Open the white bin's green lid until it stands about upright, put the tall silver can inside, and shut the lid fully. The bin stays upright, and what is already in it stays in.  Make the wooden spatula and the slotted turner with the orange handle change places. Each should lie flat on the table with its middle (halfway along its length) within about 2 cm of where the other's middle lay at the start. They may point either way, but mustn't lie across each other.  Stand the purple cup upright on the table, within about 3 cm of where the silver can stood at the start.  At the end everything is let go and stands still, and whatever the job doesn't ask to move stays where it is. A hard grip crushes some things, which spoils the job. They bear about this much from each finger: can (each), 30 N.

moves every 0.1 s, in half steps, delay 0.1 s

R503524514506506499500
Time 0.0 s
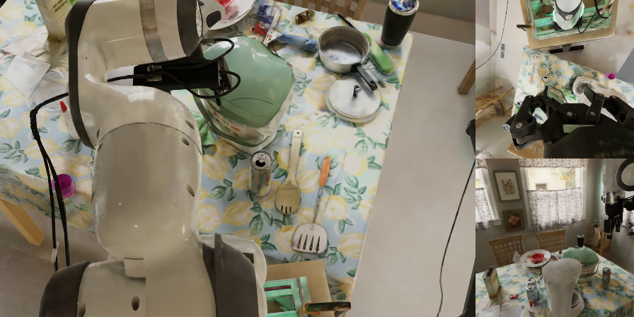C558 R480700403513599495401513502088e478629287

R505548529512512500500
R509570541516518501500
R513582546519520500500
R515584547522524500500
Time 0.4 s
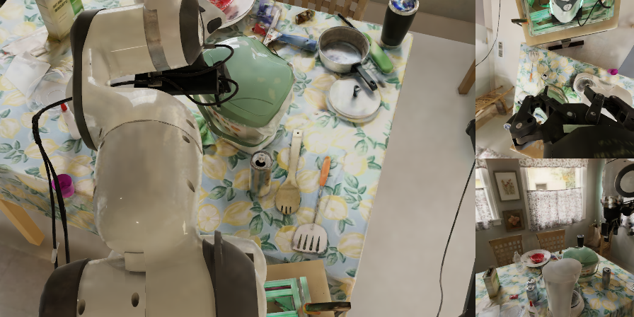C558 R480708408512599500401512508088e477628288

R517582548522524500500
R517580548521524497500
R518578547519522496500
R517578548520522494500
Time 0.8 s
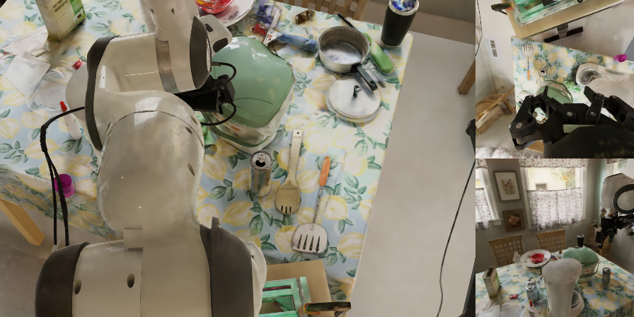C558 R481720415511599509402509519088e476626292

R518580550519522493500
R518580550519522493500
R518582550519520493500
R518582550518520495500
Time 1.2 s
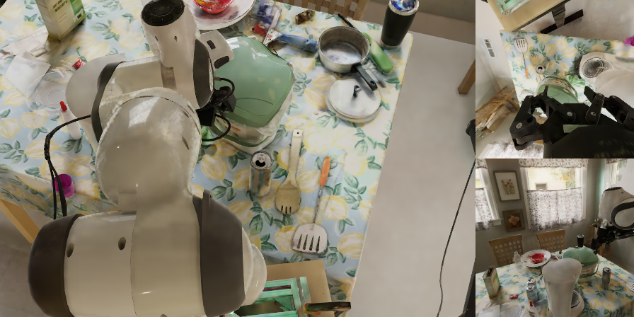C558 R482732422514597518405508530088e474624300

R518582550518520495500
R517582551519522493500
R516582553519522493500
R511560538513516494500
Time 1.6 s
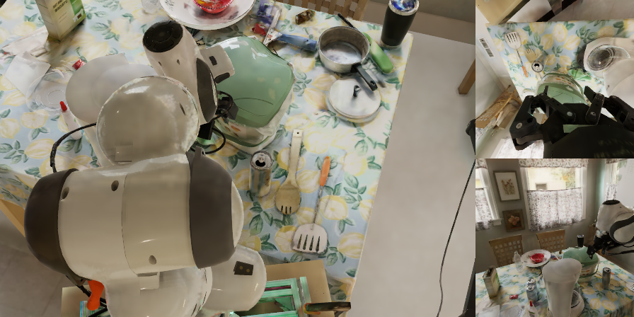C558 R485743429519595525408508539088e472621312

R508556536512514496500
R509548534512514496500
R510544537512514496500
R507532530510512499500
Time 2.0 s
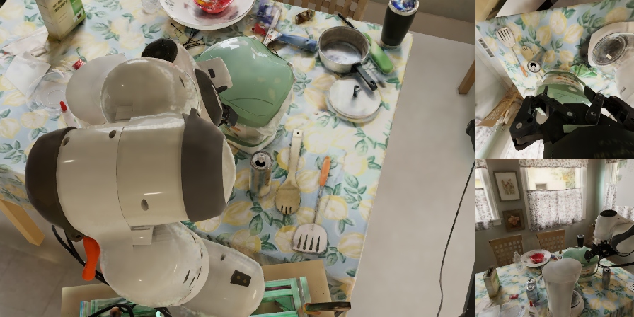C558 R486751432524593529411508545088e470621323

R504528531510510499500
R504522531508508498500
R503520528508508498500
R502518527507508500500
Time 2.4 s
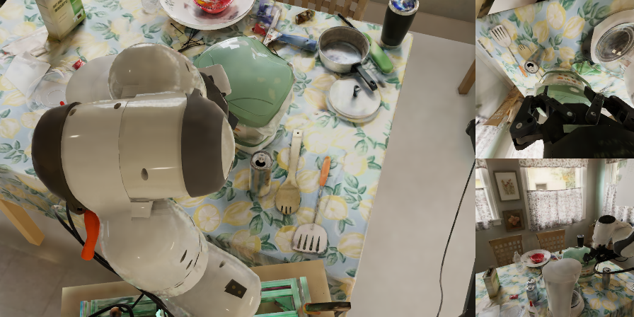C558 R486756434526591531413508549088e471621330

R501516524506506502500
R501516524506506502500
R501516524506506502500
R502514523507504500500
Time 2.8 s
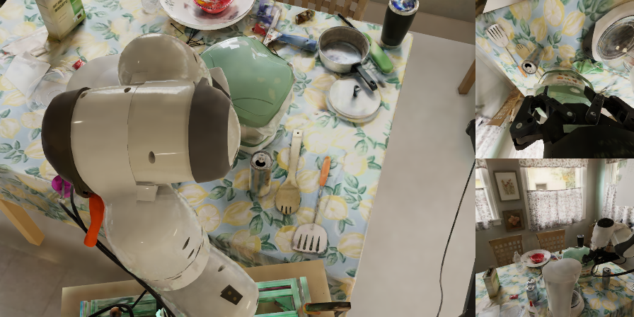C558 R487758436528590532415508552088e472621335

R502510520506504502500
R499504516
R499500513
R499496513
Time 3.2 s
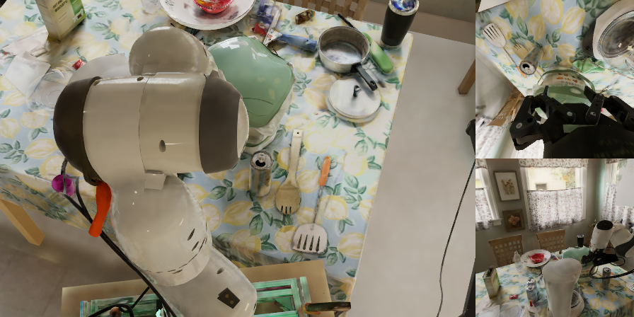C558 R487760437528590533415507553088e474621338

R500494512
R501494510
R502496508
R501498506
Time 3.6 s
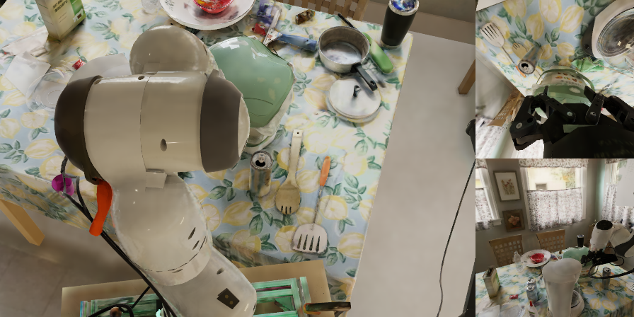C558 R487760438528590534416506553088e475622338

hold
hold
hold
hold
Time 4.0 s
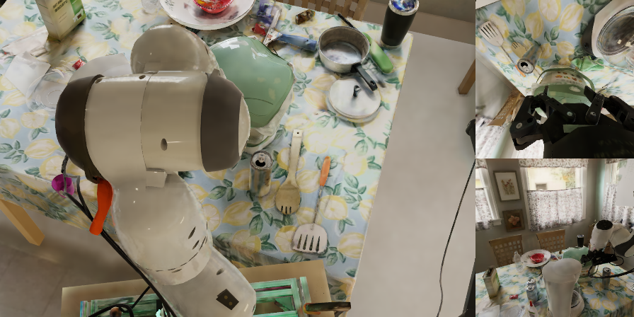C558 R487760439528590534416506553088e475622338

hold
R497518508505500503460
R496536517509500508460
R494552525513500513460
R494564532513502517460
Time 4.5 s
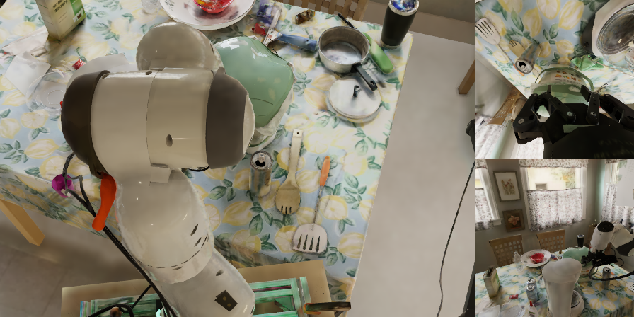C558 R487762440527588539415503553065e479623342

R491568537513502520460
R488570542515502521460
R492568542514502519460
R496568543515504517465
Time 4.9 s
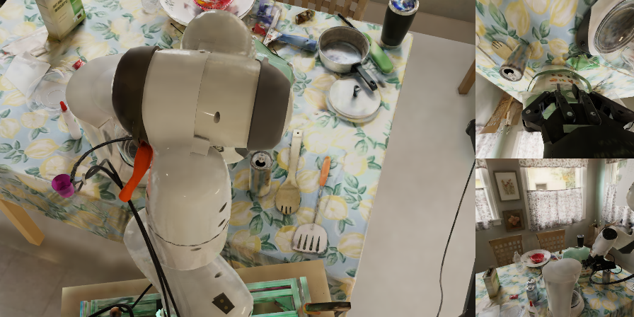C558 R485771444519587546415491552025e491627352

R502560542511504512475
R505552541509504508485
R507542540504502505495
R509536539
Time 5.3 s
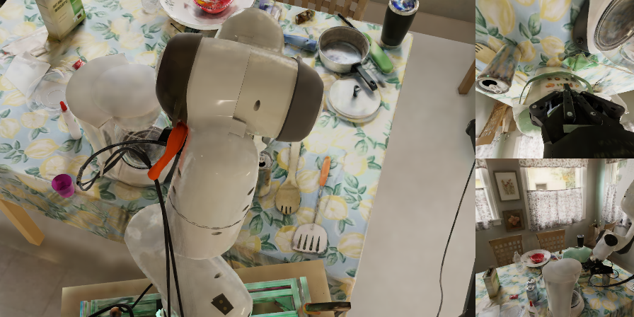C558 R486778448514586550416483552000e501633360

R508524529
R506516516
R507498507
R509480501
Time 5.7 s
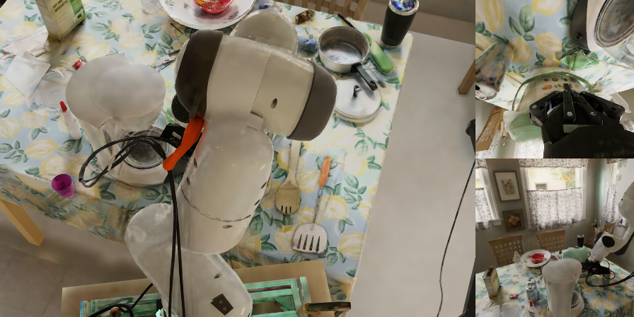C558 R486781452512586550417481553000e505636363

R508462495500500493500
R504448490499500494500
R501436487499500494500
R500428481498498492500
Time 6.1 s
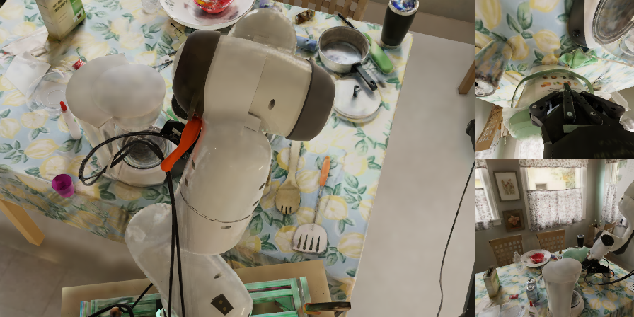C558 R485777453512585551418480553000e503634361

R503420481498498492500
R504412479499498490500
R509402482499500490500
R515394484501500491500
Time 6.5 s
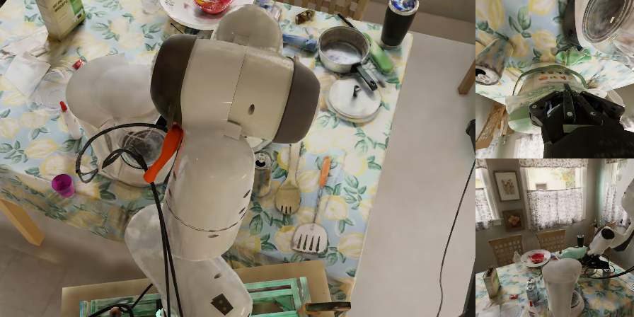C558 R484768453511586550418480553000e495629355

R523386491502500489500
R526390493502500489500
R529406492502500489500
R534406495502498489500
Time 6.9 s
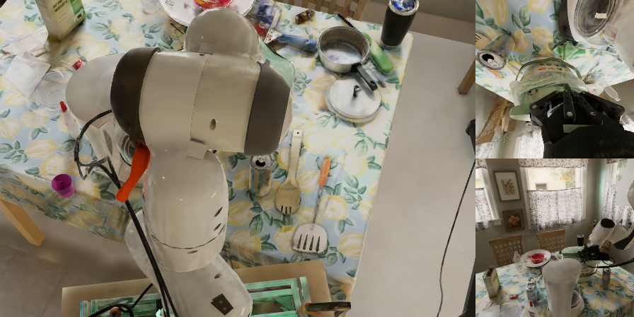C558 R485754454511586550418480554000e486624346

R537402498502498489500
R543394506502498489500e447482405
R546386513501498491500e465484406
R549386517500498493500
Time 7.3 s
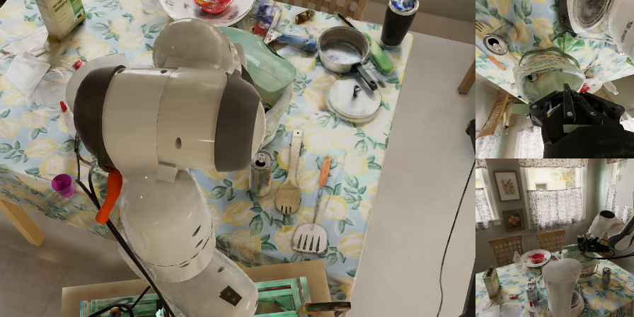C558 R490742458513585551418480553000e479622338

R547394516497498493500
R546410520495496497500
R548422526494496498500
R549434531494496498500
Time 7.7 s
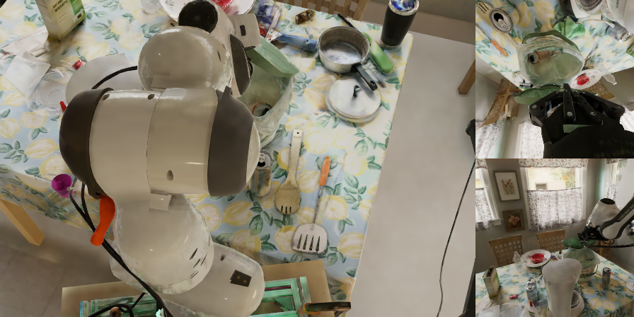C558 R498727463515584553417481553000e478620331

R548442536493498500500
R548450540493498500500
R549458546492496502500
R550466551492496502500
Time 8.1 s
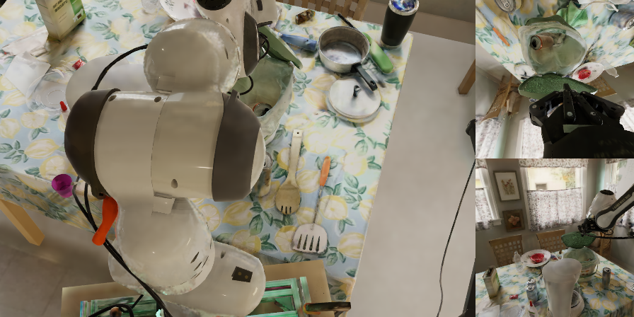C558 R507717469517583553418482554000e479621331

R553474555492496502500
R548482554491496504500
R545488552492496505500
R538494548492494505500
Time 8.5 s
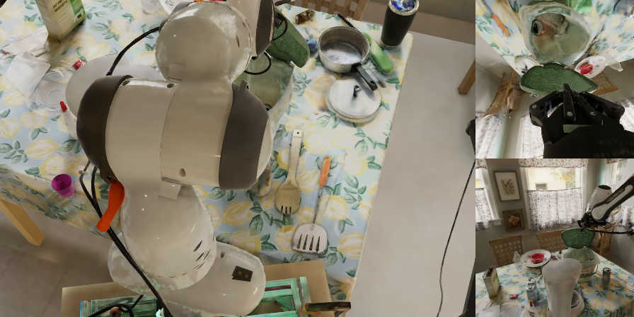C558 R516712477517583553418483554000e482621336

R535498546492494505500
R504508517486496503500
R478516490483498501500
R458520473480500502500
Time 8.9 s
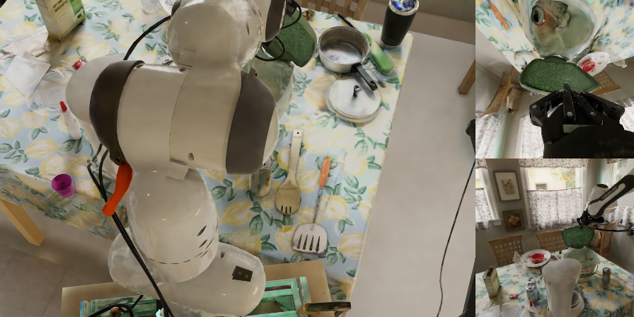C558 R520711482517585551418484554000e483622341

R462514471485502502500
R464510467485502502500
R468506465487502501500
R470506462487502501500
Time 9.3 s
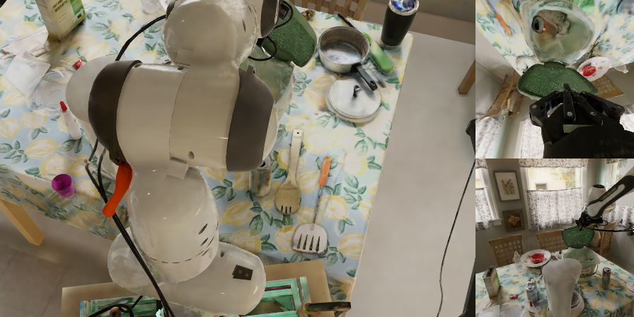C558 R516714480517587546418487556000e483622341

R470506462487502501500
R471508460487502501500
R471508460488502500500
R471508460488502500500
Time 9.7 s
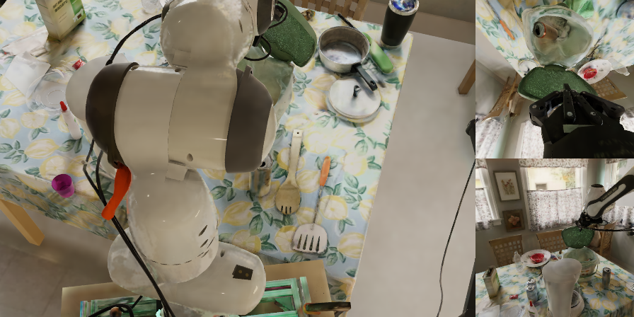C558 R514714478518588544418489557000e482622340

R471508460488502500500
R476506463490502501500
R481504467492502502500
R484502469493502503500
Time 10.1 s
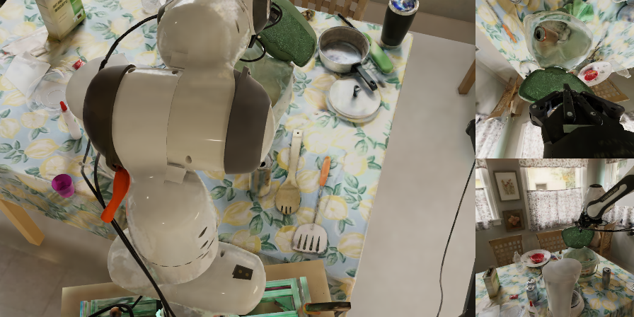C558 R512715477519589542419490558000e482622340

R486502470493500503500
R487504473492500502500
R487504473492500502500
R486502477
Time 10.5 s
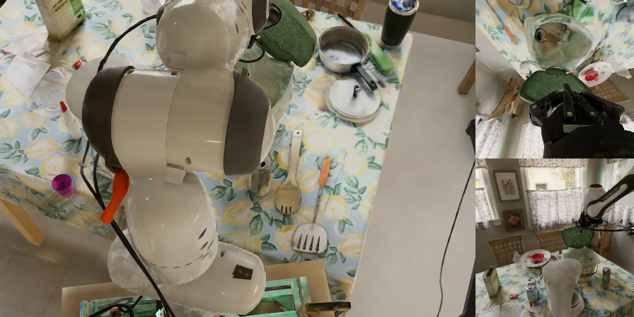C558 R511715475519590540419491558000e482622339

R491500485
R496500491
R500500496
hold
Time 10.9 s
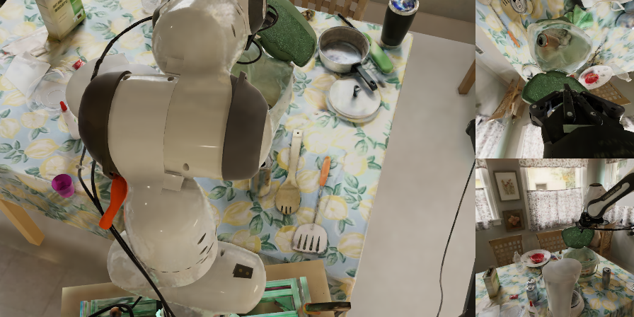C558 R510715473519590539419492558000e481621337

hold
R500502504
R500502504
R500502504
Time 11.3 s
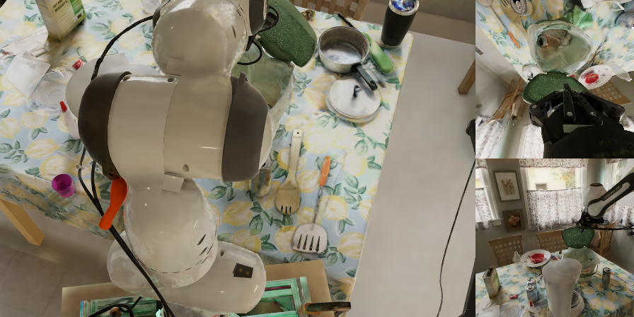C558 R510715473518590539419491559000e481621337

R500502504
R500502504
R500502504
R502502504
R502520485497498501540
R504538464494498501540
R504556446493498503540
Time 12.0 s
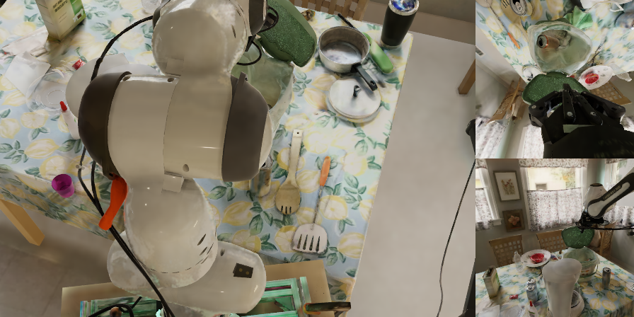C558 R510717471518591537419492559012e481621337

R506562435493496503540
R505558432494496501540
R505554429494496501540
R505550429497496501540
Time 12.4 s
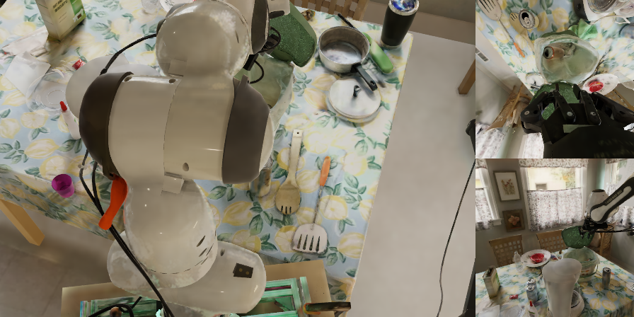C558 R511728462516594531419494559051e481621336

R505550429497496501533
R506550428499496502524
R506550428499496502515
R507550429499496502505
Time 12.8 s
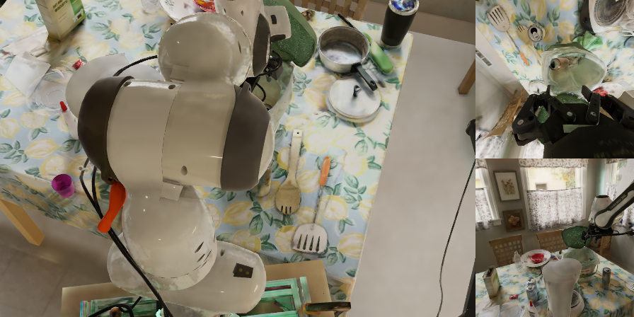C558 R511737452514595527419496558084e481621334

R507550429497496501500
R509550430497496501500
R509550430497496501500
R511550431497496501500
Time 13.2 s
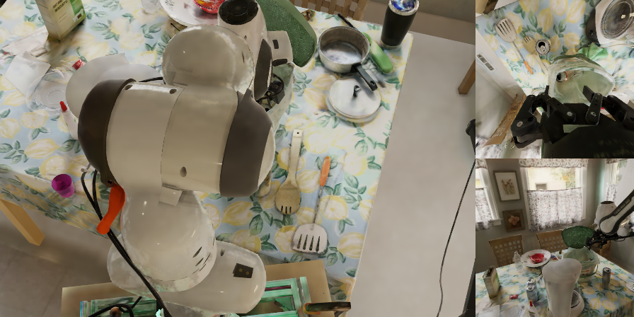C558 R511747442512597522418497558084e482621333

R511550431
R510550433497496501500
R511550431497496501500
R510532452
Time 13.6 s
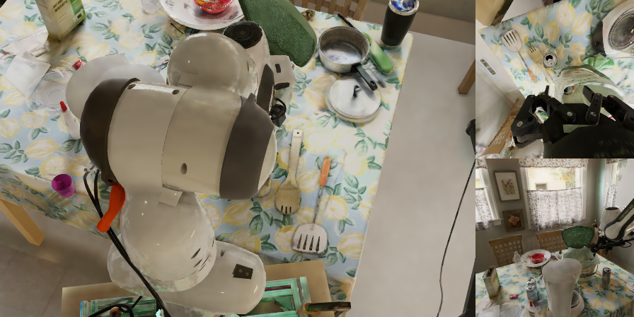C558 R511756432511598518418499557084e482621332

R510530459501498498500
R511528464501498498500
R511528464
R512520474501496498500
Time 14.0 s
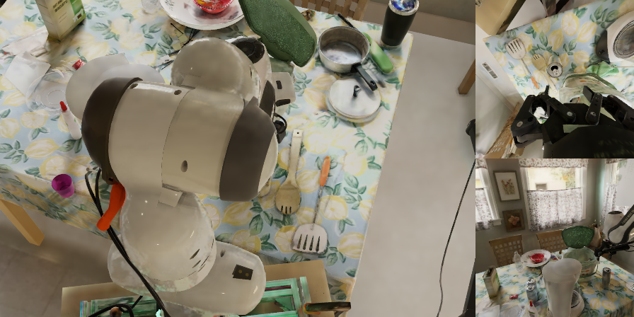C558 R511761426509598515418499557084e483621332

R514520478
R514518483
R515518484502496497500
R512516484
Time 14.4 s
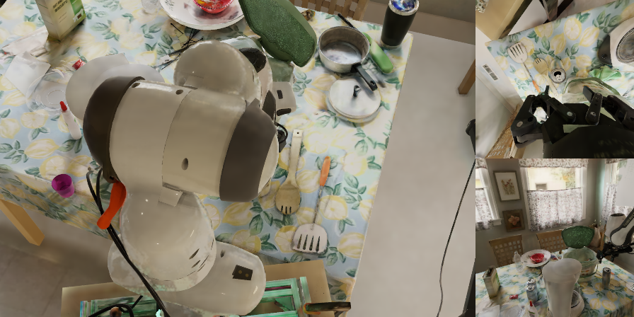C558 R511764422509599514418499557084e483621333

R513514487
R515514488502496497500
R515514488
R514512490
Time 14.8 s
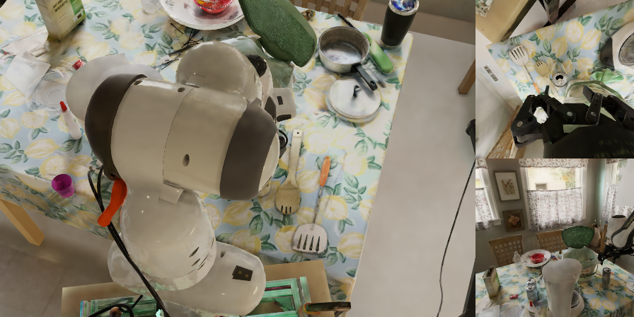C558 R511766420508599513418500557084e483621333

R513508494504496498500
R514504497504496498500
R513500501505496496500
R512500503505496496500
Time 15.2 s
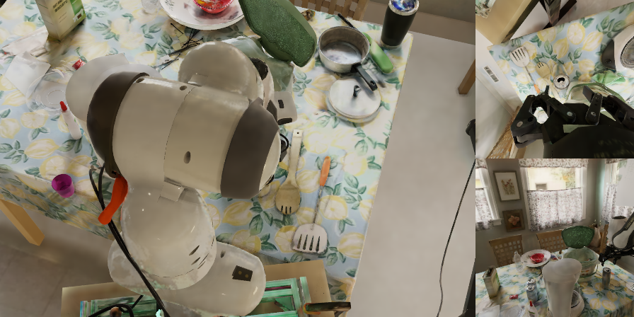C558 R512767418508599512418500557084e484621334

R510500504505496496500
R511500502505496496500
R509500501
R507500500
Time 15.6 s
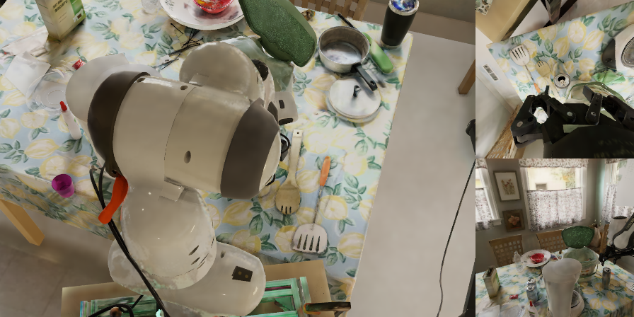C558 R513767419509599514417500556084e484621334

hold
hold
R496500502
R496500502
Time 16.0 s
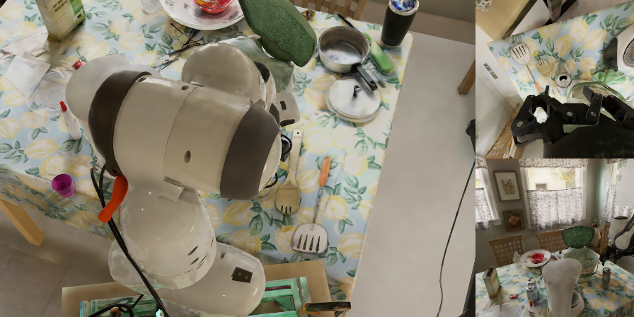C558 R513767419510598515417500555084e484621334

hold
hold
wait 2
R502522504
R504546505
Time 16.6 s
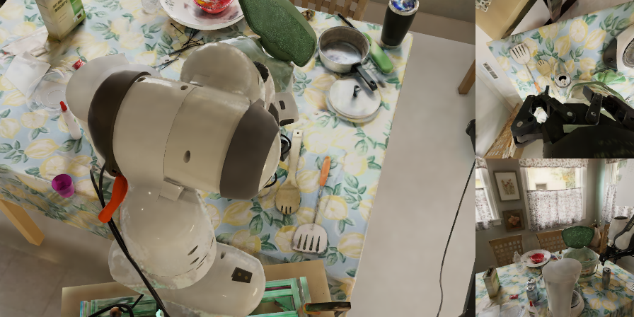C558 R513767419510598515416500555084e484621336

R505566508
R505578510
R504572512
R506562516
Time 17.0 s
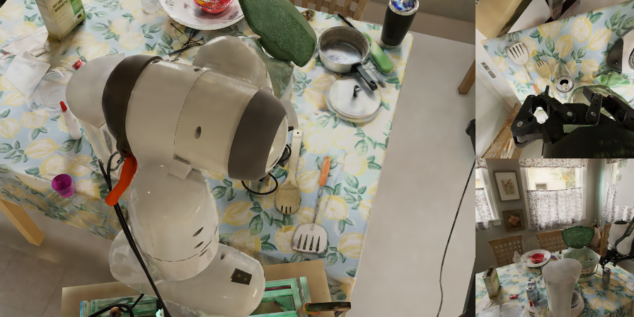C558 R513776419510598515416500554084e487623343

R510550518
R513540517
R512526515
R509514513
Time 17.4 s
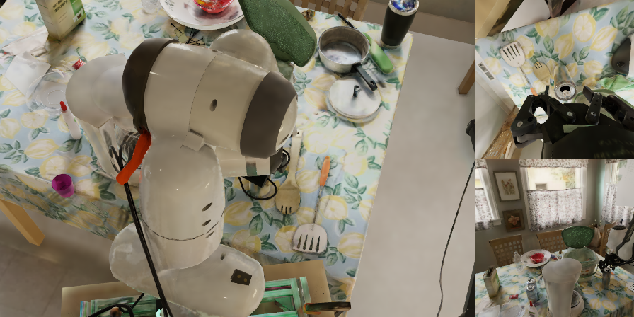C558 R514783420509598515416500554084e490626352

R507506512
R505500510
R504498509500504500472
R504498509500504500472
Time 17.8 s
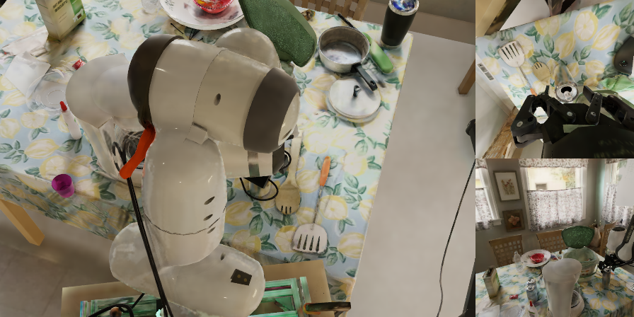C558 R514783420509598515416500554081e491627354

R503500507500504500476
R501500503498504499486
hold
hold
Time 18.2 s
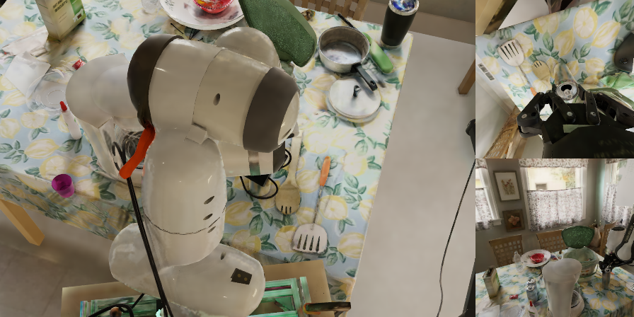C558 R514783421510598515417500555057e491627354

hold
R502502497
R502502497
R502502497
R500502496
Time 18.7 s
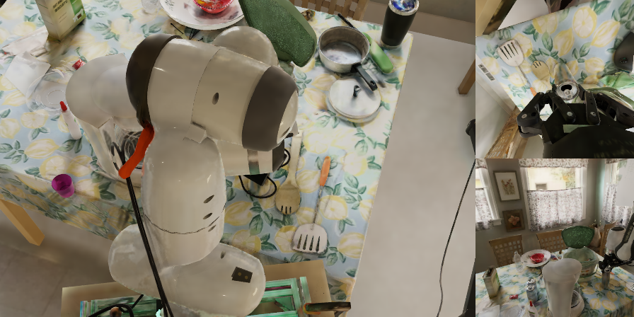C558 R514783422510598515417500556057e491627354

R500502496
R500502496
R500502496
R500462496
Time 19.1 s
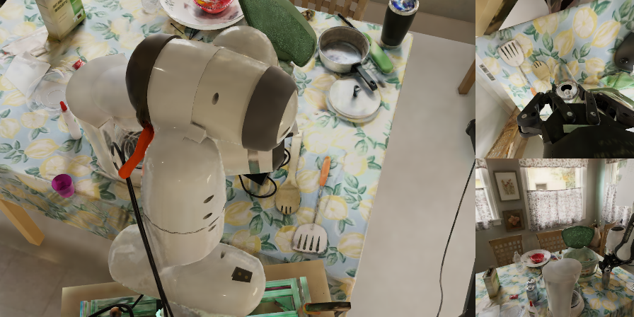C558 R514783421510598514417500556057e490627353

R499422497
R499382497
R502348501
R501334498506496499500
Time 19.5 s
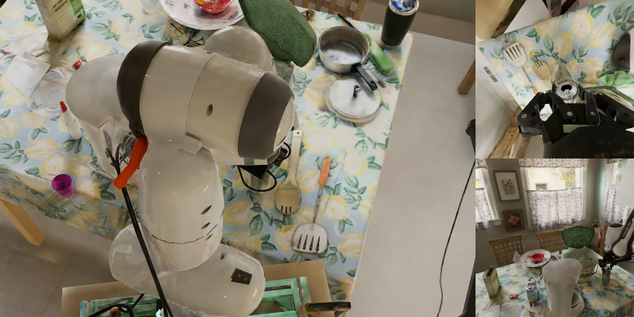C558 R515774422510599511418502557057e487624344

R500332493507496500500
R495376490507496500500
R489420491506494502500
R485462493506494502500
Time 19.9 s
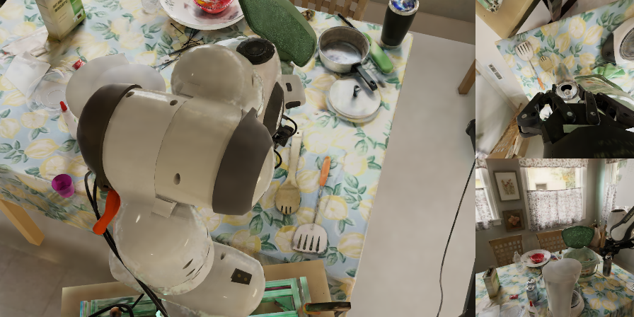C558 R516755422511599513418502557057e481620328

R485488493503494502500
R486496496503496502500
R488494497503496502500
R492492502
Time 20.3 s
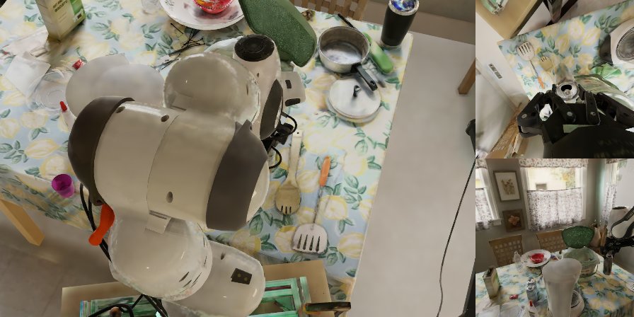C558 R515754421510599513417501556057e480620324

R497492501
R502492501
R506494499
R506498499
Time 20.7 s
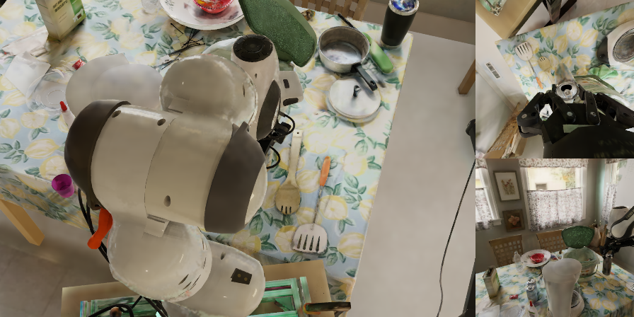C558 R514753421509599514417500555057e479620323

R504500500
hold
R502502504
R501502503
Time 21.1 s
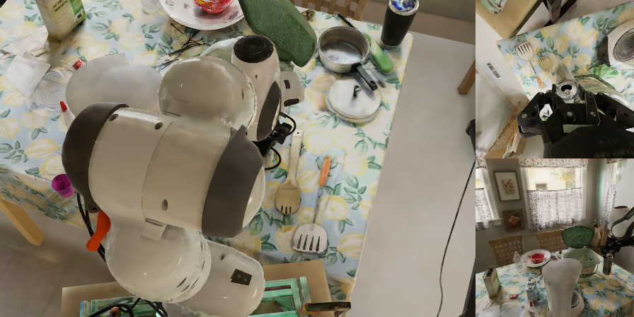C558 R514753421510599514417500556057e479620322

hold
hold
hold
hold
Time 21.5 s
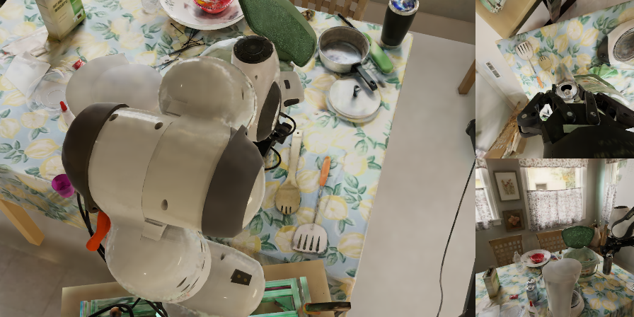C558 R514753421510598515417500556057e478620320

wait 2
R502456501
R502410501500504500500
R498368511499508502500
R492338516499510502500
R482352531499510502500
R472380544497512501500
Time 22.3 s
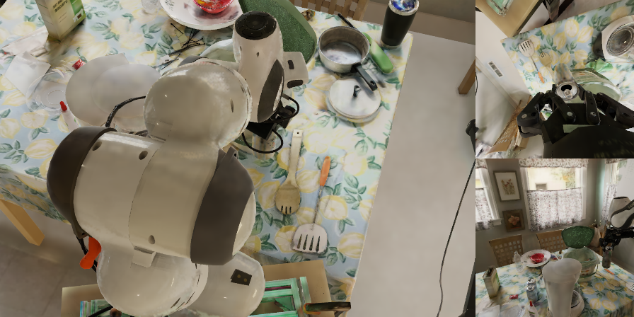C558 R515735425511598516418500558057e476621314

R467422559496514502500
R463454573493514503500
R462478585492514505500
R464494593492514505500
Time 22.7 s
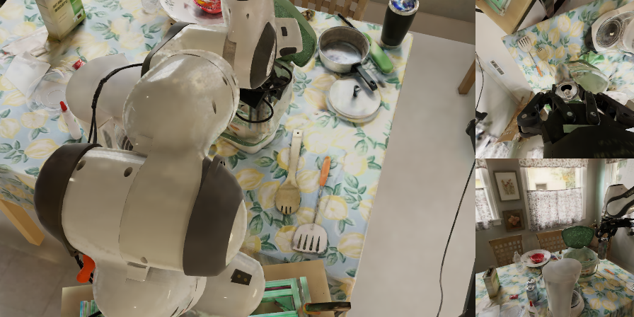C558 R511724433512598517421499561057e474621314

R464502598492514505500
R465504599492514505500
R467504600491514504500
R470502599492514502500
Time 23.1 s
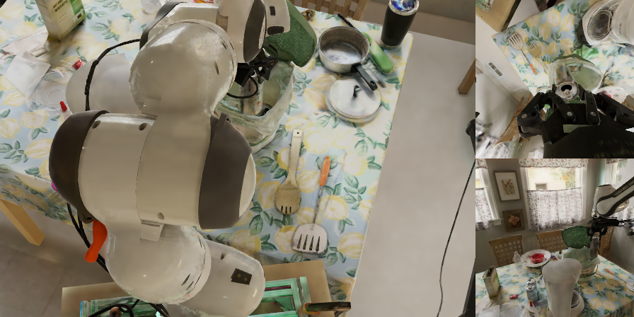C558 R506724447512598517424498565057e477620325

R473500599492514502500
R473500599491514499500
R475500598491514499500
R475500598492514497500
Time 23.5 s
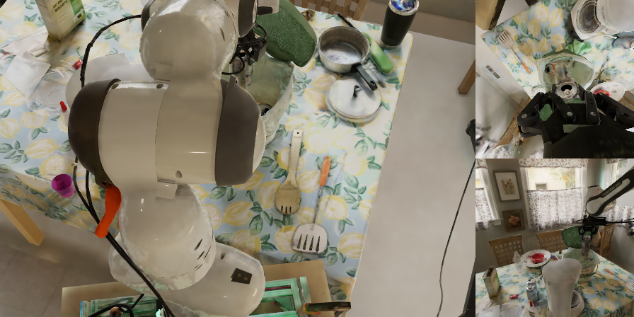C558 R501724460510598516427497568057e480622337

R475500598492514497500
R477500599492512497500
R477506599492514497500
R477510599490514496500
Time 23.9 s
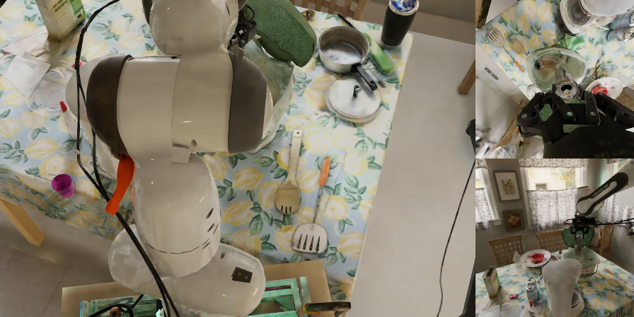C558 R497724474510598516430496571057e482625349

R482534584492512495500
R488558568492510495500
R495580542493508496500
R501592524493508496500
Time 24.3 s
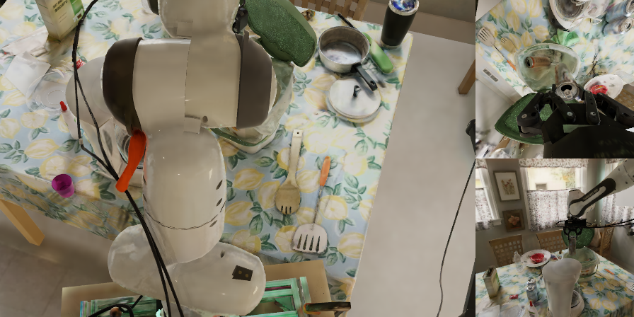C558 R494730483510599513432498573057e484629360

R505594518496506495500
R505594515499504494500
R505594510499504494500
R506596506500504493500
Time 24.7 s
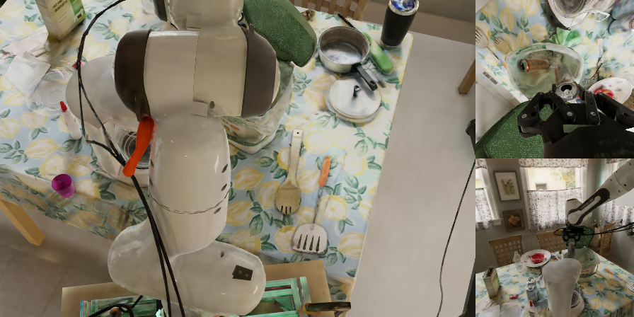C558 R493744485510599512432498574057e486634367

R508598503500504493500
R509598501500504493500
R507594500500504493500
R506586502500504493500
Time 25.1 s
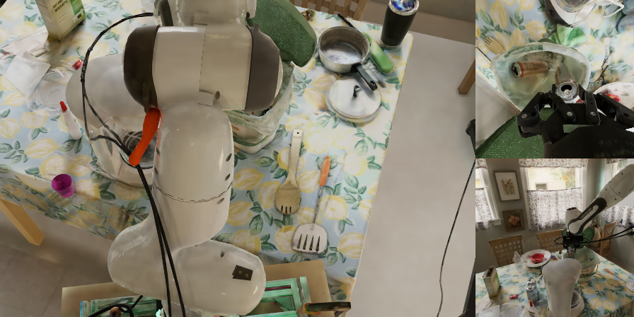C558 R493758485510599511433498574057e487638373

R506570502500504493500
R506558502500504493500
R506546502500504493500
R508538503500504493500
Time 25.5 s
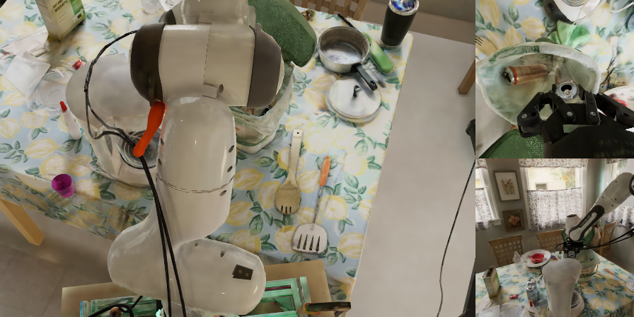C558 R493768485510599511433498574057e488641377

R508528503500502493500
R508524503500502493500
R508524503500502493500
R508524503500504493500
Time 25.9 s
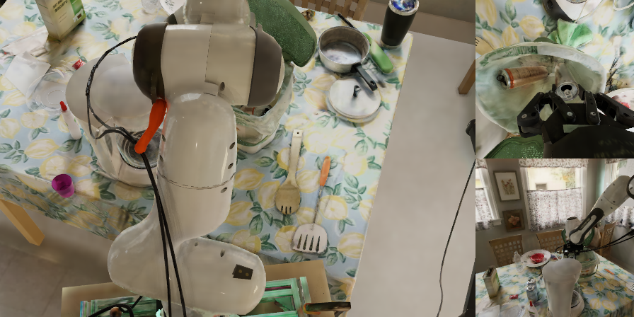C558 R493771485510599511433498574057e488643379

R508526503500504493500
R508526503500504493500
R508522503500502493500
R508514503500502493500
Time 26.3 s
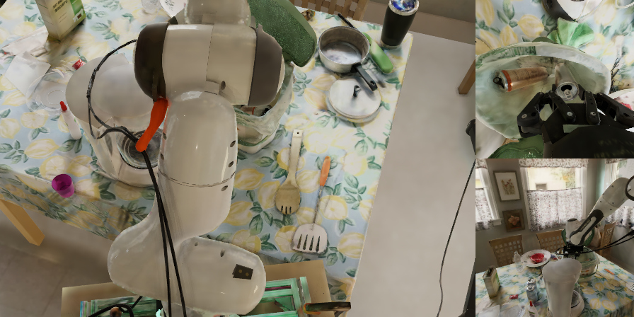C558 R493774485509599511433498574057e489644380

R508510503500502493500
R508506503500502493500
R508504503500502493500
R508504503500502493509
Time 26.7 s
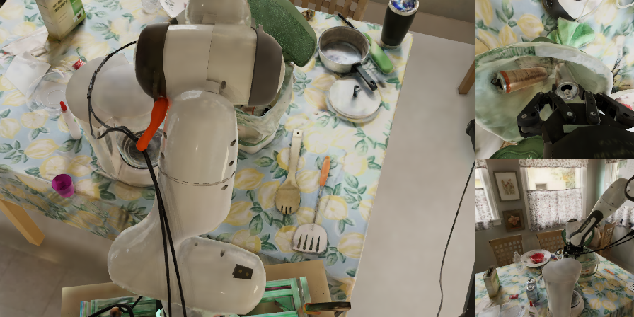C558 R493775485510599511433498574057e488644380

R505504503500502493509
R502504504500502496507
R501504503
R501502503
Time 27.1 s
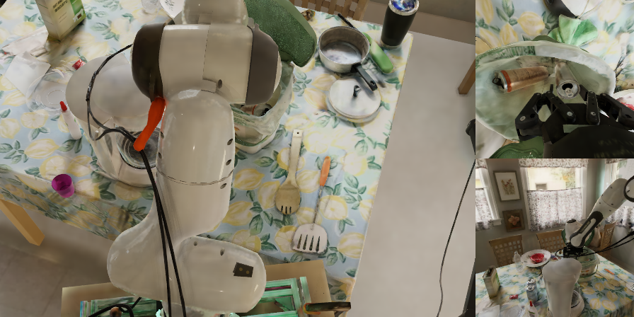C558 R494775485513599511434500575066e487644380

R503500502
hold
hold
hold
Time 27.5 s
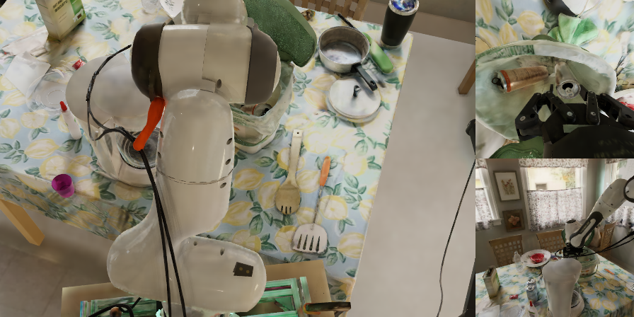C558 R494775485513598512434500575066e487645381

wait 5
R498454499
R498406499
R499366494498496499523
R499338483496492500523
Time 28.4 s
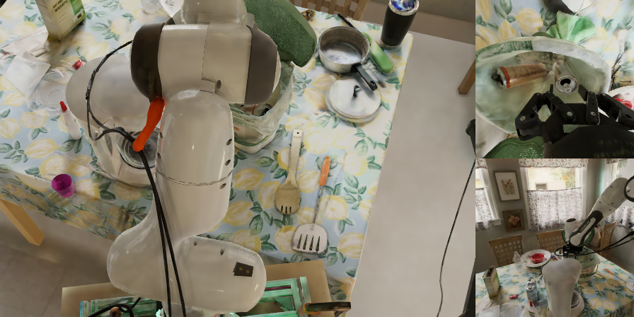C558 R495768488514598514434499575068e487642378

R500340467493476500520
R502354456491462499510
R506372447489452498500
R506384442488446500500
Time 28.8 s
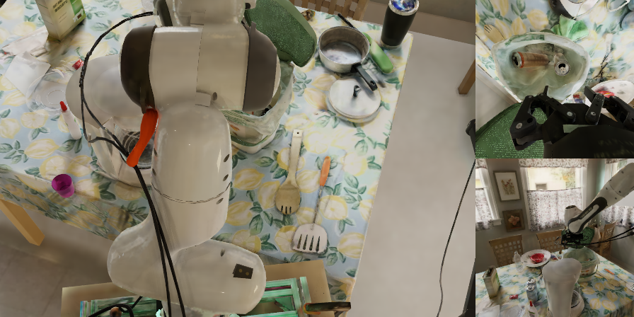C558 R496746488515598516424501565088e486635369

R504390438487444499500
R504390438489442498500
R501388439489442498500
R499388438489442498500
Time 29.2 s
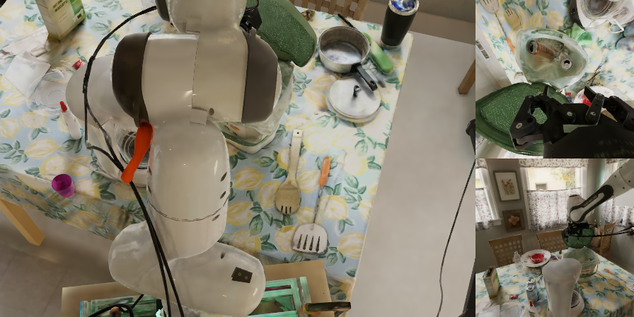C558 R498730484513598517410505542088e485629360

R499392438489442498500
R500396441489442498500
R501408446489442498500
R502416452489442498500
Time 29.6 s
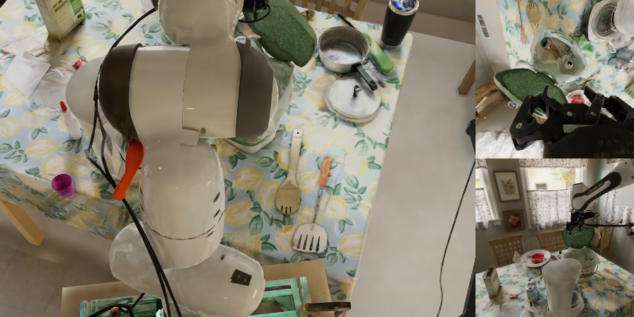C558 R500714479512598517402510516088e483625351

R515426458491442499500
R528430463492440497500
R542452482494442498500
R552470500494444498500
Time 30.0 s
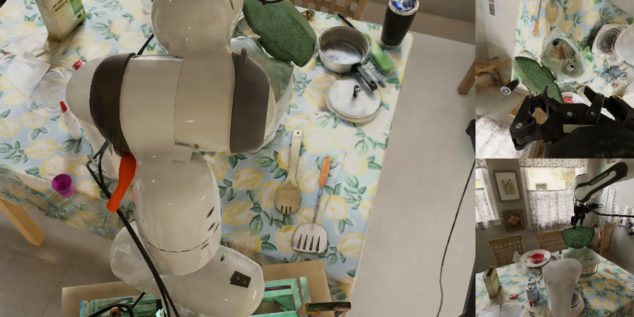C558 R505704476512598518402514488088e483624347

R546486513496444500500
R535496523496444500500
R526500531496444502500
R519500533497448501500
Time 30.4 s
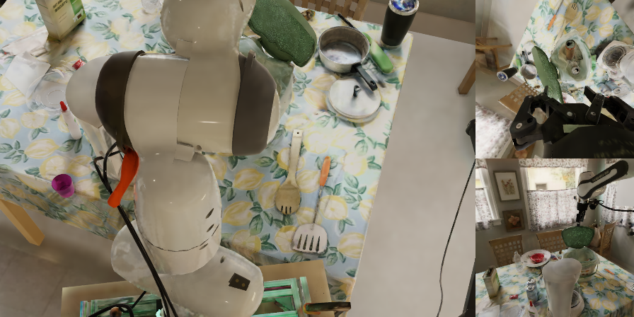C558 R513703478510597520409517463088e485624348

R516500531499456502500
R512498529498464503500
R508496524500470504500
R507496523500474504500
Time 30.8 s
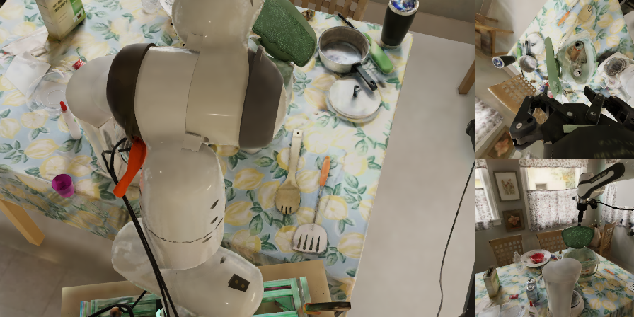C558 R517703483508597521417518447088e487626352

R504496519500476504500
R504496517500476504500
R504496517500478504500
R501496513500482504500
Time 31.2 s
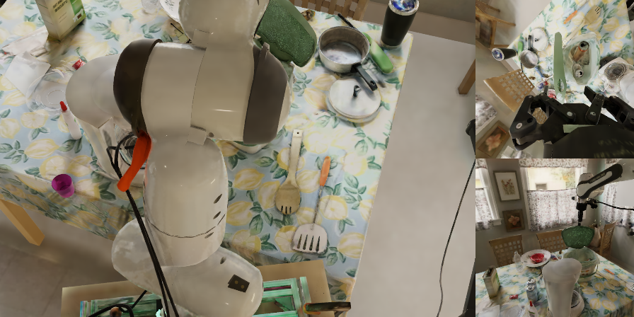C558 R519703485507597522423519439088e488627354

R497496508498486506500
R495496504498490506500
R492496502498492506500
R491494499498494506500
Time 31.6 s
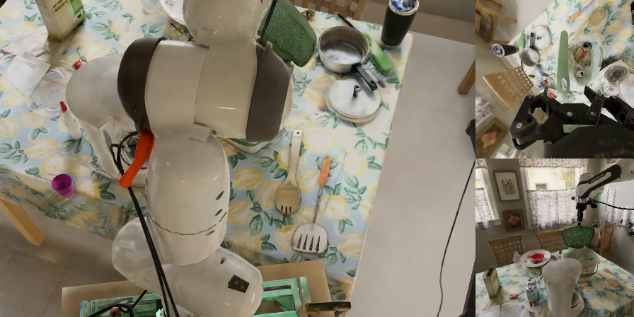C558 R519703486507597522425520437088e489627355

R489494498498494506500
R492496497498496506500
R495498497
hold
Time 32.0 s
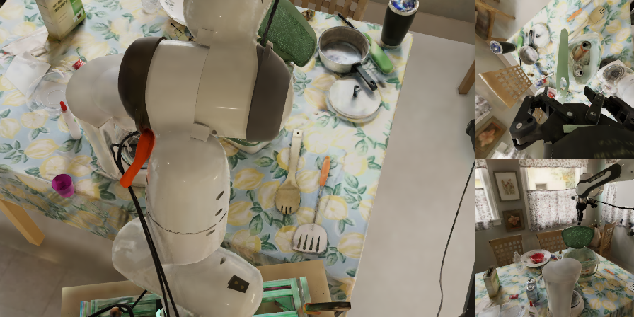C558 R518703486504597522426518435088e489627355

hold
hold
hold
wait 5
R502518504
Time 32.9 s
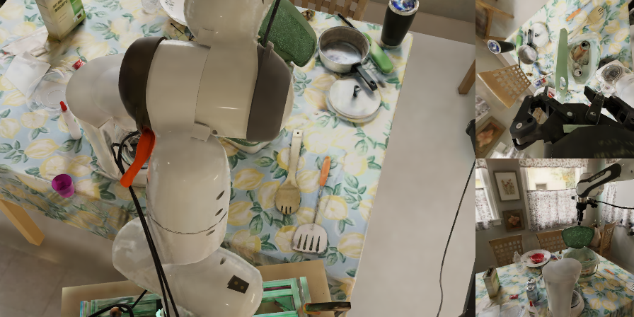C558 R518703486503598522426517435088e489628356

R502538508
R501554513
R502566515
R494570510505500496500
R487572501507502493500
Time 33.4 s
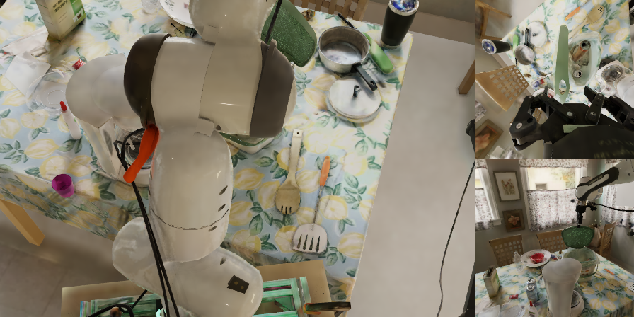C558 R518711488502598520426515434088e490629358

R468564480511502486500
R455554459515502481500
R441542441522502473500
R434530425525502468500
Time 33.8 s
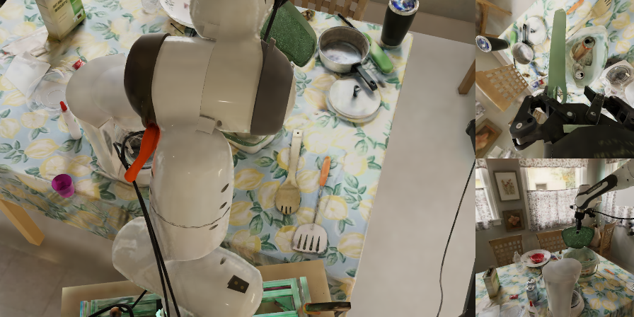C558 R513721487506597525427522435088e489628356

R430526413530502464500
R429528407534502462500
R433536408535502463500
R434544410535502468500
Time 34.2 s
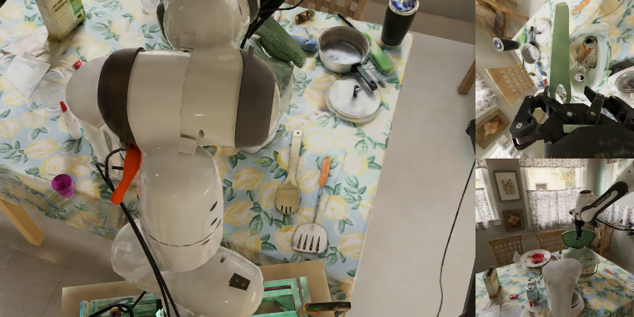C558 R505726479525589537433544440088e483624348

R437554417531500474500
R440560426527498479500
R447566438525498483500
R453570447523498486500
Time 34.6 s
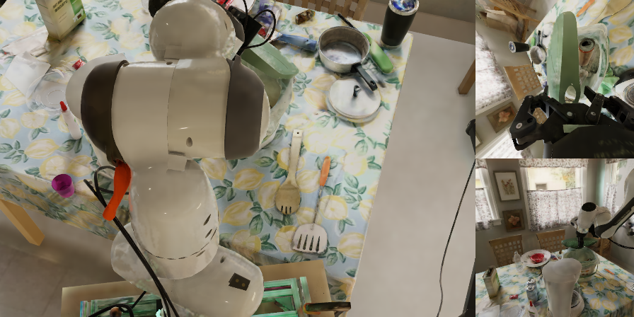C558 R497735470539579548442561446088e481623344

R461574456516498494500
R468578465510500499500
R477576473
R481574478
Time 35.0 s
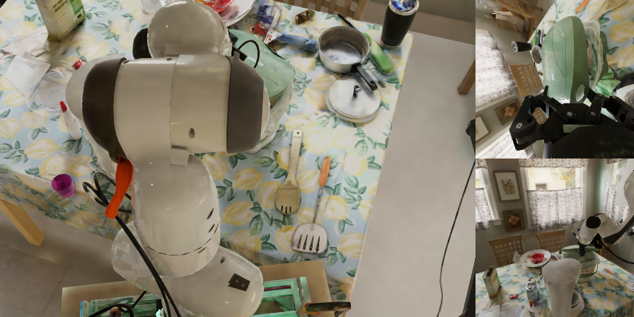C558 R493745466541574553444567451088e481624347

R480566480
R480558483
R468540475
R457526468
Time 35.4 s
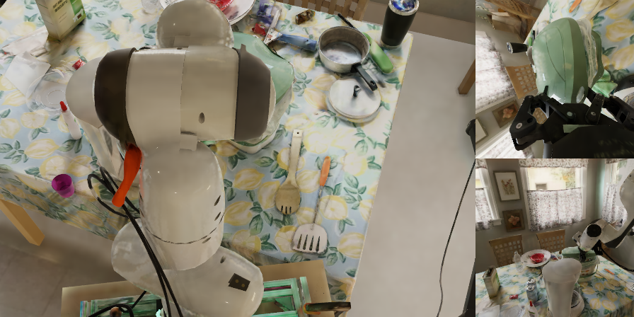C558 R492754464541574553443566451088e483625351

R450470463
R451420457
R464418460
R475432461502496497500
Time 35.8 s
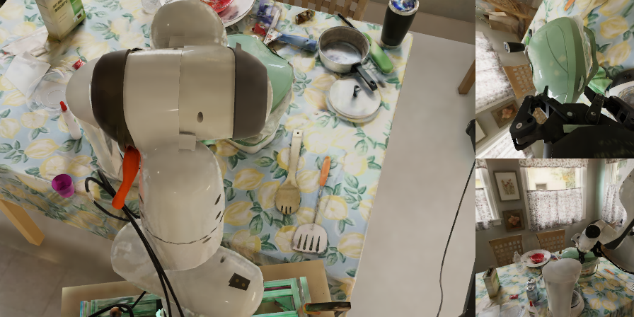C558 R487749463541575553442566452088e481624349

R483464460502494497500
R487490461
R487504465497494501500
R485506471496494502500
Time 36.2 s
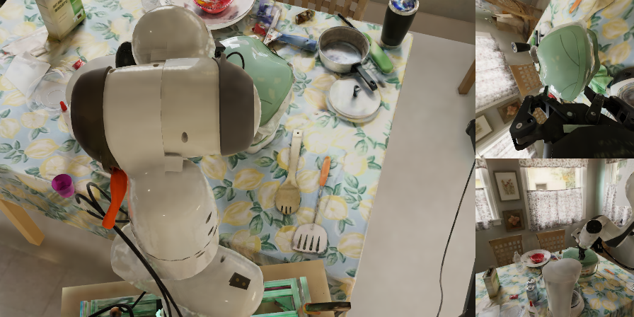C558 R487745461542573554444568453088e478622342

R486502477
R491496485
R497494493
R501494498
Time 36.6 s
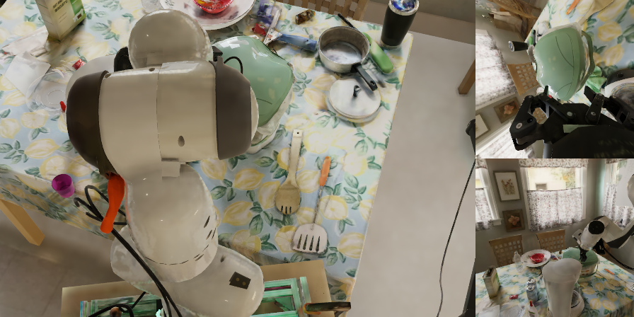C558 R485745458540574554444567450088e477622341

hold
hold
R501504503
R499504502
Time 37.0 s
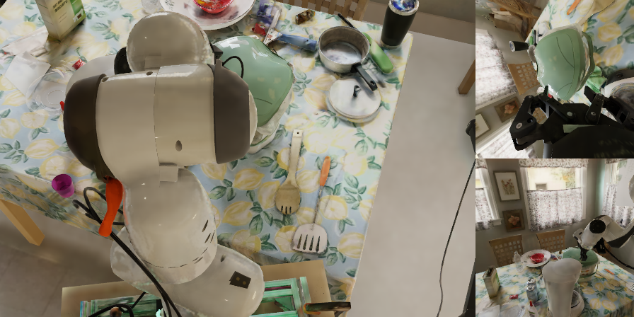C558 R485744458540574554444567451088e477622340

R498504503
R498504503
R499504502
R499504502
R499504502
R487504475490500508484
R477506447480500516484
R470502424473500521487
R471492408471500519500
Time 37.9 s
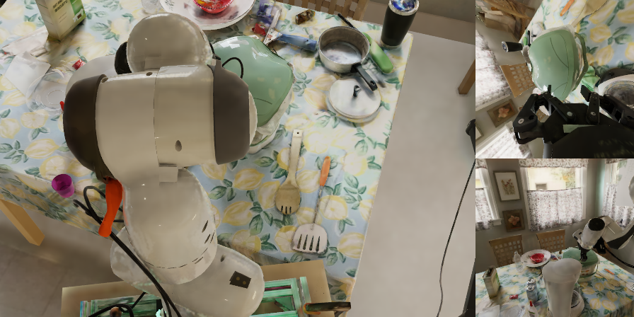C558 R482747454534582546439557445072e476621337

R472484399471498519500
R471482394471498519500
R470484391471498519500
R474488388469498518500
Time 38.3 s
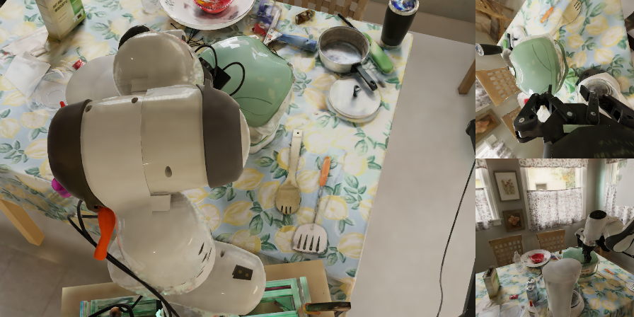C558 R476746441523592533433539437072e475620328

R472490387467498519500
R469492388465498521500
R467492391463498524500
R462492395461500525500
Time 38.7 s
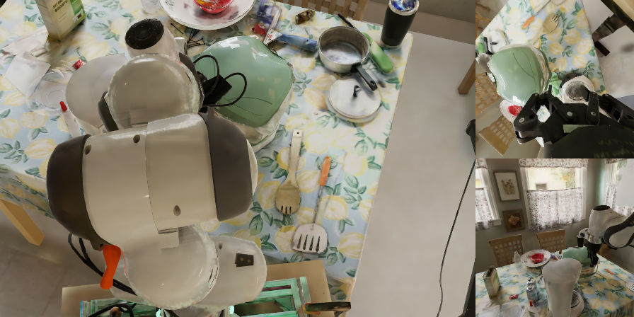C558 R471746427511598517429519432072e477620318

R456492401467506522500
R449492408473510516500
R436492426482520510500
R427492437490530505500
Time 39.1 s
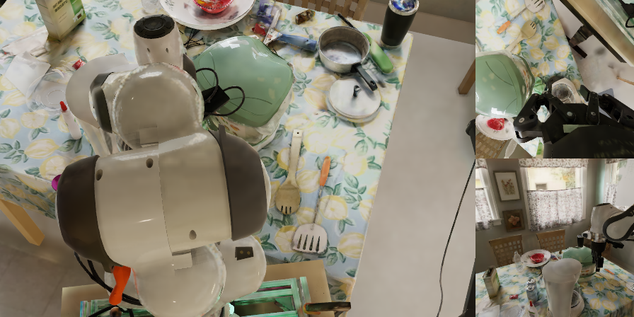C558 R463746415500600502426501433072e480621313

R418492446496540500500
R414494450495544497500
R412494451496546495500
R414494452496548495500
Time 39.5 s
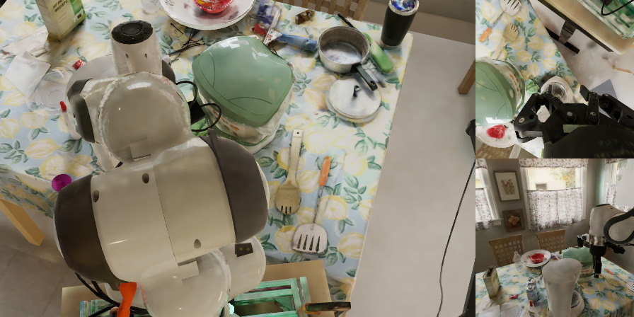C558 R450746410498600501415499447072e479621310

R418494450496548495500
R422494448496548495500
R423494446496548495500
R425494443497548493500
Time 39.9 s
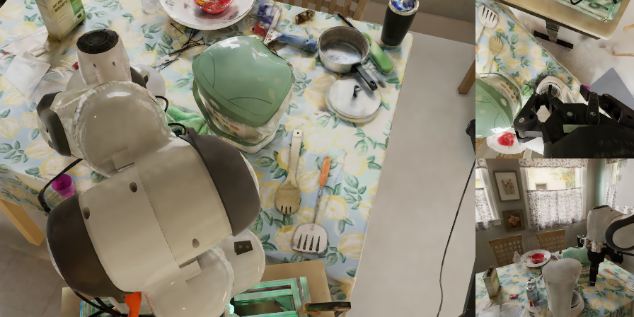C558 R436746405497600501406498467072e477621309

R424504452497548493500
R425516462497546493500
R429530481500548493500
R431544501504552493500
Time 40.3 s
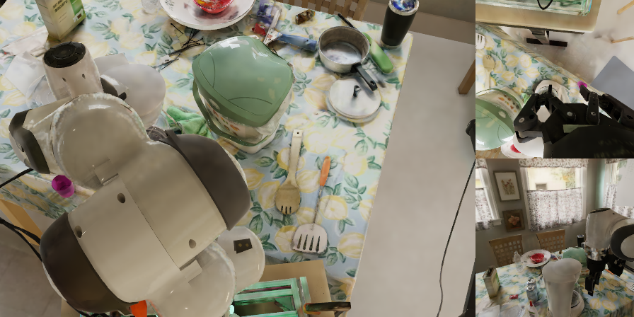C558 R425748399499600501401499487072e475621309

R430558517506554494500
R433568526504554493500
R437574536504552493500
R436576540504550493500
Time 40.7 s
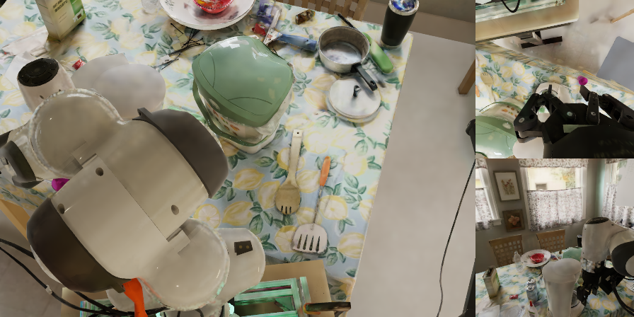C558 R416755400502600506401501512072e470621318

R433578542503548495500
R429578540505548496500
R426580541504548498500
R423580539504548498500
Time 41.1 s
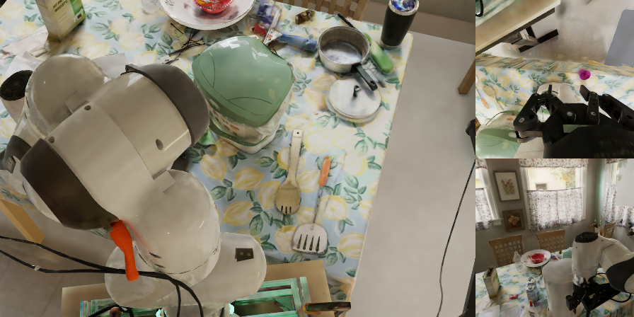C558 R408765405507599510406503534072e465623337

R423580539503548499500
R422578540504548500500
R426578541504548498500
R429578540506548494500
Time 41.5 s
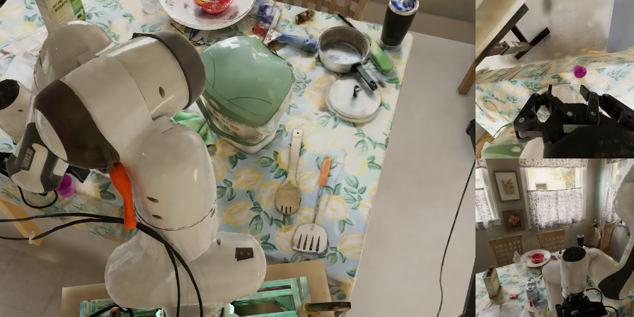C558 R398775410507599510416501554072e462629356

R452558531504536493500
R455552530505534492500
R463546531508532491500
R465542532508530491500
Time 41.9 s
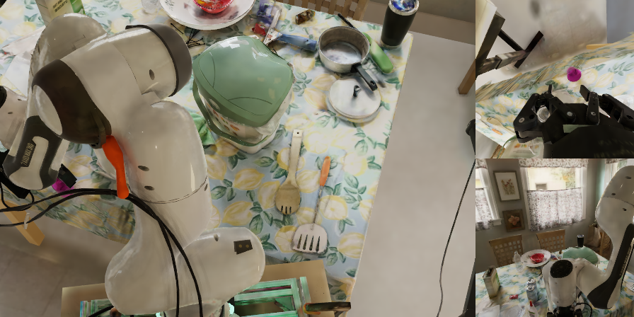C558 R390784413510599510426501567072e457636367

R474532526508522491500
R478528524507520493500
R483524523507518493500
R485522524507518493500
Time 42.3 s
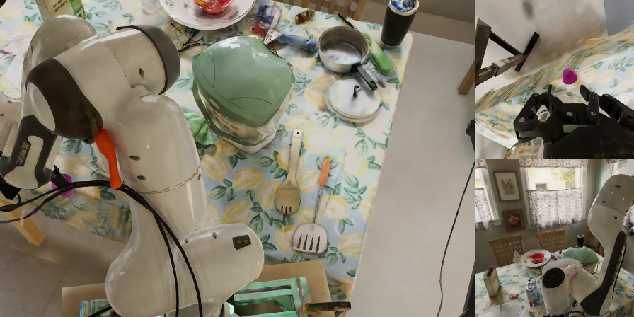C558 R386788415512599510432501574072e453641371

R487520520507516493500
R488518519507514493500
R489518517507514493500
R489516517507514493500
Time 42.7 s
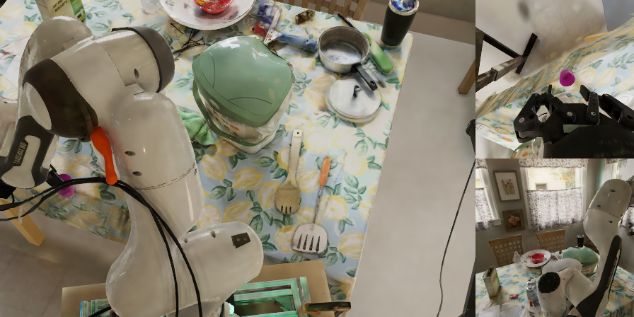C558 R384791416513599510437500577072e451643373

R489516517507514493500
R493512515507510493500
R498508515505508492500
R501504513504506493500
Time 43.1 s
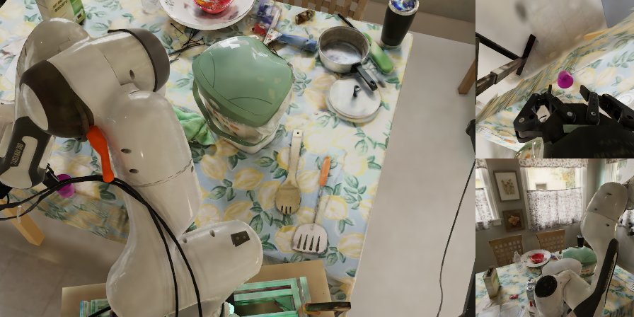C558 R382793417514599510440500580072e449645374

R502502511506504494500
R504500509506504494500
R505500508506504494500
R503500507503504495500
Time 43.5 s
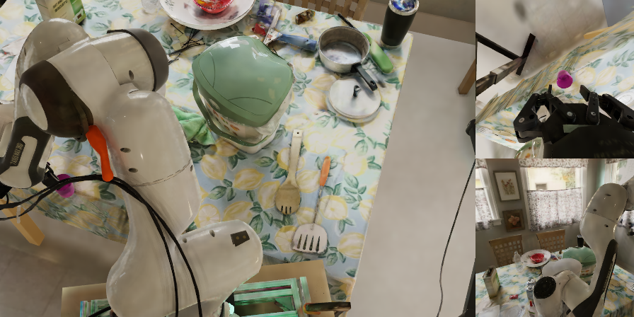C558 R383793418515598511440500580072e449646375

R500500504
hold
hold
hold
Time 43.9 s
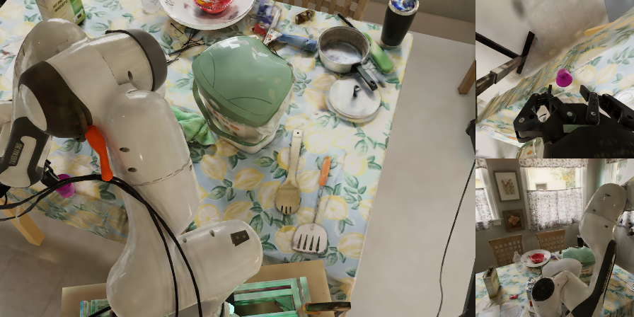C558 R383793418517598512441500581072e448646375

hold
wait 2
R501528503
R503556507
R506576509
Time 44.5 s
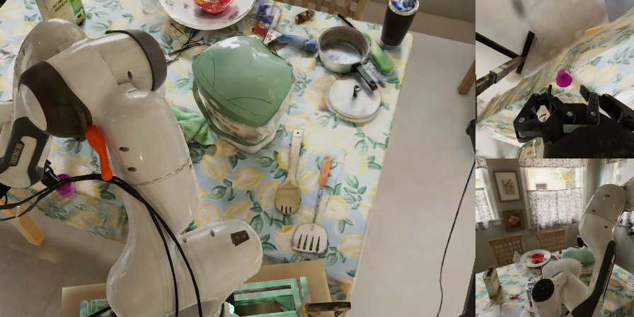C558 R383794419517598512441501581072e447648376

R505584510
R500576512
R495562511
R492538509
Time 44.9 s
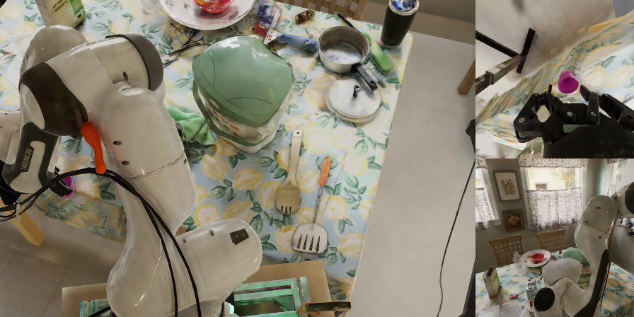C558 R386806419519597511441502581072e445653380

R490520508501500506500
R488506507503500507500
R490502505503498507500
R491500504501498506500
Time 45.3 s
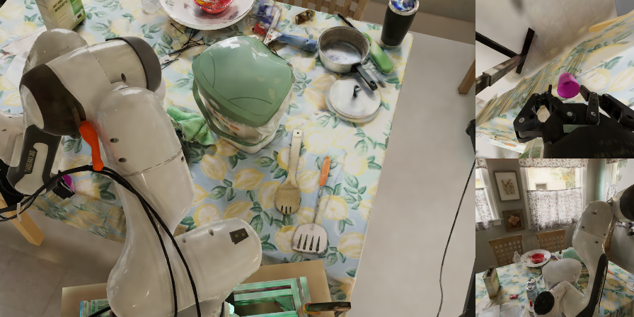C558 R385808420519597511442502581072e444656381

R493502503
R496500502501500506474
R497500501501500503474
R501500498500500500477
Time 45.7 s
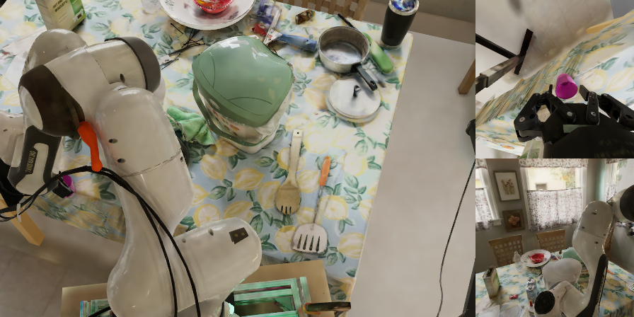C558 R384808421517598512441500581059e444656381

R503500495500500500488
R502500494500500500495
R502500494500500500495
R502500494500500500495
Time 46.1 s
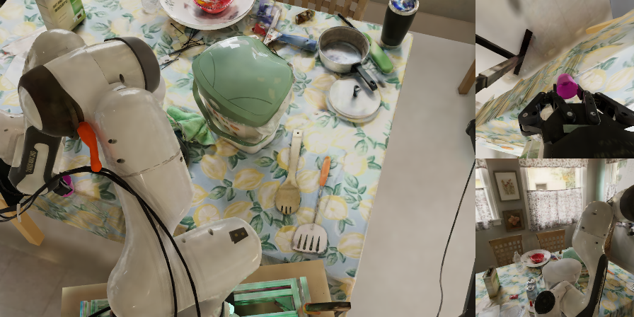C558 R384808421517598512441500581051e443656381

R502500494
R502500494
R503500495
R502500497
R504500498
hold
R499476497
R494452494
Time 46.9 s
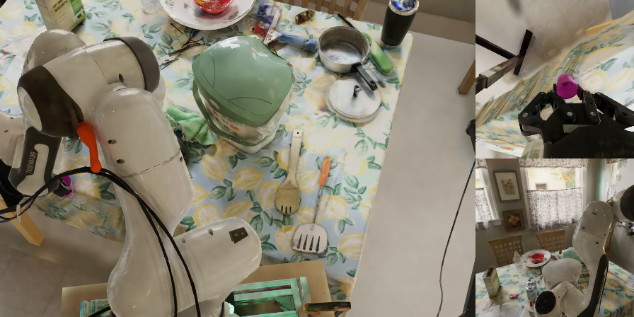C558 R384808420517598512441500581051e444655380

R491428492
R487408491
R492420495
R502442497
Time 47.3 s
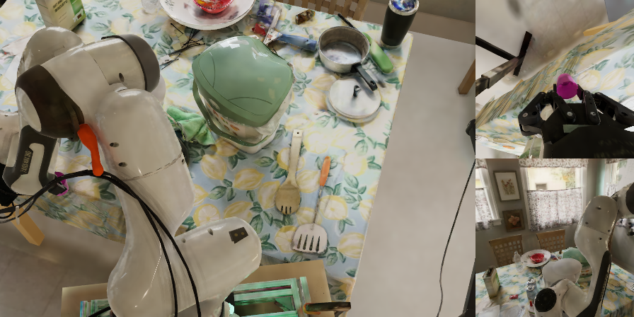C558 R381800419515598514442498581051e444652378

R510466499496498495490
R512482500493498496490
R509488501493498496490
R507486504495498497490
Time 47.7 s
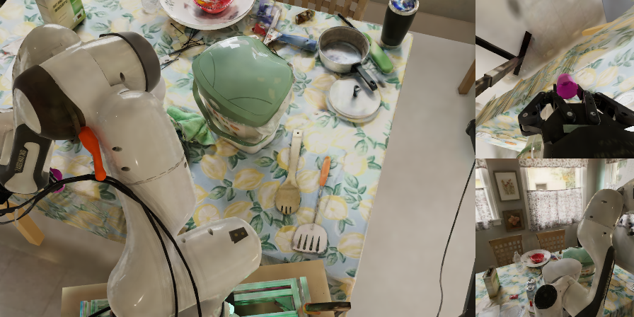C558 R382798418516598514442498581051e446649376

R504486505
R500488507
R498492503
R496496502
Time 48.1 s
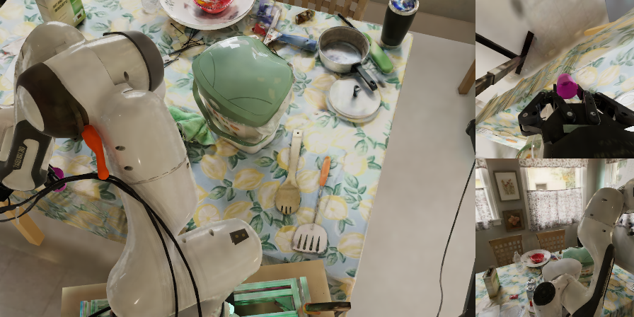C558 R383796419516598512441500581051e447648376

hold
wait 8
R526504488497502501490
R551504476495502504490
R577504464493502507490
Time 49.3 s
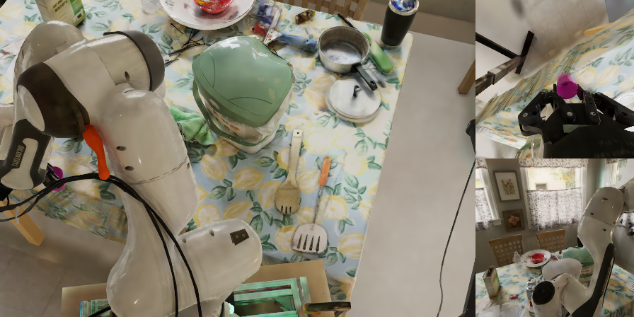C558 R384796418517598511441501581051e448647376

R592498457494500510490
R598490451494498513490
R599484449496498514490
R597482448498498515490
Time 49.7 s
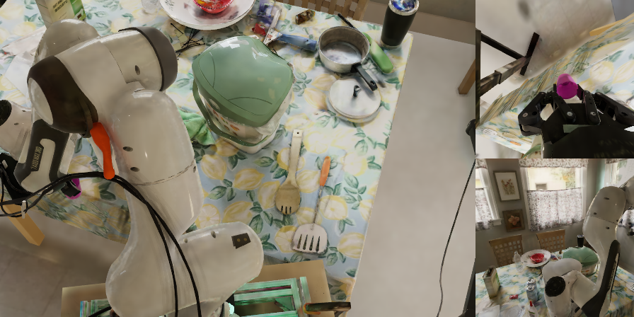C558 R396798413514599506442503581051e453644375

R597482448499498513490
R599482449499496513490
R599482449499496513490
R598482451499496513490
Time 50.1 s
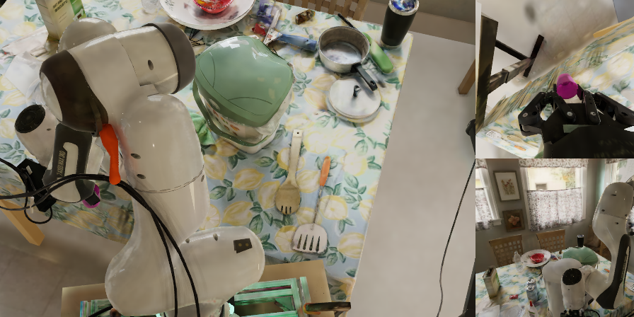C558 R409798406510599503442503582051e460639372

R598482451498498515490
R597482455498498515490
R597484460498498515490
R599484468500494514490
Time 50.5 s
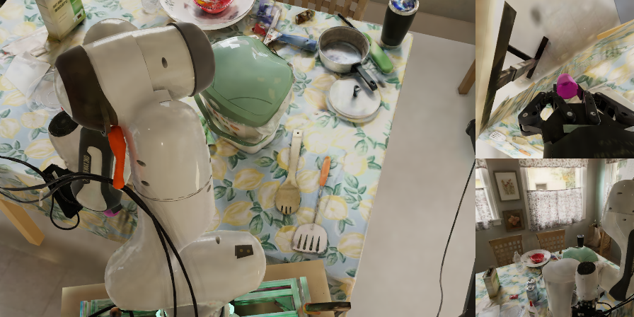C558 R423798400505600499442504582051e467635369

R598484477501492513490
R596484490504488509490
R594482505505486508490
R591482518505484508490
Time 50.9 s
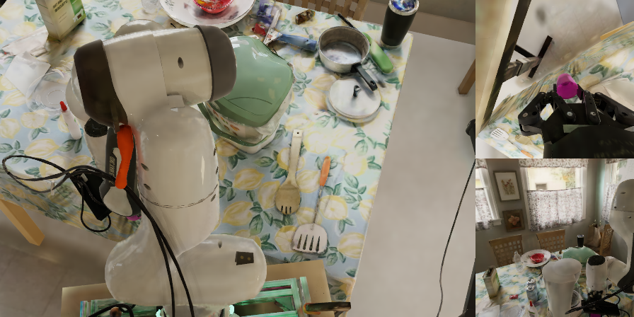C558 R438798399503600498439503579051e474633367

R588484523505484508490
R589486524505484508490
R589488521504484505490
R589488516504484505490
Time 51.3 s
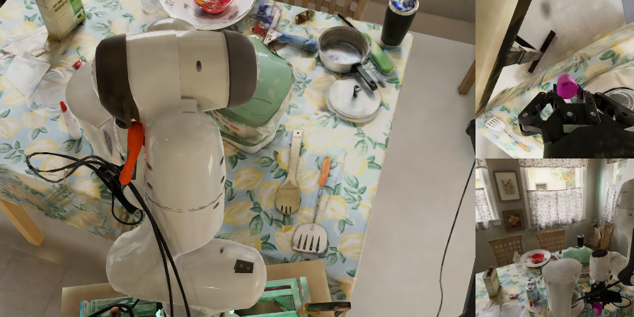C558 R453798404502600498433503575051e481633366

R588488514504484505490
R589486509506484506490
R591486506506484506490
R592486501506486506490
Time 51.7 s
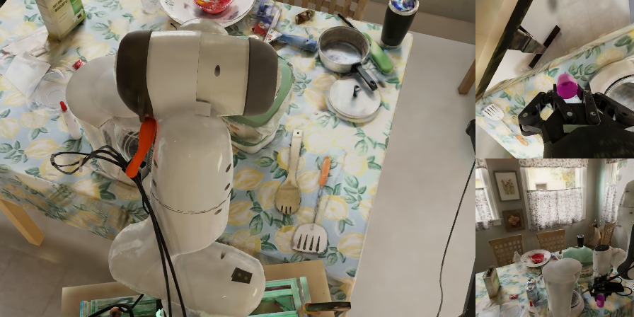C558 R467798407502600498428503569051e488633365

R592486497504486505490
R589488498504486505490
R588490499507486504490
R584492506509486501490
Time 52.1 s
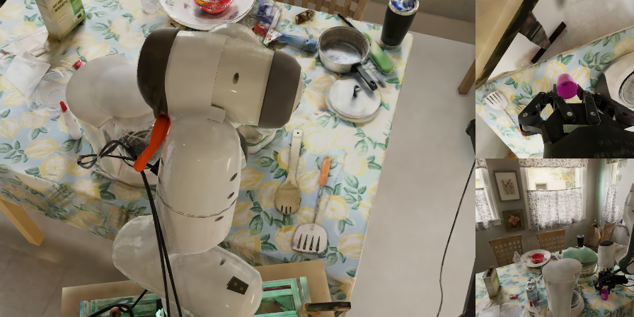C558 R482798407501600497423503564051e494633363

R585494516512484500490
R584496528517482496490
R583500537520482494490
R580506542523482493490
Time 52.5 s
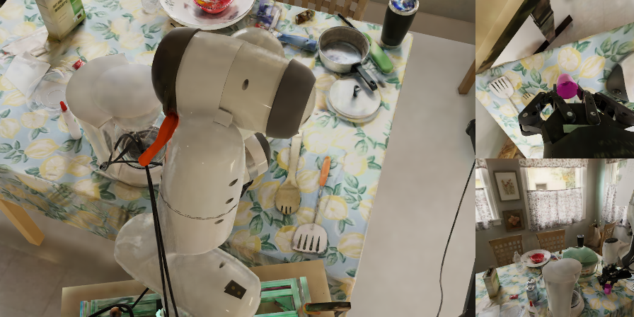C558 R497797410505600502418502558051e498633363

R571514545520486494490
R557520548518488495490
R533520538513492499490
R528522534513492499490
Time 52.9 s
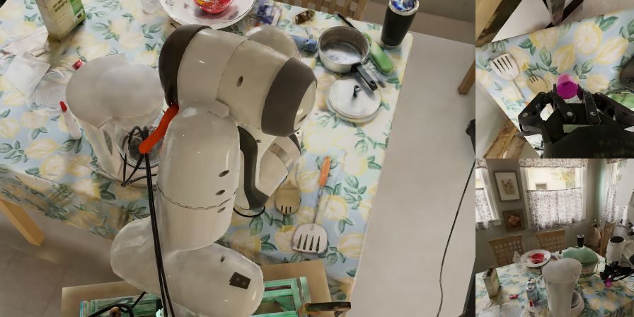C558 R509797416511599512414503552051e499636366

R521520527512492500490
R518526523510494504490
R520532520507498504490
R513534513503502507490
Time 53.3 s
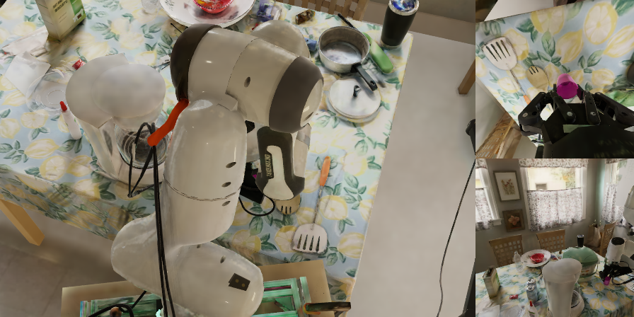C558 R514800420512598518412502548051e503640370

R504534509501502506490
R497528505501502506490
R490526501
R489524495
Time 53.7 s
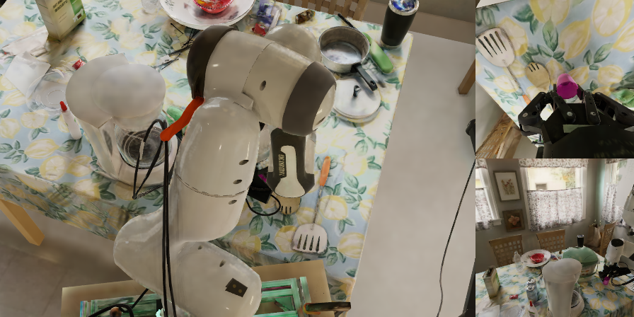C558 R516804423512598518412502548051e507644372

R488524492
R489524491498500506490
R489520491498500506490
R489514491
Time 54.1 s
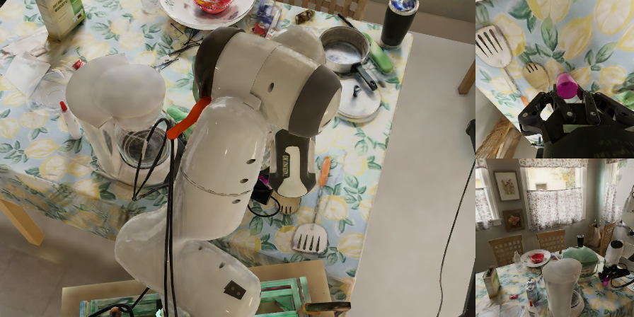C558 R516806423512598518412502548051e509645373

R488508490
R488506490
R488504490
R489504488
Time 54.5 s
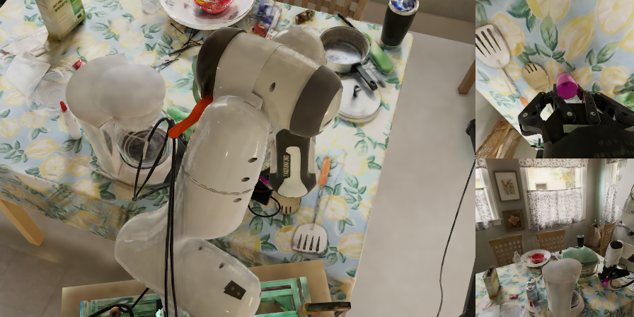C558 R516807423512598518412502548051e510646374

R489502488
R491502492
R493500493
R493498496
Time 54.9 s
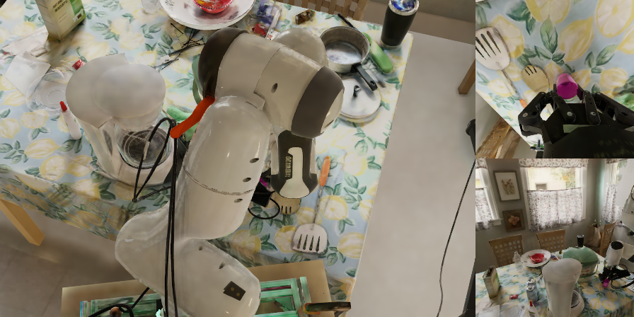C558 R515808422511598518412501548051e511647374

R494498498
R494498498
R497498498
hold
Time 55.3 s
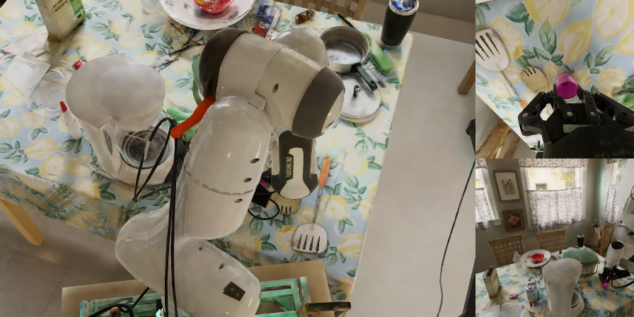C558 R515808422510598518412500548051e511647374

hold
hold
hold
R501498498500500500521
R501498498500500500521
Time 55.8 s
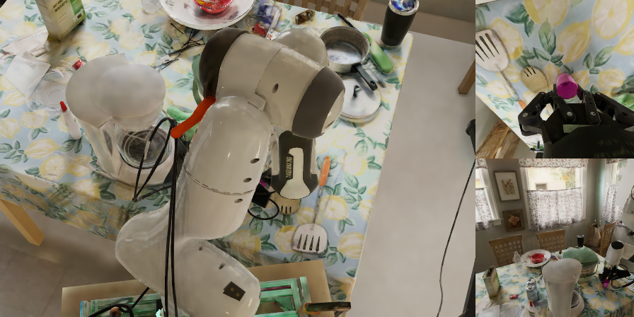C558 R514808422510598518412500548051e511647374

R503498499500500500521
R502498501500500500511
hold
hold
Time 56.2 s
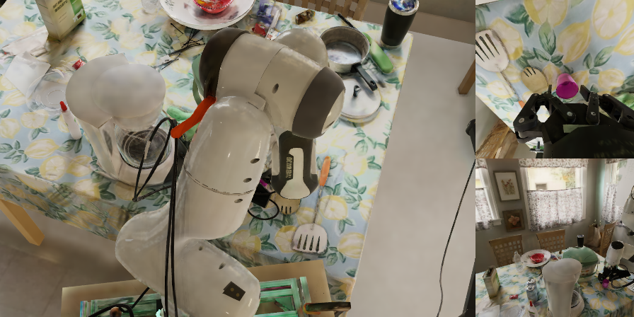C558 R514808422509598518412500548073e511647374

hold
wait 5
R507460500501498498469
R513422499504494498469
R532400506506490494472
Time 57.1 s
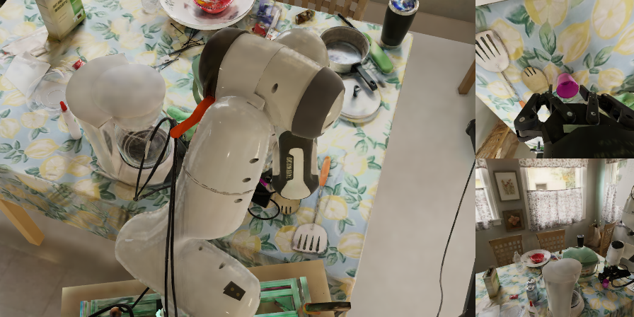C558 R515805422508598518412499548059e509645372

R546388510510484492482
R555404514511482490492e468446446
R557426515513480491500
R558464509510480492500
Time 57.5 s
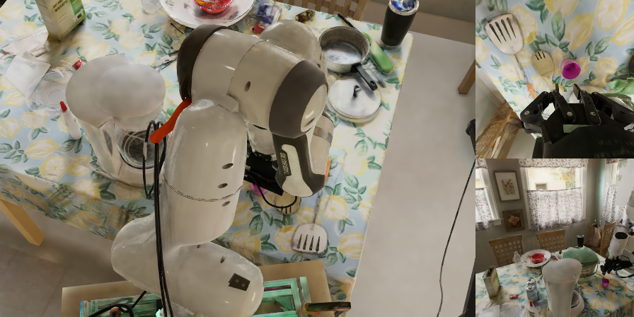C558 R524790426510596525409499541041e505638367

R543488499506484494500
R552506504508484495500
R554528513510480492500
R548544521513482491500
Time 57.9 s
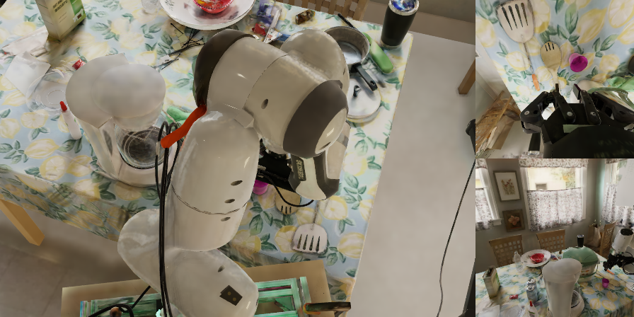C558 R530788425509595530405499532041e513638359

R539554527513484494500
R524548529510492499500e584552487
R513546532510494499500
R507540533508494498500
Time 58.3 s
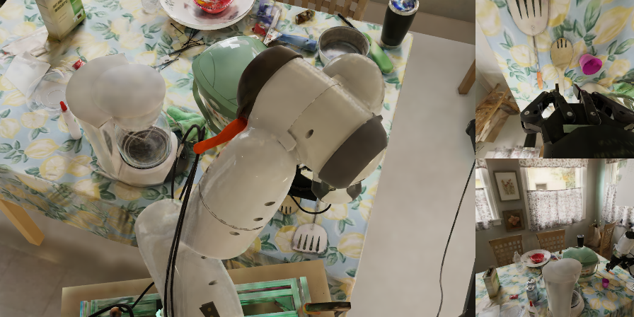C558 R535793424508594534403499525041e524642354

R505534534509494496500
R508530529508496498500
R510528525508496498500
R512526522508498498500
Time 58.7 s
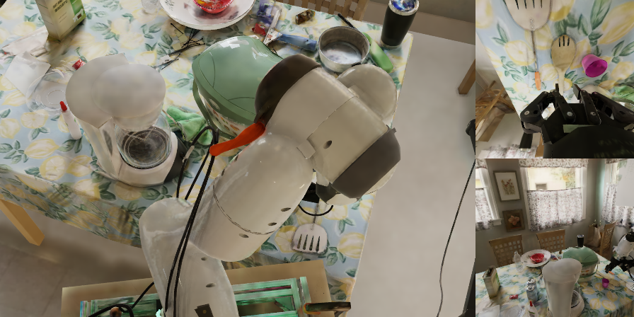C558 R535797426507593536402500521041e530646353

R510526521508498498500
R508522521508500498500
R507518523508500498500
R505512522506502499500
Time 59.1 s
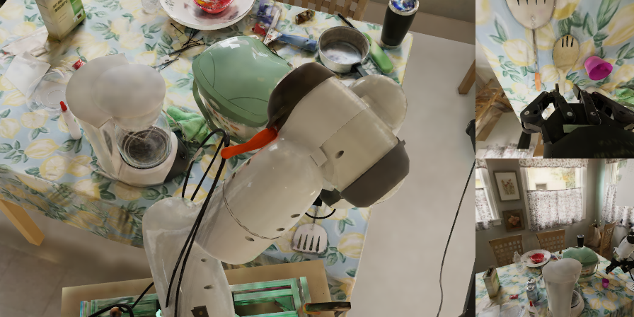C558 R536800426507592538402499518041e533649352

R505508522506502499500
R505504522506502499500
R503504521504502498500
R504504517
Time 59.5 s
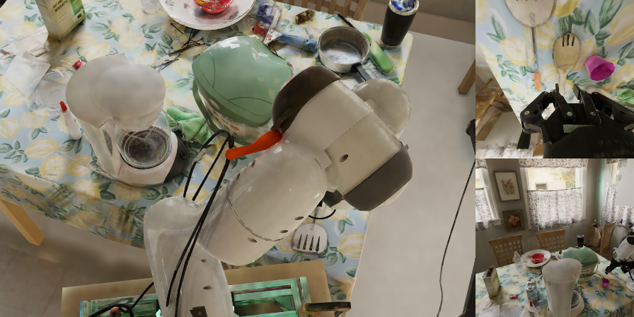C558 R536800427507592539402499519041e535650352

R502504511
R501504506
hold
hold
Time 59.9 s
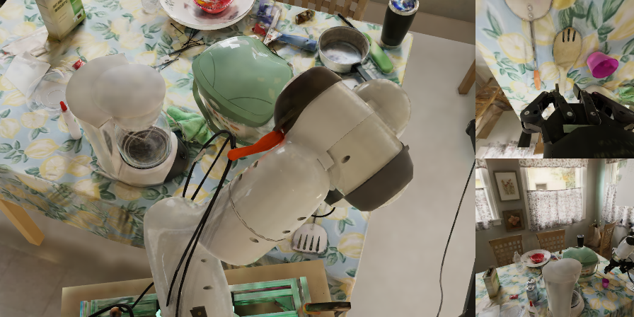C558 R537801429507592540402500519041e535651352

hold
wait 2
R499520509
R500544522
R501562529500498500500
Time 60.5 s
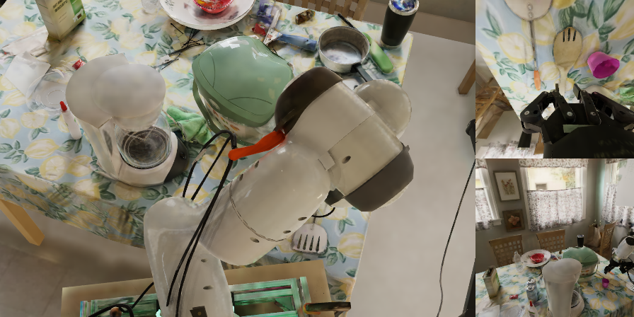C558 R537802430508591540402500520041e536653353

R498574532e543574522
R497570527e539568520
R500558519
R502546515
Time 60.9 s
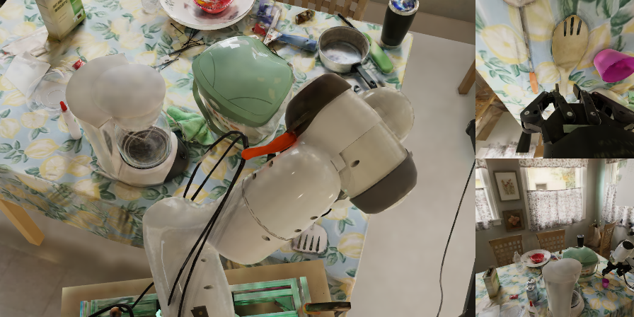C558 R537810434508591540402500521041e540660355

R503536514
R504524509
R502516504
R502510501
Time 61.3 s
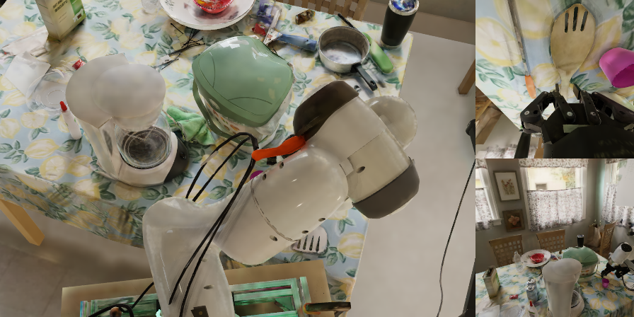C558 R537814435507591541402498521041e543664356

R501508498
R499506497497496498460
R499506497497496498460
R499506497497496498462
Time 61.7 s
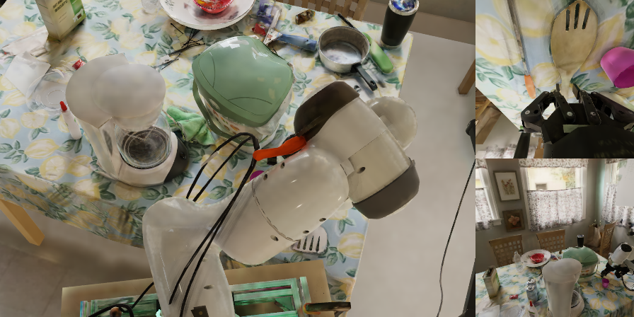C558 R537814436507591541402499520028e543665356

R500506496498498499472
R500504496498500499481
R500504496498500499481
R500504496498500499481
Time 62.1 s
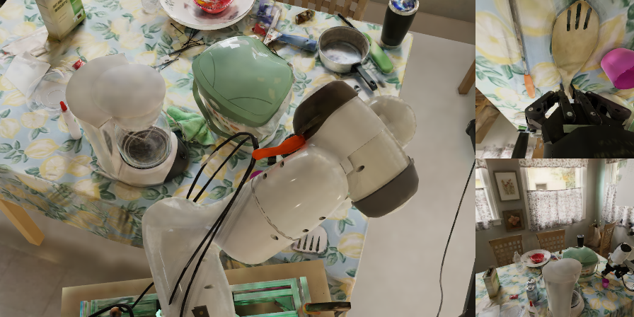C558 R537814436507591540402500518020e543665357

R500504496
R500504496
R500504496
R500504496
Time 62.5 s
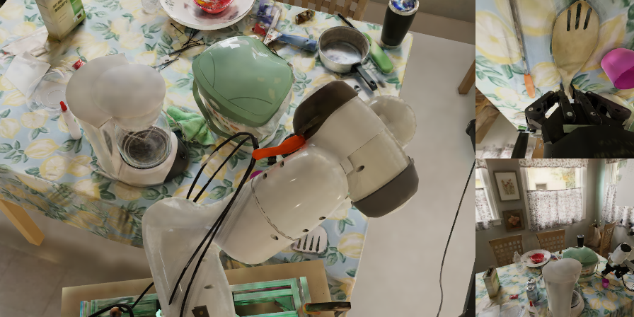C558 R537814436507591540402500518020e543664356

R500504496
R500504496
R504482483
R506462473
R510440462
R511420453
R508424462
R504434472
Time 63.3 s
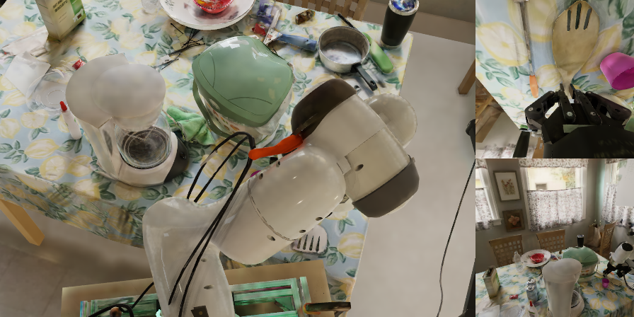C558 R539810432509592539402501518020e541661355

R496450483
R489464491
R487470494503500507490
R489472495503500507490
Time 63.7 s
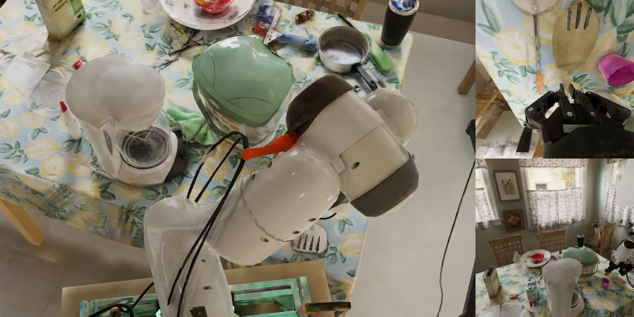C558 R540808430509592539402502518020e540657353

R494474498
R498478499
R500486500
R497494501
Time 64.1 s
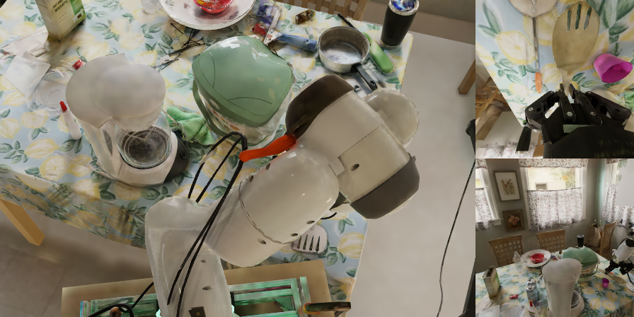C558 R539804429507592540402500518020e539656352

hold
R498502503
R501504503
R502504501
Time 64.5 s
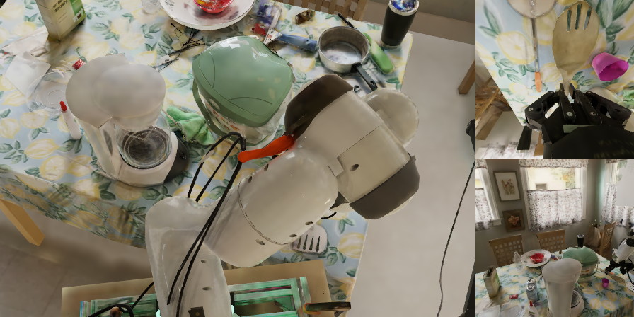C558 R539804429507591540402499519020e539655351

R502504501
R502504501
R502504501
R502504501
R503504502
R502504504
R528504494500502500490
R553506484500506500490
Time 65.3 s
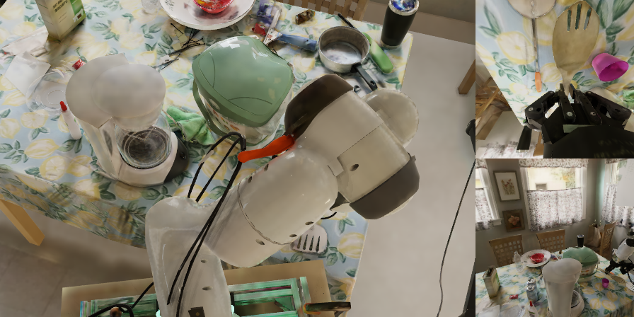C558 R539804429507591540402500518020e539655351

R575508475500508500490
R585510467499508502490
R586512465500508504490
R583514467500506504490e530528472
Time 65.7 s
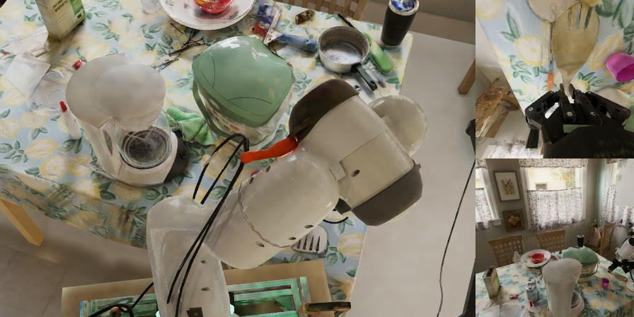C558 R551804425511591539403501524020e541656348

R580516471500504504490
R579516472500502504490
R579516472500504504490
R580516475502504504490
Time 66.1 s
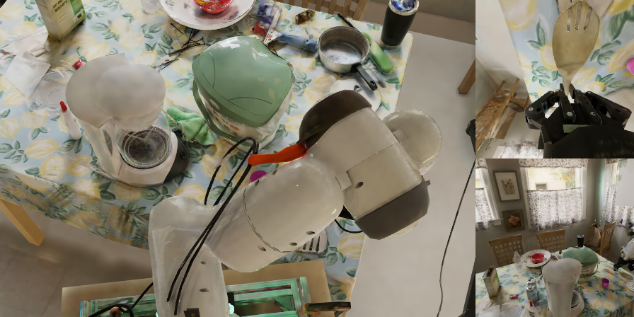C558 R564805420513591538404502528020e543658345

R575518479502504504490
R567520484501504506490
R555522488
R538530503
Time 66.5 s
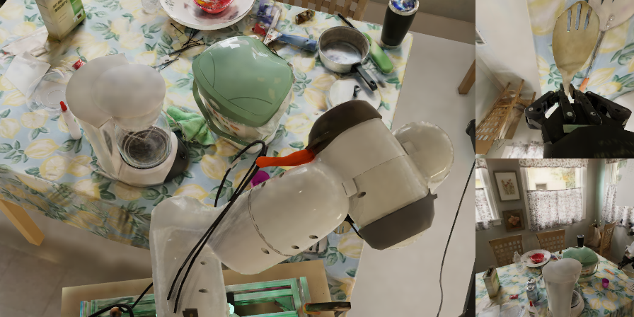C558 R575806416514591538405501532020e546661343

R524534515
R512538522
R505536522
R503530518
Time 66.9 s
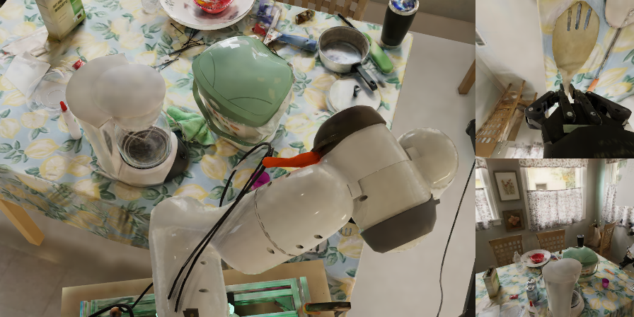C558 R578809417514591539405500533020e548664344

R501528513
R502528508
R501530506
R501530503
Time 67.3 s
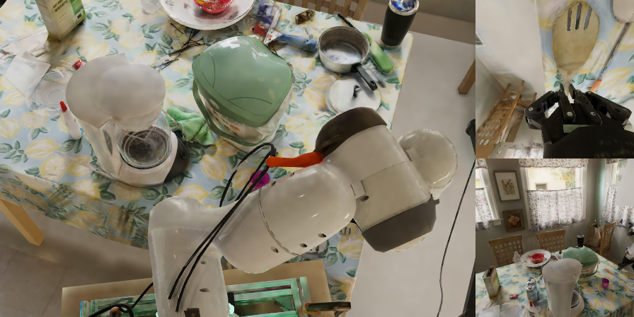C558 R578811418513591539405500532020e549667345

R501524503
R501518503
R502514501
R502512501
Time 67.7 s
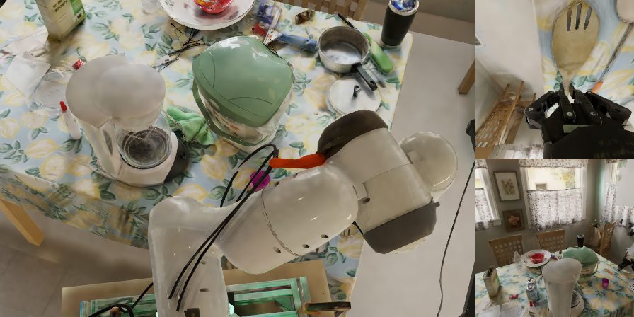C558 R578813418513591539405499532020e550669345

R502510501
R501510503
R499508502
R498504503
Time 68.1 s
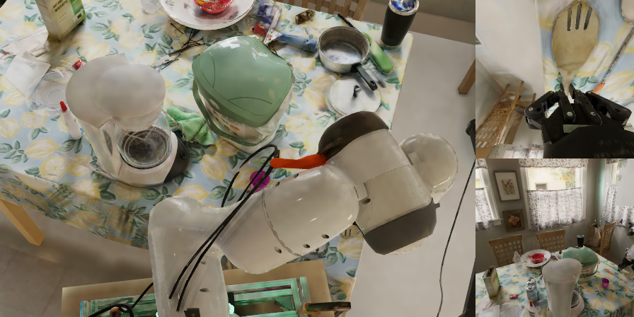C558 R579814418512591539405500531020e550670345

R498502503
hold
hold
hold
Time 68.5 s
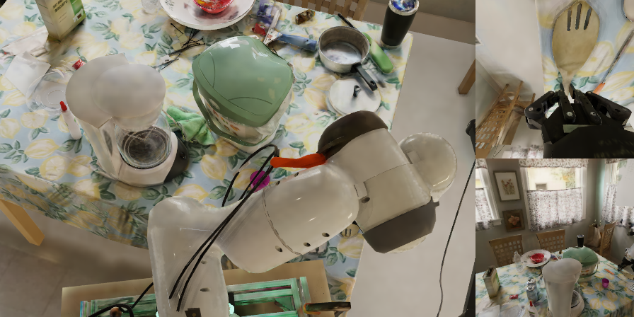C558 R579814419512591539405499530020e550670346

hold
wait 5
R497502498500502500522
R497502498500502500522
R497502498500502500522
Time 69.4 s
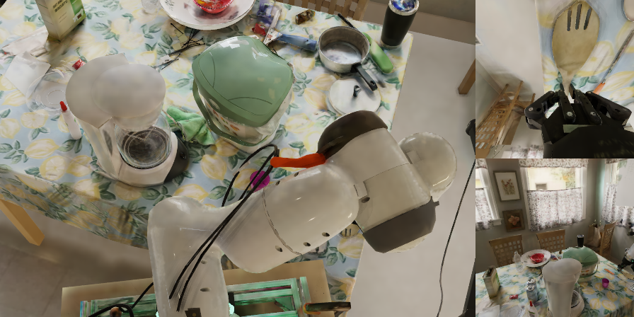C558 R578814419512591539405499530028e550670346

R501498498501502498513
R504498498
R505496496
R504496498
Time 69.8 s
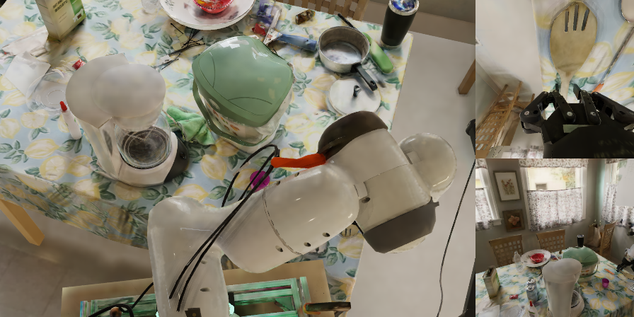C558 R578815419511591539405499530042e550671346

R504496498
R503496499
hold
hold
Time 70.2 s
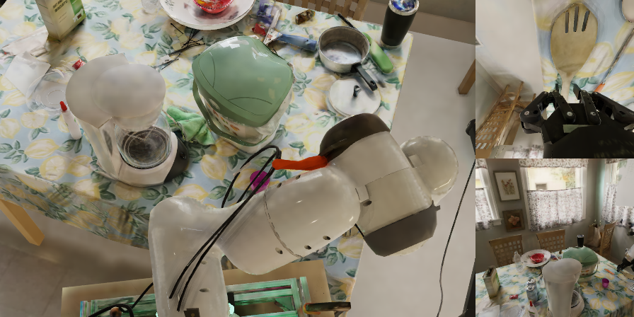C558 R578815418512591539405499532042e550670345

hold
R487470487498498499488
R475444472498498499488
R454436461498498499491
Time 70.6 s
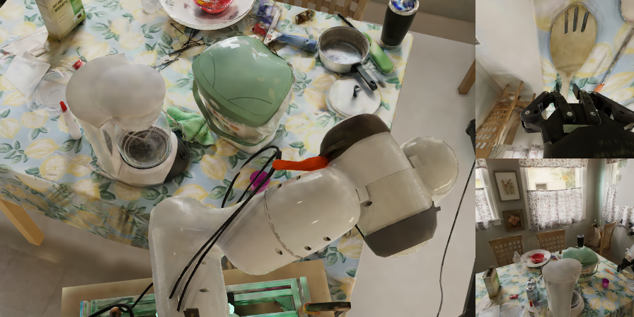C558 R577814418512591539405499531030e550668343

R439436451
R427444447493500500500
R420454444485500502500
R441466458485502502500
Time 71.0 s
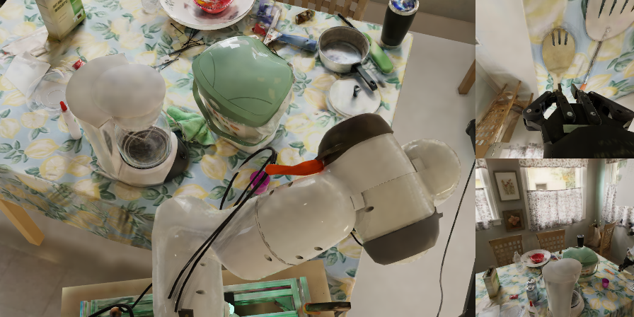C558 R567807411509592538404498528030e547661340

R449466468483502501500
R455464474483504501500
R456464476485502502500
R467464484489504502500e446452539
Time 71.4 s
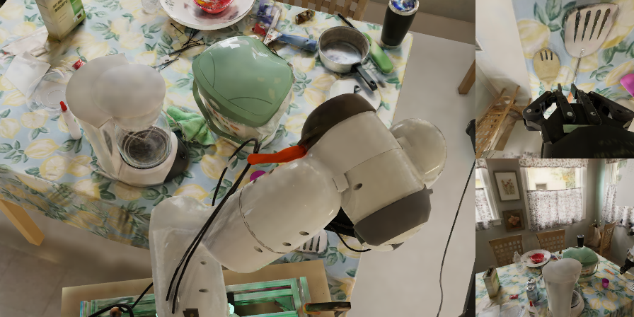C558 R559806406509595530404500527030e541654344

R473464487491504504500
R476468485492502505500
R477472483492500505500
R480472490493500503500
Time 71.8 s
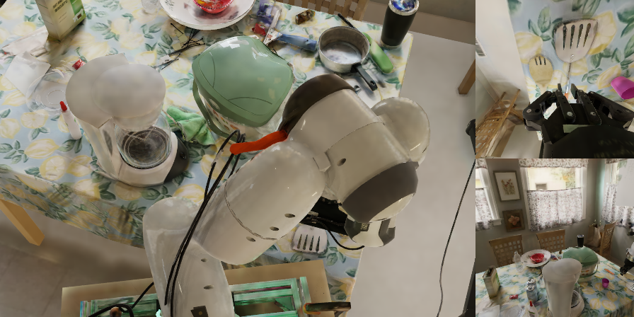C558 R555804404508596526404500528030e535650349

R483472494493500503500
R482472498
R484472499496500502500
R486472500
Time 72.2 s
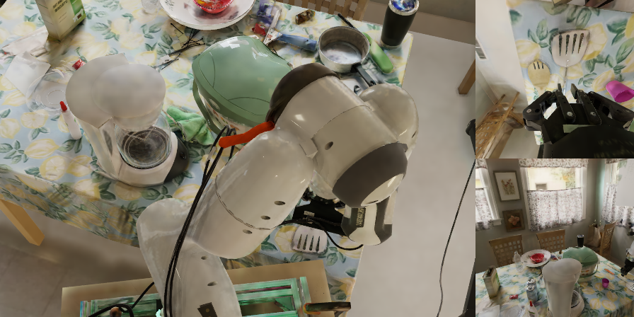C558 R552803402507597522404501527030e532648353

R490474501
R495476504e476486515
R498478506e479490515
R502478508
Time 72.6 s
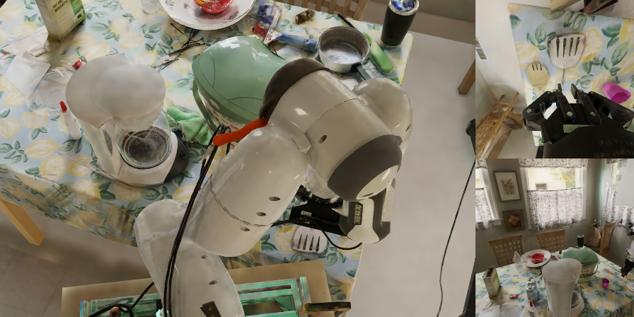C558 R551803400507598521404502527030e530647354

R503478518
R500480522
R502484515
R503490507
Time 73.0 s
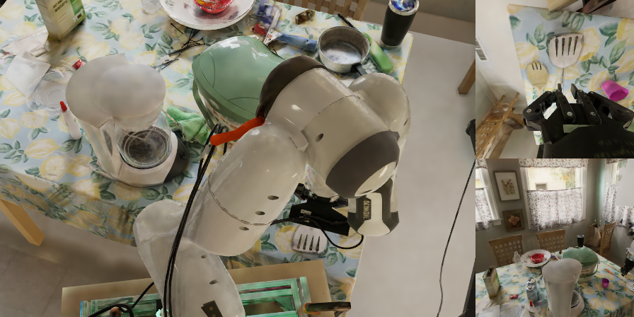C558 R550800402507597522404500528030e529646355

R503496499
R503500495
R502502494
R500502496
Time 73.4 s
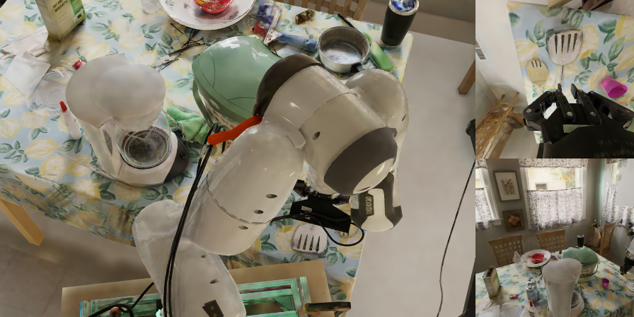C558 R551800403506597522404500528030e528646355

hold
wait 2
R502528504499498502500
R505552508499496502500
R507572512
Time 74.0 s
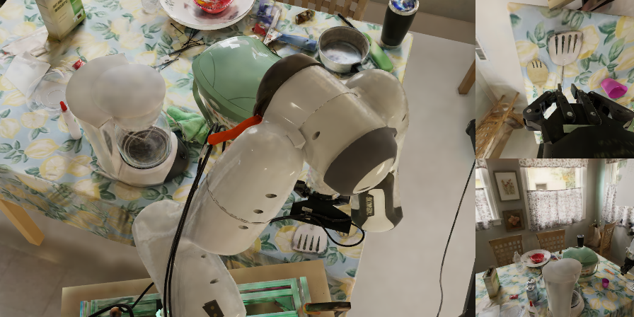C558 R551800402506597522404500528030e529647356

R506586516
R505582518
R505570518
R508554517
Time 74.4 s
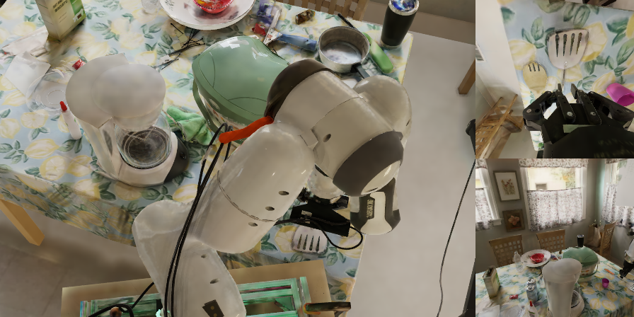C558 R551810403505598520404499527030e533653358

R510544514
R511532512
R511524509
R507518507
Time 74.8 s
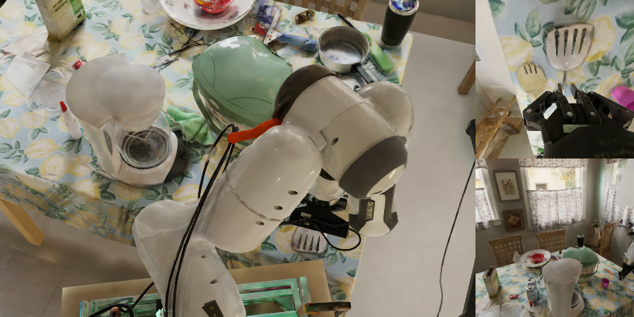C558 R551813404504598521404499527030e536656359

R507514507
R506514506502498497470
R507514504502498497470
R505512503501498498473
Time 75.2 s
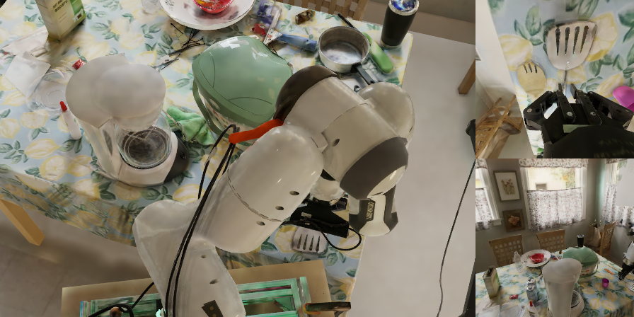C558 R552814405505598521404500527017e536657359

R503510499500498500484
R502506501500498500494
R500506500500500500495
R500506500500500500495
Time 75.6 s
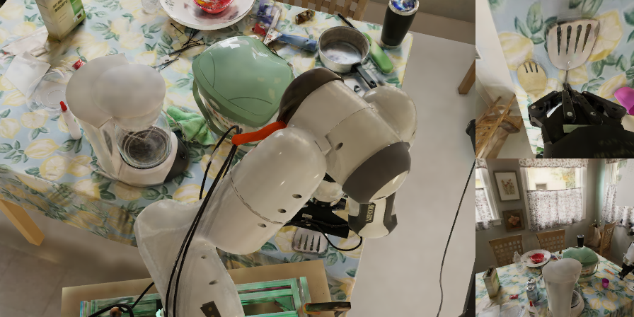C558 R552814405505597522403500526005e537658358

R500506500
R500506500
R500506500
R500506500
R500506500
R500506500
R499484494
R496464491
R497442486
R495422482
R493424481
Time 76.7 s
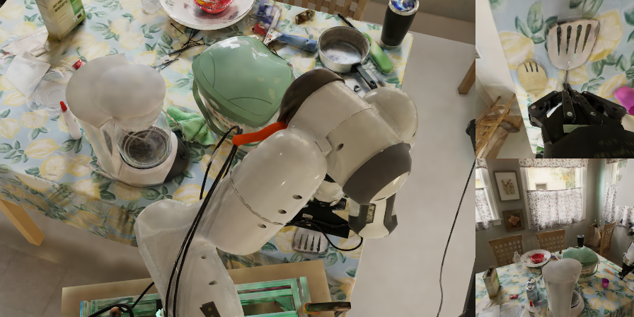C558 R552813405505597522403500525005e537657357

R492432483
R490446486
R486458489
R485466490
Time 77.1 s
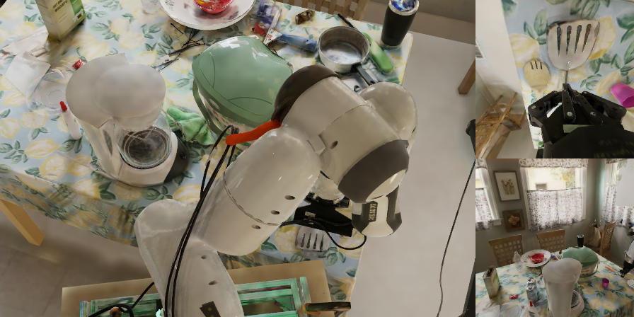C558 R553808404506597522403500525005e534653356

R490470494
R497474498
R500482500
R502492501
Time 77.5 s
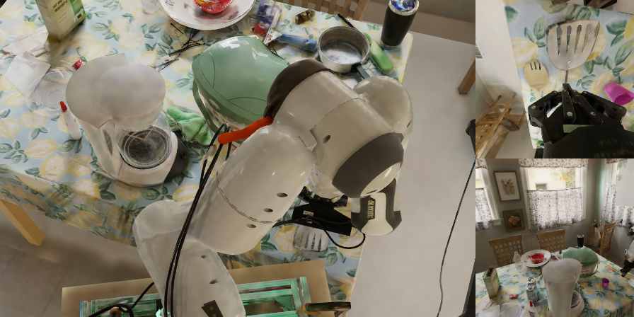C558 R551804403505597522403500525005e532650356

hold
R500506500
R500508500
R499508502
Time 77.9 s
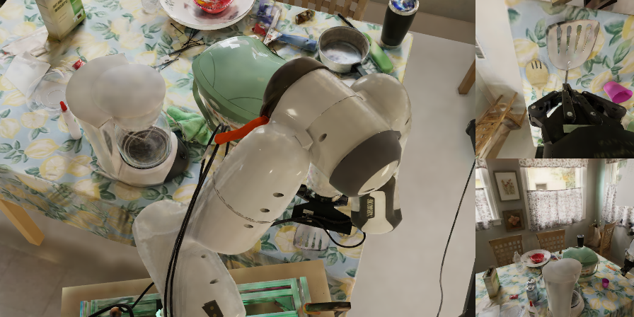C558 R551804403506597522403500526005e531649356

R501508503
R501508503
R501508503
R501508503
R502506504
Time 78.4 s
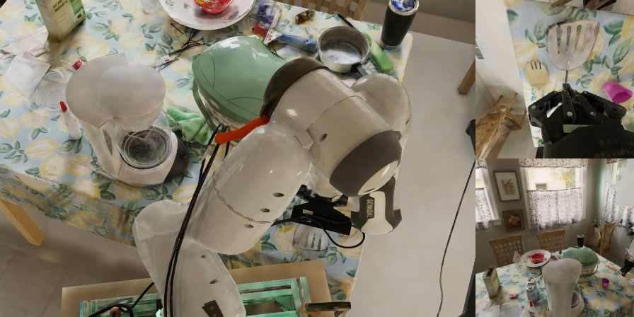C558 R551804402505598521403500526005e531649356

R505504503
R505502503
R505500503
hold
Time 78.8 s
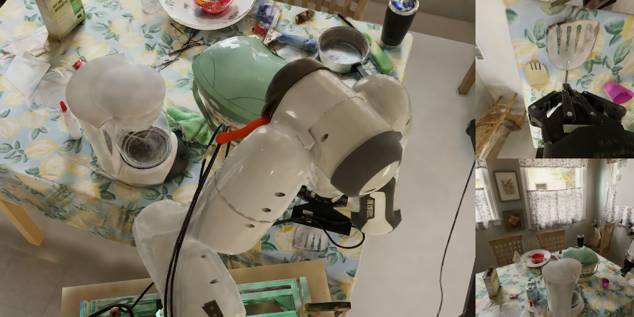C558 R551805403505598521403500526005e531650357

hold
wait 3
R483502523
R471504546500502500495
R457506567
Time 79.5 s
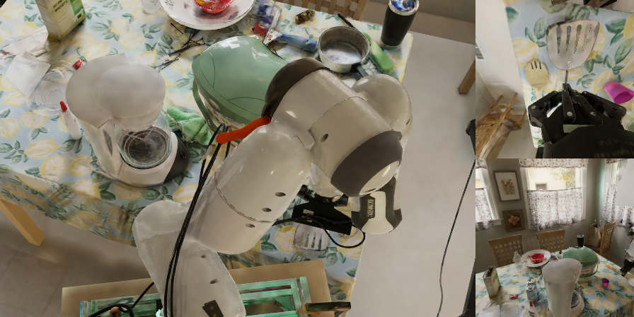C558 R551805404505597522403499526005e530650359

R450510582
R451510585498504499495
R455512582
R462512575498506499495
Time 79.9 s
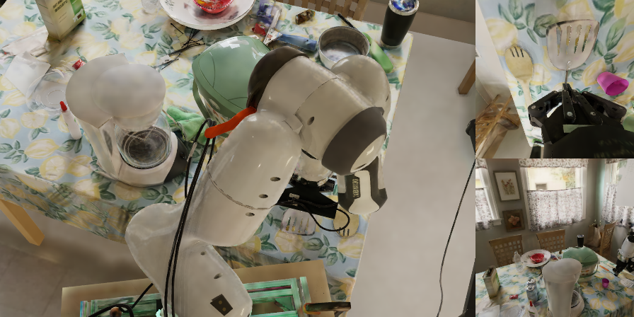C558 R543806417506597522404500527005e525651367

R466512564
R476512549
R488520533
R498526522
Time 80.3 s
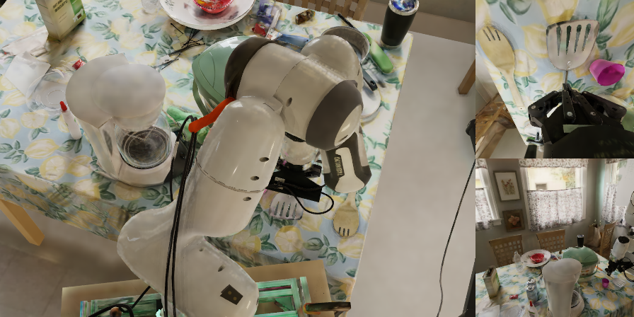C558 R537807427507597522404501528005e519654375

R503530514
R504530509
R503524507
R501522506
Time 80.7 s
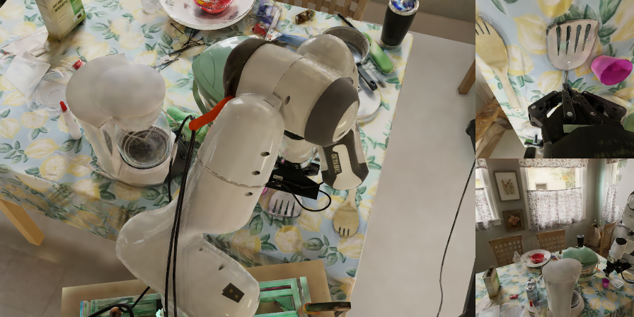C558 R538811428507597522404500528005e519657378

R501520503
R499520502
R499520502
R500514504
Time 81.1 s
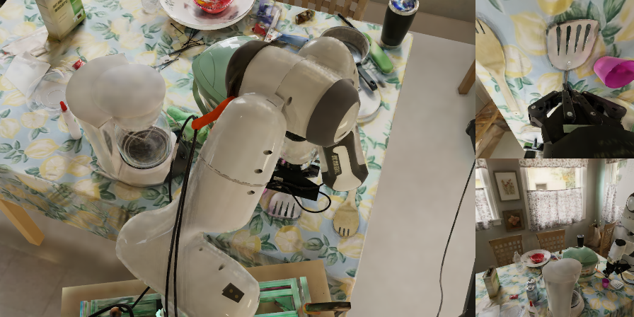C558 R537813428506598521404500528005e520659379

R502510504
R502506504
R502504504
R502504501
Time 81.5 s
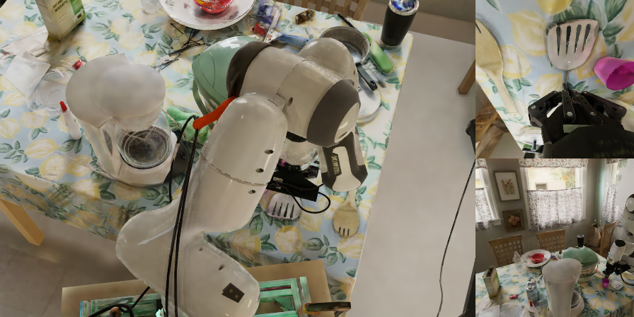C558 R537814429506598521404500528005e520660379

R502504501
R503502502
R504502500
R504502500
hold
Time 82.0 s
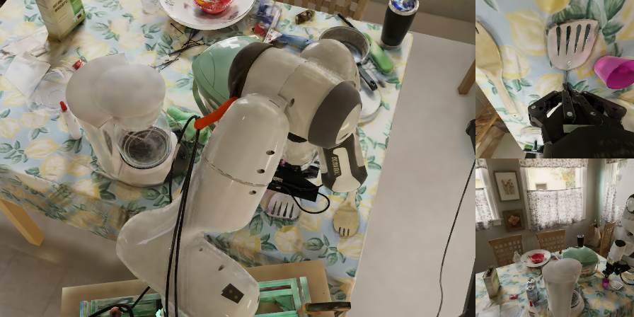C558 R537814429506598521405499530005e521660379

hold
hold
R500502500501500498525
R501502498501500498525
R499502497500500500523
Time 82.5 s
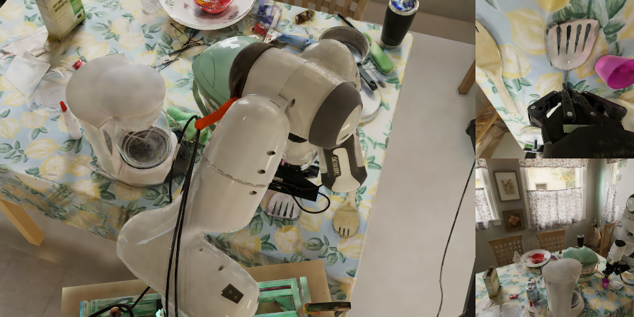C558 R538815430507597522404500529016e521660379

R497500493499500502514
R497498493
R496498495
R496498495
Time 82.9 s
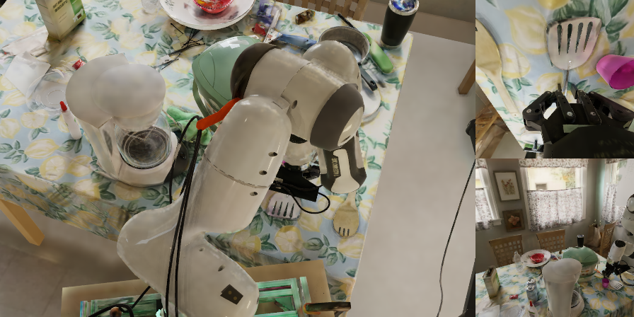C558 R538815429507597522404500530030e521660378

R496498495
R496498495
R496498495
R496498495
R496498495
R506458490499500502514
R516418486498500499513
R543406492502500497511
R564406503506500494500
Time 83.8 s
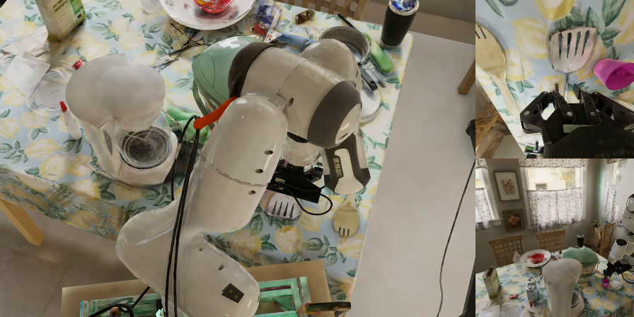C558 R540810426504598520404498529044e520658377

R578430507512502493500
R589458502512500493500
R595480499513500494500e558500449
R600490502513500494500
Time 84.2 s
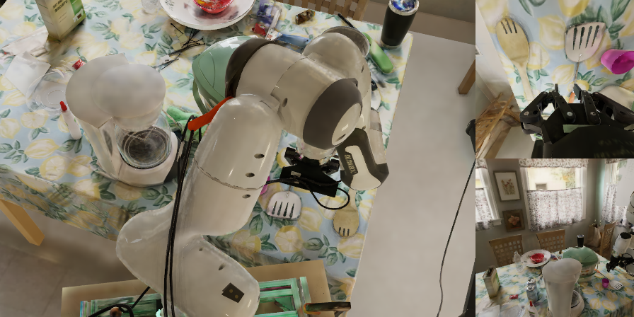C558 R551802426507597524405500530044e521653372

R603494509515500495500
R605500515516500494500
R574504521512498496500
R569508525512498496500
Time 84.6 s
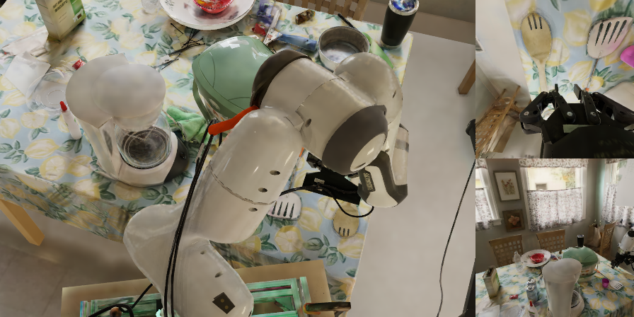C558 R564800423509595530405499531044e529654365

R564508526510498495500
R562506530512498496500
R550506525510500495500
R548506521509500496500
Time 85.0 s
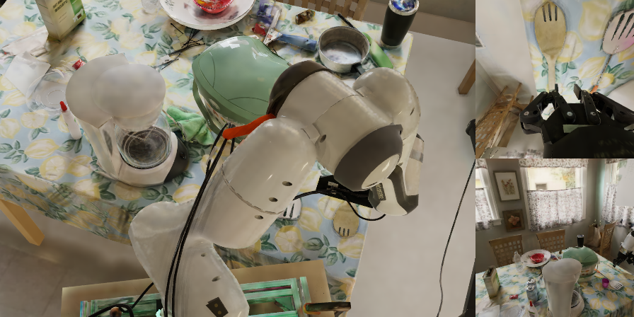C558 R571800424510594533405499531044e535657361

R545506519508500495500
R545504522508500495500
R541504521508500495500
R538504522508500495500
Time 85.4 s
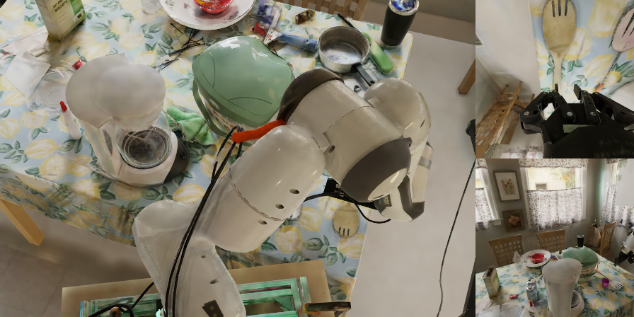C558 R575800424511593535405499531044e538659359

R536504521507500497500
R538504519505500496500
R536502518505498496500
R528502520505498496500
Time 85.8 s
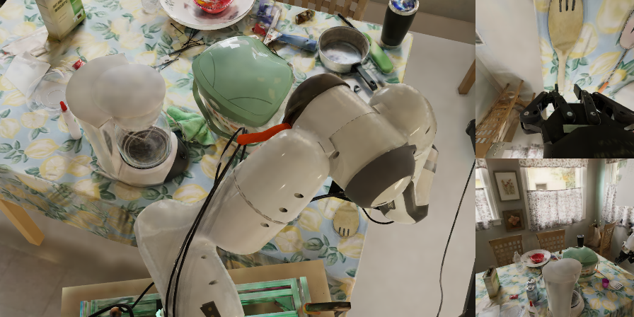C558 R579801424512592537405499532044e539660358

R521502516
R516502515
R515502517
R515502517
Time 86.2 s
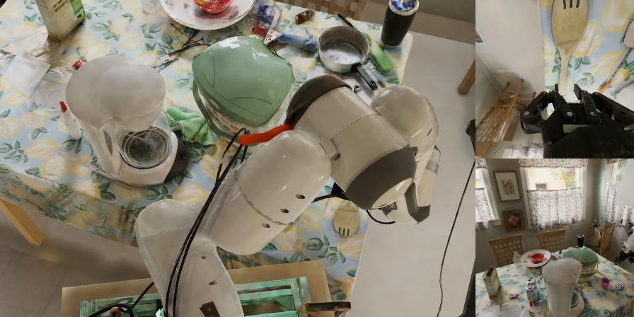C558 R579801424512592537405500531044e540661357

R515500517
R513502513
R509502508
R505504503
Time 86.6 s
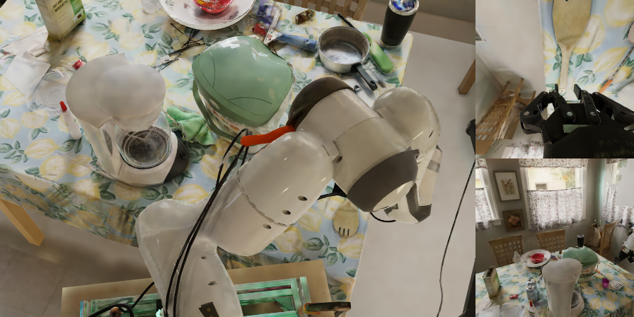C558 R581801427512591539405499531044e541662357

hold
hold
hold
hold
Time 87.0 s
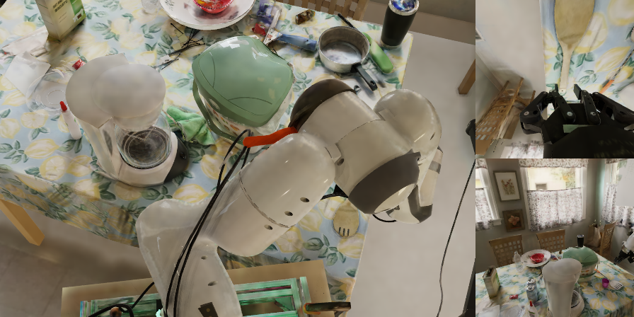C558 R581801427512591539405499530044e541662357

hold
R499520509500500500500
R499544521500498500500
R499562528
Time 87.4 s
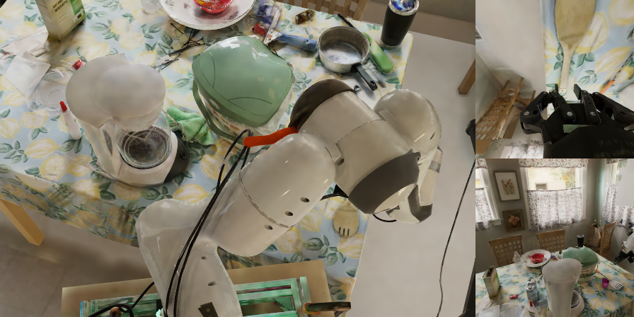C558 R581802427513591539405500530044e542664357

R500572533
R502566527
R504552524
R506540520
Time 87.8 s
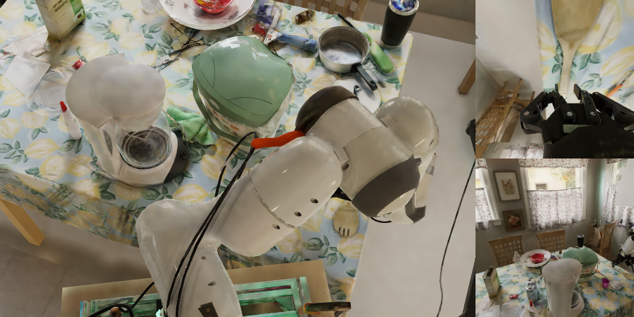C558 R581811430512591539405499530044e544670359

R506530520
R504520517
R501512513
R499508509
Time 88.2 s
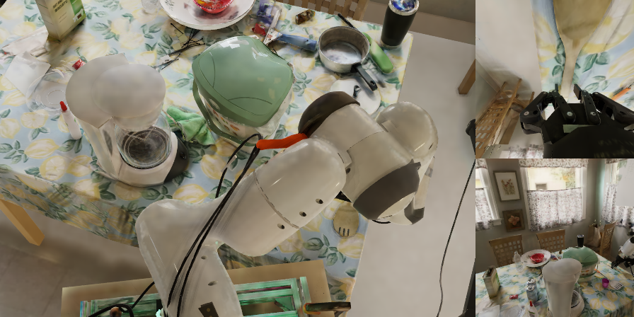C558 R582814432512591539405499530044e546674360

R498504506
R498504503498498499460
R498504503498498499460
R496504502498498499460
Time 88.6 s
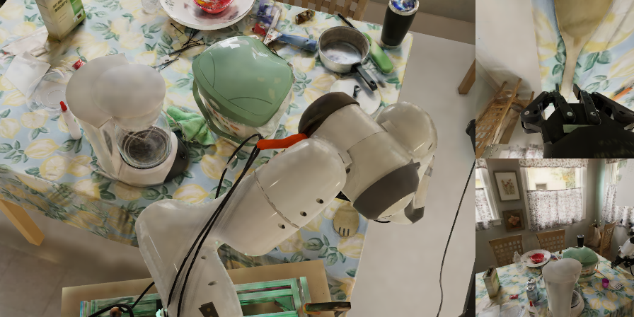C558 R582814433512591539404500530031e545675360

R497504501498498499470
R497504498499500502475
R498504496499500502475
R499504494499500502475
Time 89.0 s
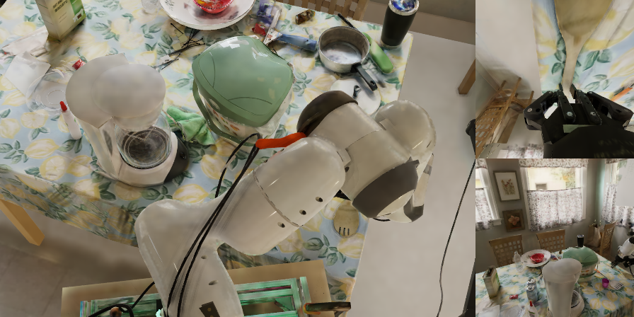C558 R582814434512591539404500529025e545675361

R499504494
R499504494
R499504494
R499504494
R499504494
R499504494
R495484485
R493462477
R490442467
R487422461
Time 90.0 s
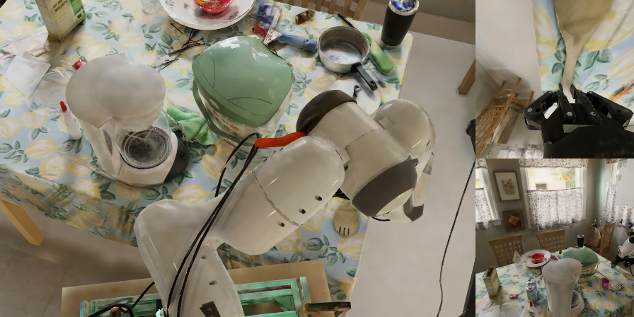C558 R582814433512591539404500529025e544673361

R487426465
R488438471
R487456475
R486470477
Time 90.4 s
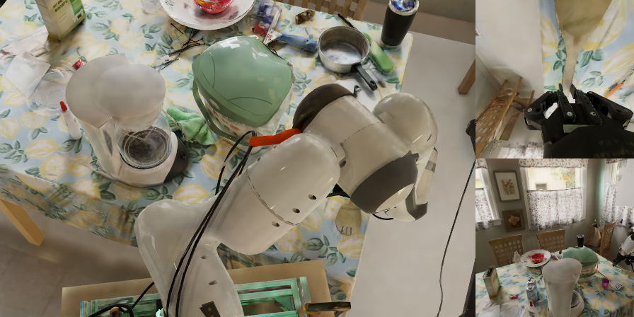C558 R582807431513591539404501529025e543668360

R487478480
R491482485
R496484491
R498488499
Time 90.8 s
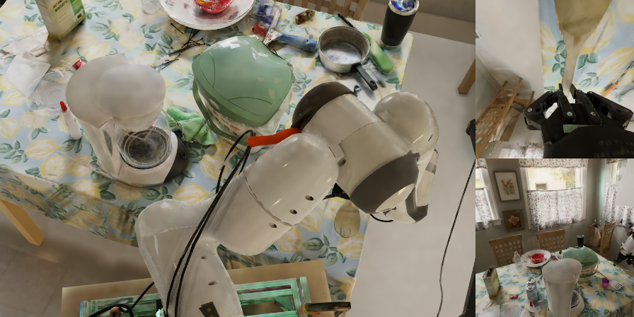C558 R581805428511592538404500529025e542666358

R498494503
R497498508
R498502506
R502504504
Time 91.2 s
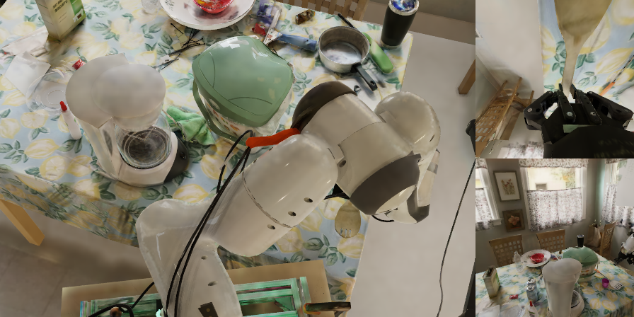C558 R580804428511591539404500528025e542665357

R503504502
R504506500
R504506500
R504504500
R503504502
R503504502
R479508496500498500490
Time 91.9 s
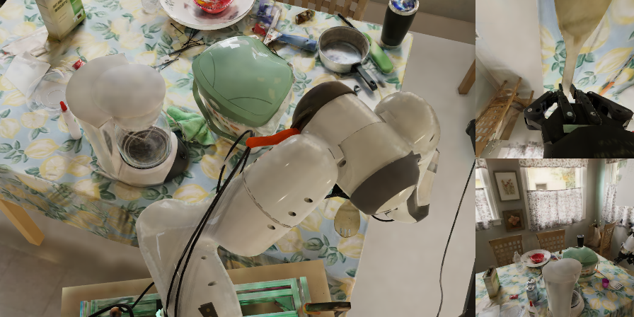C558 R580804428511591539404499529025e542665357

R452510490500494500490
R430512484500492500490
R415510477498490499490
R412506470499488497490
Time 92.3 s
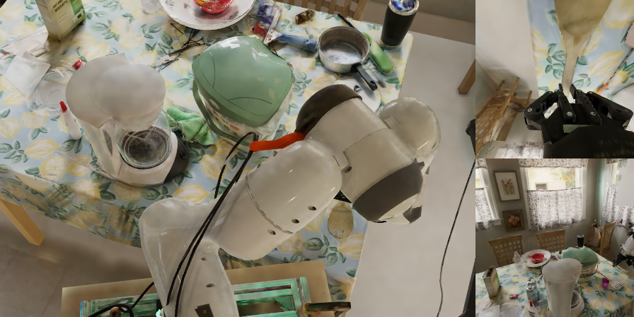C558 R572806428509591540404498526025e544664353

R412502467498486496490
R417500471498486496490
R426500472498486496490
R439498477497488493490e502482463
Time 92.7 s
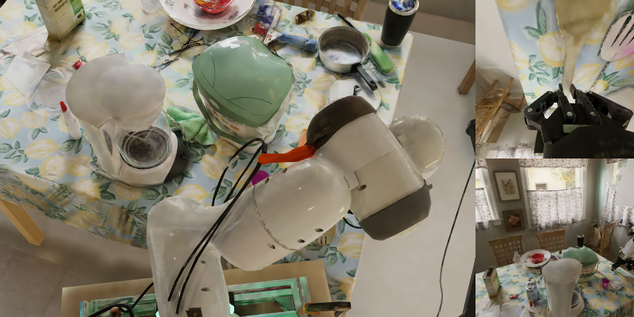C558 R560808425506591541402497521025e546663347

R461506487497492493490
R479512496497494493490
R490518501498496496490
R494520506
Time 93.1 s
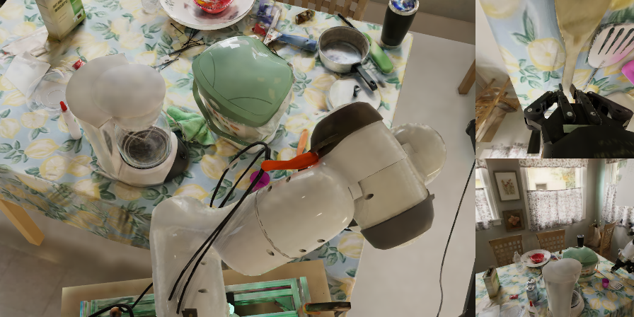C558 R556809425507591541402499519025e547663344

R494520506
R496522507
R498524506
R498526506
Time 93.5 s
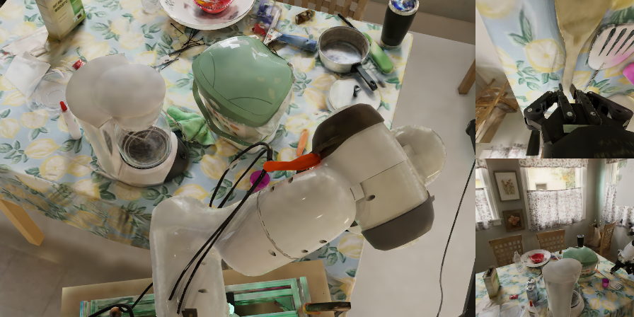C558 R555811425507591540402499519025e548665344

R500524504
R500520504
R500514504
R501508503
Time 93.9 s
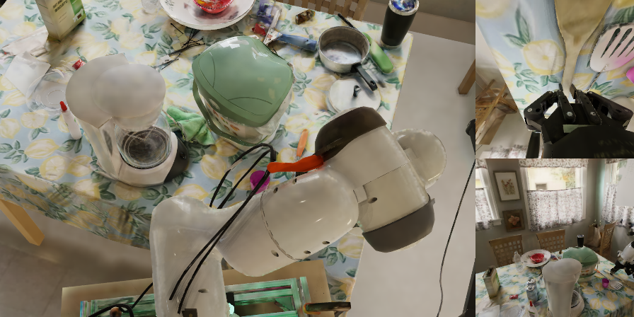C558 R555814425507591540402499519025e549667345

R501506503
R501504503
R499504502
R499504502
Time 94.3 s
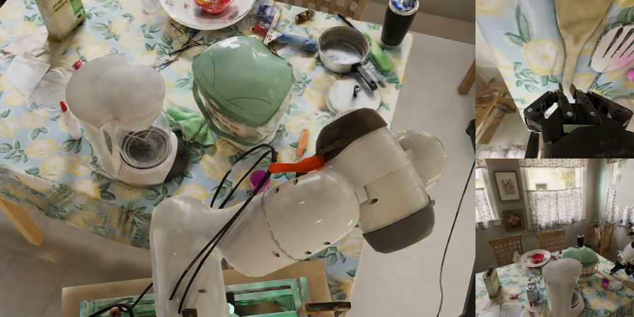C558 R555814425507591540402500518025e549667344

hold
hold
hold
hold
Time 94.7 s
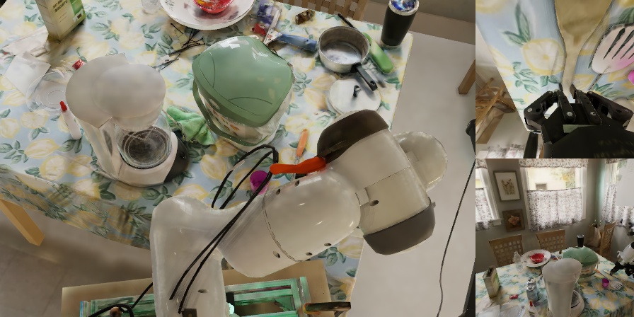C558 R555814425507591540401500517025e549668344

hold
R500500500500500500519
R500500500500500500519
R500500500500500500519
R500500500500500500511
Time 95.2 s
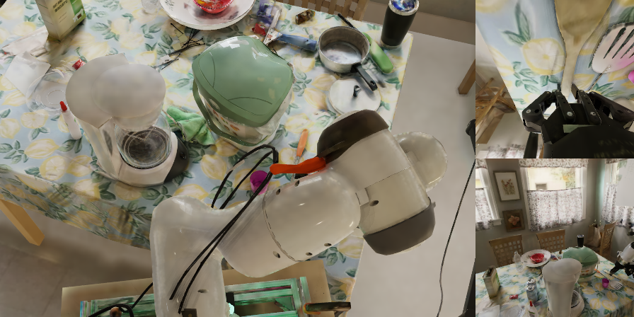C558 R555814426507591540401500517042e549668344

hold
hold
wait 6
R496456483
R493414470
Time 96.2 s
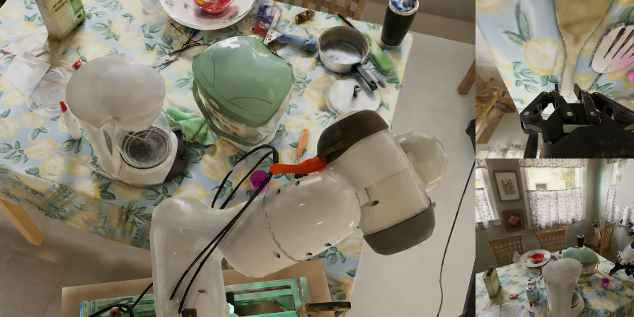C558 R555814426507591541402500517044e548666344

R492370469
R492336469
R495316475
R495358478494500494500
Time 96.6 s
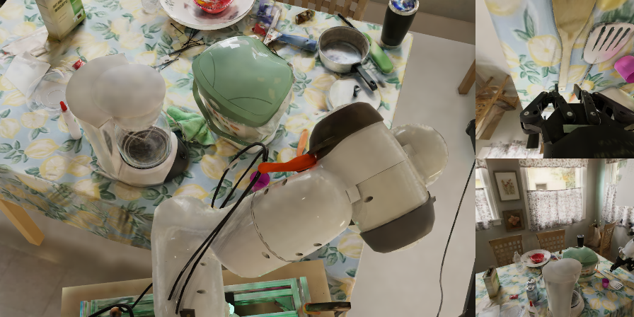C558 R555798424504590543402497517044e542656343

R493358481494500494500
R486354489495502497500
R484340492
R485358502488504500500e351424566
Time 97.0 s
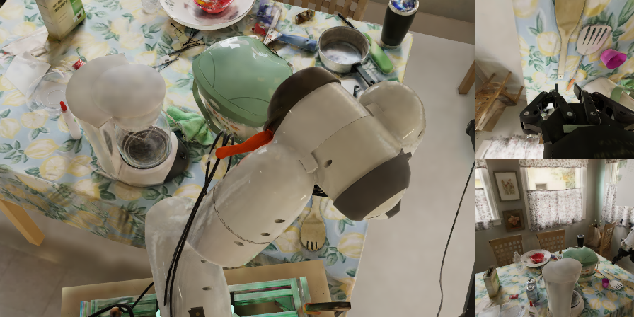C558 R555781423505591541401498515044e527642348

R483382513484504499500e370450574
R483428515478504500500e406482577
R485466516477502502500
R491496511478502505500
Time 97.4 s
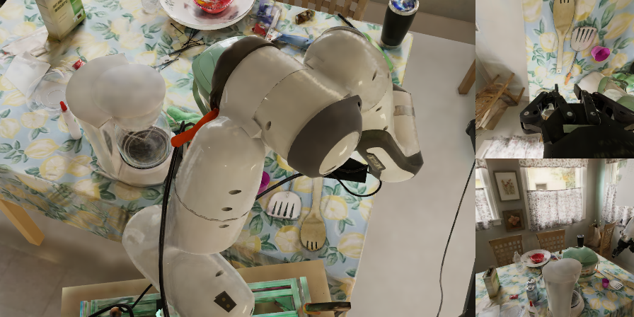C558 R552768425506594534401501516044e513636357

R498512499477504507500
R505520492476504508500
R508518491477504507500
R508508495482504505500
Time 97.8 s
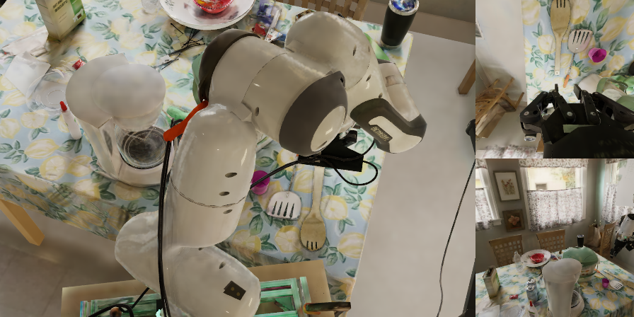C558 R551771425504597526401500516044e510639364

R505498496486502503500
R505490496492502502500
R504486493493504500500
R504484493494504501500e485500512
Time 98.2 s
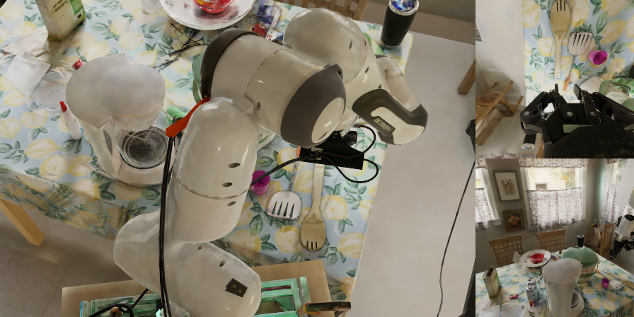C558 R552773425503597522401500516044e510641368

R502486497
R500490500
R492498502
R491502499
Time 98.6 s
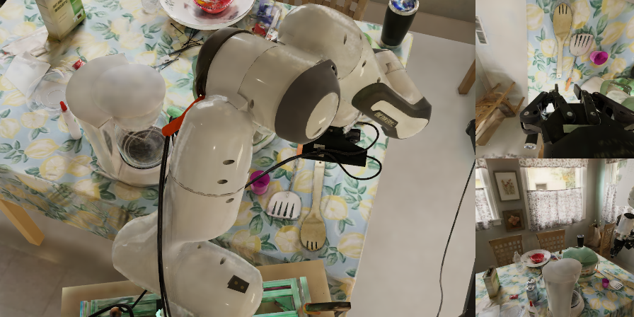C558 R553770425505598521401501517044e508641369

R493502496
R493502496
R493500496
R492498497
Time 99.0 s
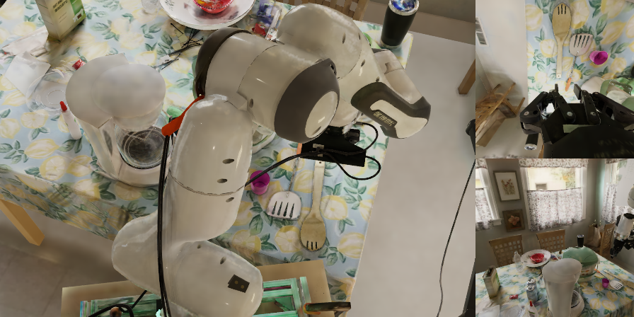C558 R553771425505598520402501518044e508642369

R492498497
R494498498
R495498497
R495498497
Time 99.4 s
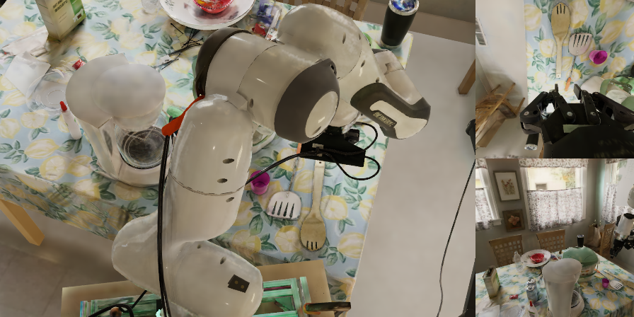C558 R552771425504598521402500518044e508642369

R495498497
R495498497
R495498497
R495498497
R495498497
R495498497
R497498498
R498498496
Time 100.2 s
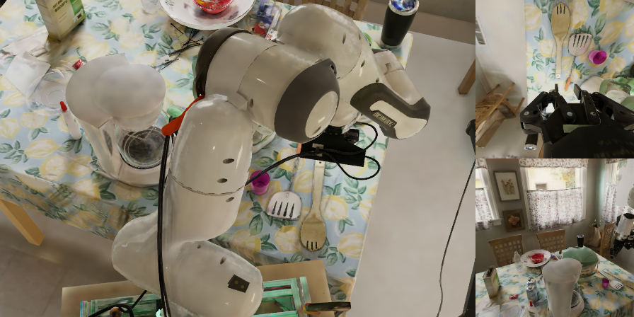C558 R552771425504598521402500517044e508642369

R498498496
R497498498
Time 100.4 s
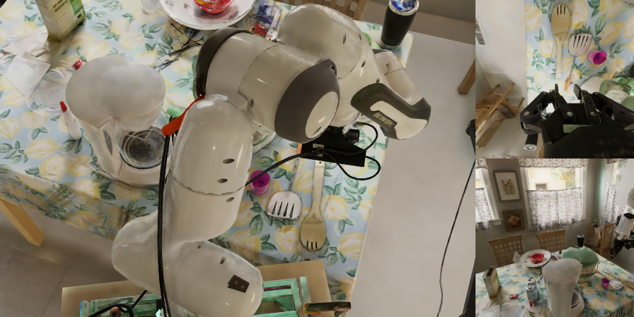C558 R552771425504598521402500517044e508642369

done
